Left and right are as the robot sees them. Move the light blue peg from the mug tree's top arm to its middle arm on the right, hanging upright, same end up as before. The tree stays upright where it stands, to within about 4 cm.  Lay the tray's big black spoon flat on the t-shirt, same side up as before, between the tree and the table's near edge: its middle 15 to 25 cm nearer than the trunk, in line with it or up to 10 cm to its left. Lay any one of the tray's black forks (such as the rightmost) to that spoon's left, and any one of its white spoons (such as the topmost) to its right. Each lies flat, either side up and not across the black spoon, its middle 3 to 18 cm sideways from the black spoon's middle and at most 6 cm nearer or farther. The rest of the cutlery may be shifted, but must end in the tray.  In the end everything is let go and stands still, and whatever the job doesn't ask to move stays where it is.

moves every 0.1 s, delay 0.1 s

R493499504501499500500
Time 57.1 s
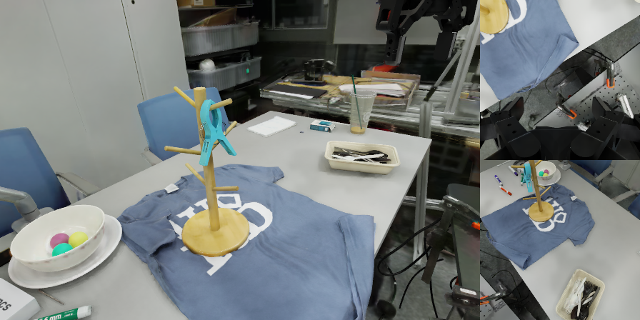C527 R562518357499600498594501533085

R475495516503495501500
R447492530506489503500
R419492541509483505500
R395497542511480506500
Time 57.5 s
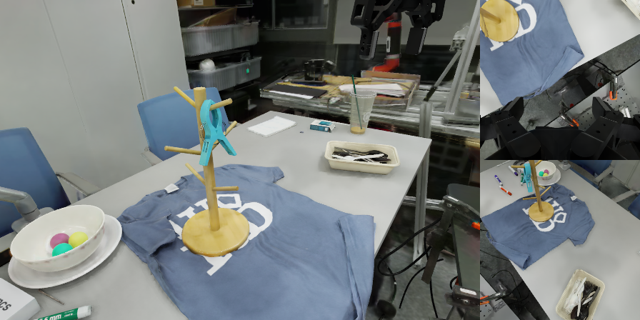C527 R550516364496600503591502540085

R380505535512479506500
R375513523511480506500
R383519511510482506500
R404520502508485505500
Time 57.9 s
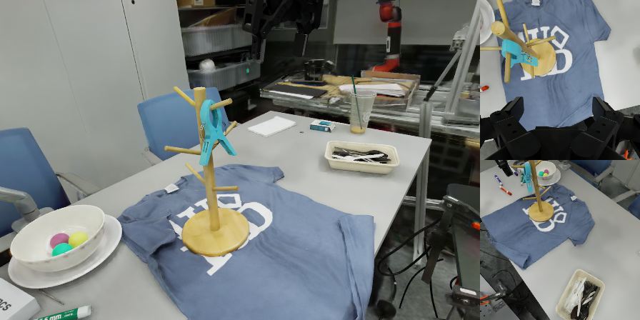C527 R509517376486598515579501562085

R437517497505490503500
R471510497502495501500
R493504498
hold
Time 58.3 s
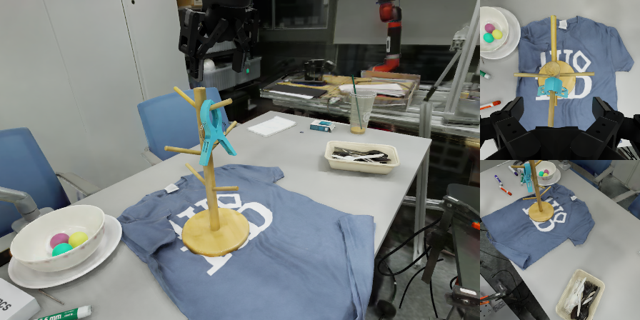C527 R488522377480596520571500570085

hold
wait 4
R498507499500501500479
R496512499500503500479
R494516499500504500479
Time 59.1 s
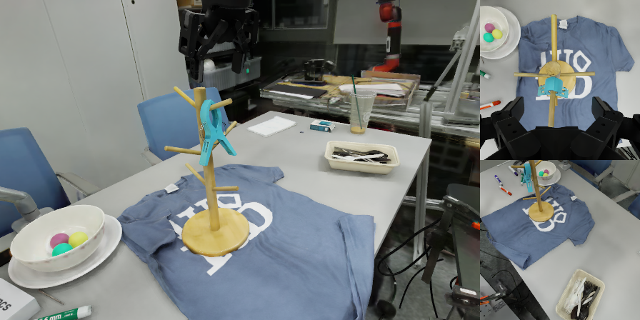C527 R487523376480596520571500570077

R494516500500504500494
R495517501500502500487
R495517502500502500488
R496518502500501500487
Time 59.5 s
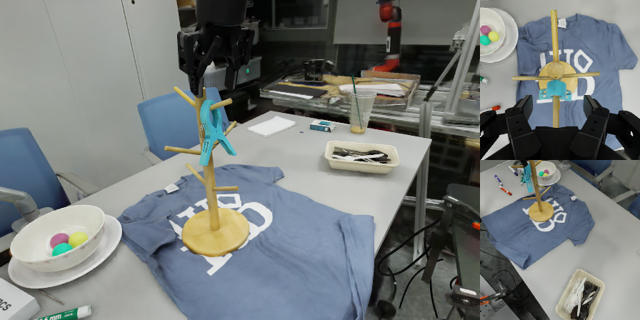C527 R486528376481596520574500567064

R495518502
R496518502500501499500
R496518502
R496517502
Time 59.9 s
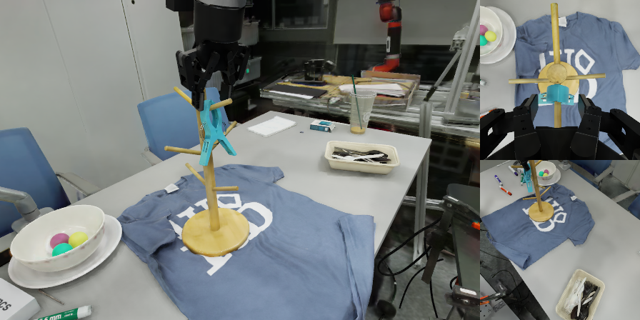C527 R484534377481596521575500566051

R497514502
R497512502
R499509501
R499506501
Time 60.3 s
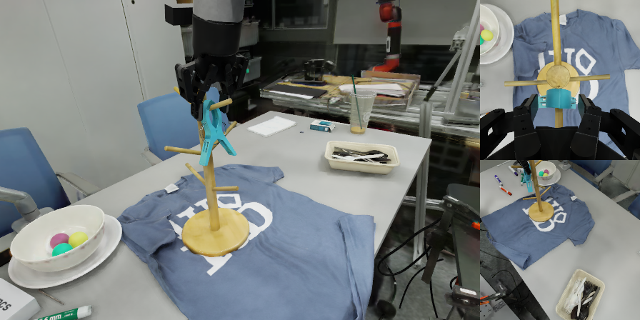C527 R483538378482596521575500566051

R500502501500501500460
R500502501500501500460
R500501501500501500460
R500501500500500500464
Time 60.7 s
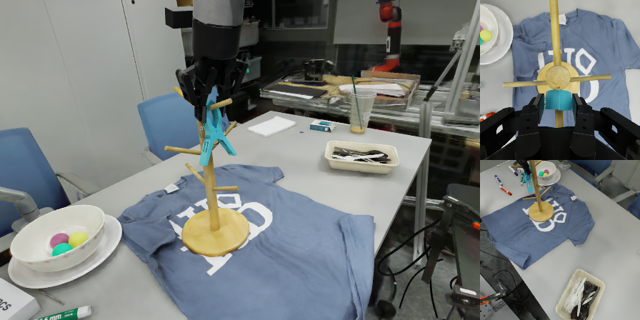C527 R483539378482596521575500566036

R500501500500500500469
R500501500500500500469
R500501500500500500469
hold
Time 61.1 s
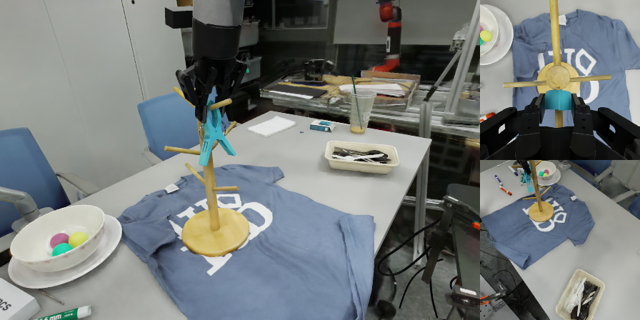C527 R483539378482596521575500566032

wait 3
R504497496
R508492492
R513486486
R516483483
R519480480
R521479478
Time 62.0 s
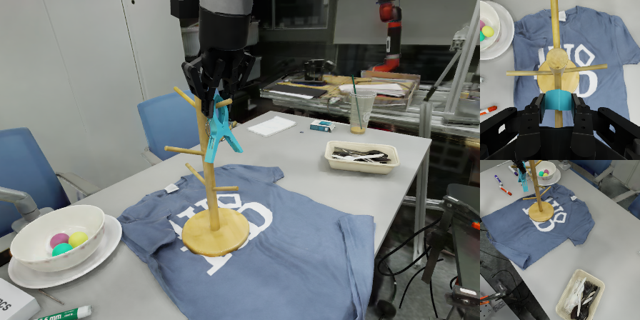C527 R486536374482596521575500566032

R521478477
R521479477
R518483483500498500490
R516488489500496500490
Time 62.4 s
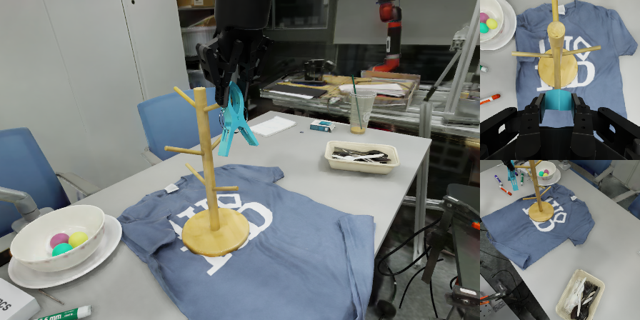C527 R494528365482596521575500566032

R515492493500494501490
R511494495500496501490
R509498502500493501490
R507503508500490500490
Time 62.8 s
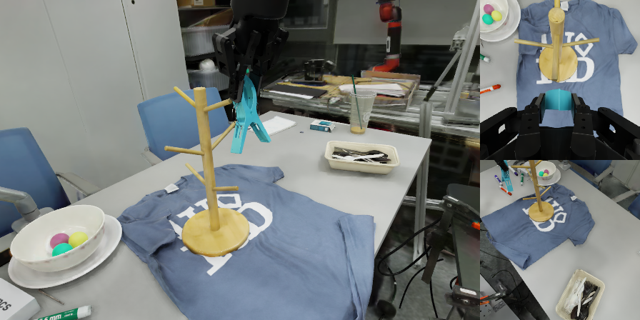C527 R499526363480596519571500570032

R510505512501486501490
R507503509501490501490
R507503510501490501490
R506504511500489501490
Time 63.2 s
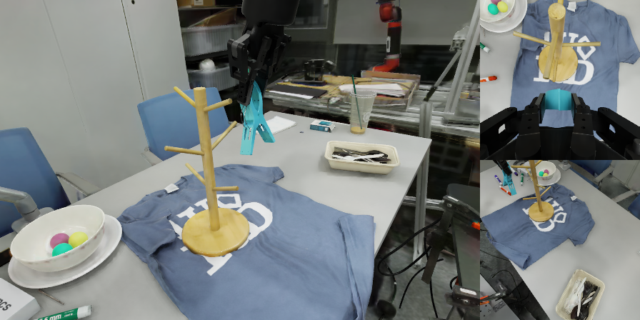C527 R502528365478596517561500579032

R508506513500485501490
R506502509500490501490
R505502510501490501490
R505503511501489501490
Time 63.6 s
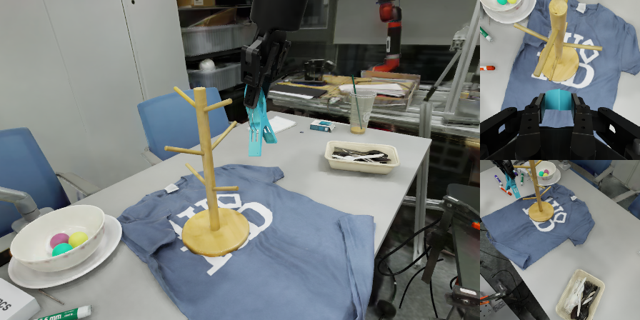C527 R504531369475596513548500588032

R507505515501485501490
R505502510500490501490
R504502511500490501490
R503503511500489501490
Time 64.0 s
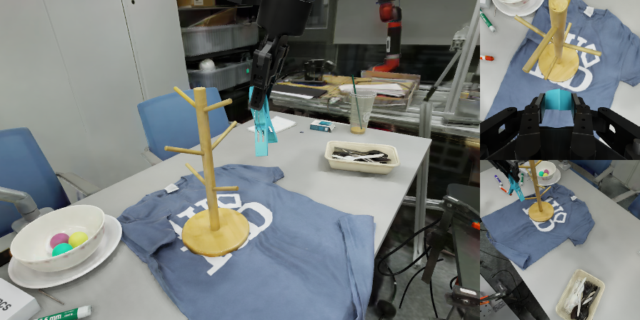C527 R506533373473596510535500594032

R504506515500485500490
R503504510500491500490
R502504511500490500490
R502504512500489501490
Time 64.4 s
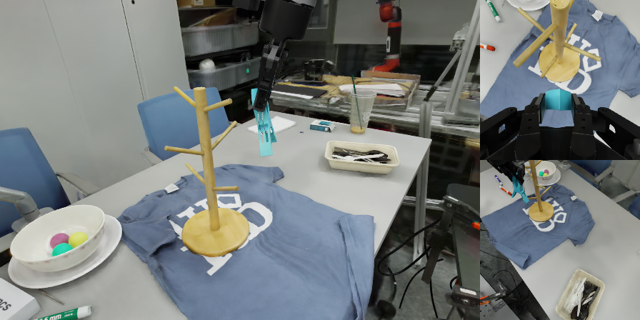C527 R507535376472596506521501598032

R502505517500485501490
R502503511500491501490
R500503512501491501490
R500504512501489501490
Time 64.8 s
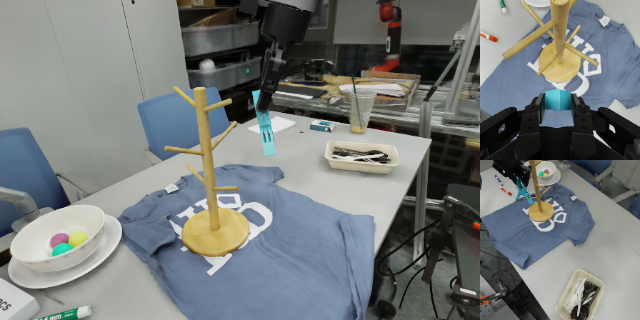C527 R507536380470595501507501600031

R499506517500485501490
R500503511500490500490
R499503512500490500490
R498503512500489501490
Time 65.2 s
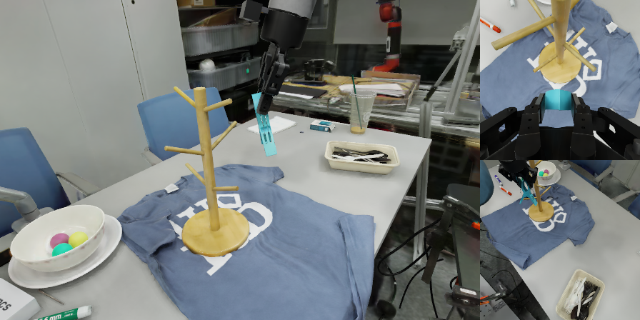C527 R507539384470595497492501600031

R497505517500485501490
R498503511500491501490
R497503511500490500490
R496503512500489501490
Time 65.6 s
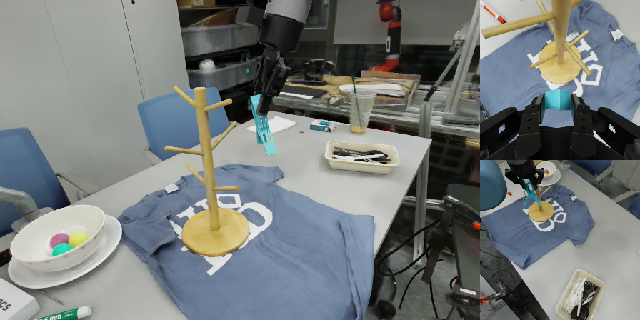C527 R506541388470595493478501598031

R495505516500485501490
R497503511500491501490
R496503510500491501490
R495503510500491501490
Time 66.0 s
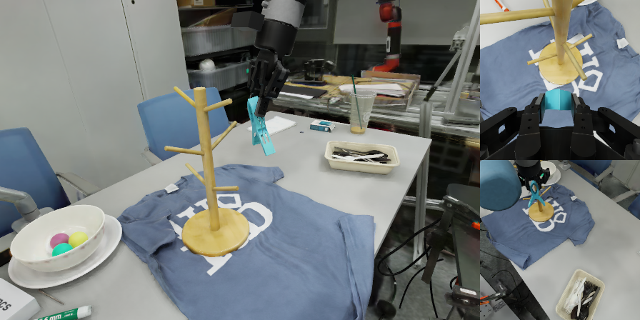C527 R505543392471595488465501593031

R494504512500488501490
R495503511500490500490
R496503510500490500490
R495503509500491500490
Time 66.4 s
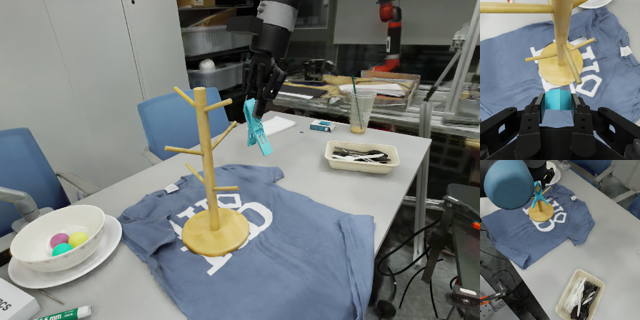C527 R503544395472595484453501588031

R495503508500492501490
R495502508500493501490
R497501507500494501490
R497501507500494500490
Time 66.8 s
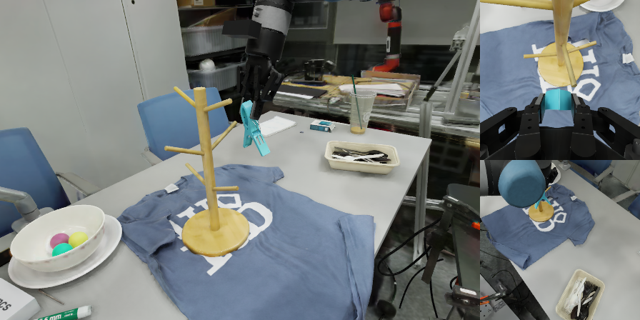C527 R502546397474595481444501583031

R498501506500496500490
R497501506500496500490
R497500505500496501490
R497500505501496501490
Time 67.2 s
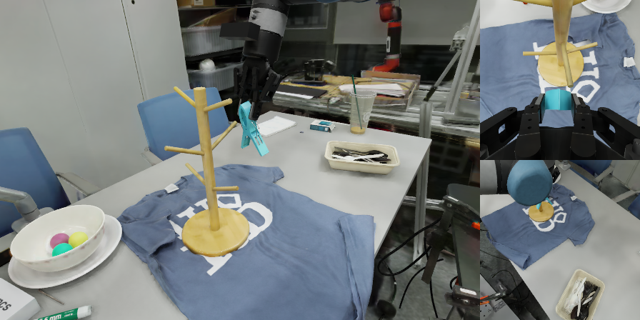C527 R501547399475595480439501579031

R498500504501496500490
R498500504500497500490
R497500504500497500490
R497500503500497501490
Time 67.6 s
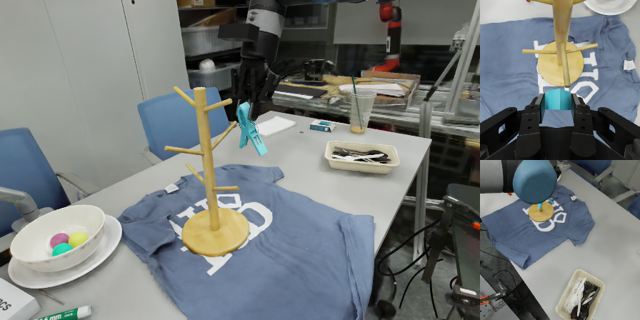C527 R500547400476595479435501576031

R498500503
R498499503500497500490
R498499503
R498499504500497500490
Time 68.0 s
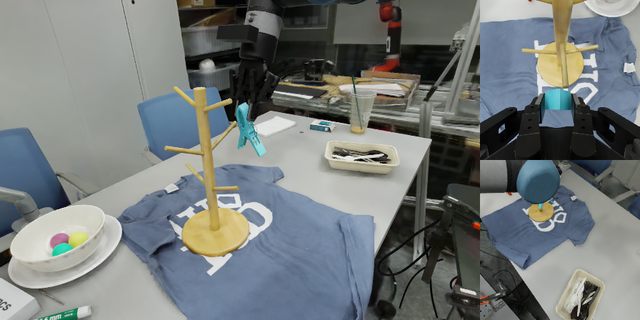C527 R499548400476595478433500574031

R498500503
R498500503500497501490
R498500503
R498500503500497500490
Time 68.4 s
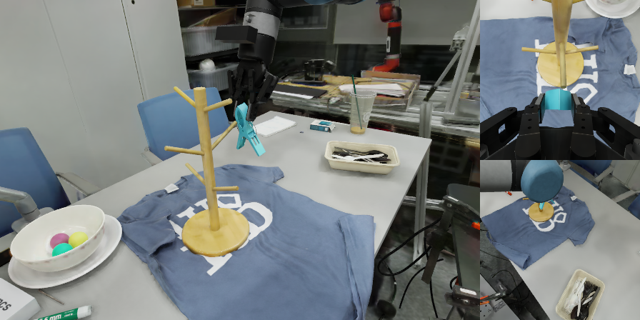C527 R499548401477595477431501572031

R498500503
R499499503
R499499502
R499498501
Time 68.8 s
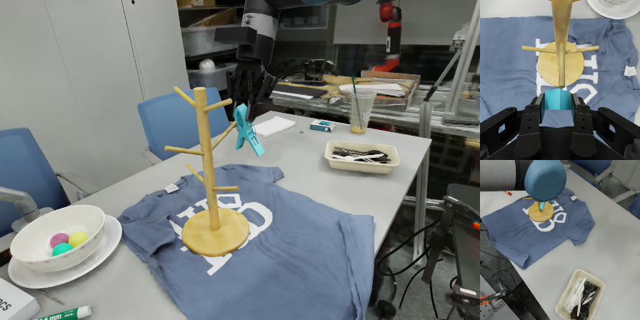C527 R498548402478595476429501571031

hold
R499498501
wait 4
R496502497
R492505493
R489508490500499501490
R488508490
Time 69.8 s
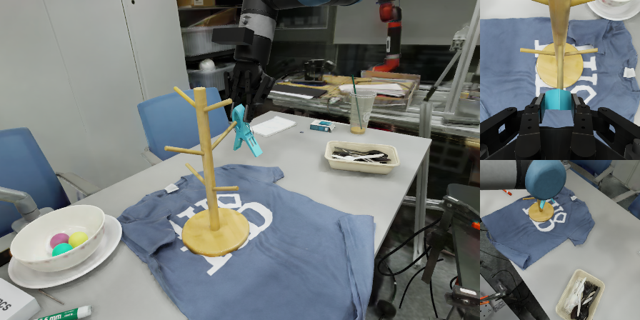C527 R497549401478595477429501571031

R488509490
R488509489
R489509489
R492507492
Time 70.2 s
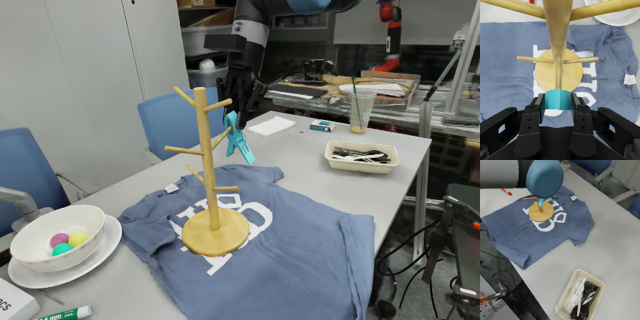C527 R492551397477594476429500570031

R493508492
R492509491
R490510489
R489510488
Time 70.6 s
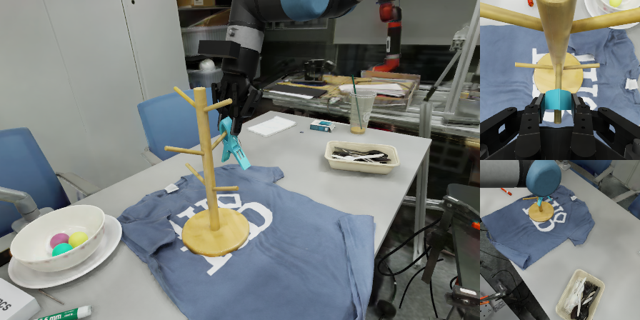C527 R489554395477594477429500570031

R490511488
R493508491
R495508493
R496508494
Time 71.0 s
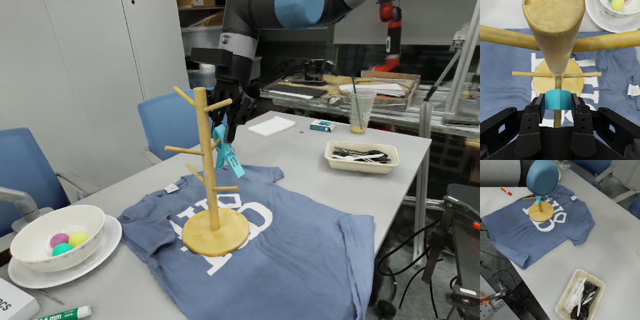C527 R486556391477594477429500570031

R495509493
R495509493
R497506495
R499505497
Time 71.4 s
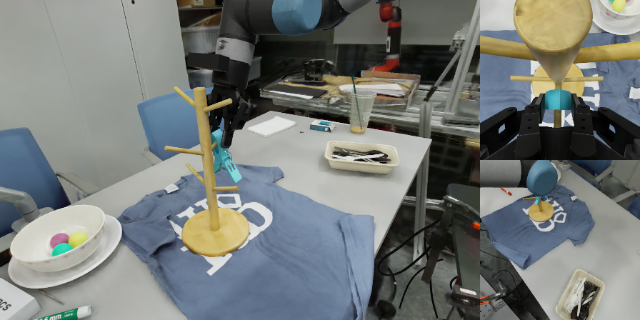C527 R485559390477594477429500570031

R500502499500499499515
R500502499500499499515
R500502499500500500515
R500502499500500500510
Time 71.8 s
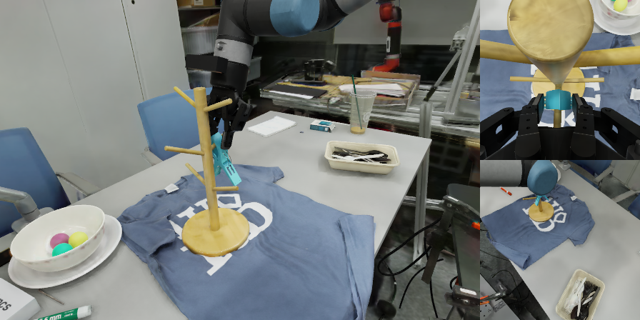C527 R484559389478595476428500570041

hold
hold
hold
hold
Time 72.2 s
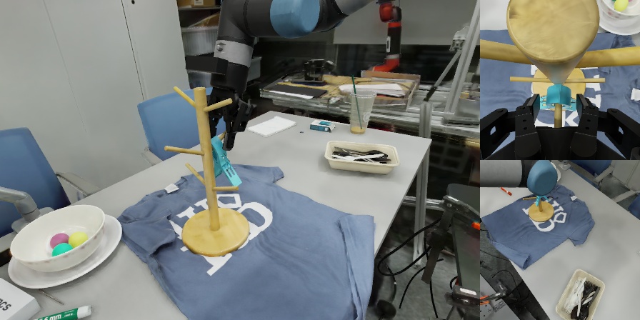C527 R484559389478595476428500570046

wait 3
R504487504
R508473508
R515460515500500500491
R518458519500500500491
R522459524500500500471
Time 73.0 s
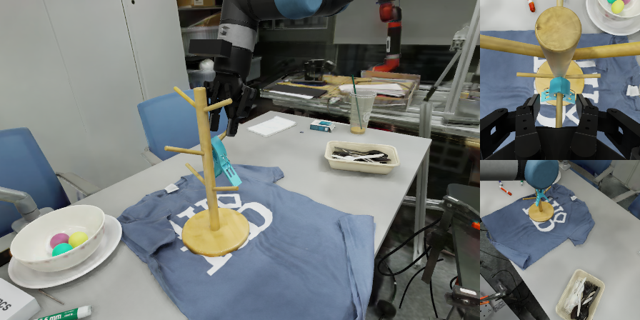C527 R488551392478595476428501569042

R524462526500500501479
R517476518501501501480
R508488509501501501494
R500497502
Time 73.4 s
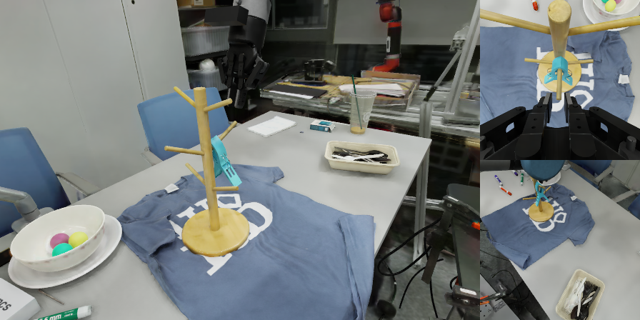C527 R494540399477594476428500570017

R500498501
R500498501
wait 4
R503503505500501499500
R509512518501506499500
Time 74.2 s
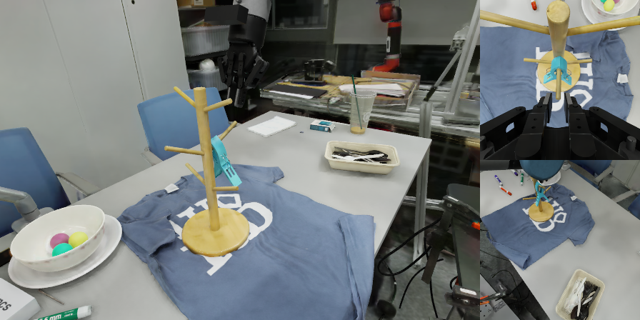C527 R494540399477595477429500570017

R520525537503512498500
R532539555504519498500
R546551568505525497500
R559559575505530496500
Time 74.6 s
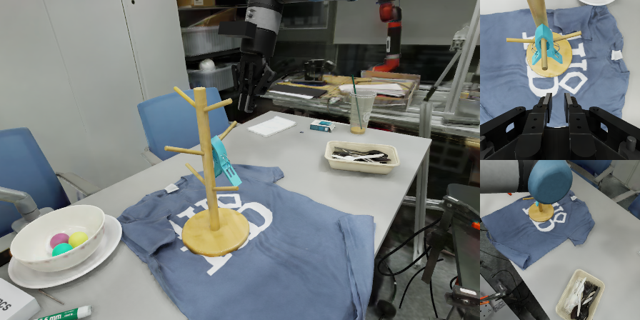C527 R502548413476596484441498580017

R572564577506533496500
R582565574506535496500
R591564567507537497500
R595559557507537497500
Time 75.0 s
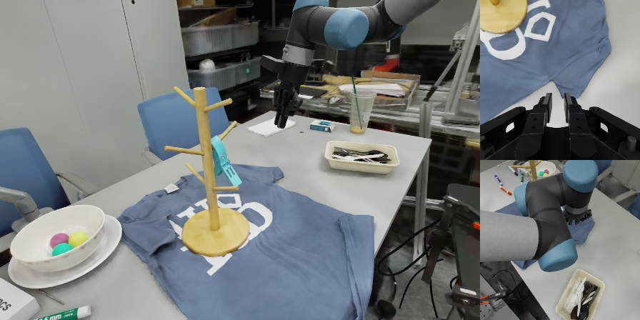C527 R524567437476597499472494596017

R596554545507536497500
R592547534506534497500
R583540524505530498500
R571532515504525499500
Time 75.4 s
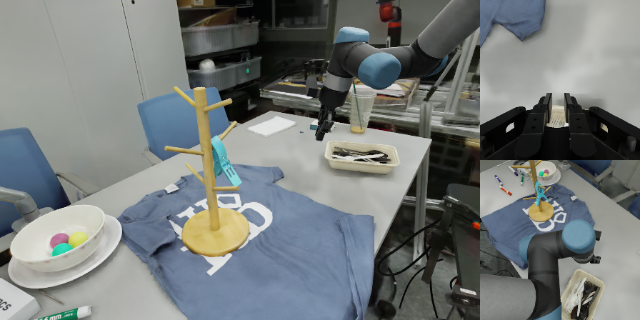C527 R561587456485597519521484596017

R554524508503519499500
R534516503502512499500
R515508500501506500500
R504505498
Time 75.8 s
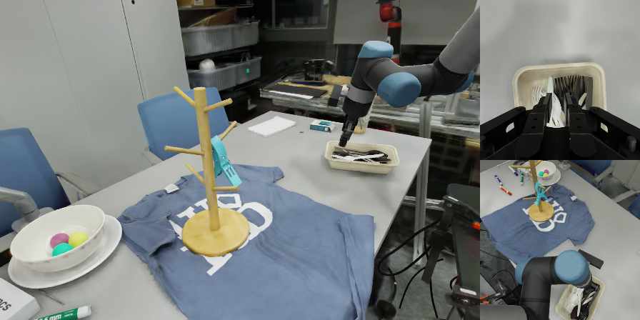C527 R579594460491596526541480589017

R501503498
R501503499
R501502499
R500502499
R500502499
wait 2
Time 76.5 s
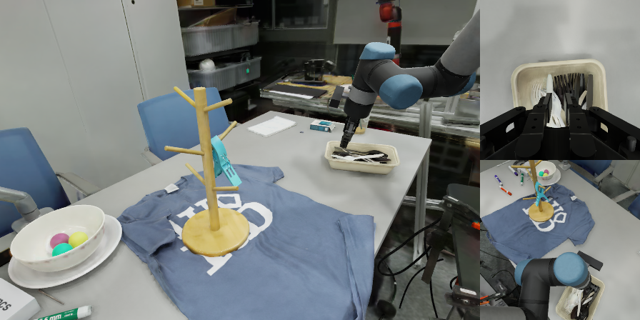C527 R579595459491596526542480588017

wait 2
R496504501
R491508502
R488511502500501500500
R487511502
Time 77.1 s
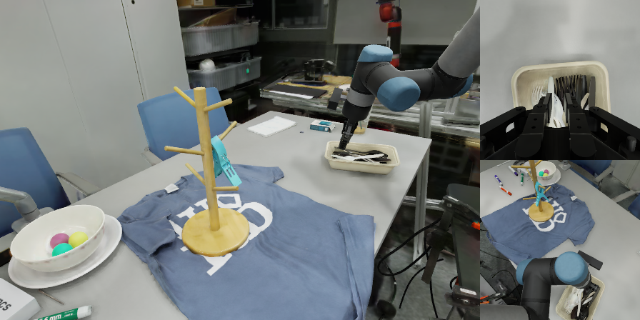C527 R578597460491596526542480588017

R487511503500502500500
R486510504
R490511503
R494512501
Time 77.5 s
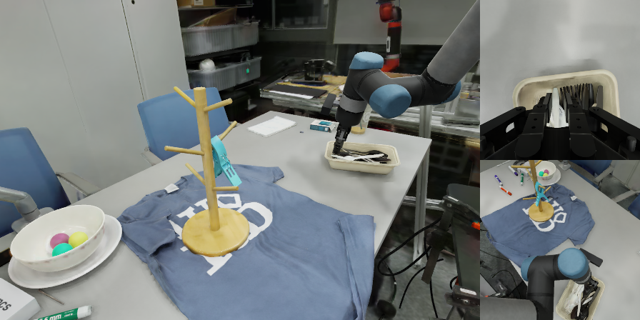C527 R574601460491596526544480588017

R498511501
R498509501
R499507500
R499506500
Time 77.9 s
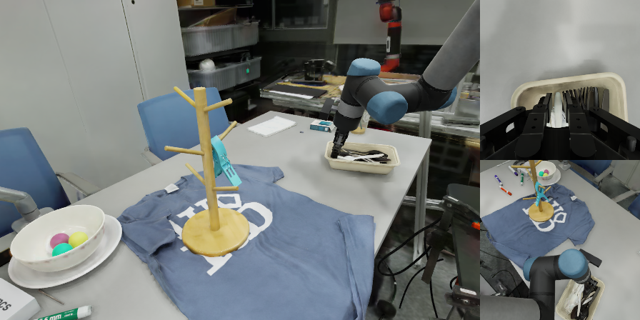C527 R573604461491596526544480588017

R499503500
R498501501
R499500501500500500483
R499500501500500500483
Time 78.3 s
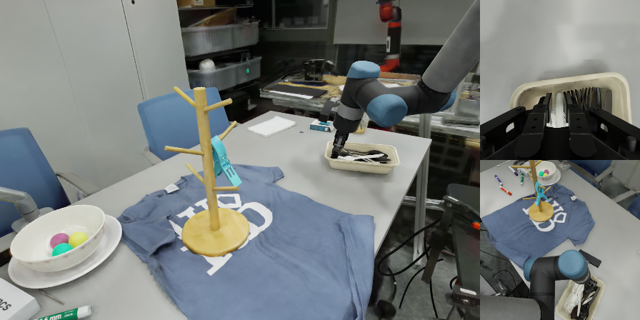C527 R573606461491596526544480588017

R499500500500500500484
R499499500500500500493
R499499500500500500493
R499500500500500500493
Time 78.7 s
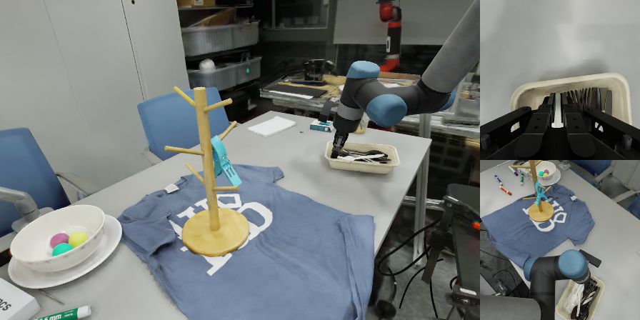C527 R573606461491596526544480588007

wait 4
R499495501
R498490501
R496481502
R494475503
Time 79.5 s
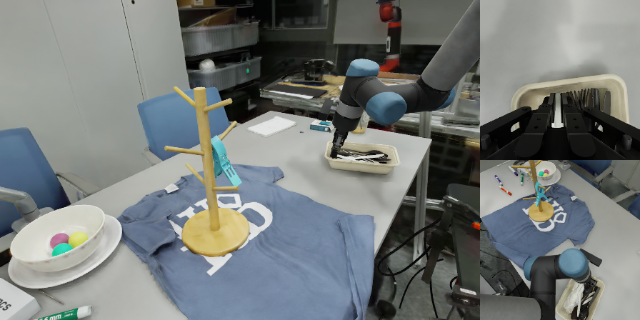C527 R572604461491596526544480588007

R499465499
R506460495
R517457485
R524458480
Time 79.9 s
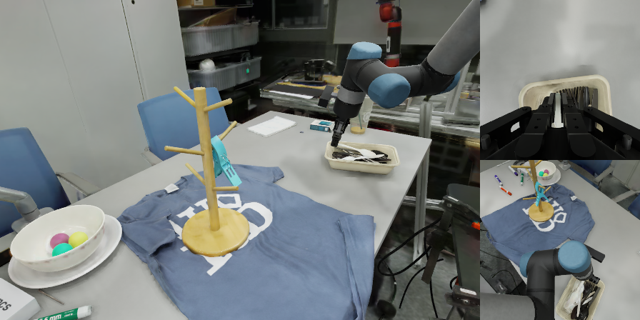C527 R572593460491596526544480588007

R519473483
R510487493
hold
hold
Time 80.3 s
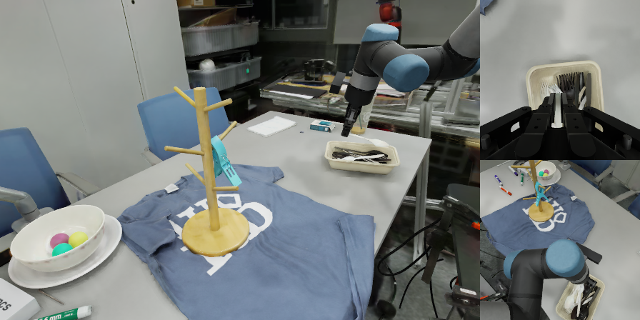C527 R578584455491596526544480588007

hold
R498501498
R490503493499502501493
R477506485498505502493
R464509476496507503493
R454513467494508503493
R447515459493509503493
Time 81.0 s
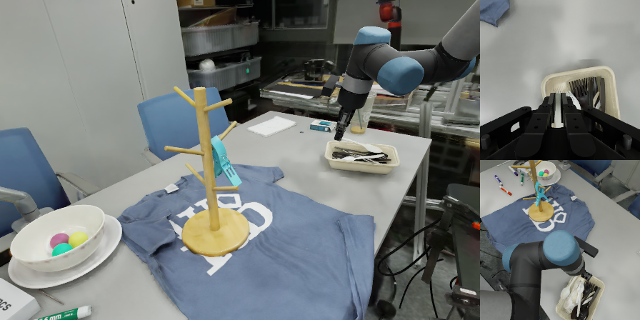C527 R569586450490597524550484585007

R442517451493511502493
R440518444492512502493
R441519438492513502493
R444519434492513501493
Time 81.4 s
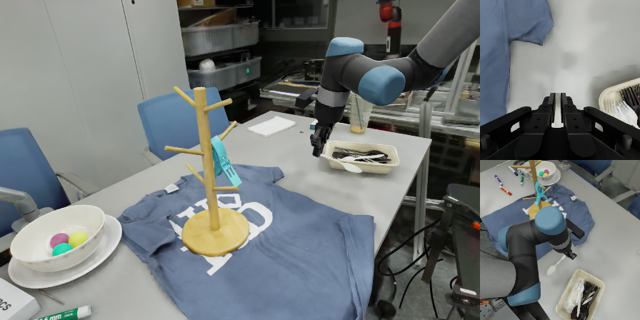C527 R548591433490598517561493579007

R448519432492514500493
R453518431493513499493
R460517433493513499493
R467515437495511498493
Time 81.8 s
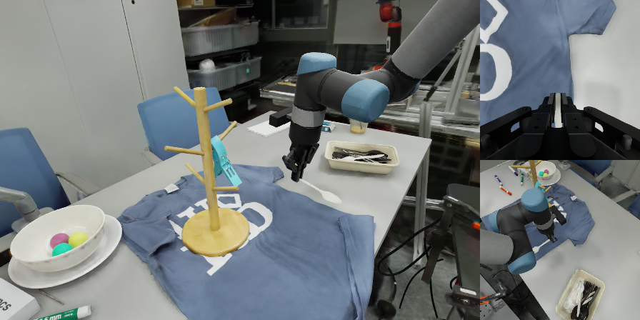C527 R532596412491599510573500569007

R474514444495510498493
R480512453497508498493
R486509463497506498493
R492506476498504498493
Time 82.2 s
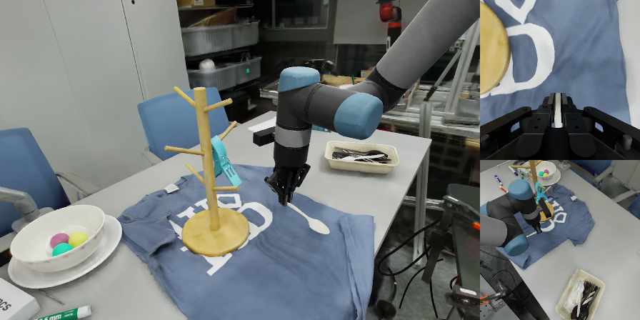C527 R521601391494600505581502558007

R497504488
R499503497
hold
hold
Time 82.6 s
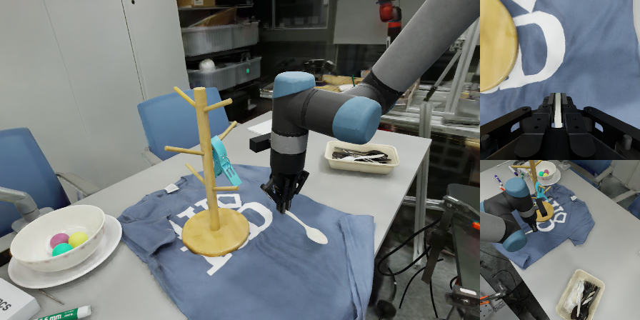C527 R519602386495600504583502556007

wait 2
R500506499
R500512499
R500517499
R500518500
R500514499
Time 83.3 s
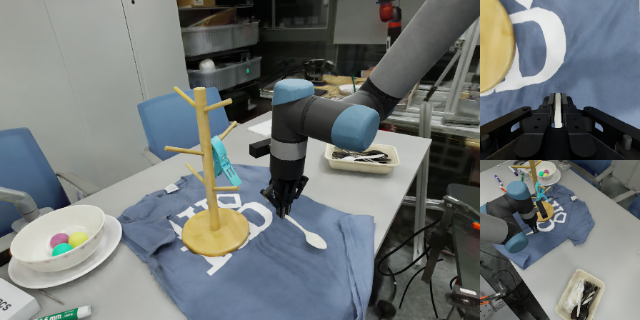C527 R519606386496600504583501556007

R500510499
R500508499
R501506500
R501503500
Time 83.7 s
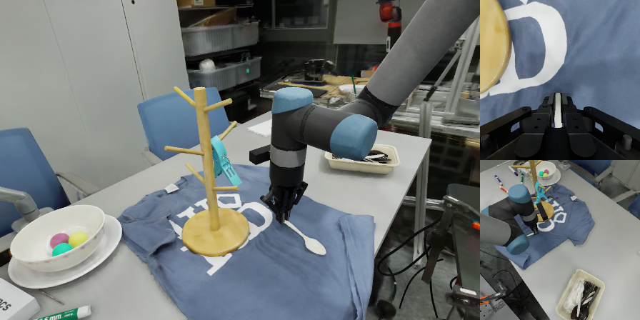C527 R519610386496600504583501556007

R501500500500500500514
R500500500500500500513
R500500500500500500513
R500500500500500500505
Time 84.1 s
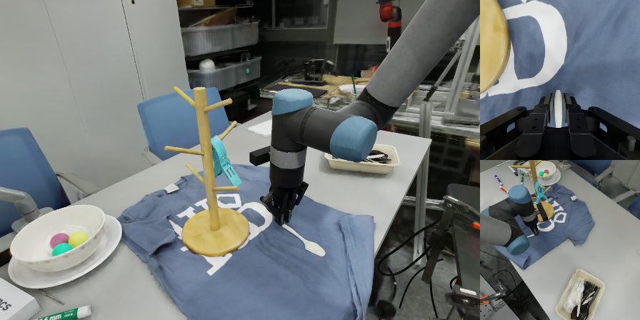C527 R519610386496600504583501556018

hold
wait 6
R500489500501500501500
R500477500502500502500
R500465500508500505492
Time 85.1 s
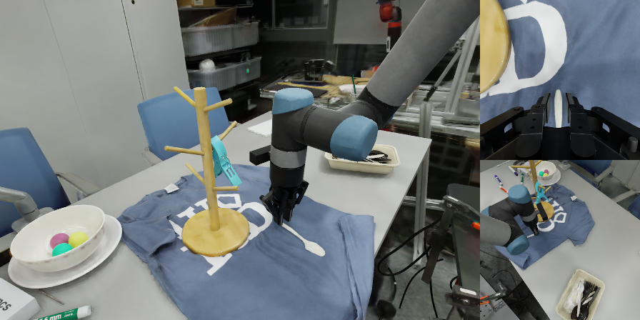C527 R519608386495600504583502556020

R499462501512500508492
R499474501510500507493
R499488501504500503500
hold
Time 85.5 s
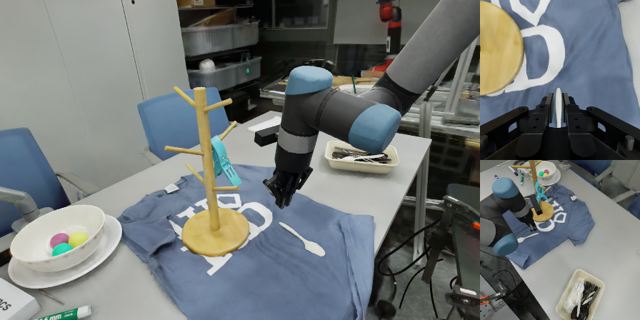C527 R519598387488598515583502556012

hold
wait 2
R501499502
R505499509501498500500
R511499519501497500500
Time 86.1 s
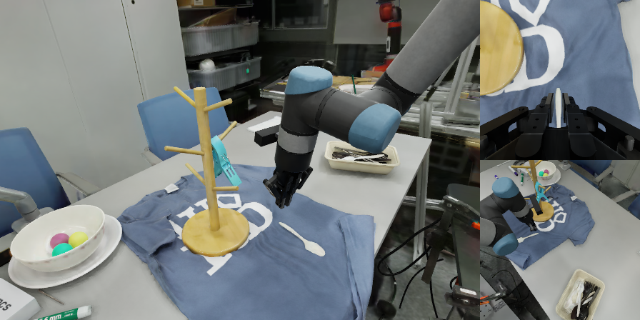C527 R519598387488598515583501556013

R518498530501495499500
R525498538501493499500
R531497546502491498500
R538497551502491498500
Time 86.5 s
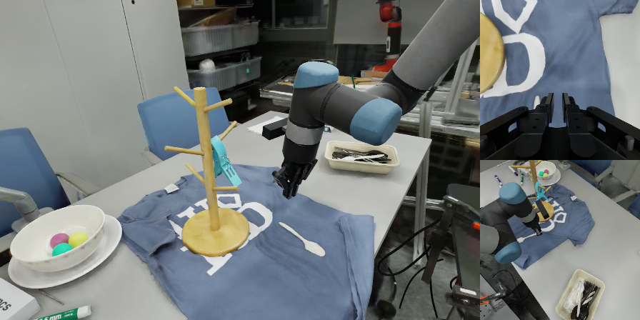C527 R526597397488598516578500562013

R544496555503490497500
R551496557503489497500
R556496557503488497500
R560496555502489497500
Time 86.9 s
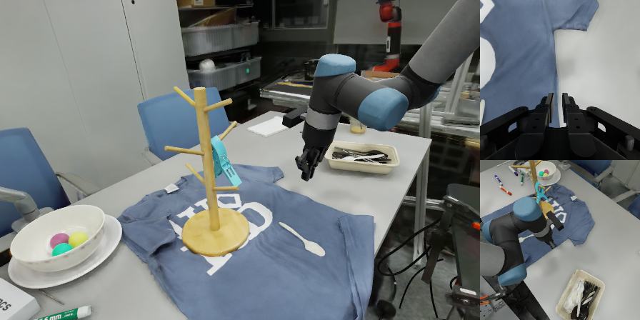C527 R542597416490598518570495572013

R564495552503488497500
R566495548503488497500
R566495544503488497500
R565496539502490497500
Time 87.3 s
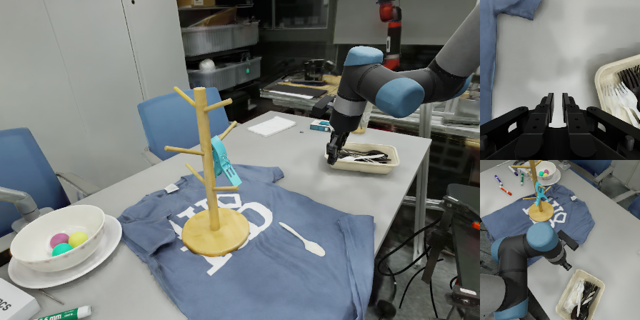C527 R564595434491598519558490581013

R562496533502490497500
R558496528502491497500
R550496522502492497500
R542497517502494498500
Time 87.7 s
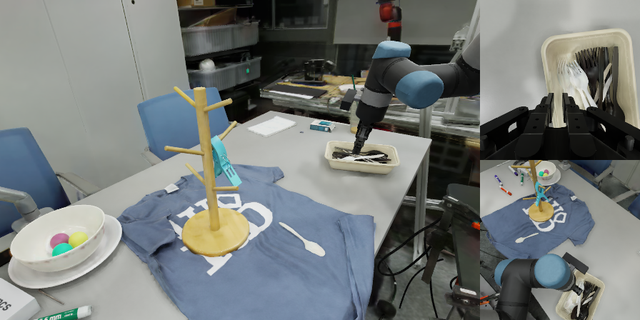C527 R586594446492598520547486587013

R532497512502496499500
R520498508501497499500
R509498504
R503499501
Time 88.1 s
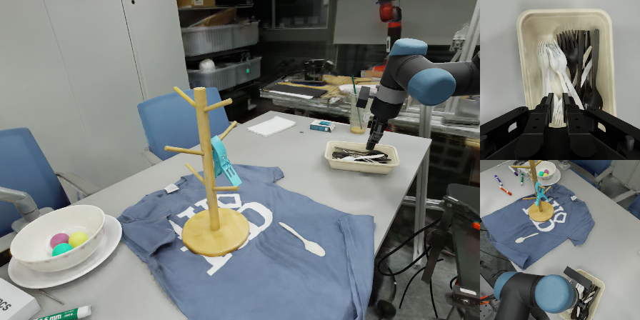C527 R596594450493597522542483589013

R502499500
R502500501
R502499501
hold
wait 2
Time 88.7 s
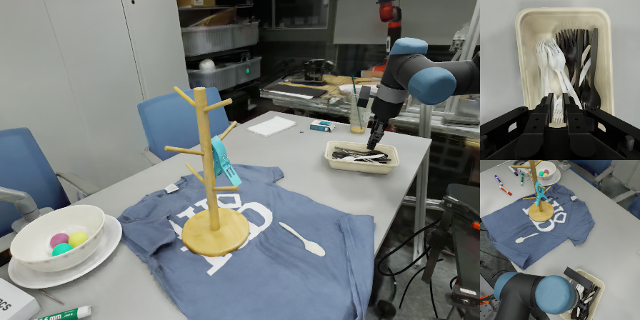C527 R597593450493597522542483589013

hold
R506502519
R519506553
R526508567
R518507545
R506503513
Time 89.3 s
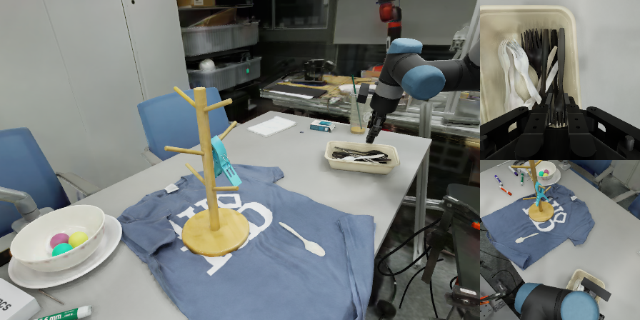C527 R603595466493597522542483589013

hold
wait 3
R496505501502500505500
R492508502504500509500
R491510503505500511500
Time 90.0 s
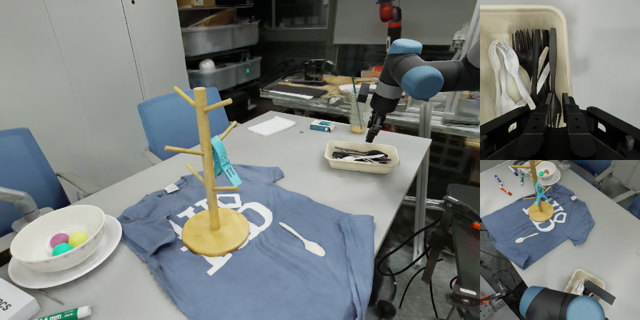C527 R603595468492597522542483589013

R493508502503500508500
R495509501502500506500
R496509501502500504500
R497510501502500504500
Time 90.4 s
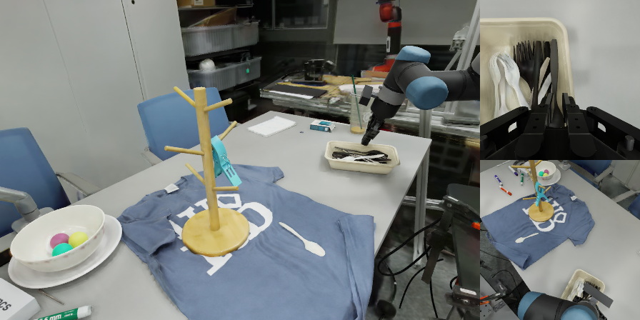C527 R600599469480594527544484588013

R498509501501500503500
R499509500501500503500
R499506499
R500506499
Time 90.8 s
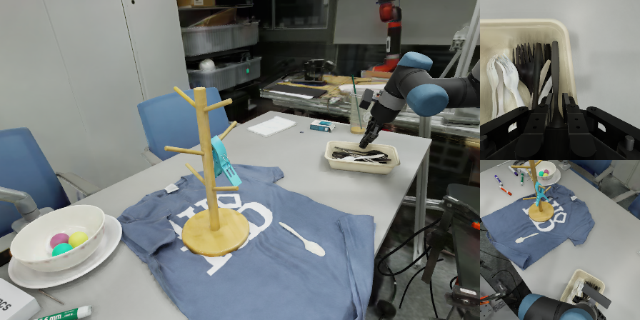C527 R599601469477593529544484588013

R500505499
R500507500
R500506500
R500506500
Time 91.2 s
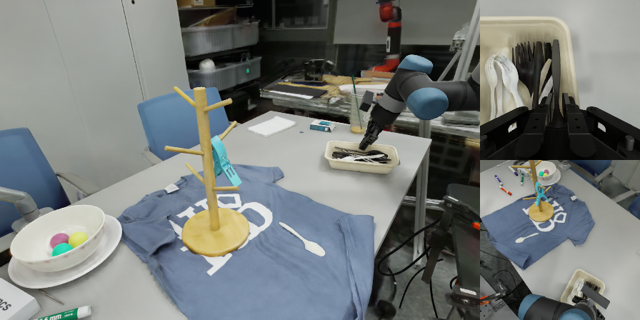C527 R599603469476593529544484588013

R500504499499500501500
R500504499
R500503499
R500503500
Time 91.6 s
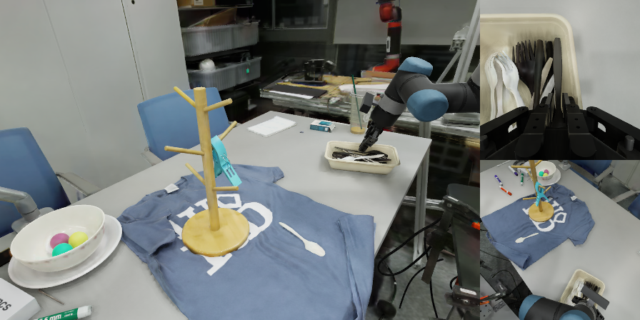C527 R599604469475593528544485588013

R500503500499499500500
R500504499498499501500
R500503499497499501500
R500503499
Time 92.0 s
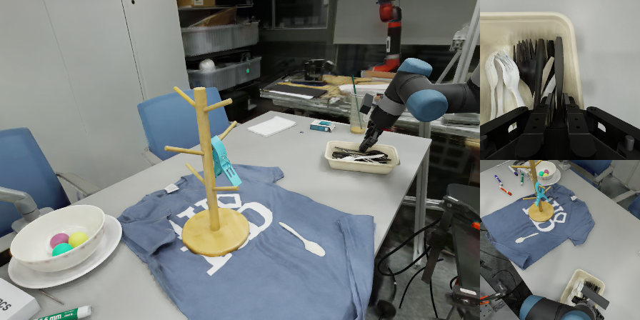C527 R599605468475593527544486589013

R500503499498499501500
R500503499498499501500
R500503499497499501500
R500503500497499501500
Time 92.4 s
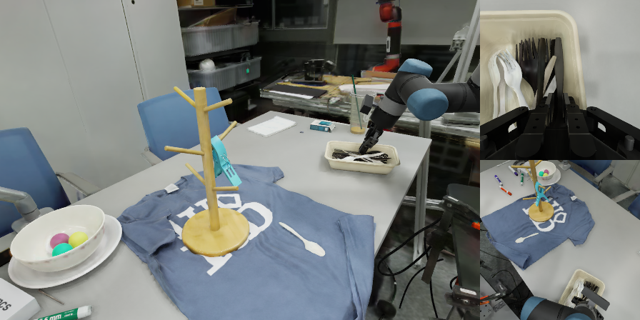C527 R599606468473593524543489590013

R500503500
R500503500
hold
hold
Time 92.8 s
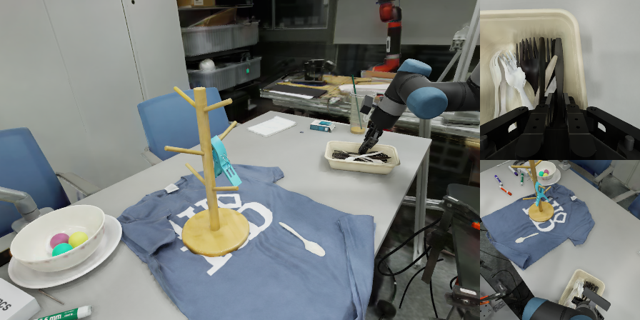C527 R599607468472594522542492590013

hold
hold
hold
hold
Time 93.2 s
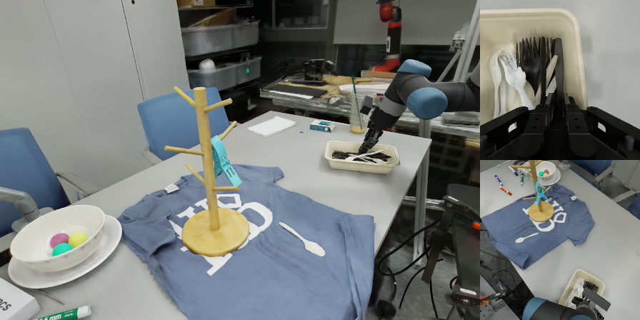C527 R599607468472594522542492590013

hold
hold
R500500500500500500487
R500500500500500500487
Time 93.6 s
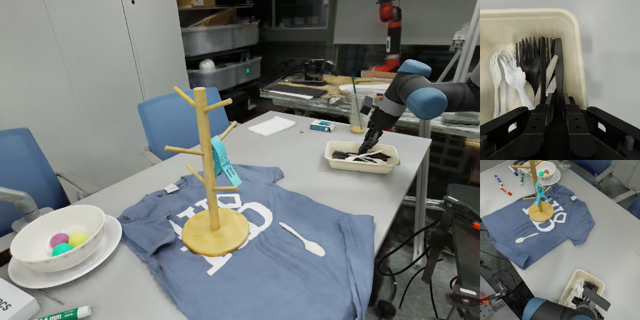C527 R599607468472594522542492590012

R500500500500500500488
hold
hold
hold
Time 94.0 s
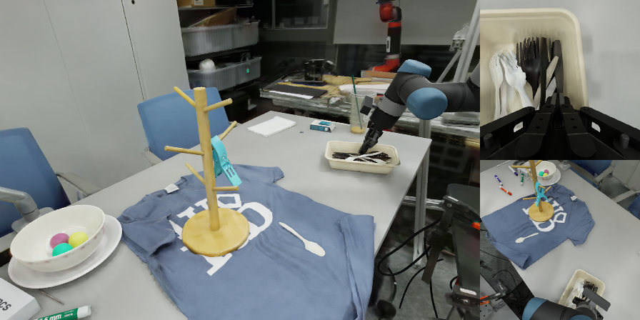C527 R599607468472594522542492590001

hold
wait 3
R500494499
R500488498
R497477494
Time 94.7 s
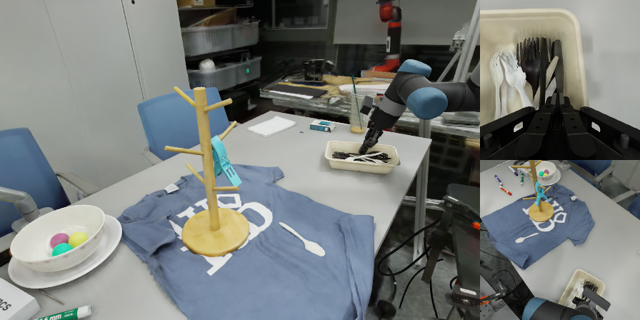C527 R599606468472594522542492590001

R495470490
R488466480498500496499
R483466473496500492499
R477466466495500489499
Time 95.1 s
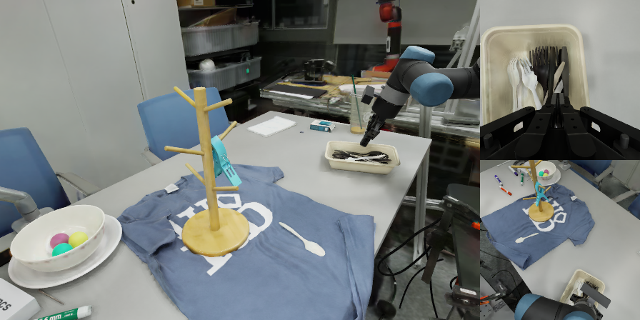C527 R597597463475595520542492590001

R475466464495499488499
R482478476497499493499
R491489489499499497499
R498499499
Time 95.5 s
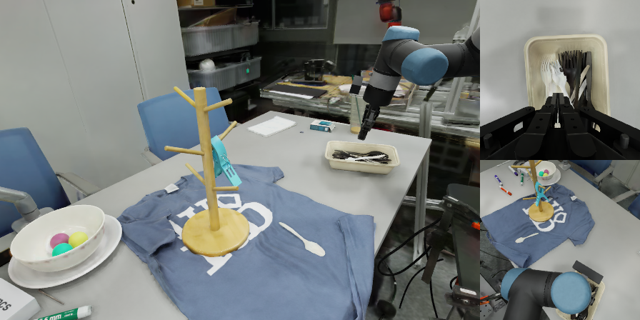C527 R590587453486598515541492591001

hold
hold
hold
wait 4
R504502504501500499514
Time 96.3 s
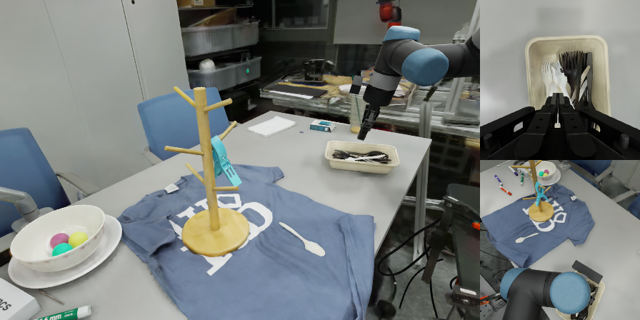C527 R590587453486598515541492591001

R508504508501501499505
R511507511501501498505
R512507512501501499494
R513508512501500498500
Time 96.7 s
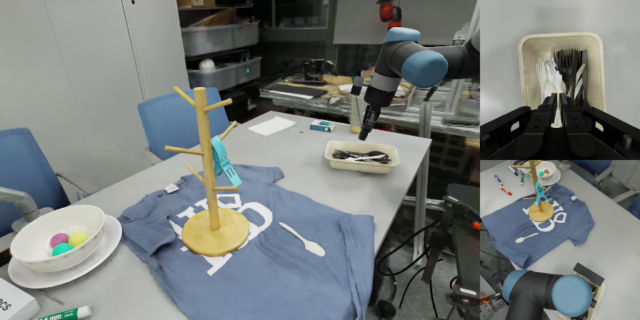C527 R591588455487598516541491591007

R513507512502500498500
R512507512
R510506510
R509506509501501499506
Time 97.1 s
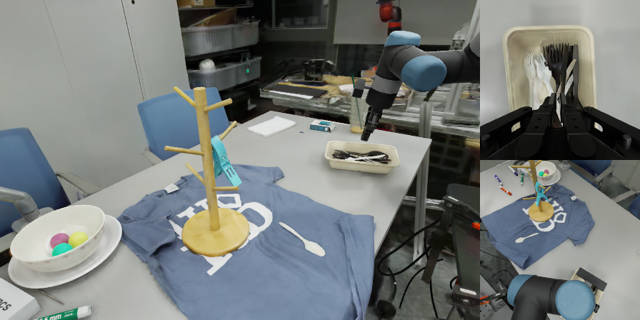C527 R595590459489598518541488591006

R509505508501501499506
R509505508501501499506
R509505508
R508505507
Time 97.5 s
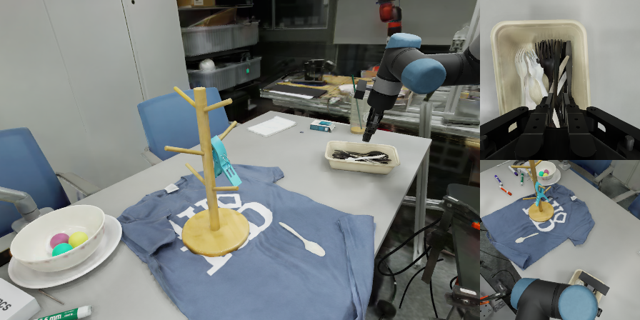C527 R598592461490598519541486590012

R508505507501500499500
R507504506
R506504506
R506504505
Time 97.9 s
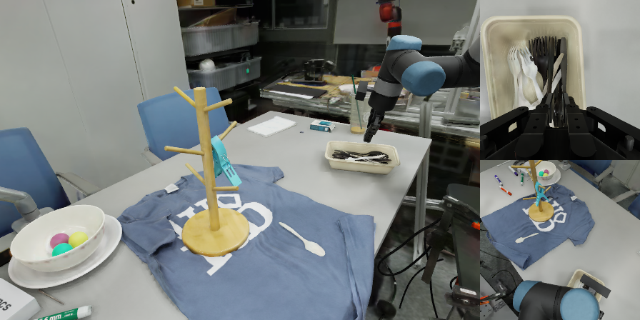C527 R599593463491597520541485590012

R506504505
R506503505500501499500
R505503504
R505503504
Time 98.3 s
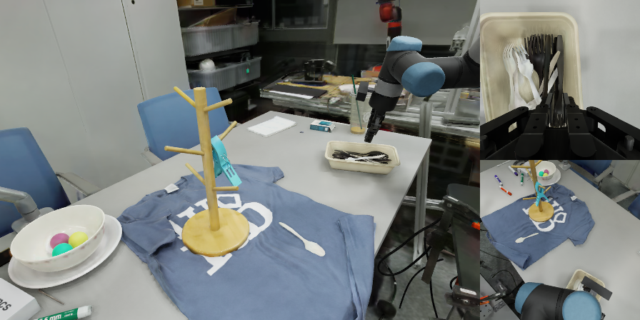C527 R601594464491597521541485590012

R504503503
R504503504
R504503503
R504502503
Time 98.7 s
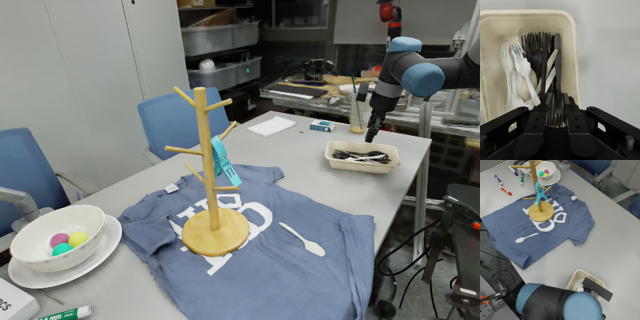C527 R601594465492597521541485590012

R504502503501500499500
R504502504
R504503504
R503503502
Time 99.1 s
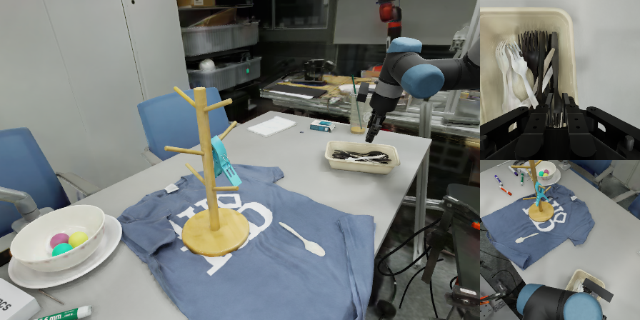C527 R602594466492597522541483590012

R503503502
R504503503
R504503503
R504502502
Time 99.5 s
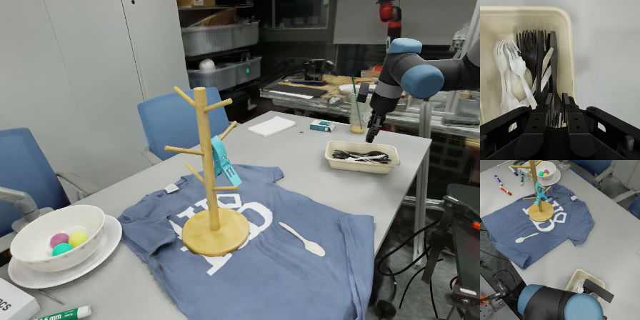C527 R603595466492597522541483590012

R503501502
R502501501
R502502501
R502502501
R502501501
hold
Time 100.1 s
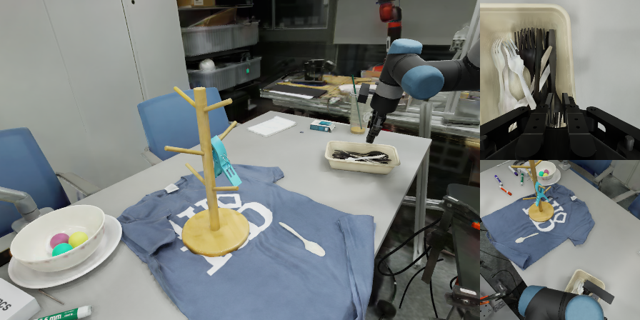C527 R603595467492597521541483590012

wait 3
R497505501502500504500
R495510502504500508500
R493514502505500511500
R495510501503500509500
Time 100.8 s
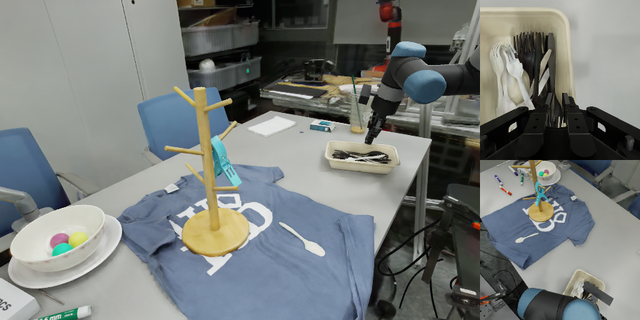C527 R602597467487596525542483589012

R496509501502500507500
R497509501502500505500
R497511500503501505500
R497510500502501505500
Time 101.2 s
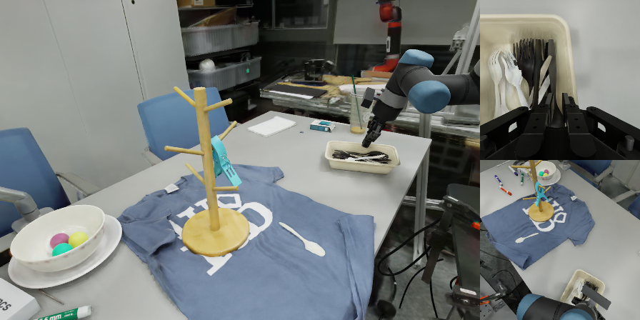C527 R601601468478594528544484588012

R498509500502500505500
R498508500501500504500
R499507499
R499506499
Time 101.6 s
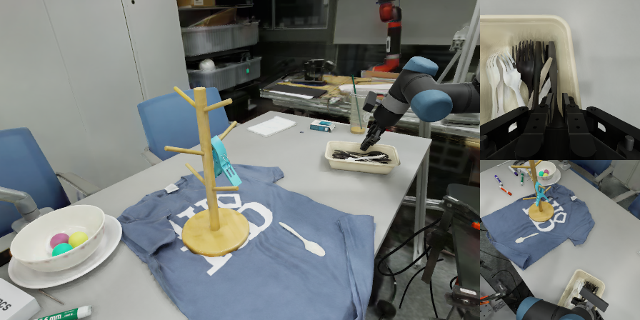C527 R600603468473591530545484588012

R500506499
R500506499
R500505499
R500504499
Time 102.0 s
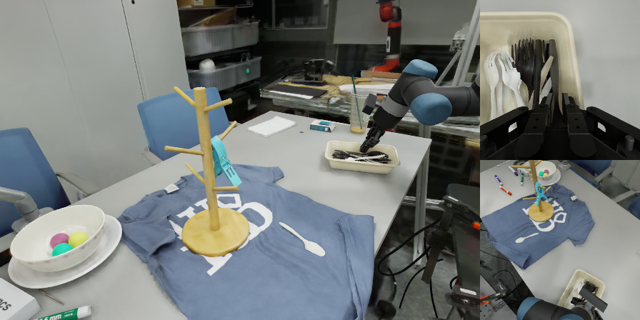C527 R600605468473591530545484588012

R500504499
R500504499
R500504499
R500503499499499500500
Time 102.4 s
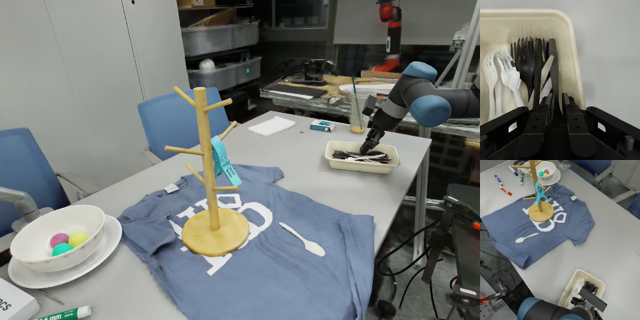C527 R600606468473591530545484588012

R499503498
R499503498
R500504498499500501500
R500504499
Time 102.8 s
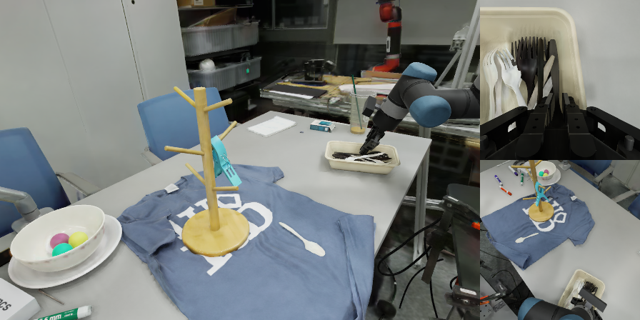C527 R600607468473592529544485588012

R500504498498499501500
R499504498
R500504497497499501500
R500505497
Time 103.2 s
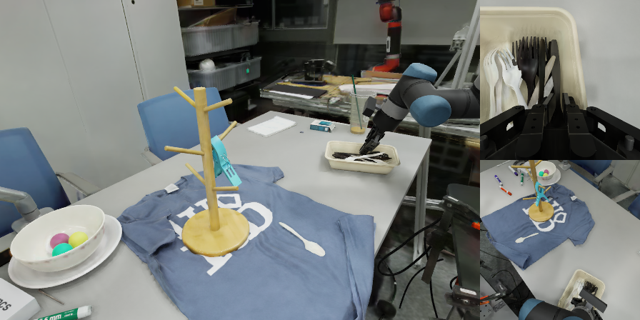C527 R600608468471592528544486589012

R500506497497499501500
R500506497
R500505497
R500505496
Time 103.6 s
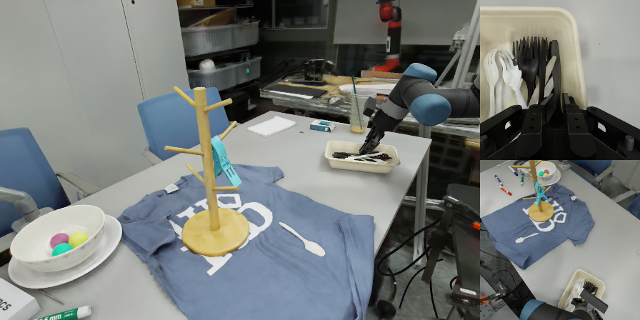C527 R600608468470592526543488589012

R500505496498500500488
R500505496498500500488
R500505496498500500488
R500505494498500500494
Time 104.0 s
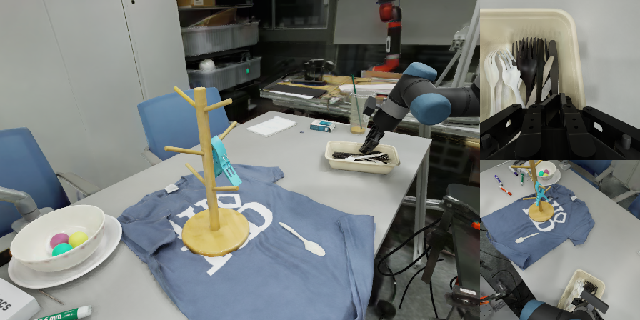C527 R600607469470592527543488589006

R500506494498500500495
R500500500500500500500
R500500500500500500514
R500497504
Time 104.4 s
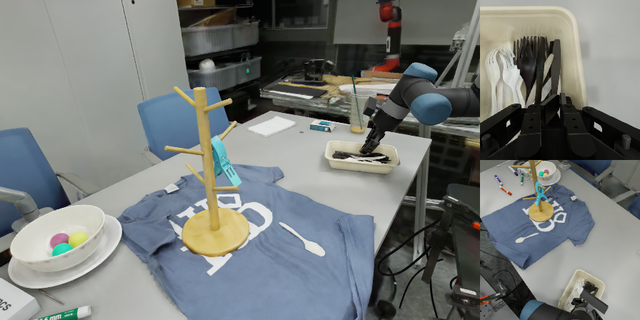C527 R600608468470592526543489590005

hold
R500500500500500500491
R500500500500500500486
R500500500500500500487
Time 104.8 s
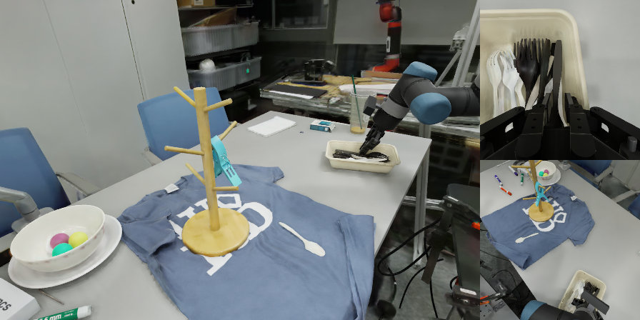C527 R600607469470592527543488589013

hold
hold
hold
R500492499
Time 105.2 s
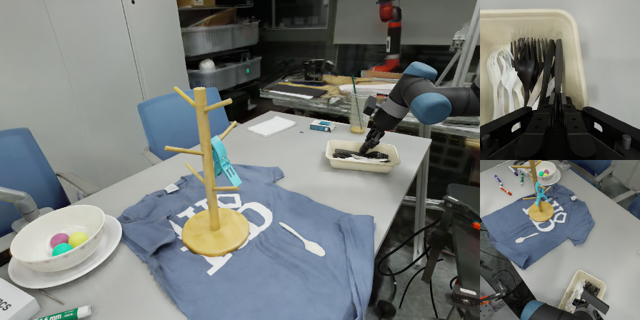C527 R600607469470592527543488589006

R499485499
R499474493498500498514
R499469487496499497506
R499475485495499496507
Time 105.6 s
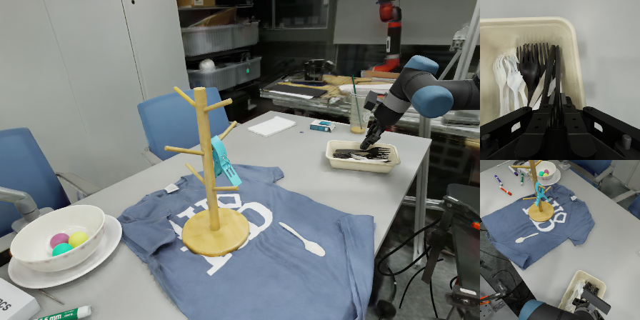C527 R600602468471592525543489590012

R499486487495498496495
R499496490495499496500
R499496491496498496500
R499496492497499496500
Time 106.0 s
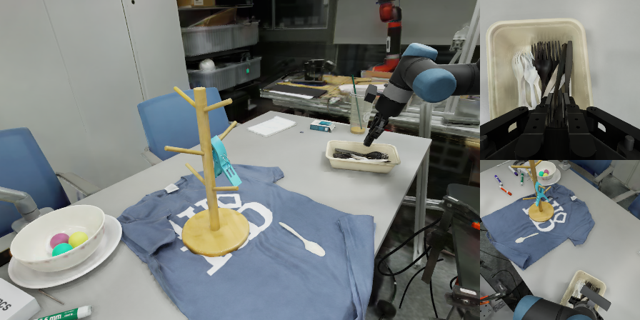C527 R600597463475595519541493591012

R499496493497499497500
R499496494497499497500
R499496495497499498500
R499496495498499498500
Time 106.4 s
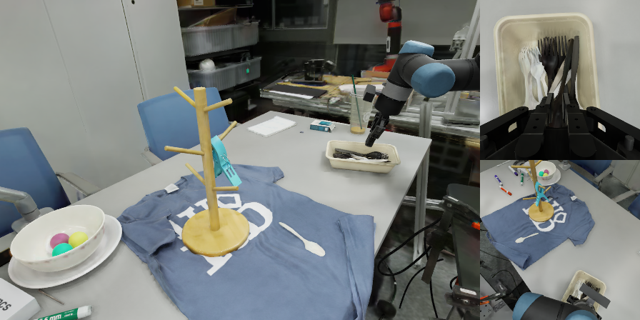C527 R600596461478596515540495591012

R499497495498499498500
R499497496
R499497496498499498500
R499497497
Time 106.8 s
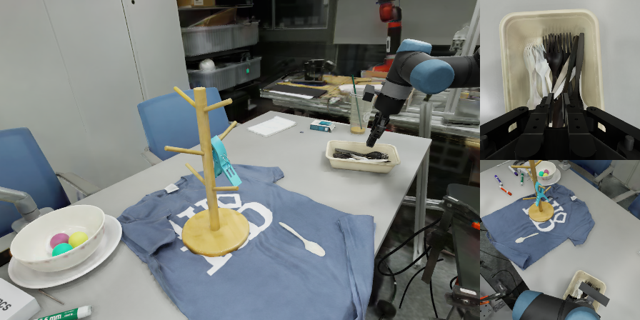C527 R601596459480597511539497592012

R499498497498499498500
R499498497
R499497497499499498500
R499497497
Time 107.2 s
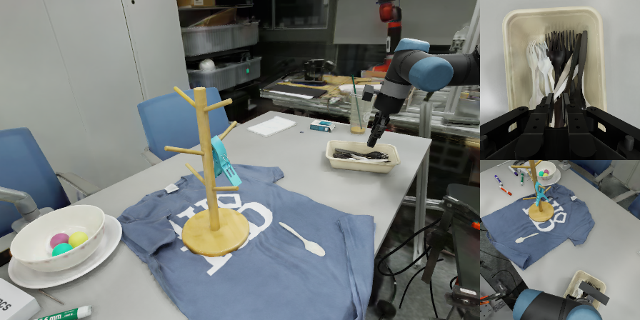C527 R601595458482598509539499592012

R499498497499500498500
R499498497
R499498497498500498500
R499497497
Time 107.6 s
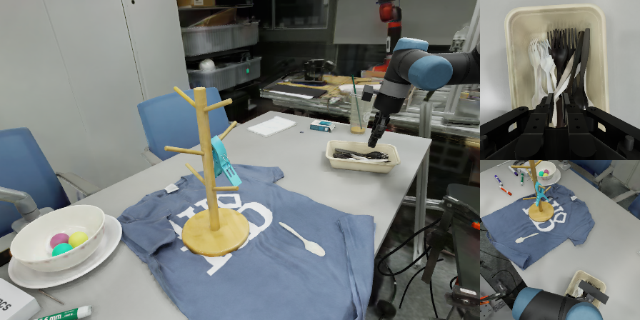C527 R601595457484598508539499592012

R499498497498499499500
R499498497
R499498498
R499498499
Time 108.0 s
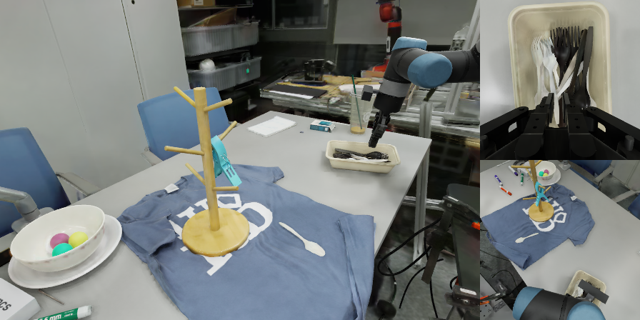C527 R601595456484599506538501592012

R499498499
R499499499
R499499499
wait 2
R504500512500502499500
R515501535500505499500
R520502545500507499500
R515503531500505500500
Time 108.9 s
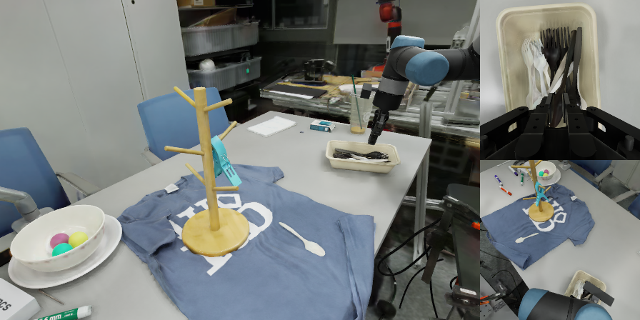C527 R602594460485599506540500592012

R506502510
R502502500
R502502500
R501502500
R501501500
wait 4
R500501500
R499502501500501501500
R498503501
R498503501501501502500
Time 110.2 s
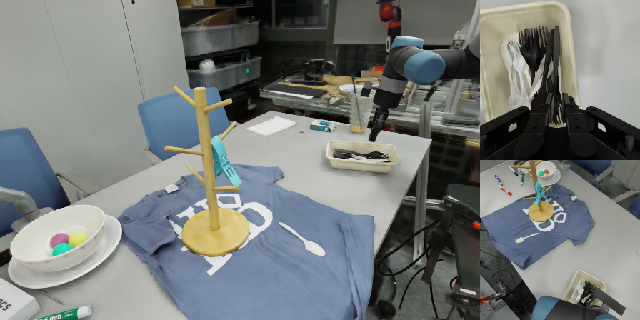C527 R606595468485599507544500590012

R498502500
R498502500502500502500
R498502500
R498503500502500501500
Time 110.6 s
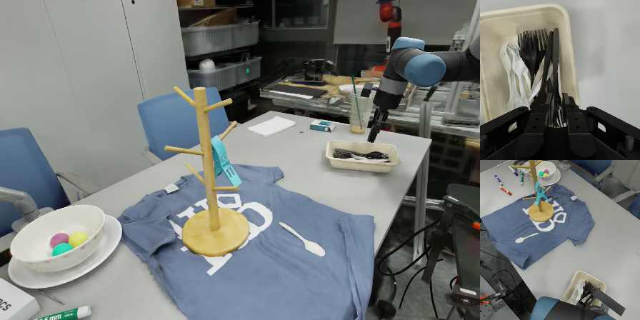C527 R605596468483598509545500589012

R498503500501501501500
R497503500
R497503500501501502500
R498502499
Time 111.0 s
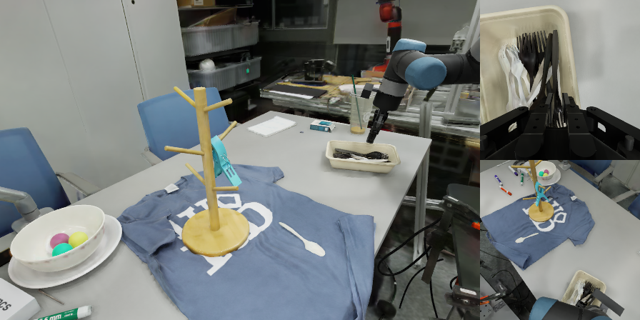C527 R605597468482598510546499589012

R498502499
R498502500
R498503500501500501500
R497502500
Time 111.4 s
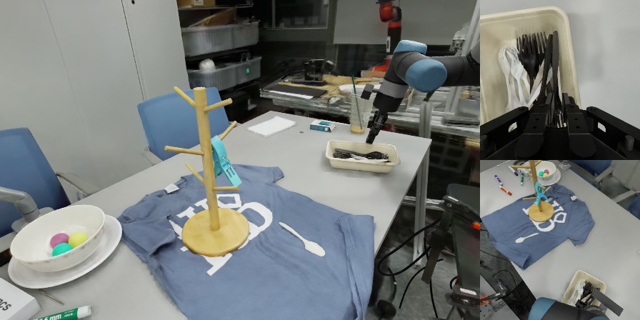C527 R604597468481598511546499589012

R497502500502501502500
R497502500
R497503500
R497503500501500501500
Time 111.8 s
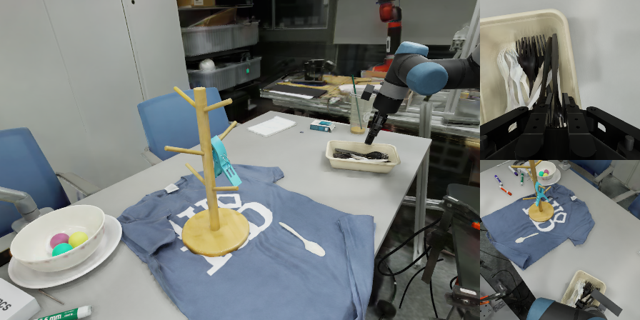C527 R603598469479597513547498588012

R497503500
R497503500501500502500
R497503500
R498502499501501501500
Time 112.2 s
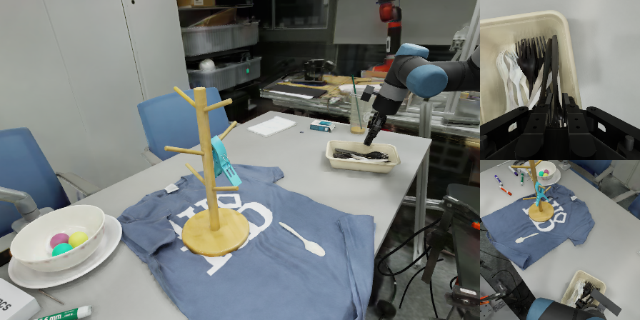C527 R603599469478596514547498588012

R498502499
R498502499501501501500
R497502501
R497502500502500502500
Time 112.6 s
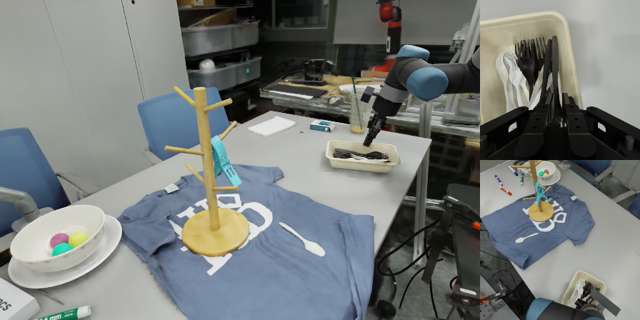C527 R602600469477596516548497587012

R497502500
R497502500
R497502500501501501500
R497503500
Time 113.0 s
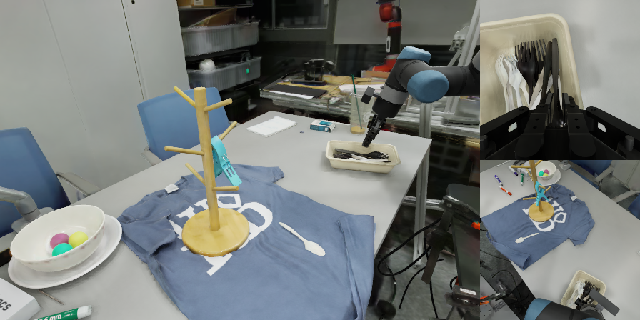C527 R602600469476595517549497587012

R497502500501501502500
R498503500
R497502500501500502500
R498502500
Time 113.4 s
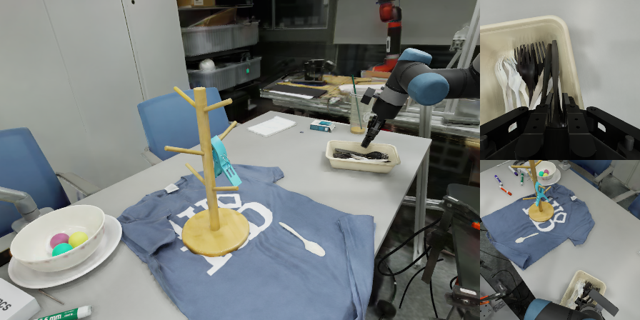C527 R601601469474595519550497587012

R498502500
R499503500501500500500
R498503500
R498503500501501501500
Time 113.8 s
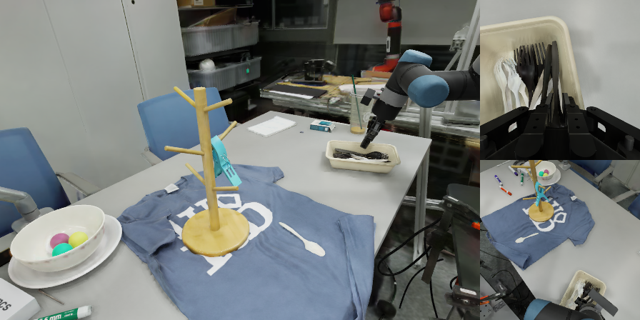C527 R601602469473594520550496587012

R497503499
R497503499501500501500
R498503499
R498503499501500501500
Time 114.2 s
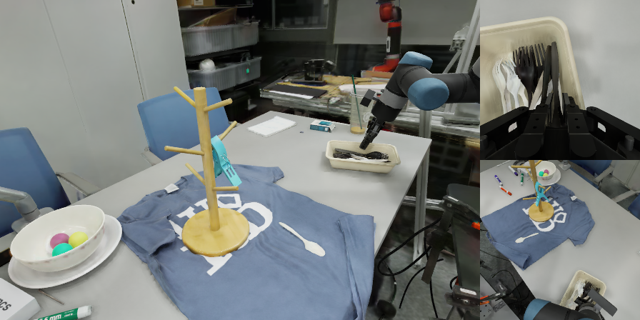C527 R600602469473594521551496586012

R498503499
R498503499
R499503500
R499503500
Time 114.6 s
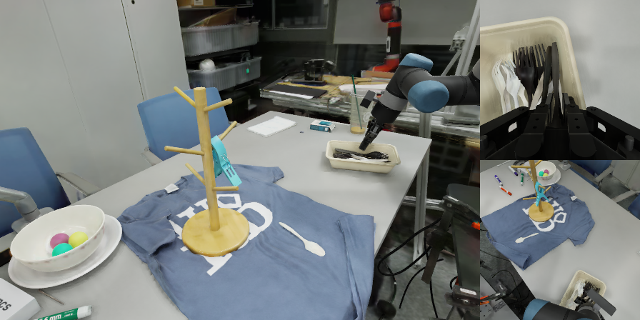C527 R600603469472594522551495586012

R499503500
R499503499
R499503499
R499503499
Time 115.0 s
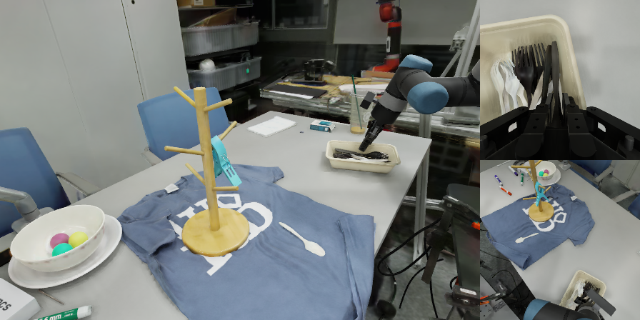C527 R600604469472594522551496586012

R499504500
R499503500
R499503500
R499502500
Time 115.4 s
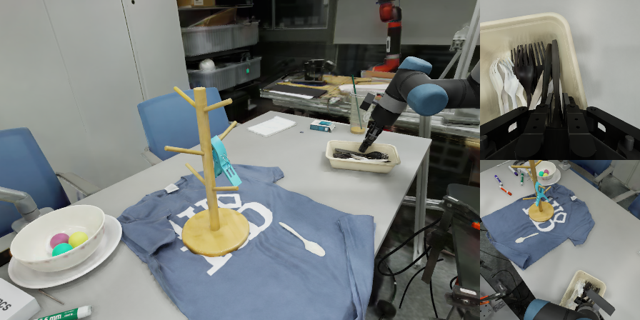C527 R600605469472594521551496586012

R499503500
R499503500
R499503500
R499502500
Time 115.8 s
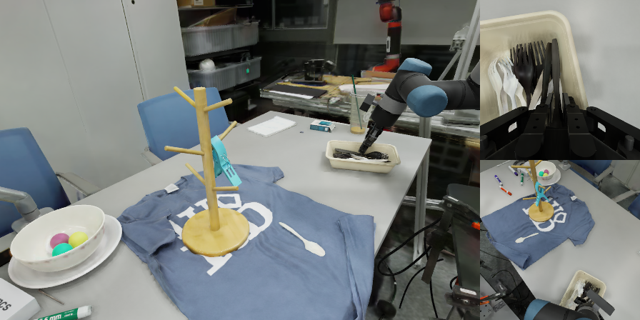C527 R600606469472594521551496586012

R499502500
R499502500
R499502500
R499502500
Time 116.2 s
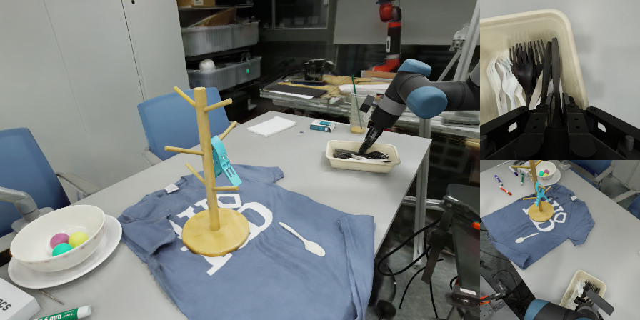C527 R600607469472594521551496586012

R499502500
R499502500
R499502500
R499502500
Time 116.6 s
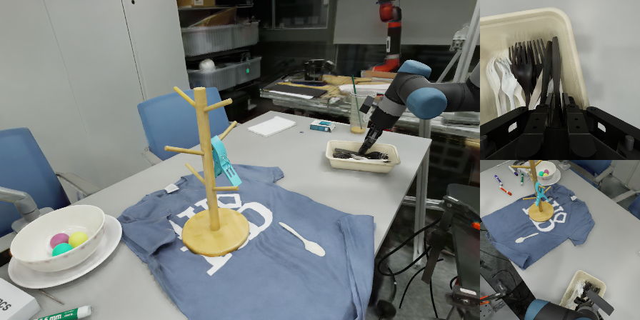C527 R600608469472594521551496586012

R499502500
R500500500
hold
hold
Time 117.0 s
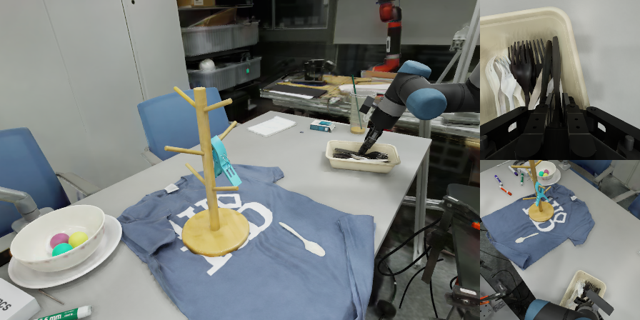C527 R600608469472593522551495586012

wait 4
R500501501
R500502501
R500502501500500500488
R500502500500500500488
R500502500500500500488
R500502499500500500493
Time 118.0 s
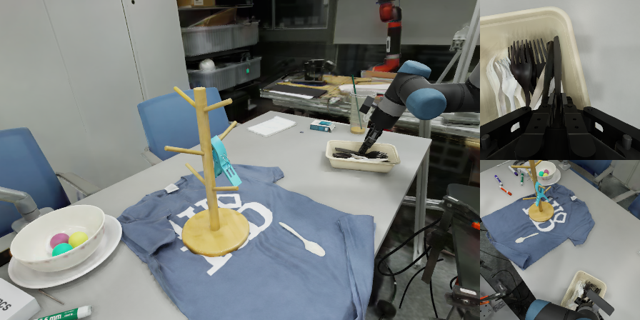C527 R600608470472593522551495586007

R500502499500500500493
R500502499500500500493
R500502499
R500502499
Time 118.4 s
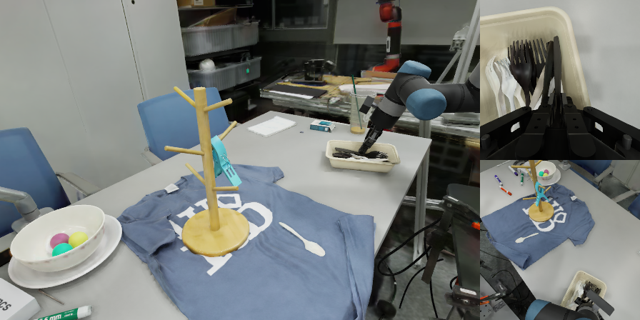C527 R600608470472593522551495586007

R500502499
R500502499
R500502499
R500502499
R500498499
R500494499
R500488499
R499484499500500500494
R497476495499500499494
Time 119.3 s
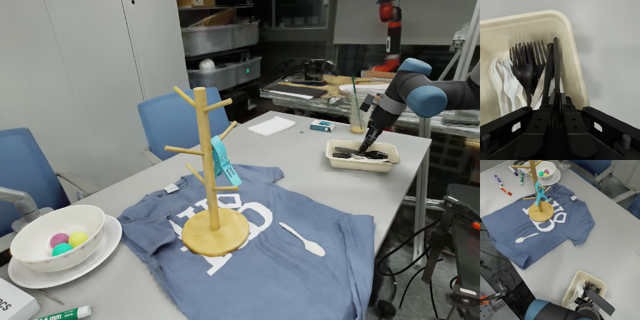C527 R600606470472593522551495586005

R494471491499500498494
R486468480497500495494
R480468473496500492495
R475468466494500490495
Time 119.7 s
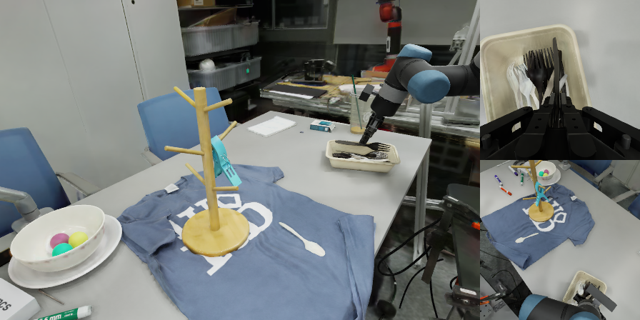C527 R597596466475595519551496586005

R475468465494500489495
R483479476497500493495
R492490489499500497495
hold
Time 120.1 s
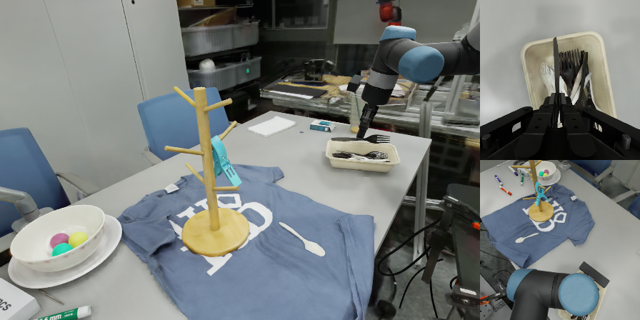C527 R590587456486598513550495586005

hold
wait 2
R495500498
R480502493
R459505484502500500495
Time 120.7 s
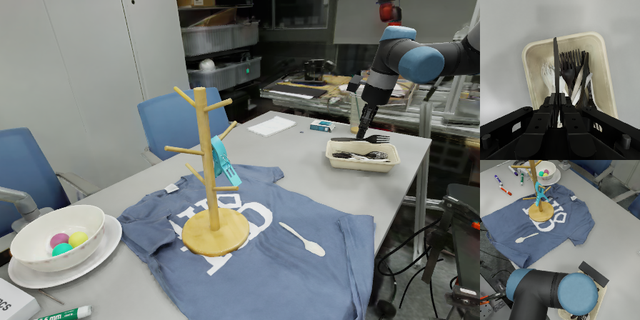C527 R589587455486598513550495586005

R437508472
R420512459503499500495
R408513445504499501495
R400515430505499502495
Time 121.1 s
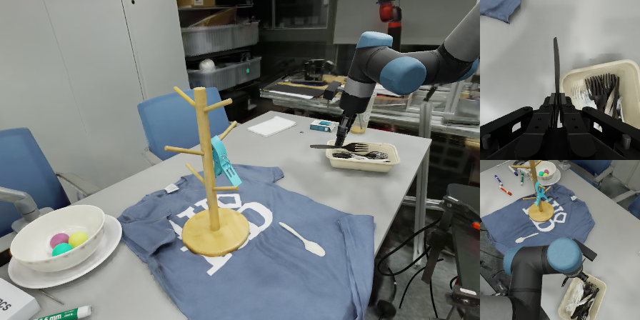C527 R566590445486598516550493586005

R398514415505499503495
R400514401504499504495
R408513389504499506495
R419512381504499507495
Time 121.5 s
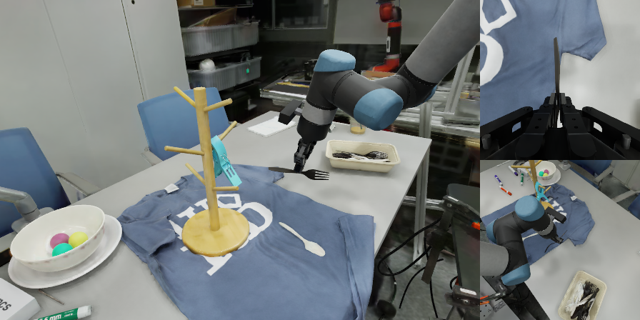C527 R530594414481596522550489586005

R432510376503499508495
R446508375502499509495
R460506379500499510495
R472505387500499510495
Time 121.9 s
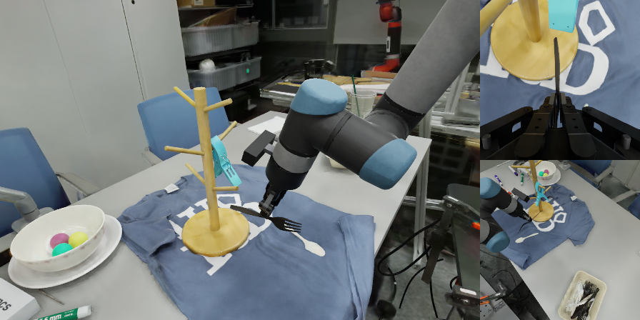C527 R506597371471592526550492586005

R483503401499499509495
R491503417499499507495
R497502438498499505495
R500502462499499503495
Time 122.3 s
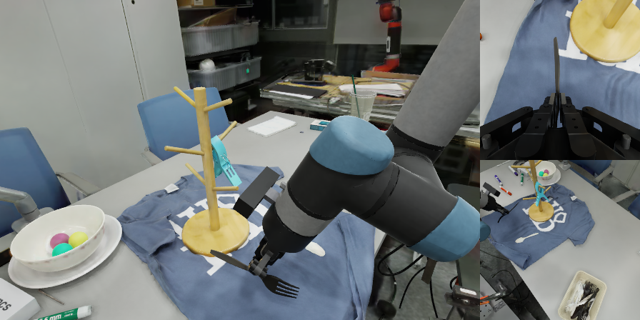C527 R500598337461589524549498587005

R501501483
R501501495
hold
hold
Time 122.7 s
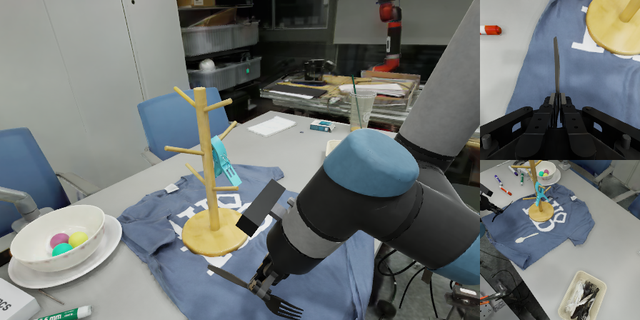C527 R500598330459588524549499587005

hold
R501507499498500497495
R501513499497500495495
R500518500496500493495
R500518501496500493495
R500517501496501493495
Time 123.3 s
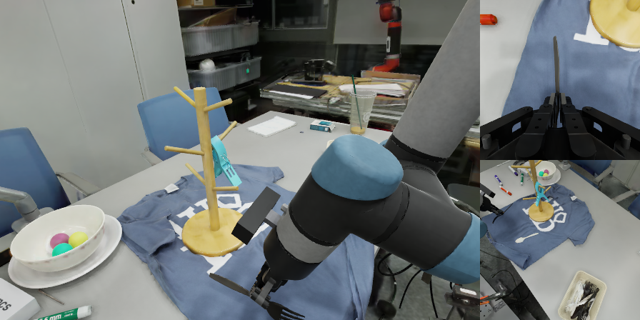C527 R500601329463591521548499587005

R500516501497501495495
R499515501498500497495
R499510501
R499504501
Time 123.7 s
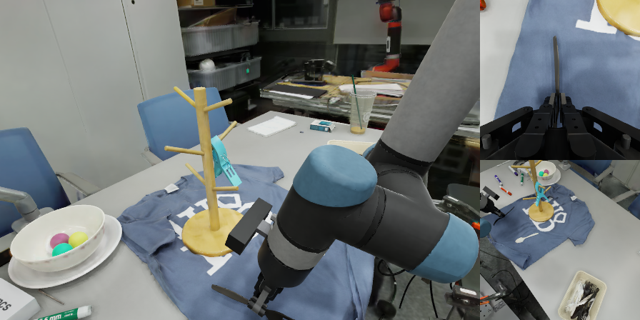C527 R500608329470594517549500587005

R499500502500501500516
R499500502500501500516
R499500501500500500516
R500500501500500500506
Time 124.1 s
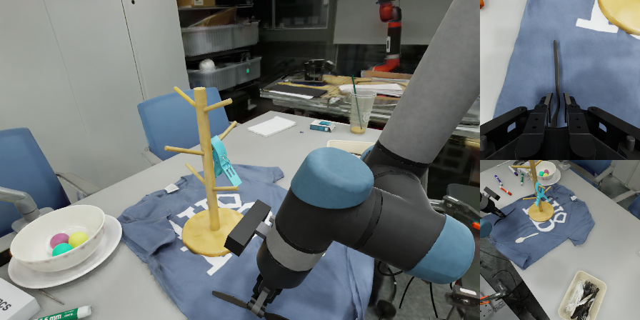C527 R500608330470594517549500587018

hold
hold
hold
hold
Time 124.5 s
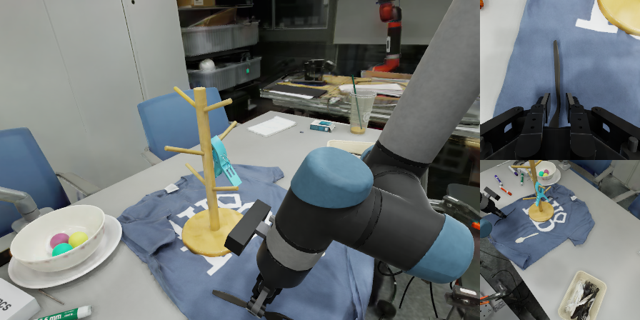C527 R500608330470594517549500587021

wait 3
R501503501
R502506502
R504507506
R505506508
R508499510501500501500
R510493510501500502500
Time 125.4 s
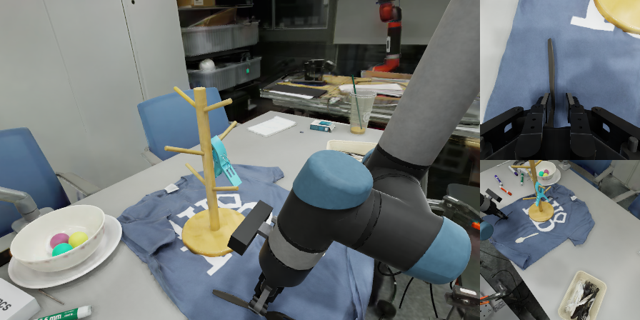C527 R501610332470594517549500587021

R512471504504500508494
R513454498507500513494
R508461495506499511494
R503482497503499505500
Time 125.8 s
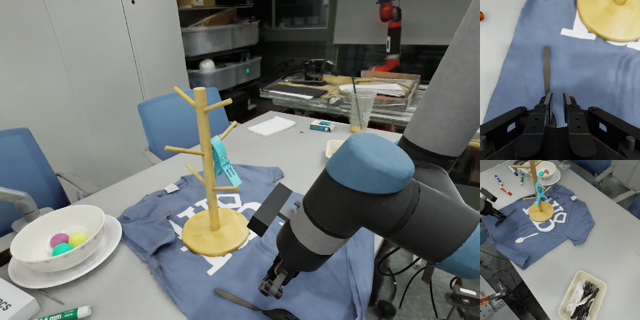C527 R505602334463590521549500587015

R499499498
hold
hold
hold
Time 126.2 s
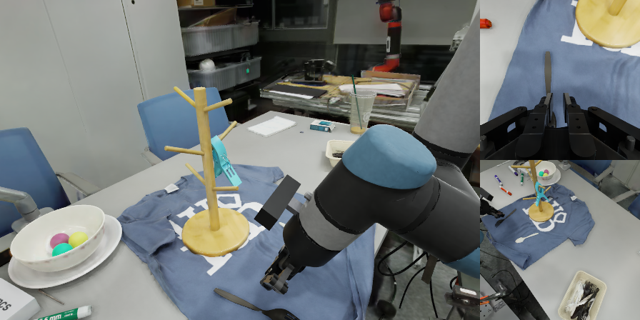C527 R506598333459588524549500587015

R500500504
R499501520500501498500
R499503543501502495500
R500504568502502492500
R505505590502502490500
R514505609501503489500
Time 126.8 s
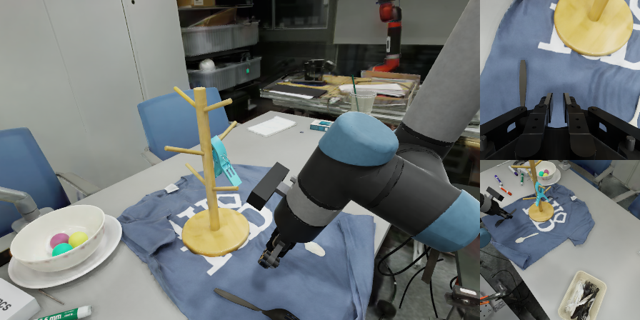C527 R506599349465590525550495586015

R526505623499503488500
R541504632498503488500
R558503636496503488500
R575501635495503489500
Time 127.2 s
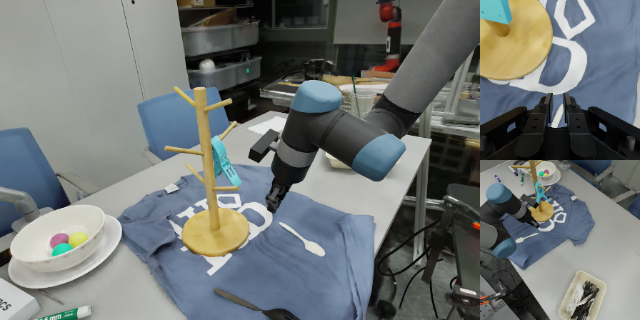C527 R516600393480595525552488585015

R554500587496502493500
R562498581495502494500
R577497581494502494500
R570497573495502495500
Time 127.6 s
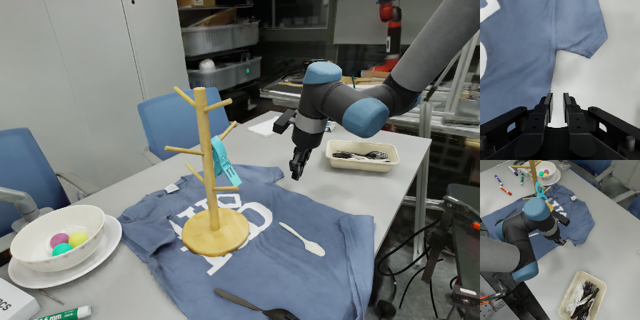C527 R539600428490597520553488584015

R574496563495502497500
R582495559494502498500
R612492573492502498500
R603493556493502499500
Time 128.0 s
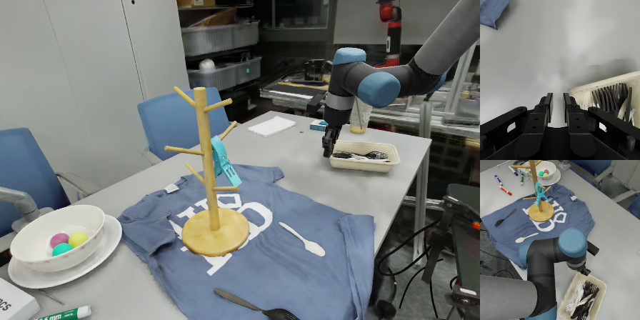C527 R569598453495599513554492583015

R588493541494502500500
R568495528496501500500
R543497516
R520499507
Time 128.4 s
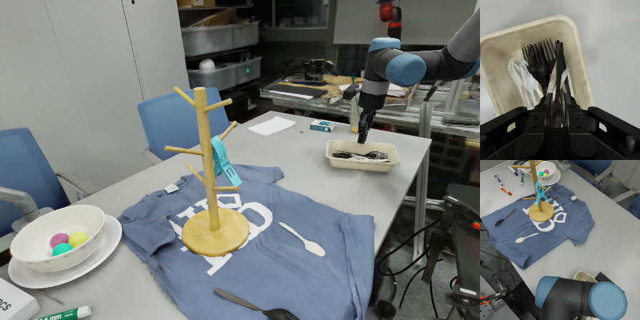C527 R598596467495600507556497583015

R506500502
hold
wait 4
R496504501498502499500
R491508502496503499500
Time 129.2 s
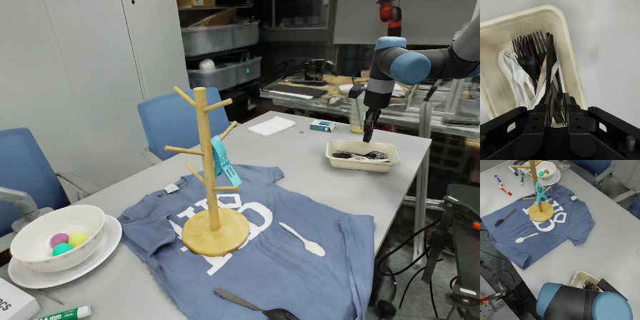C527 R602596468495600506556497583015

R487511503495504498500
R487510502496503498500
R488509502496502498500
R489508501497502499500
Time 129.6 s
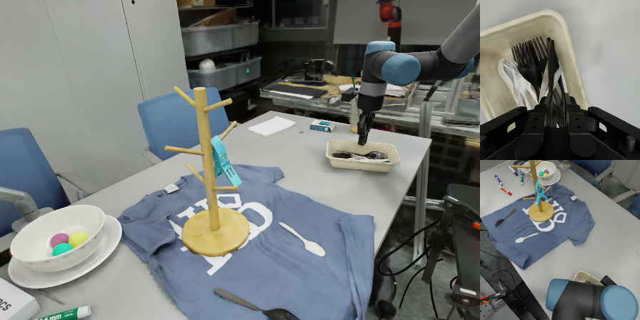C527 R598599469498600501559501581015

R490508501497502499500
R491507501497502498500
R491506501497501498500
R494504500
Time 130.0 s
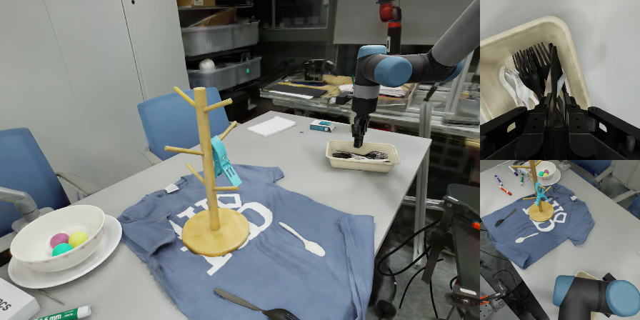C527 R595601470499600497561503579015

R495505500
R497505500
R496507500499501500500
R496506500
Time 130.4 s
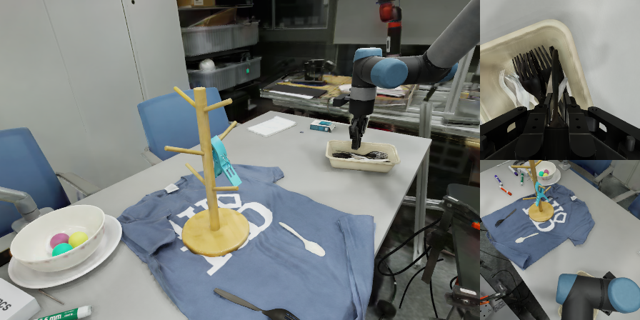C527 R594603470500600496562503579015

R496506500
R496505499
R496504499
R496504500500500499500
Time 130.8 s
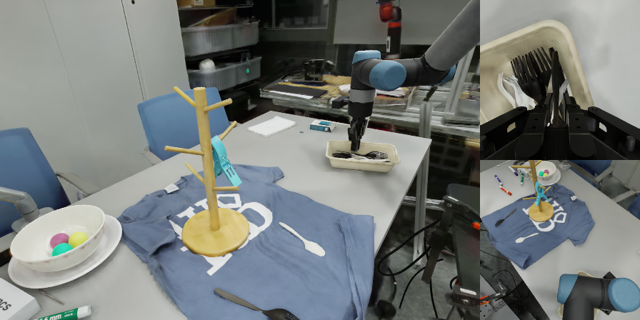C527 R593605470500600495562504578015

R497503500
R498503500
R498502499
R498503499
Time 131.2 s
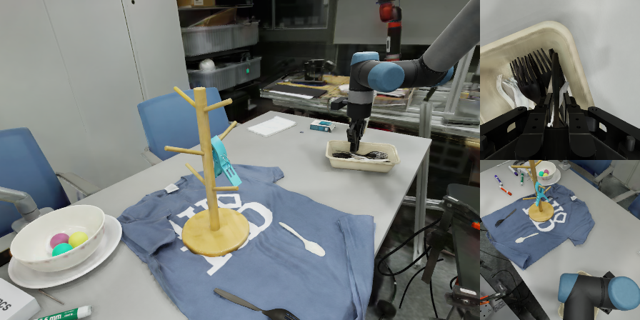C527 R593606471500600495563504578015

R498503499
R498504499
R498504499
R498504499
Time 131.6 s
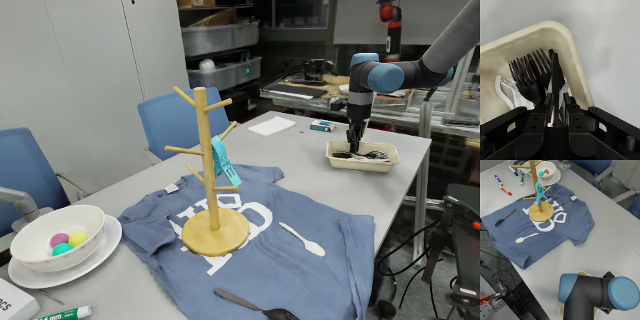C527 R593607471500600495563504578015

R498503499
R498503499
R498503499
R498503499
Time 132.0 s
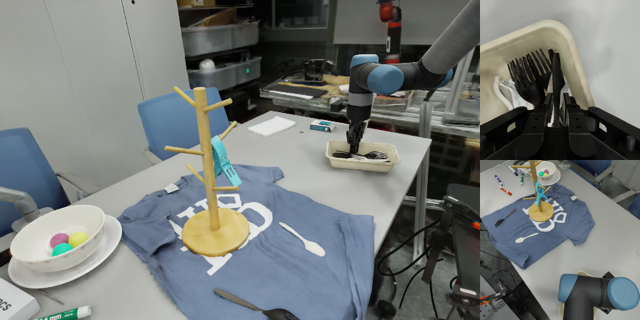C527 R593608471500600495563504578015

R498503498
R498503498
R498503498
R498502499
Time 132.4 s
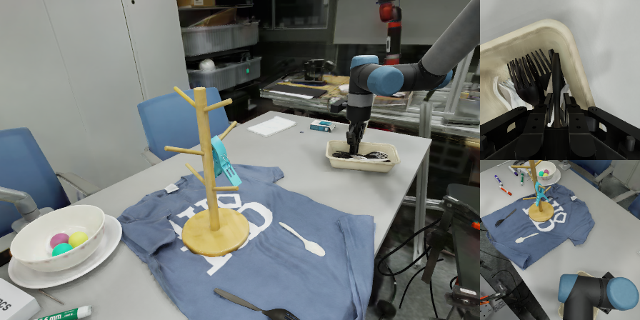C527 R593608471500600495563504578015

R498502498499500500485
R498501498499500500485
R498502498500500500486
R499501499500500500491
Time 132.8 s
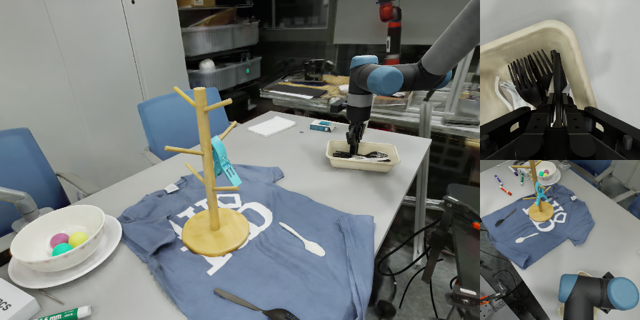C527 R593608471500600495563504578009

R499501499500500500491
R499501498499500500491
R499501498
R499501498
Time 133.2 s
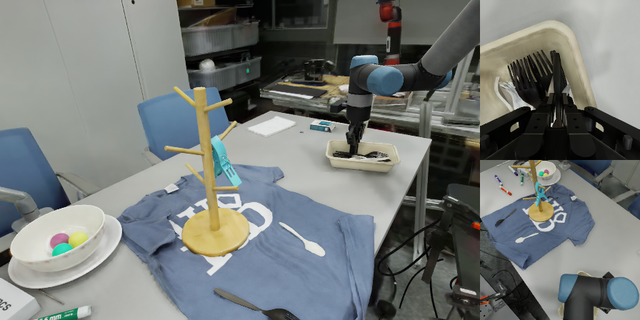C527 R593608471500600495563504578009

R499501499
R499501499
R499501498
R499501498
R499501498
R499501498
R499501498
R499501498
R499501498
R499501498
R499497498502500503491
R499492498504500505491
R499487499506500508491
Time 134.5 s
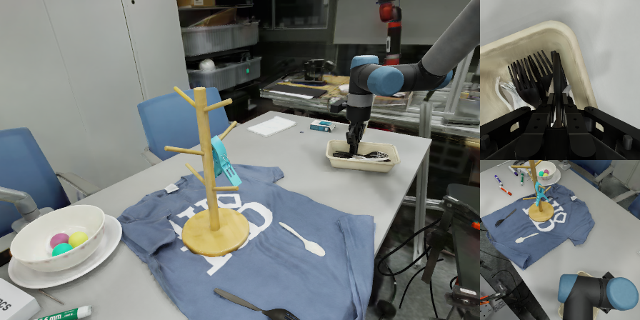C527 R593608470499600496563504578008

R499484501507500508491
R493481507506500507491
R487479512505501505491
R482479517503501503491
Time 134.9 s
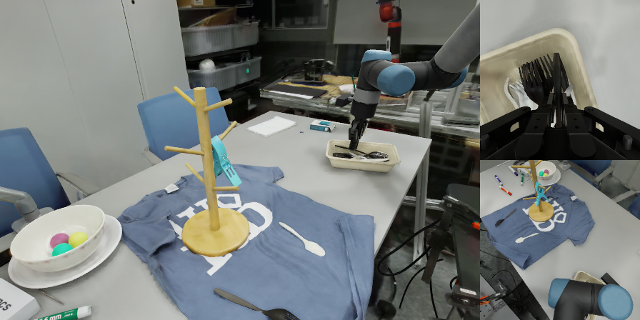C527 R591603471490599503562504578008

R480479517503500503491
R478478517503500502491
R478478516503500503492
R479472504502500502500
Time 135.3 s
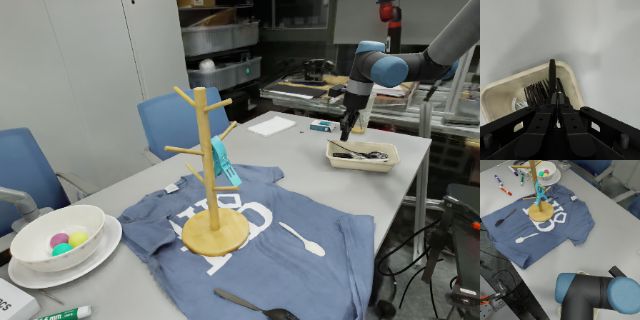C527 R585598476486599506563504578001

R481466492
R500500500
R500500500
R502505503
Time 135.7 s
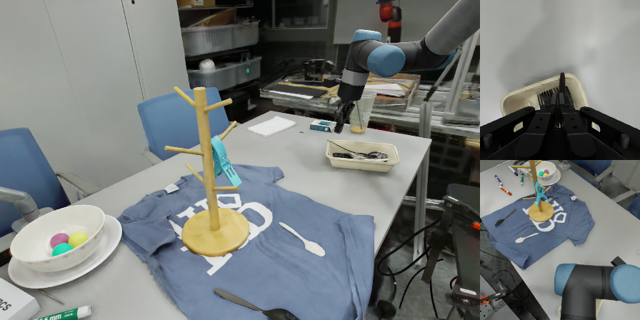C527 R580592477485599507563504578001

R495487496
R500497501
R500497501
R500497501
R500497501
R500498501
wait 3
R504499496500499500514
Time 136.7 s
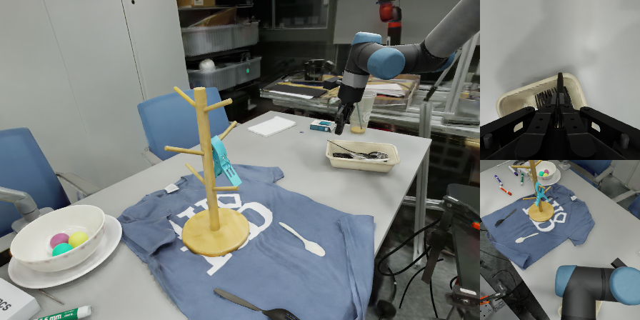C527 R580591476485599507562504578001

R508500491500498500512
R511501487500497499511
R511501486
R511501486500497499500
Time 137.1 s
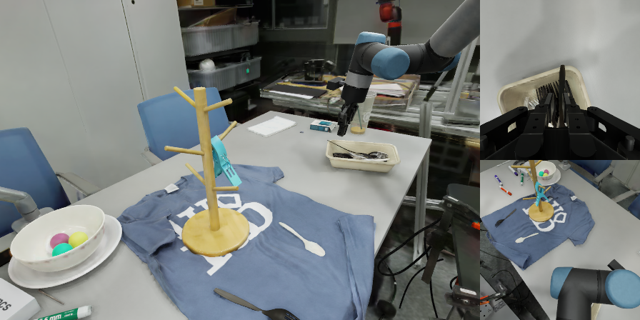C527 R582591474485599507561504579013

R511501486
R511502487501497500500
R509501489
R509501490501498500513
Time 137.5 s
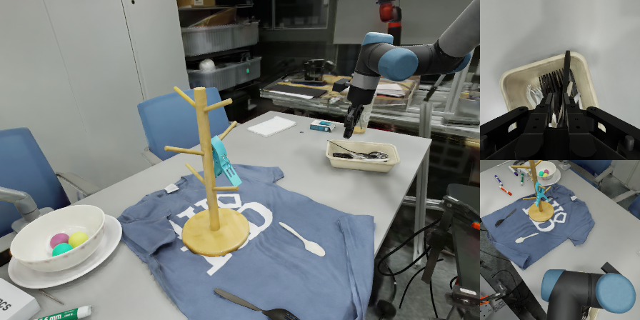C527 R586592469485599507558503581013

R508501491500498499513
R508502491500498499512
R507501492
R507501492500499500500
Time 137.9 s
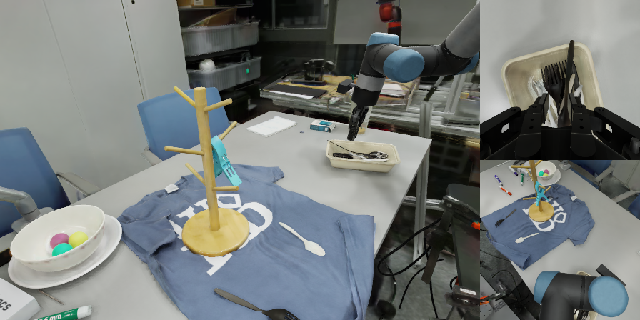C527 R588592466486599507556502583025

R507501493
R506502493500498500500
R505501494
R504501494
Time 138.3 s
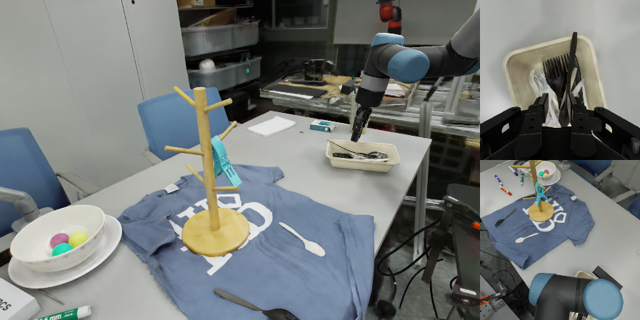C527 R590592464486599507555502583025

R504501495500499500500
R504501496
R504501496
R504501496
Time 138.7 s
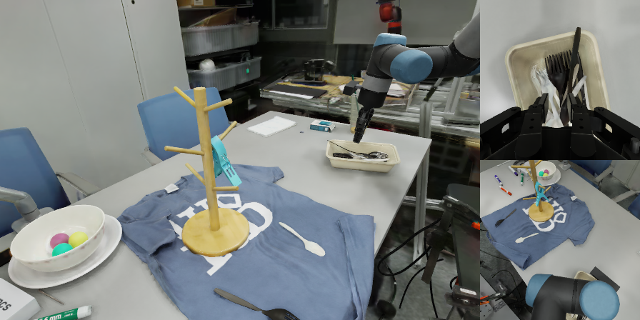C527 R591592462486599507554501584025

R503501496
R503501497501499500500
R502501497
R503501497
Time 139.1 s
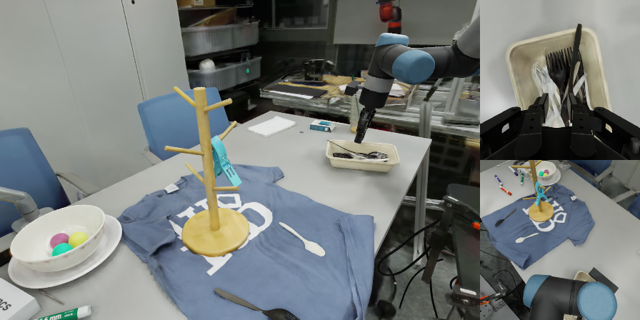C527 R592592461486599508553501585025

R503501497
R503501497
R503501497
R503501497
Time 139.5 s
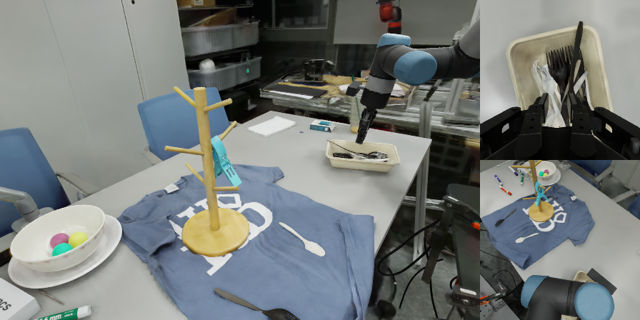C527 R592592460486599508553500585025

R503501497
R502501497500499500500
R502500497
R502501498
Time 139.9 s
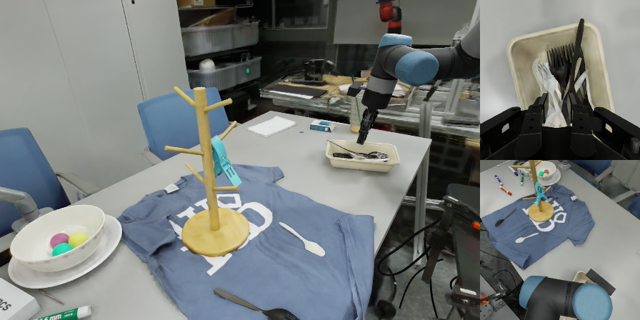C527 R593592459486599508552500585025

R502501498
R501501499
R501501499
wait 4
R496503503503502498500
R492505507507504495500
R489507510511506494500
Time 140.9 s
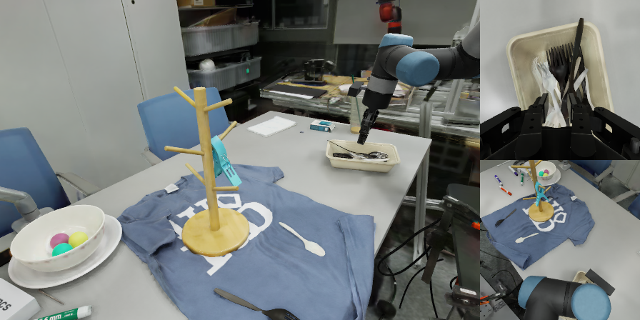C527 R593593460488599510553498585025

R491506508509505495500
R491506507508505496500
R489506508508505495500
R487507510511506494500
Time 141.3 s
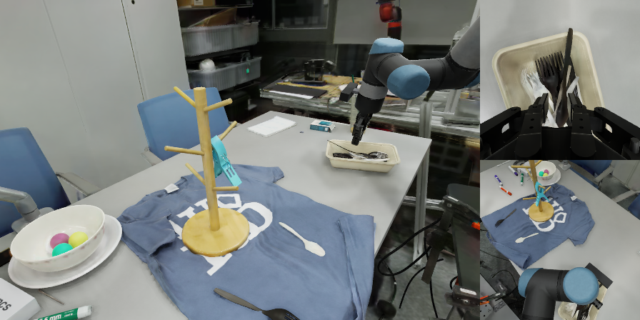C527 R590594463494598521557486581025

R490506508508504495500
R490506507508504495494
R490506508508504495494
R487507510511506494494
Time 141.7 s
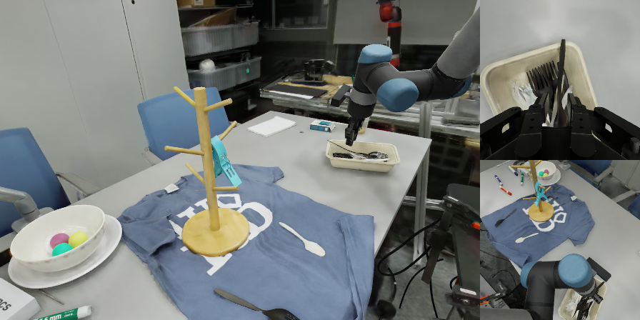C527 R587596466503594533561472574022

R490506508509504496500
R491507508508504496500
R492509509507503497500
R491511511508505496500
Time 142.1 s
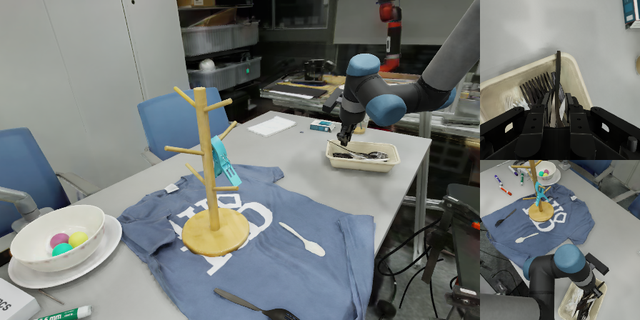C527 R584598470510590543563460566019

R493509508505503497500
R496510507503502498500
R499512506
R499511506
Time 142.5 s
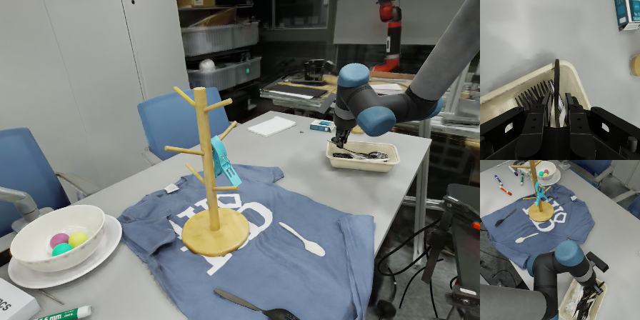C527 R582601473515586548564455562019

R500509505
R500507504
R500506503
R500503502
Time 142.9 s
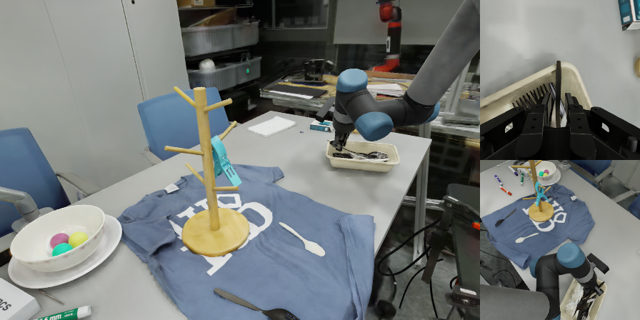C527 R582604474515586548564454562019

R500501501500500500481
R500501501500500500481
R500500500500500500482
hold
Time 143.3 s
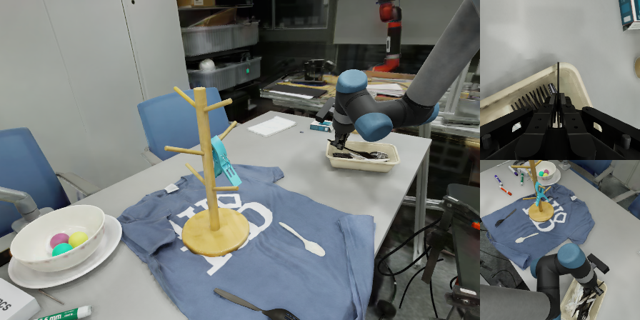C527 R582605474515586548564454562004

hold
hold
hold
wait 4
R500496500
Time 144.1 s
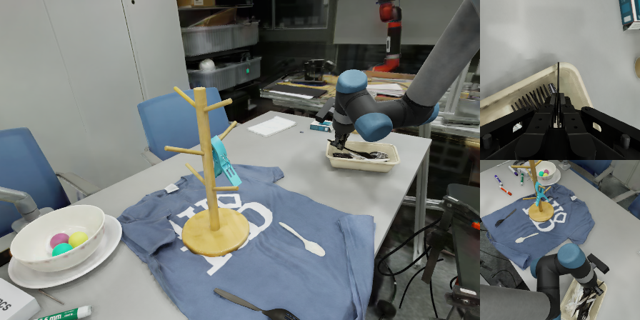C527 R582605474515586548564454562003

R500492500
R500485500
R500482500
R499476499499499501497
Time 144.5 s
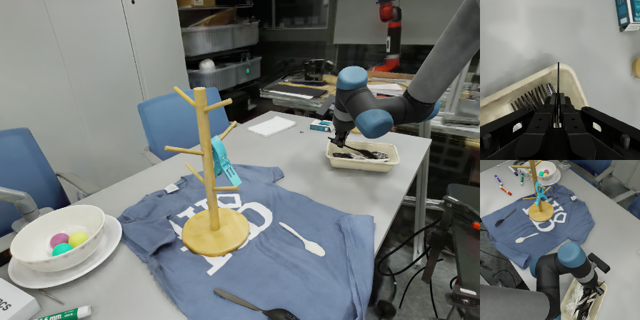C527 R582602475515586548564454562003

R499473498498499501497
R498469494493498504497
R497469491489498507497
R495469488485497509497
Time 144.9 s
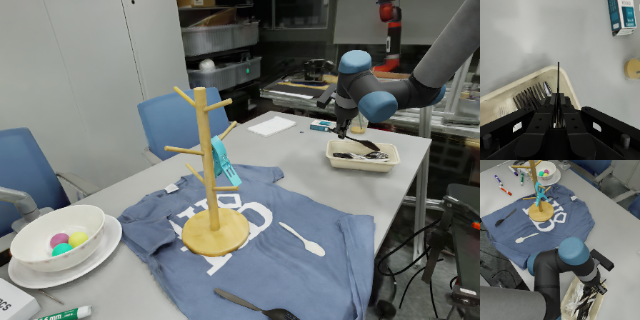C527 R582592473512589544565460565003

R494471488485496510497
R496481492490497506497
R499490498496499503497
R500498501
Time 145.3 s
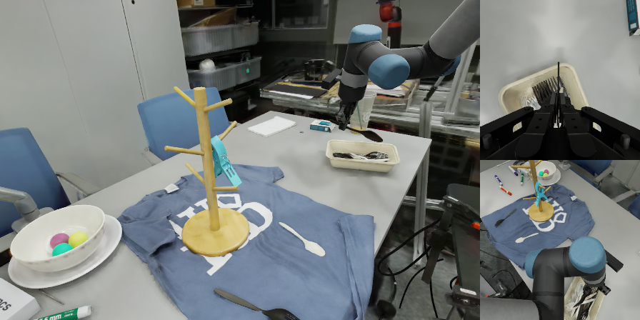C527 R580584469501596529565477572003

hold
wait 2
R490502494500500502497
R464508476498500506497
R429517447496499513497
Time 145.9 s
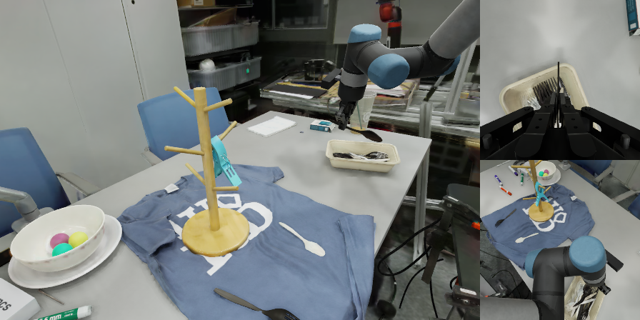C527 R578584468500596529566478572003

R398523415492499519497
R383526385487499522497
R421516417490499515497
R425515401487499514497
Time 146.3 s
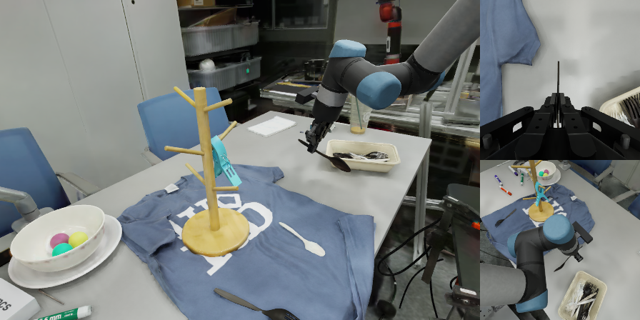C527 R545592439479596519567501574003

R427513380483500515497
R436512391484500513497
R450507390483500511497
R460505384482499510497
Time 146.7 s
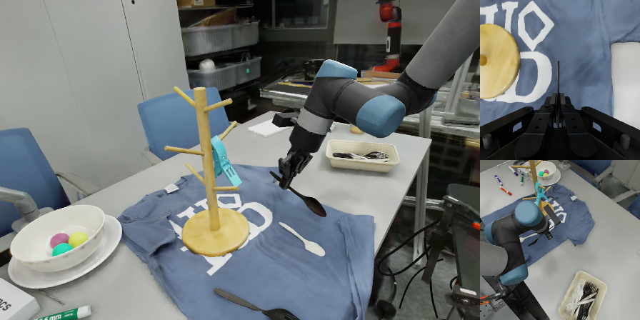C527 R522596402463593501565525571003

R465504396484499508497
R479501411486499506497
R487499426488499503497
R489500424487499503497
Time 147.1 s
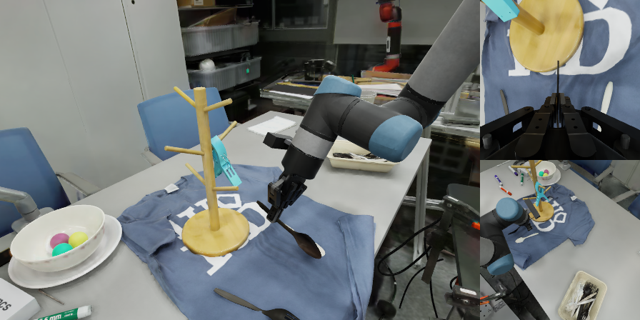C527 R511598368455588484562544565003

R495499465494499501497
R499499490
R500500498
hold
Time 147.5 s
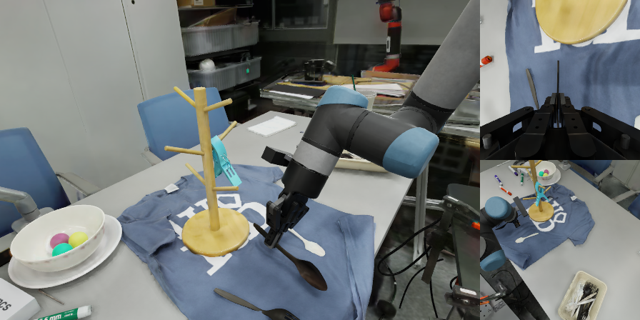C527 R509597354454585476560550562003

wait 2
R501506499498499499497
R501512499496498497497
R501517499495497495497
R500518500495496495497
R500518500496496495497
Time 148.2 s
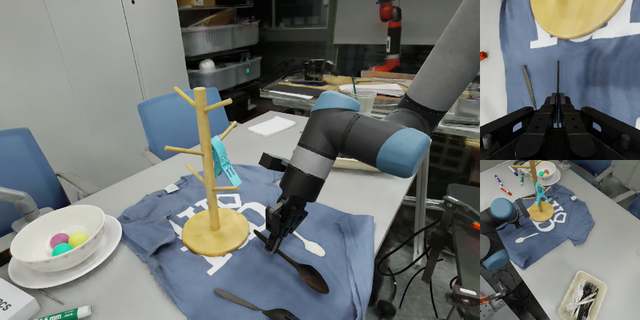C527 R509601354458586471561550562003

R500514500497497497497
R501513500498498497497
R501514500
R500511501
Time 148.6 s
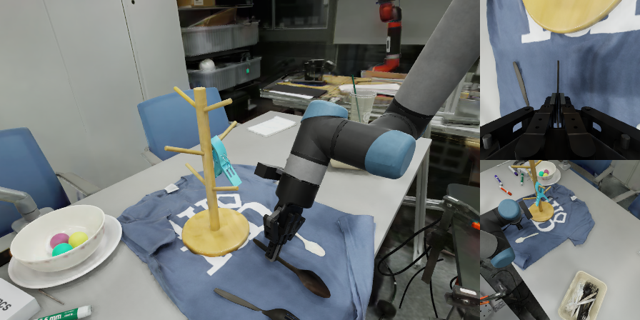C527 R509606354462587467560550562003

R500506501
R500501501499500500522
R500501500499500500522
R500501501499500500522
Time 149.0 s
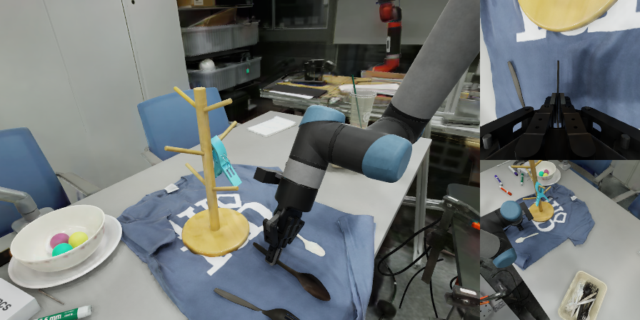C527 R509608354463586466560550562009

R500501501500500500511
hold
hold
hold
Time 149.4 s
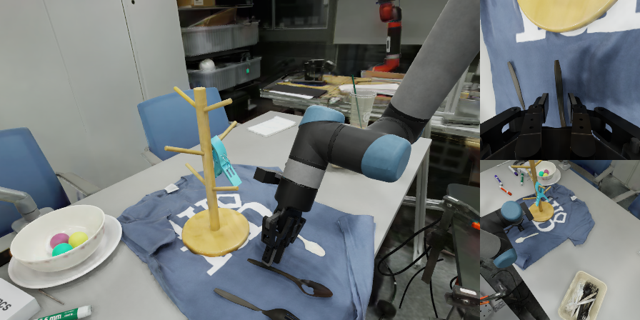C527 R509608354463586466560550562025

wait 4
R505500504
R509500508
R508500508
R511491505
R515483502
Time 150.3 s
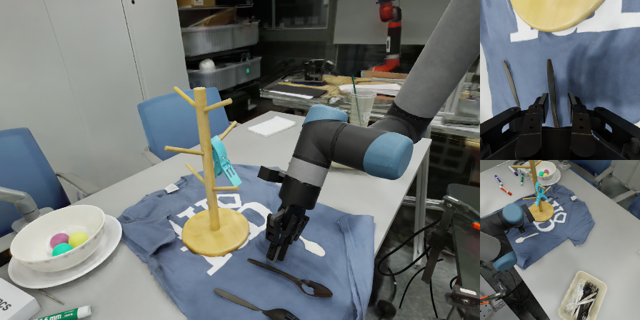C527 R511609356463586466560550562025

R520469497504499499510
R519461492508499497510
R515459489514497495526
R511463490517497494517
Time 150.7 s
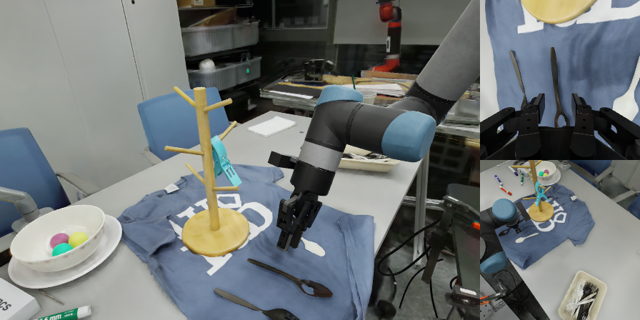C527 R517600355465588469561547564035

R508467491518496493533
R508467491518497493521
R508468491518496492534
R507468490519496493522
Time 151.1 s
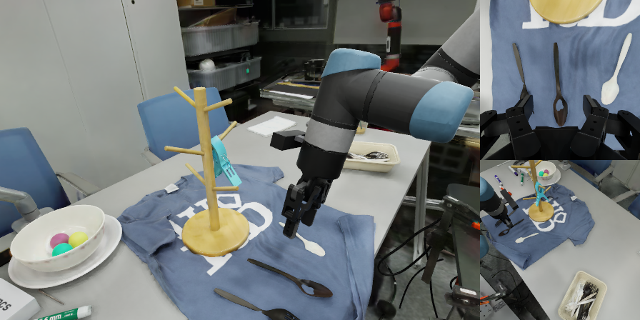C527 R521587352475596489561524575065

R504479493512497495517
R501489496506499499507
hold
hold
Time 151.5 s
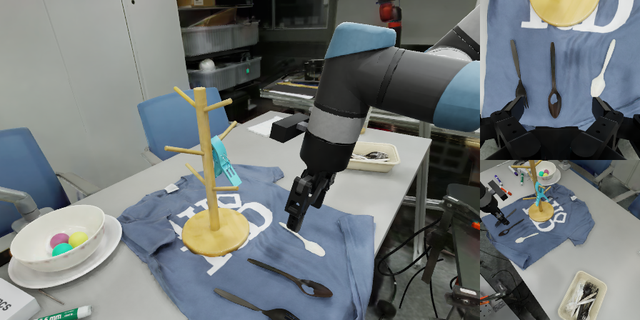C527 R523580350480598502560511579085

hold
hold
hold
hold
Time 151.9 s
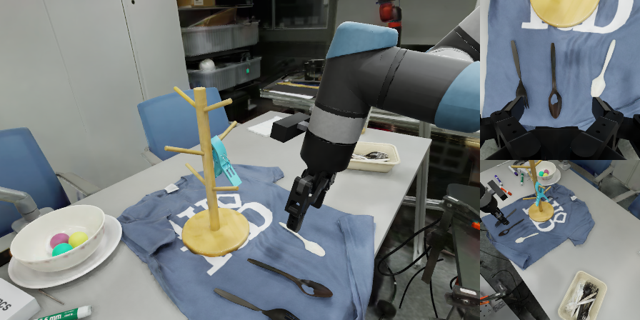C527 R523580349480598502560511579085

hold
hold
hold
hold
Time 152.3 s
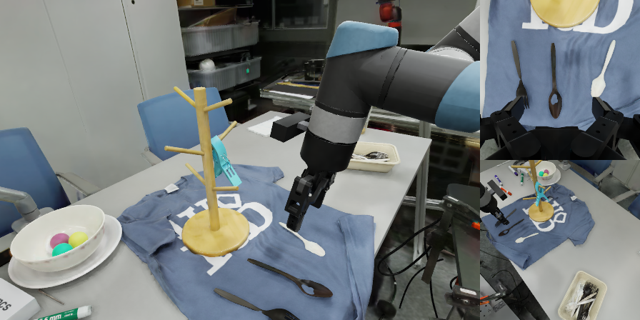C527 R522580349479598502560511579085

hold
hold
hold
hold
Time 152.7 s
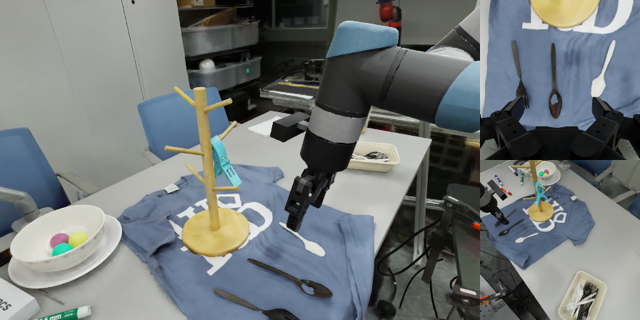C527 R522580349479598502560511579085

done
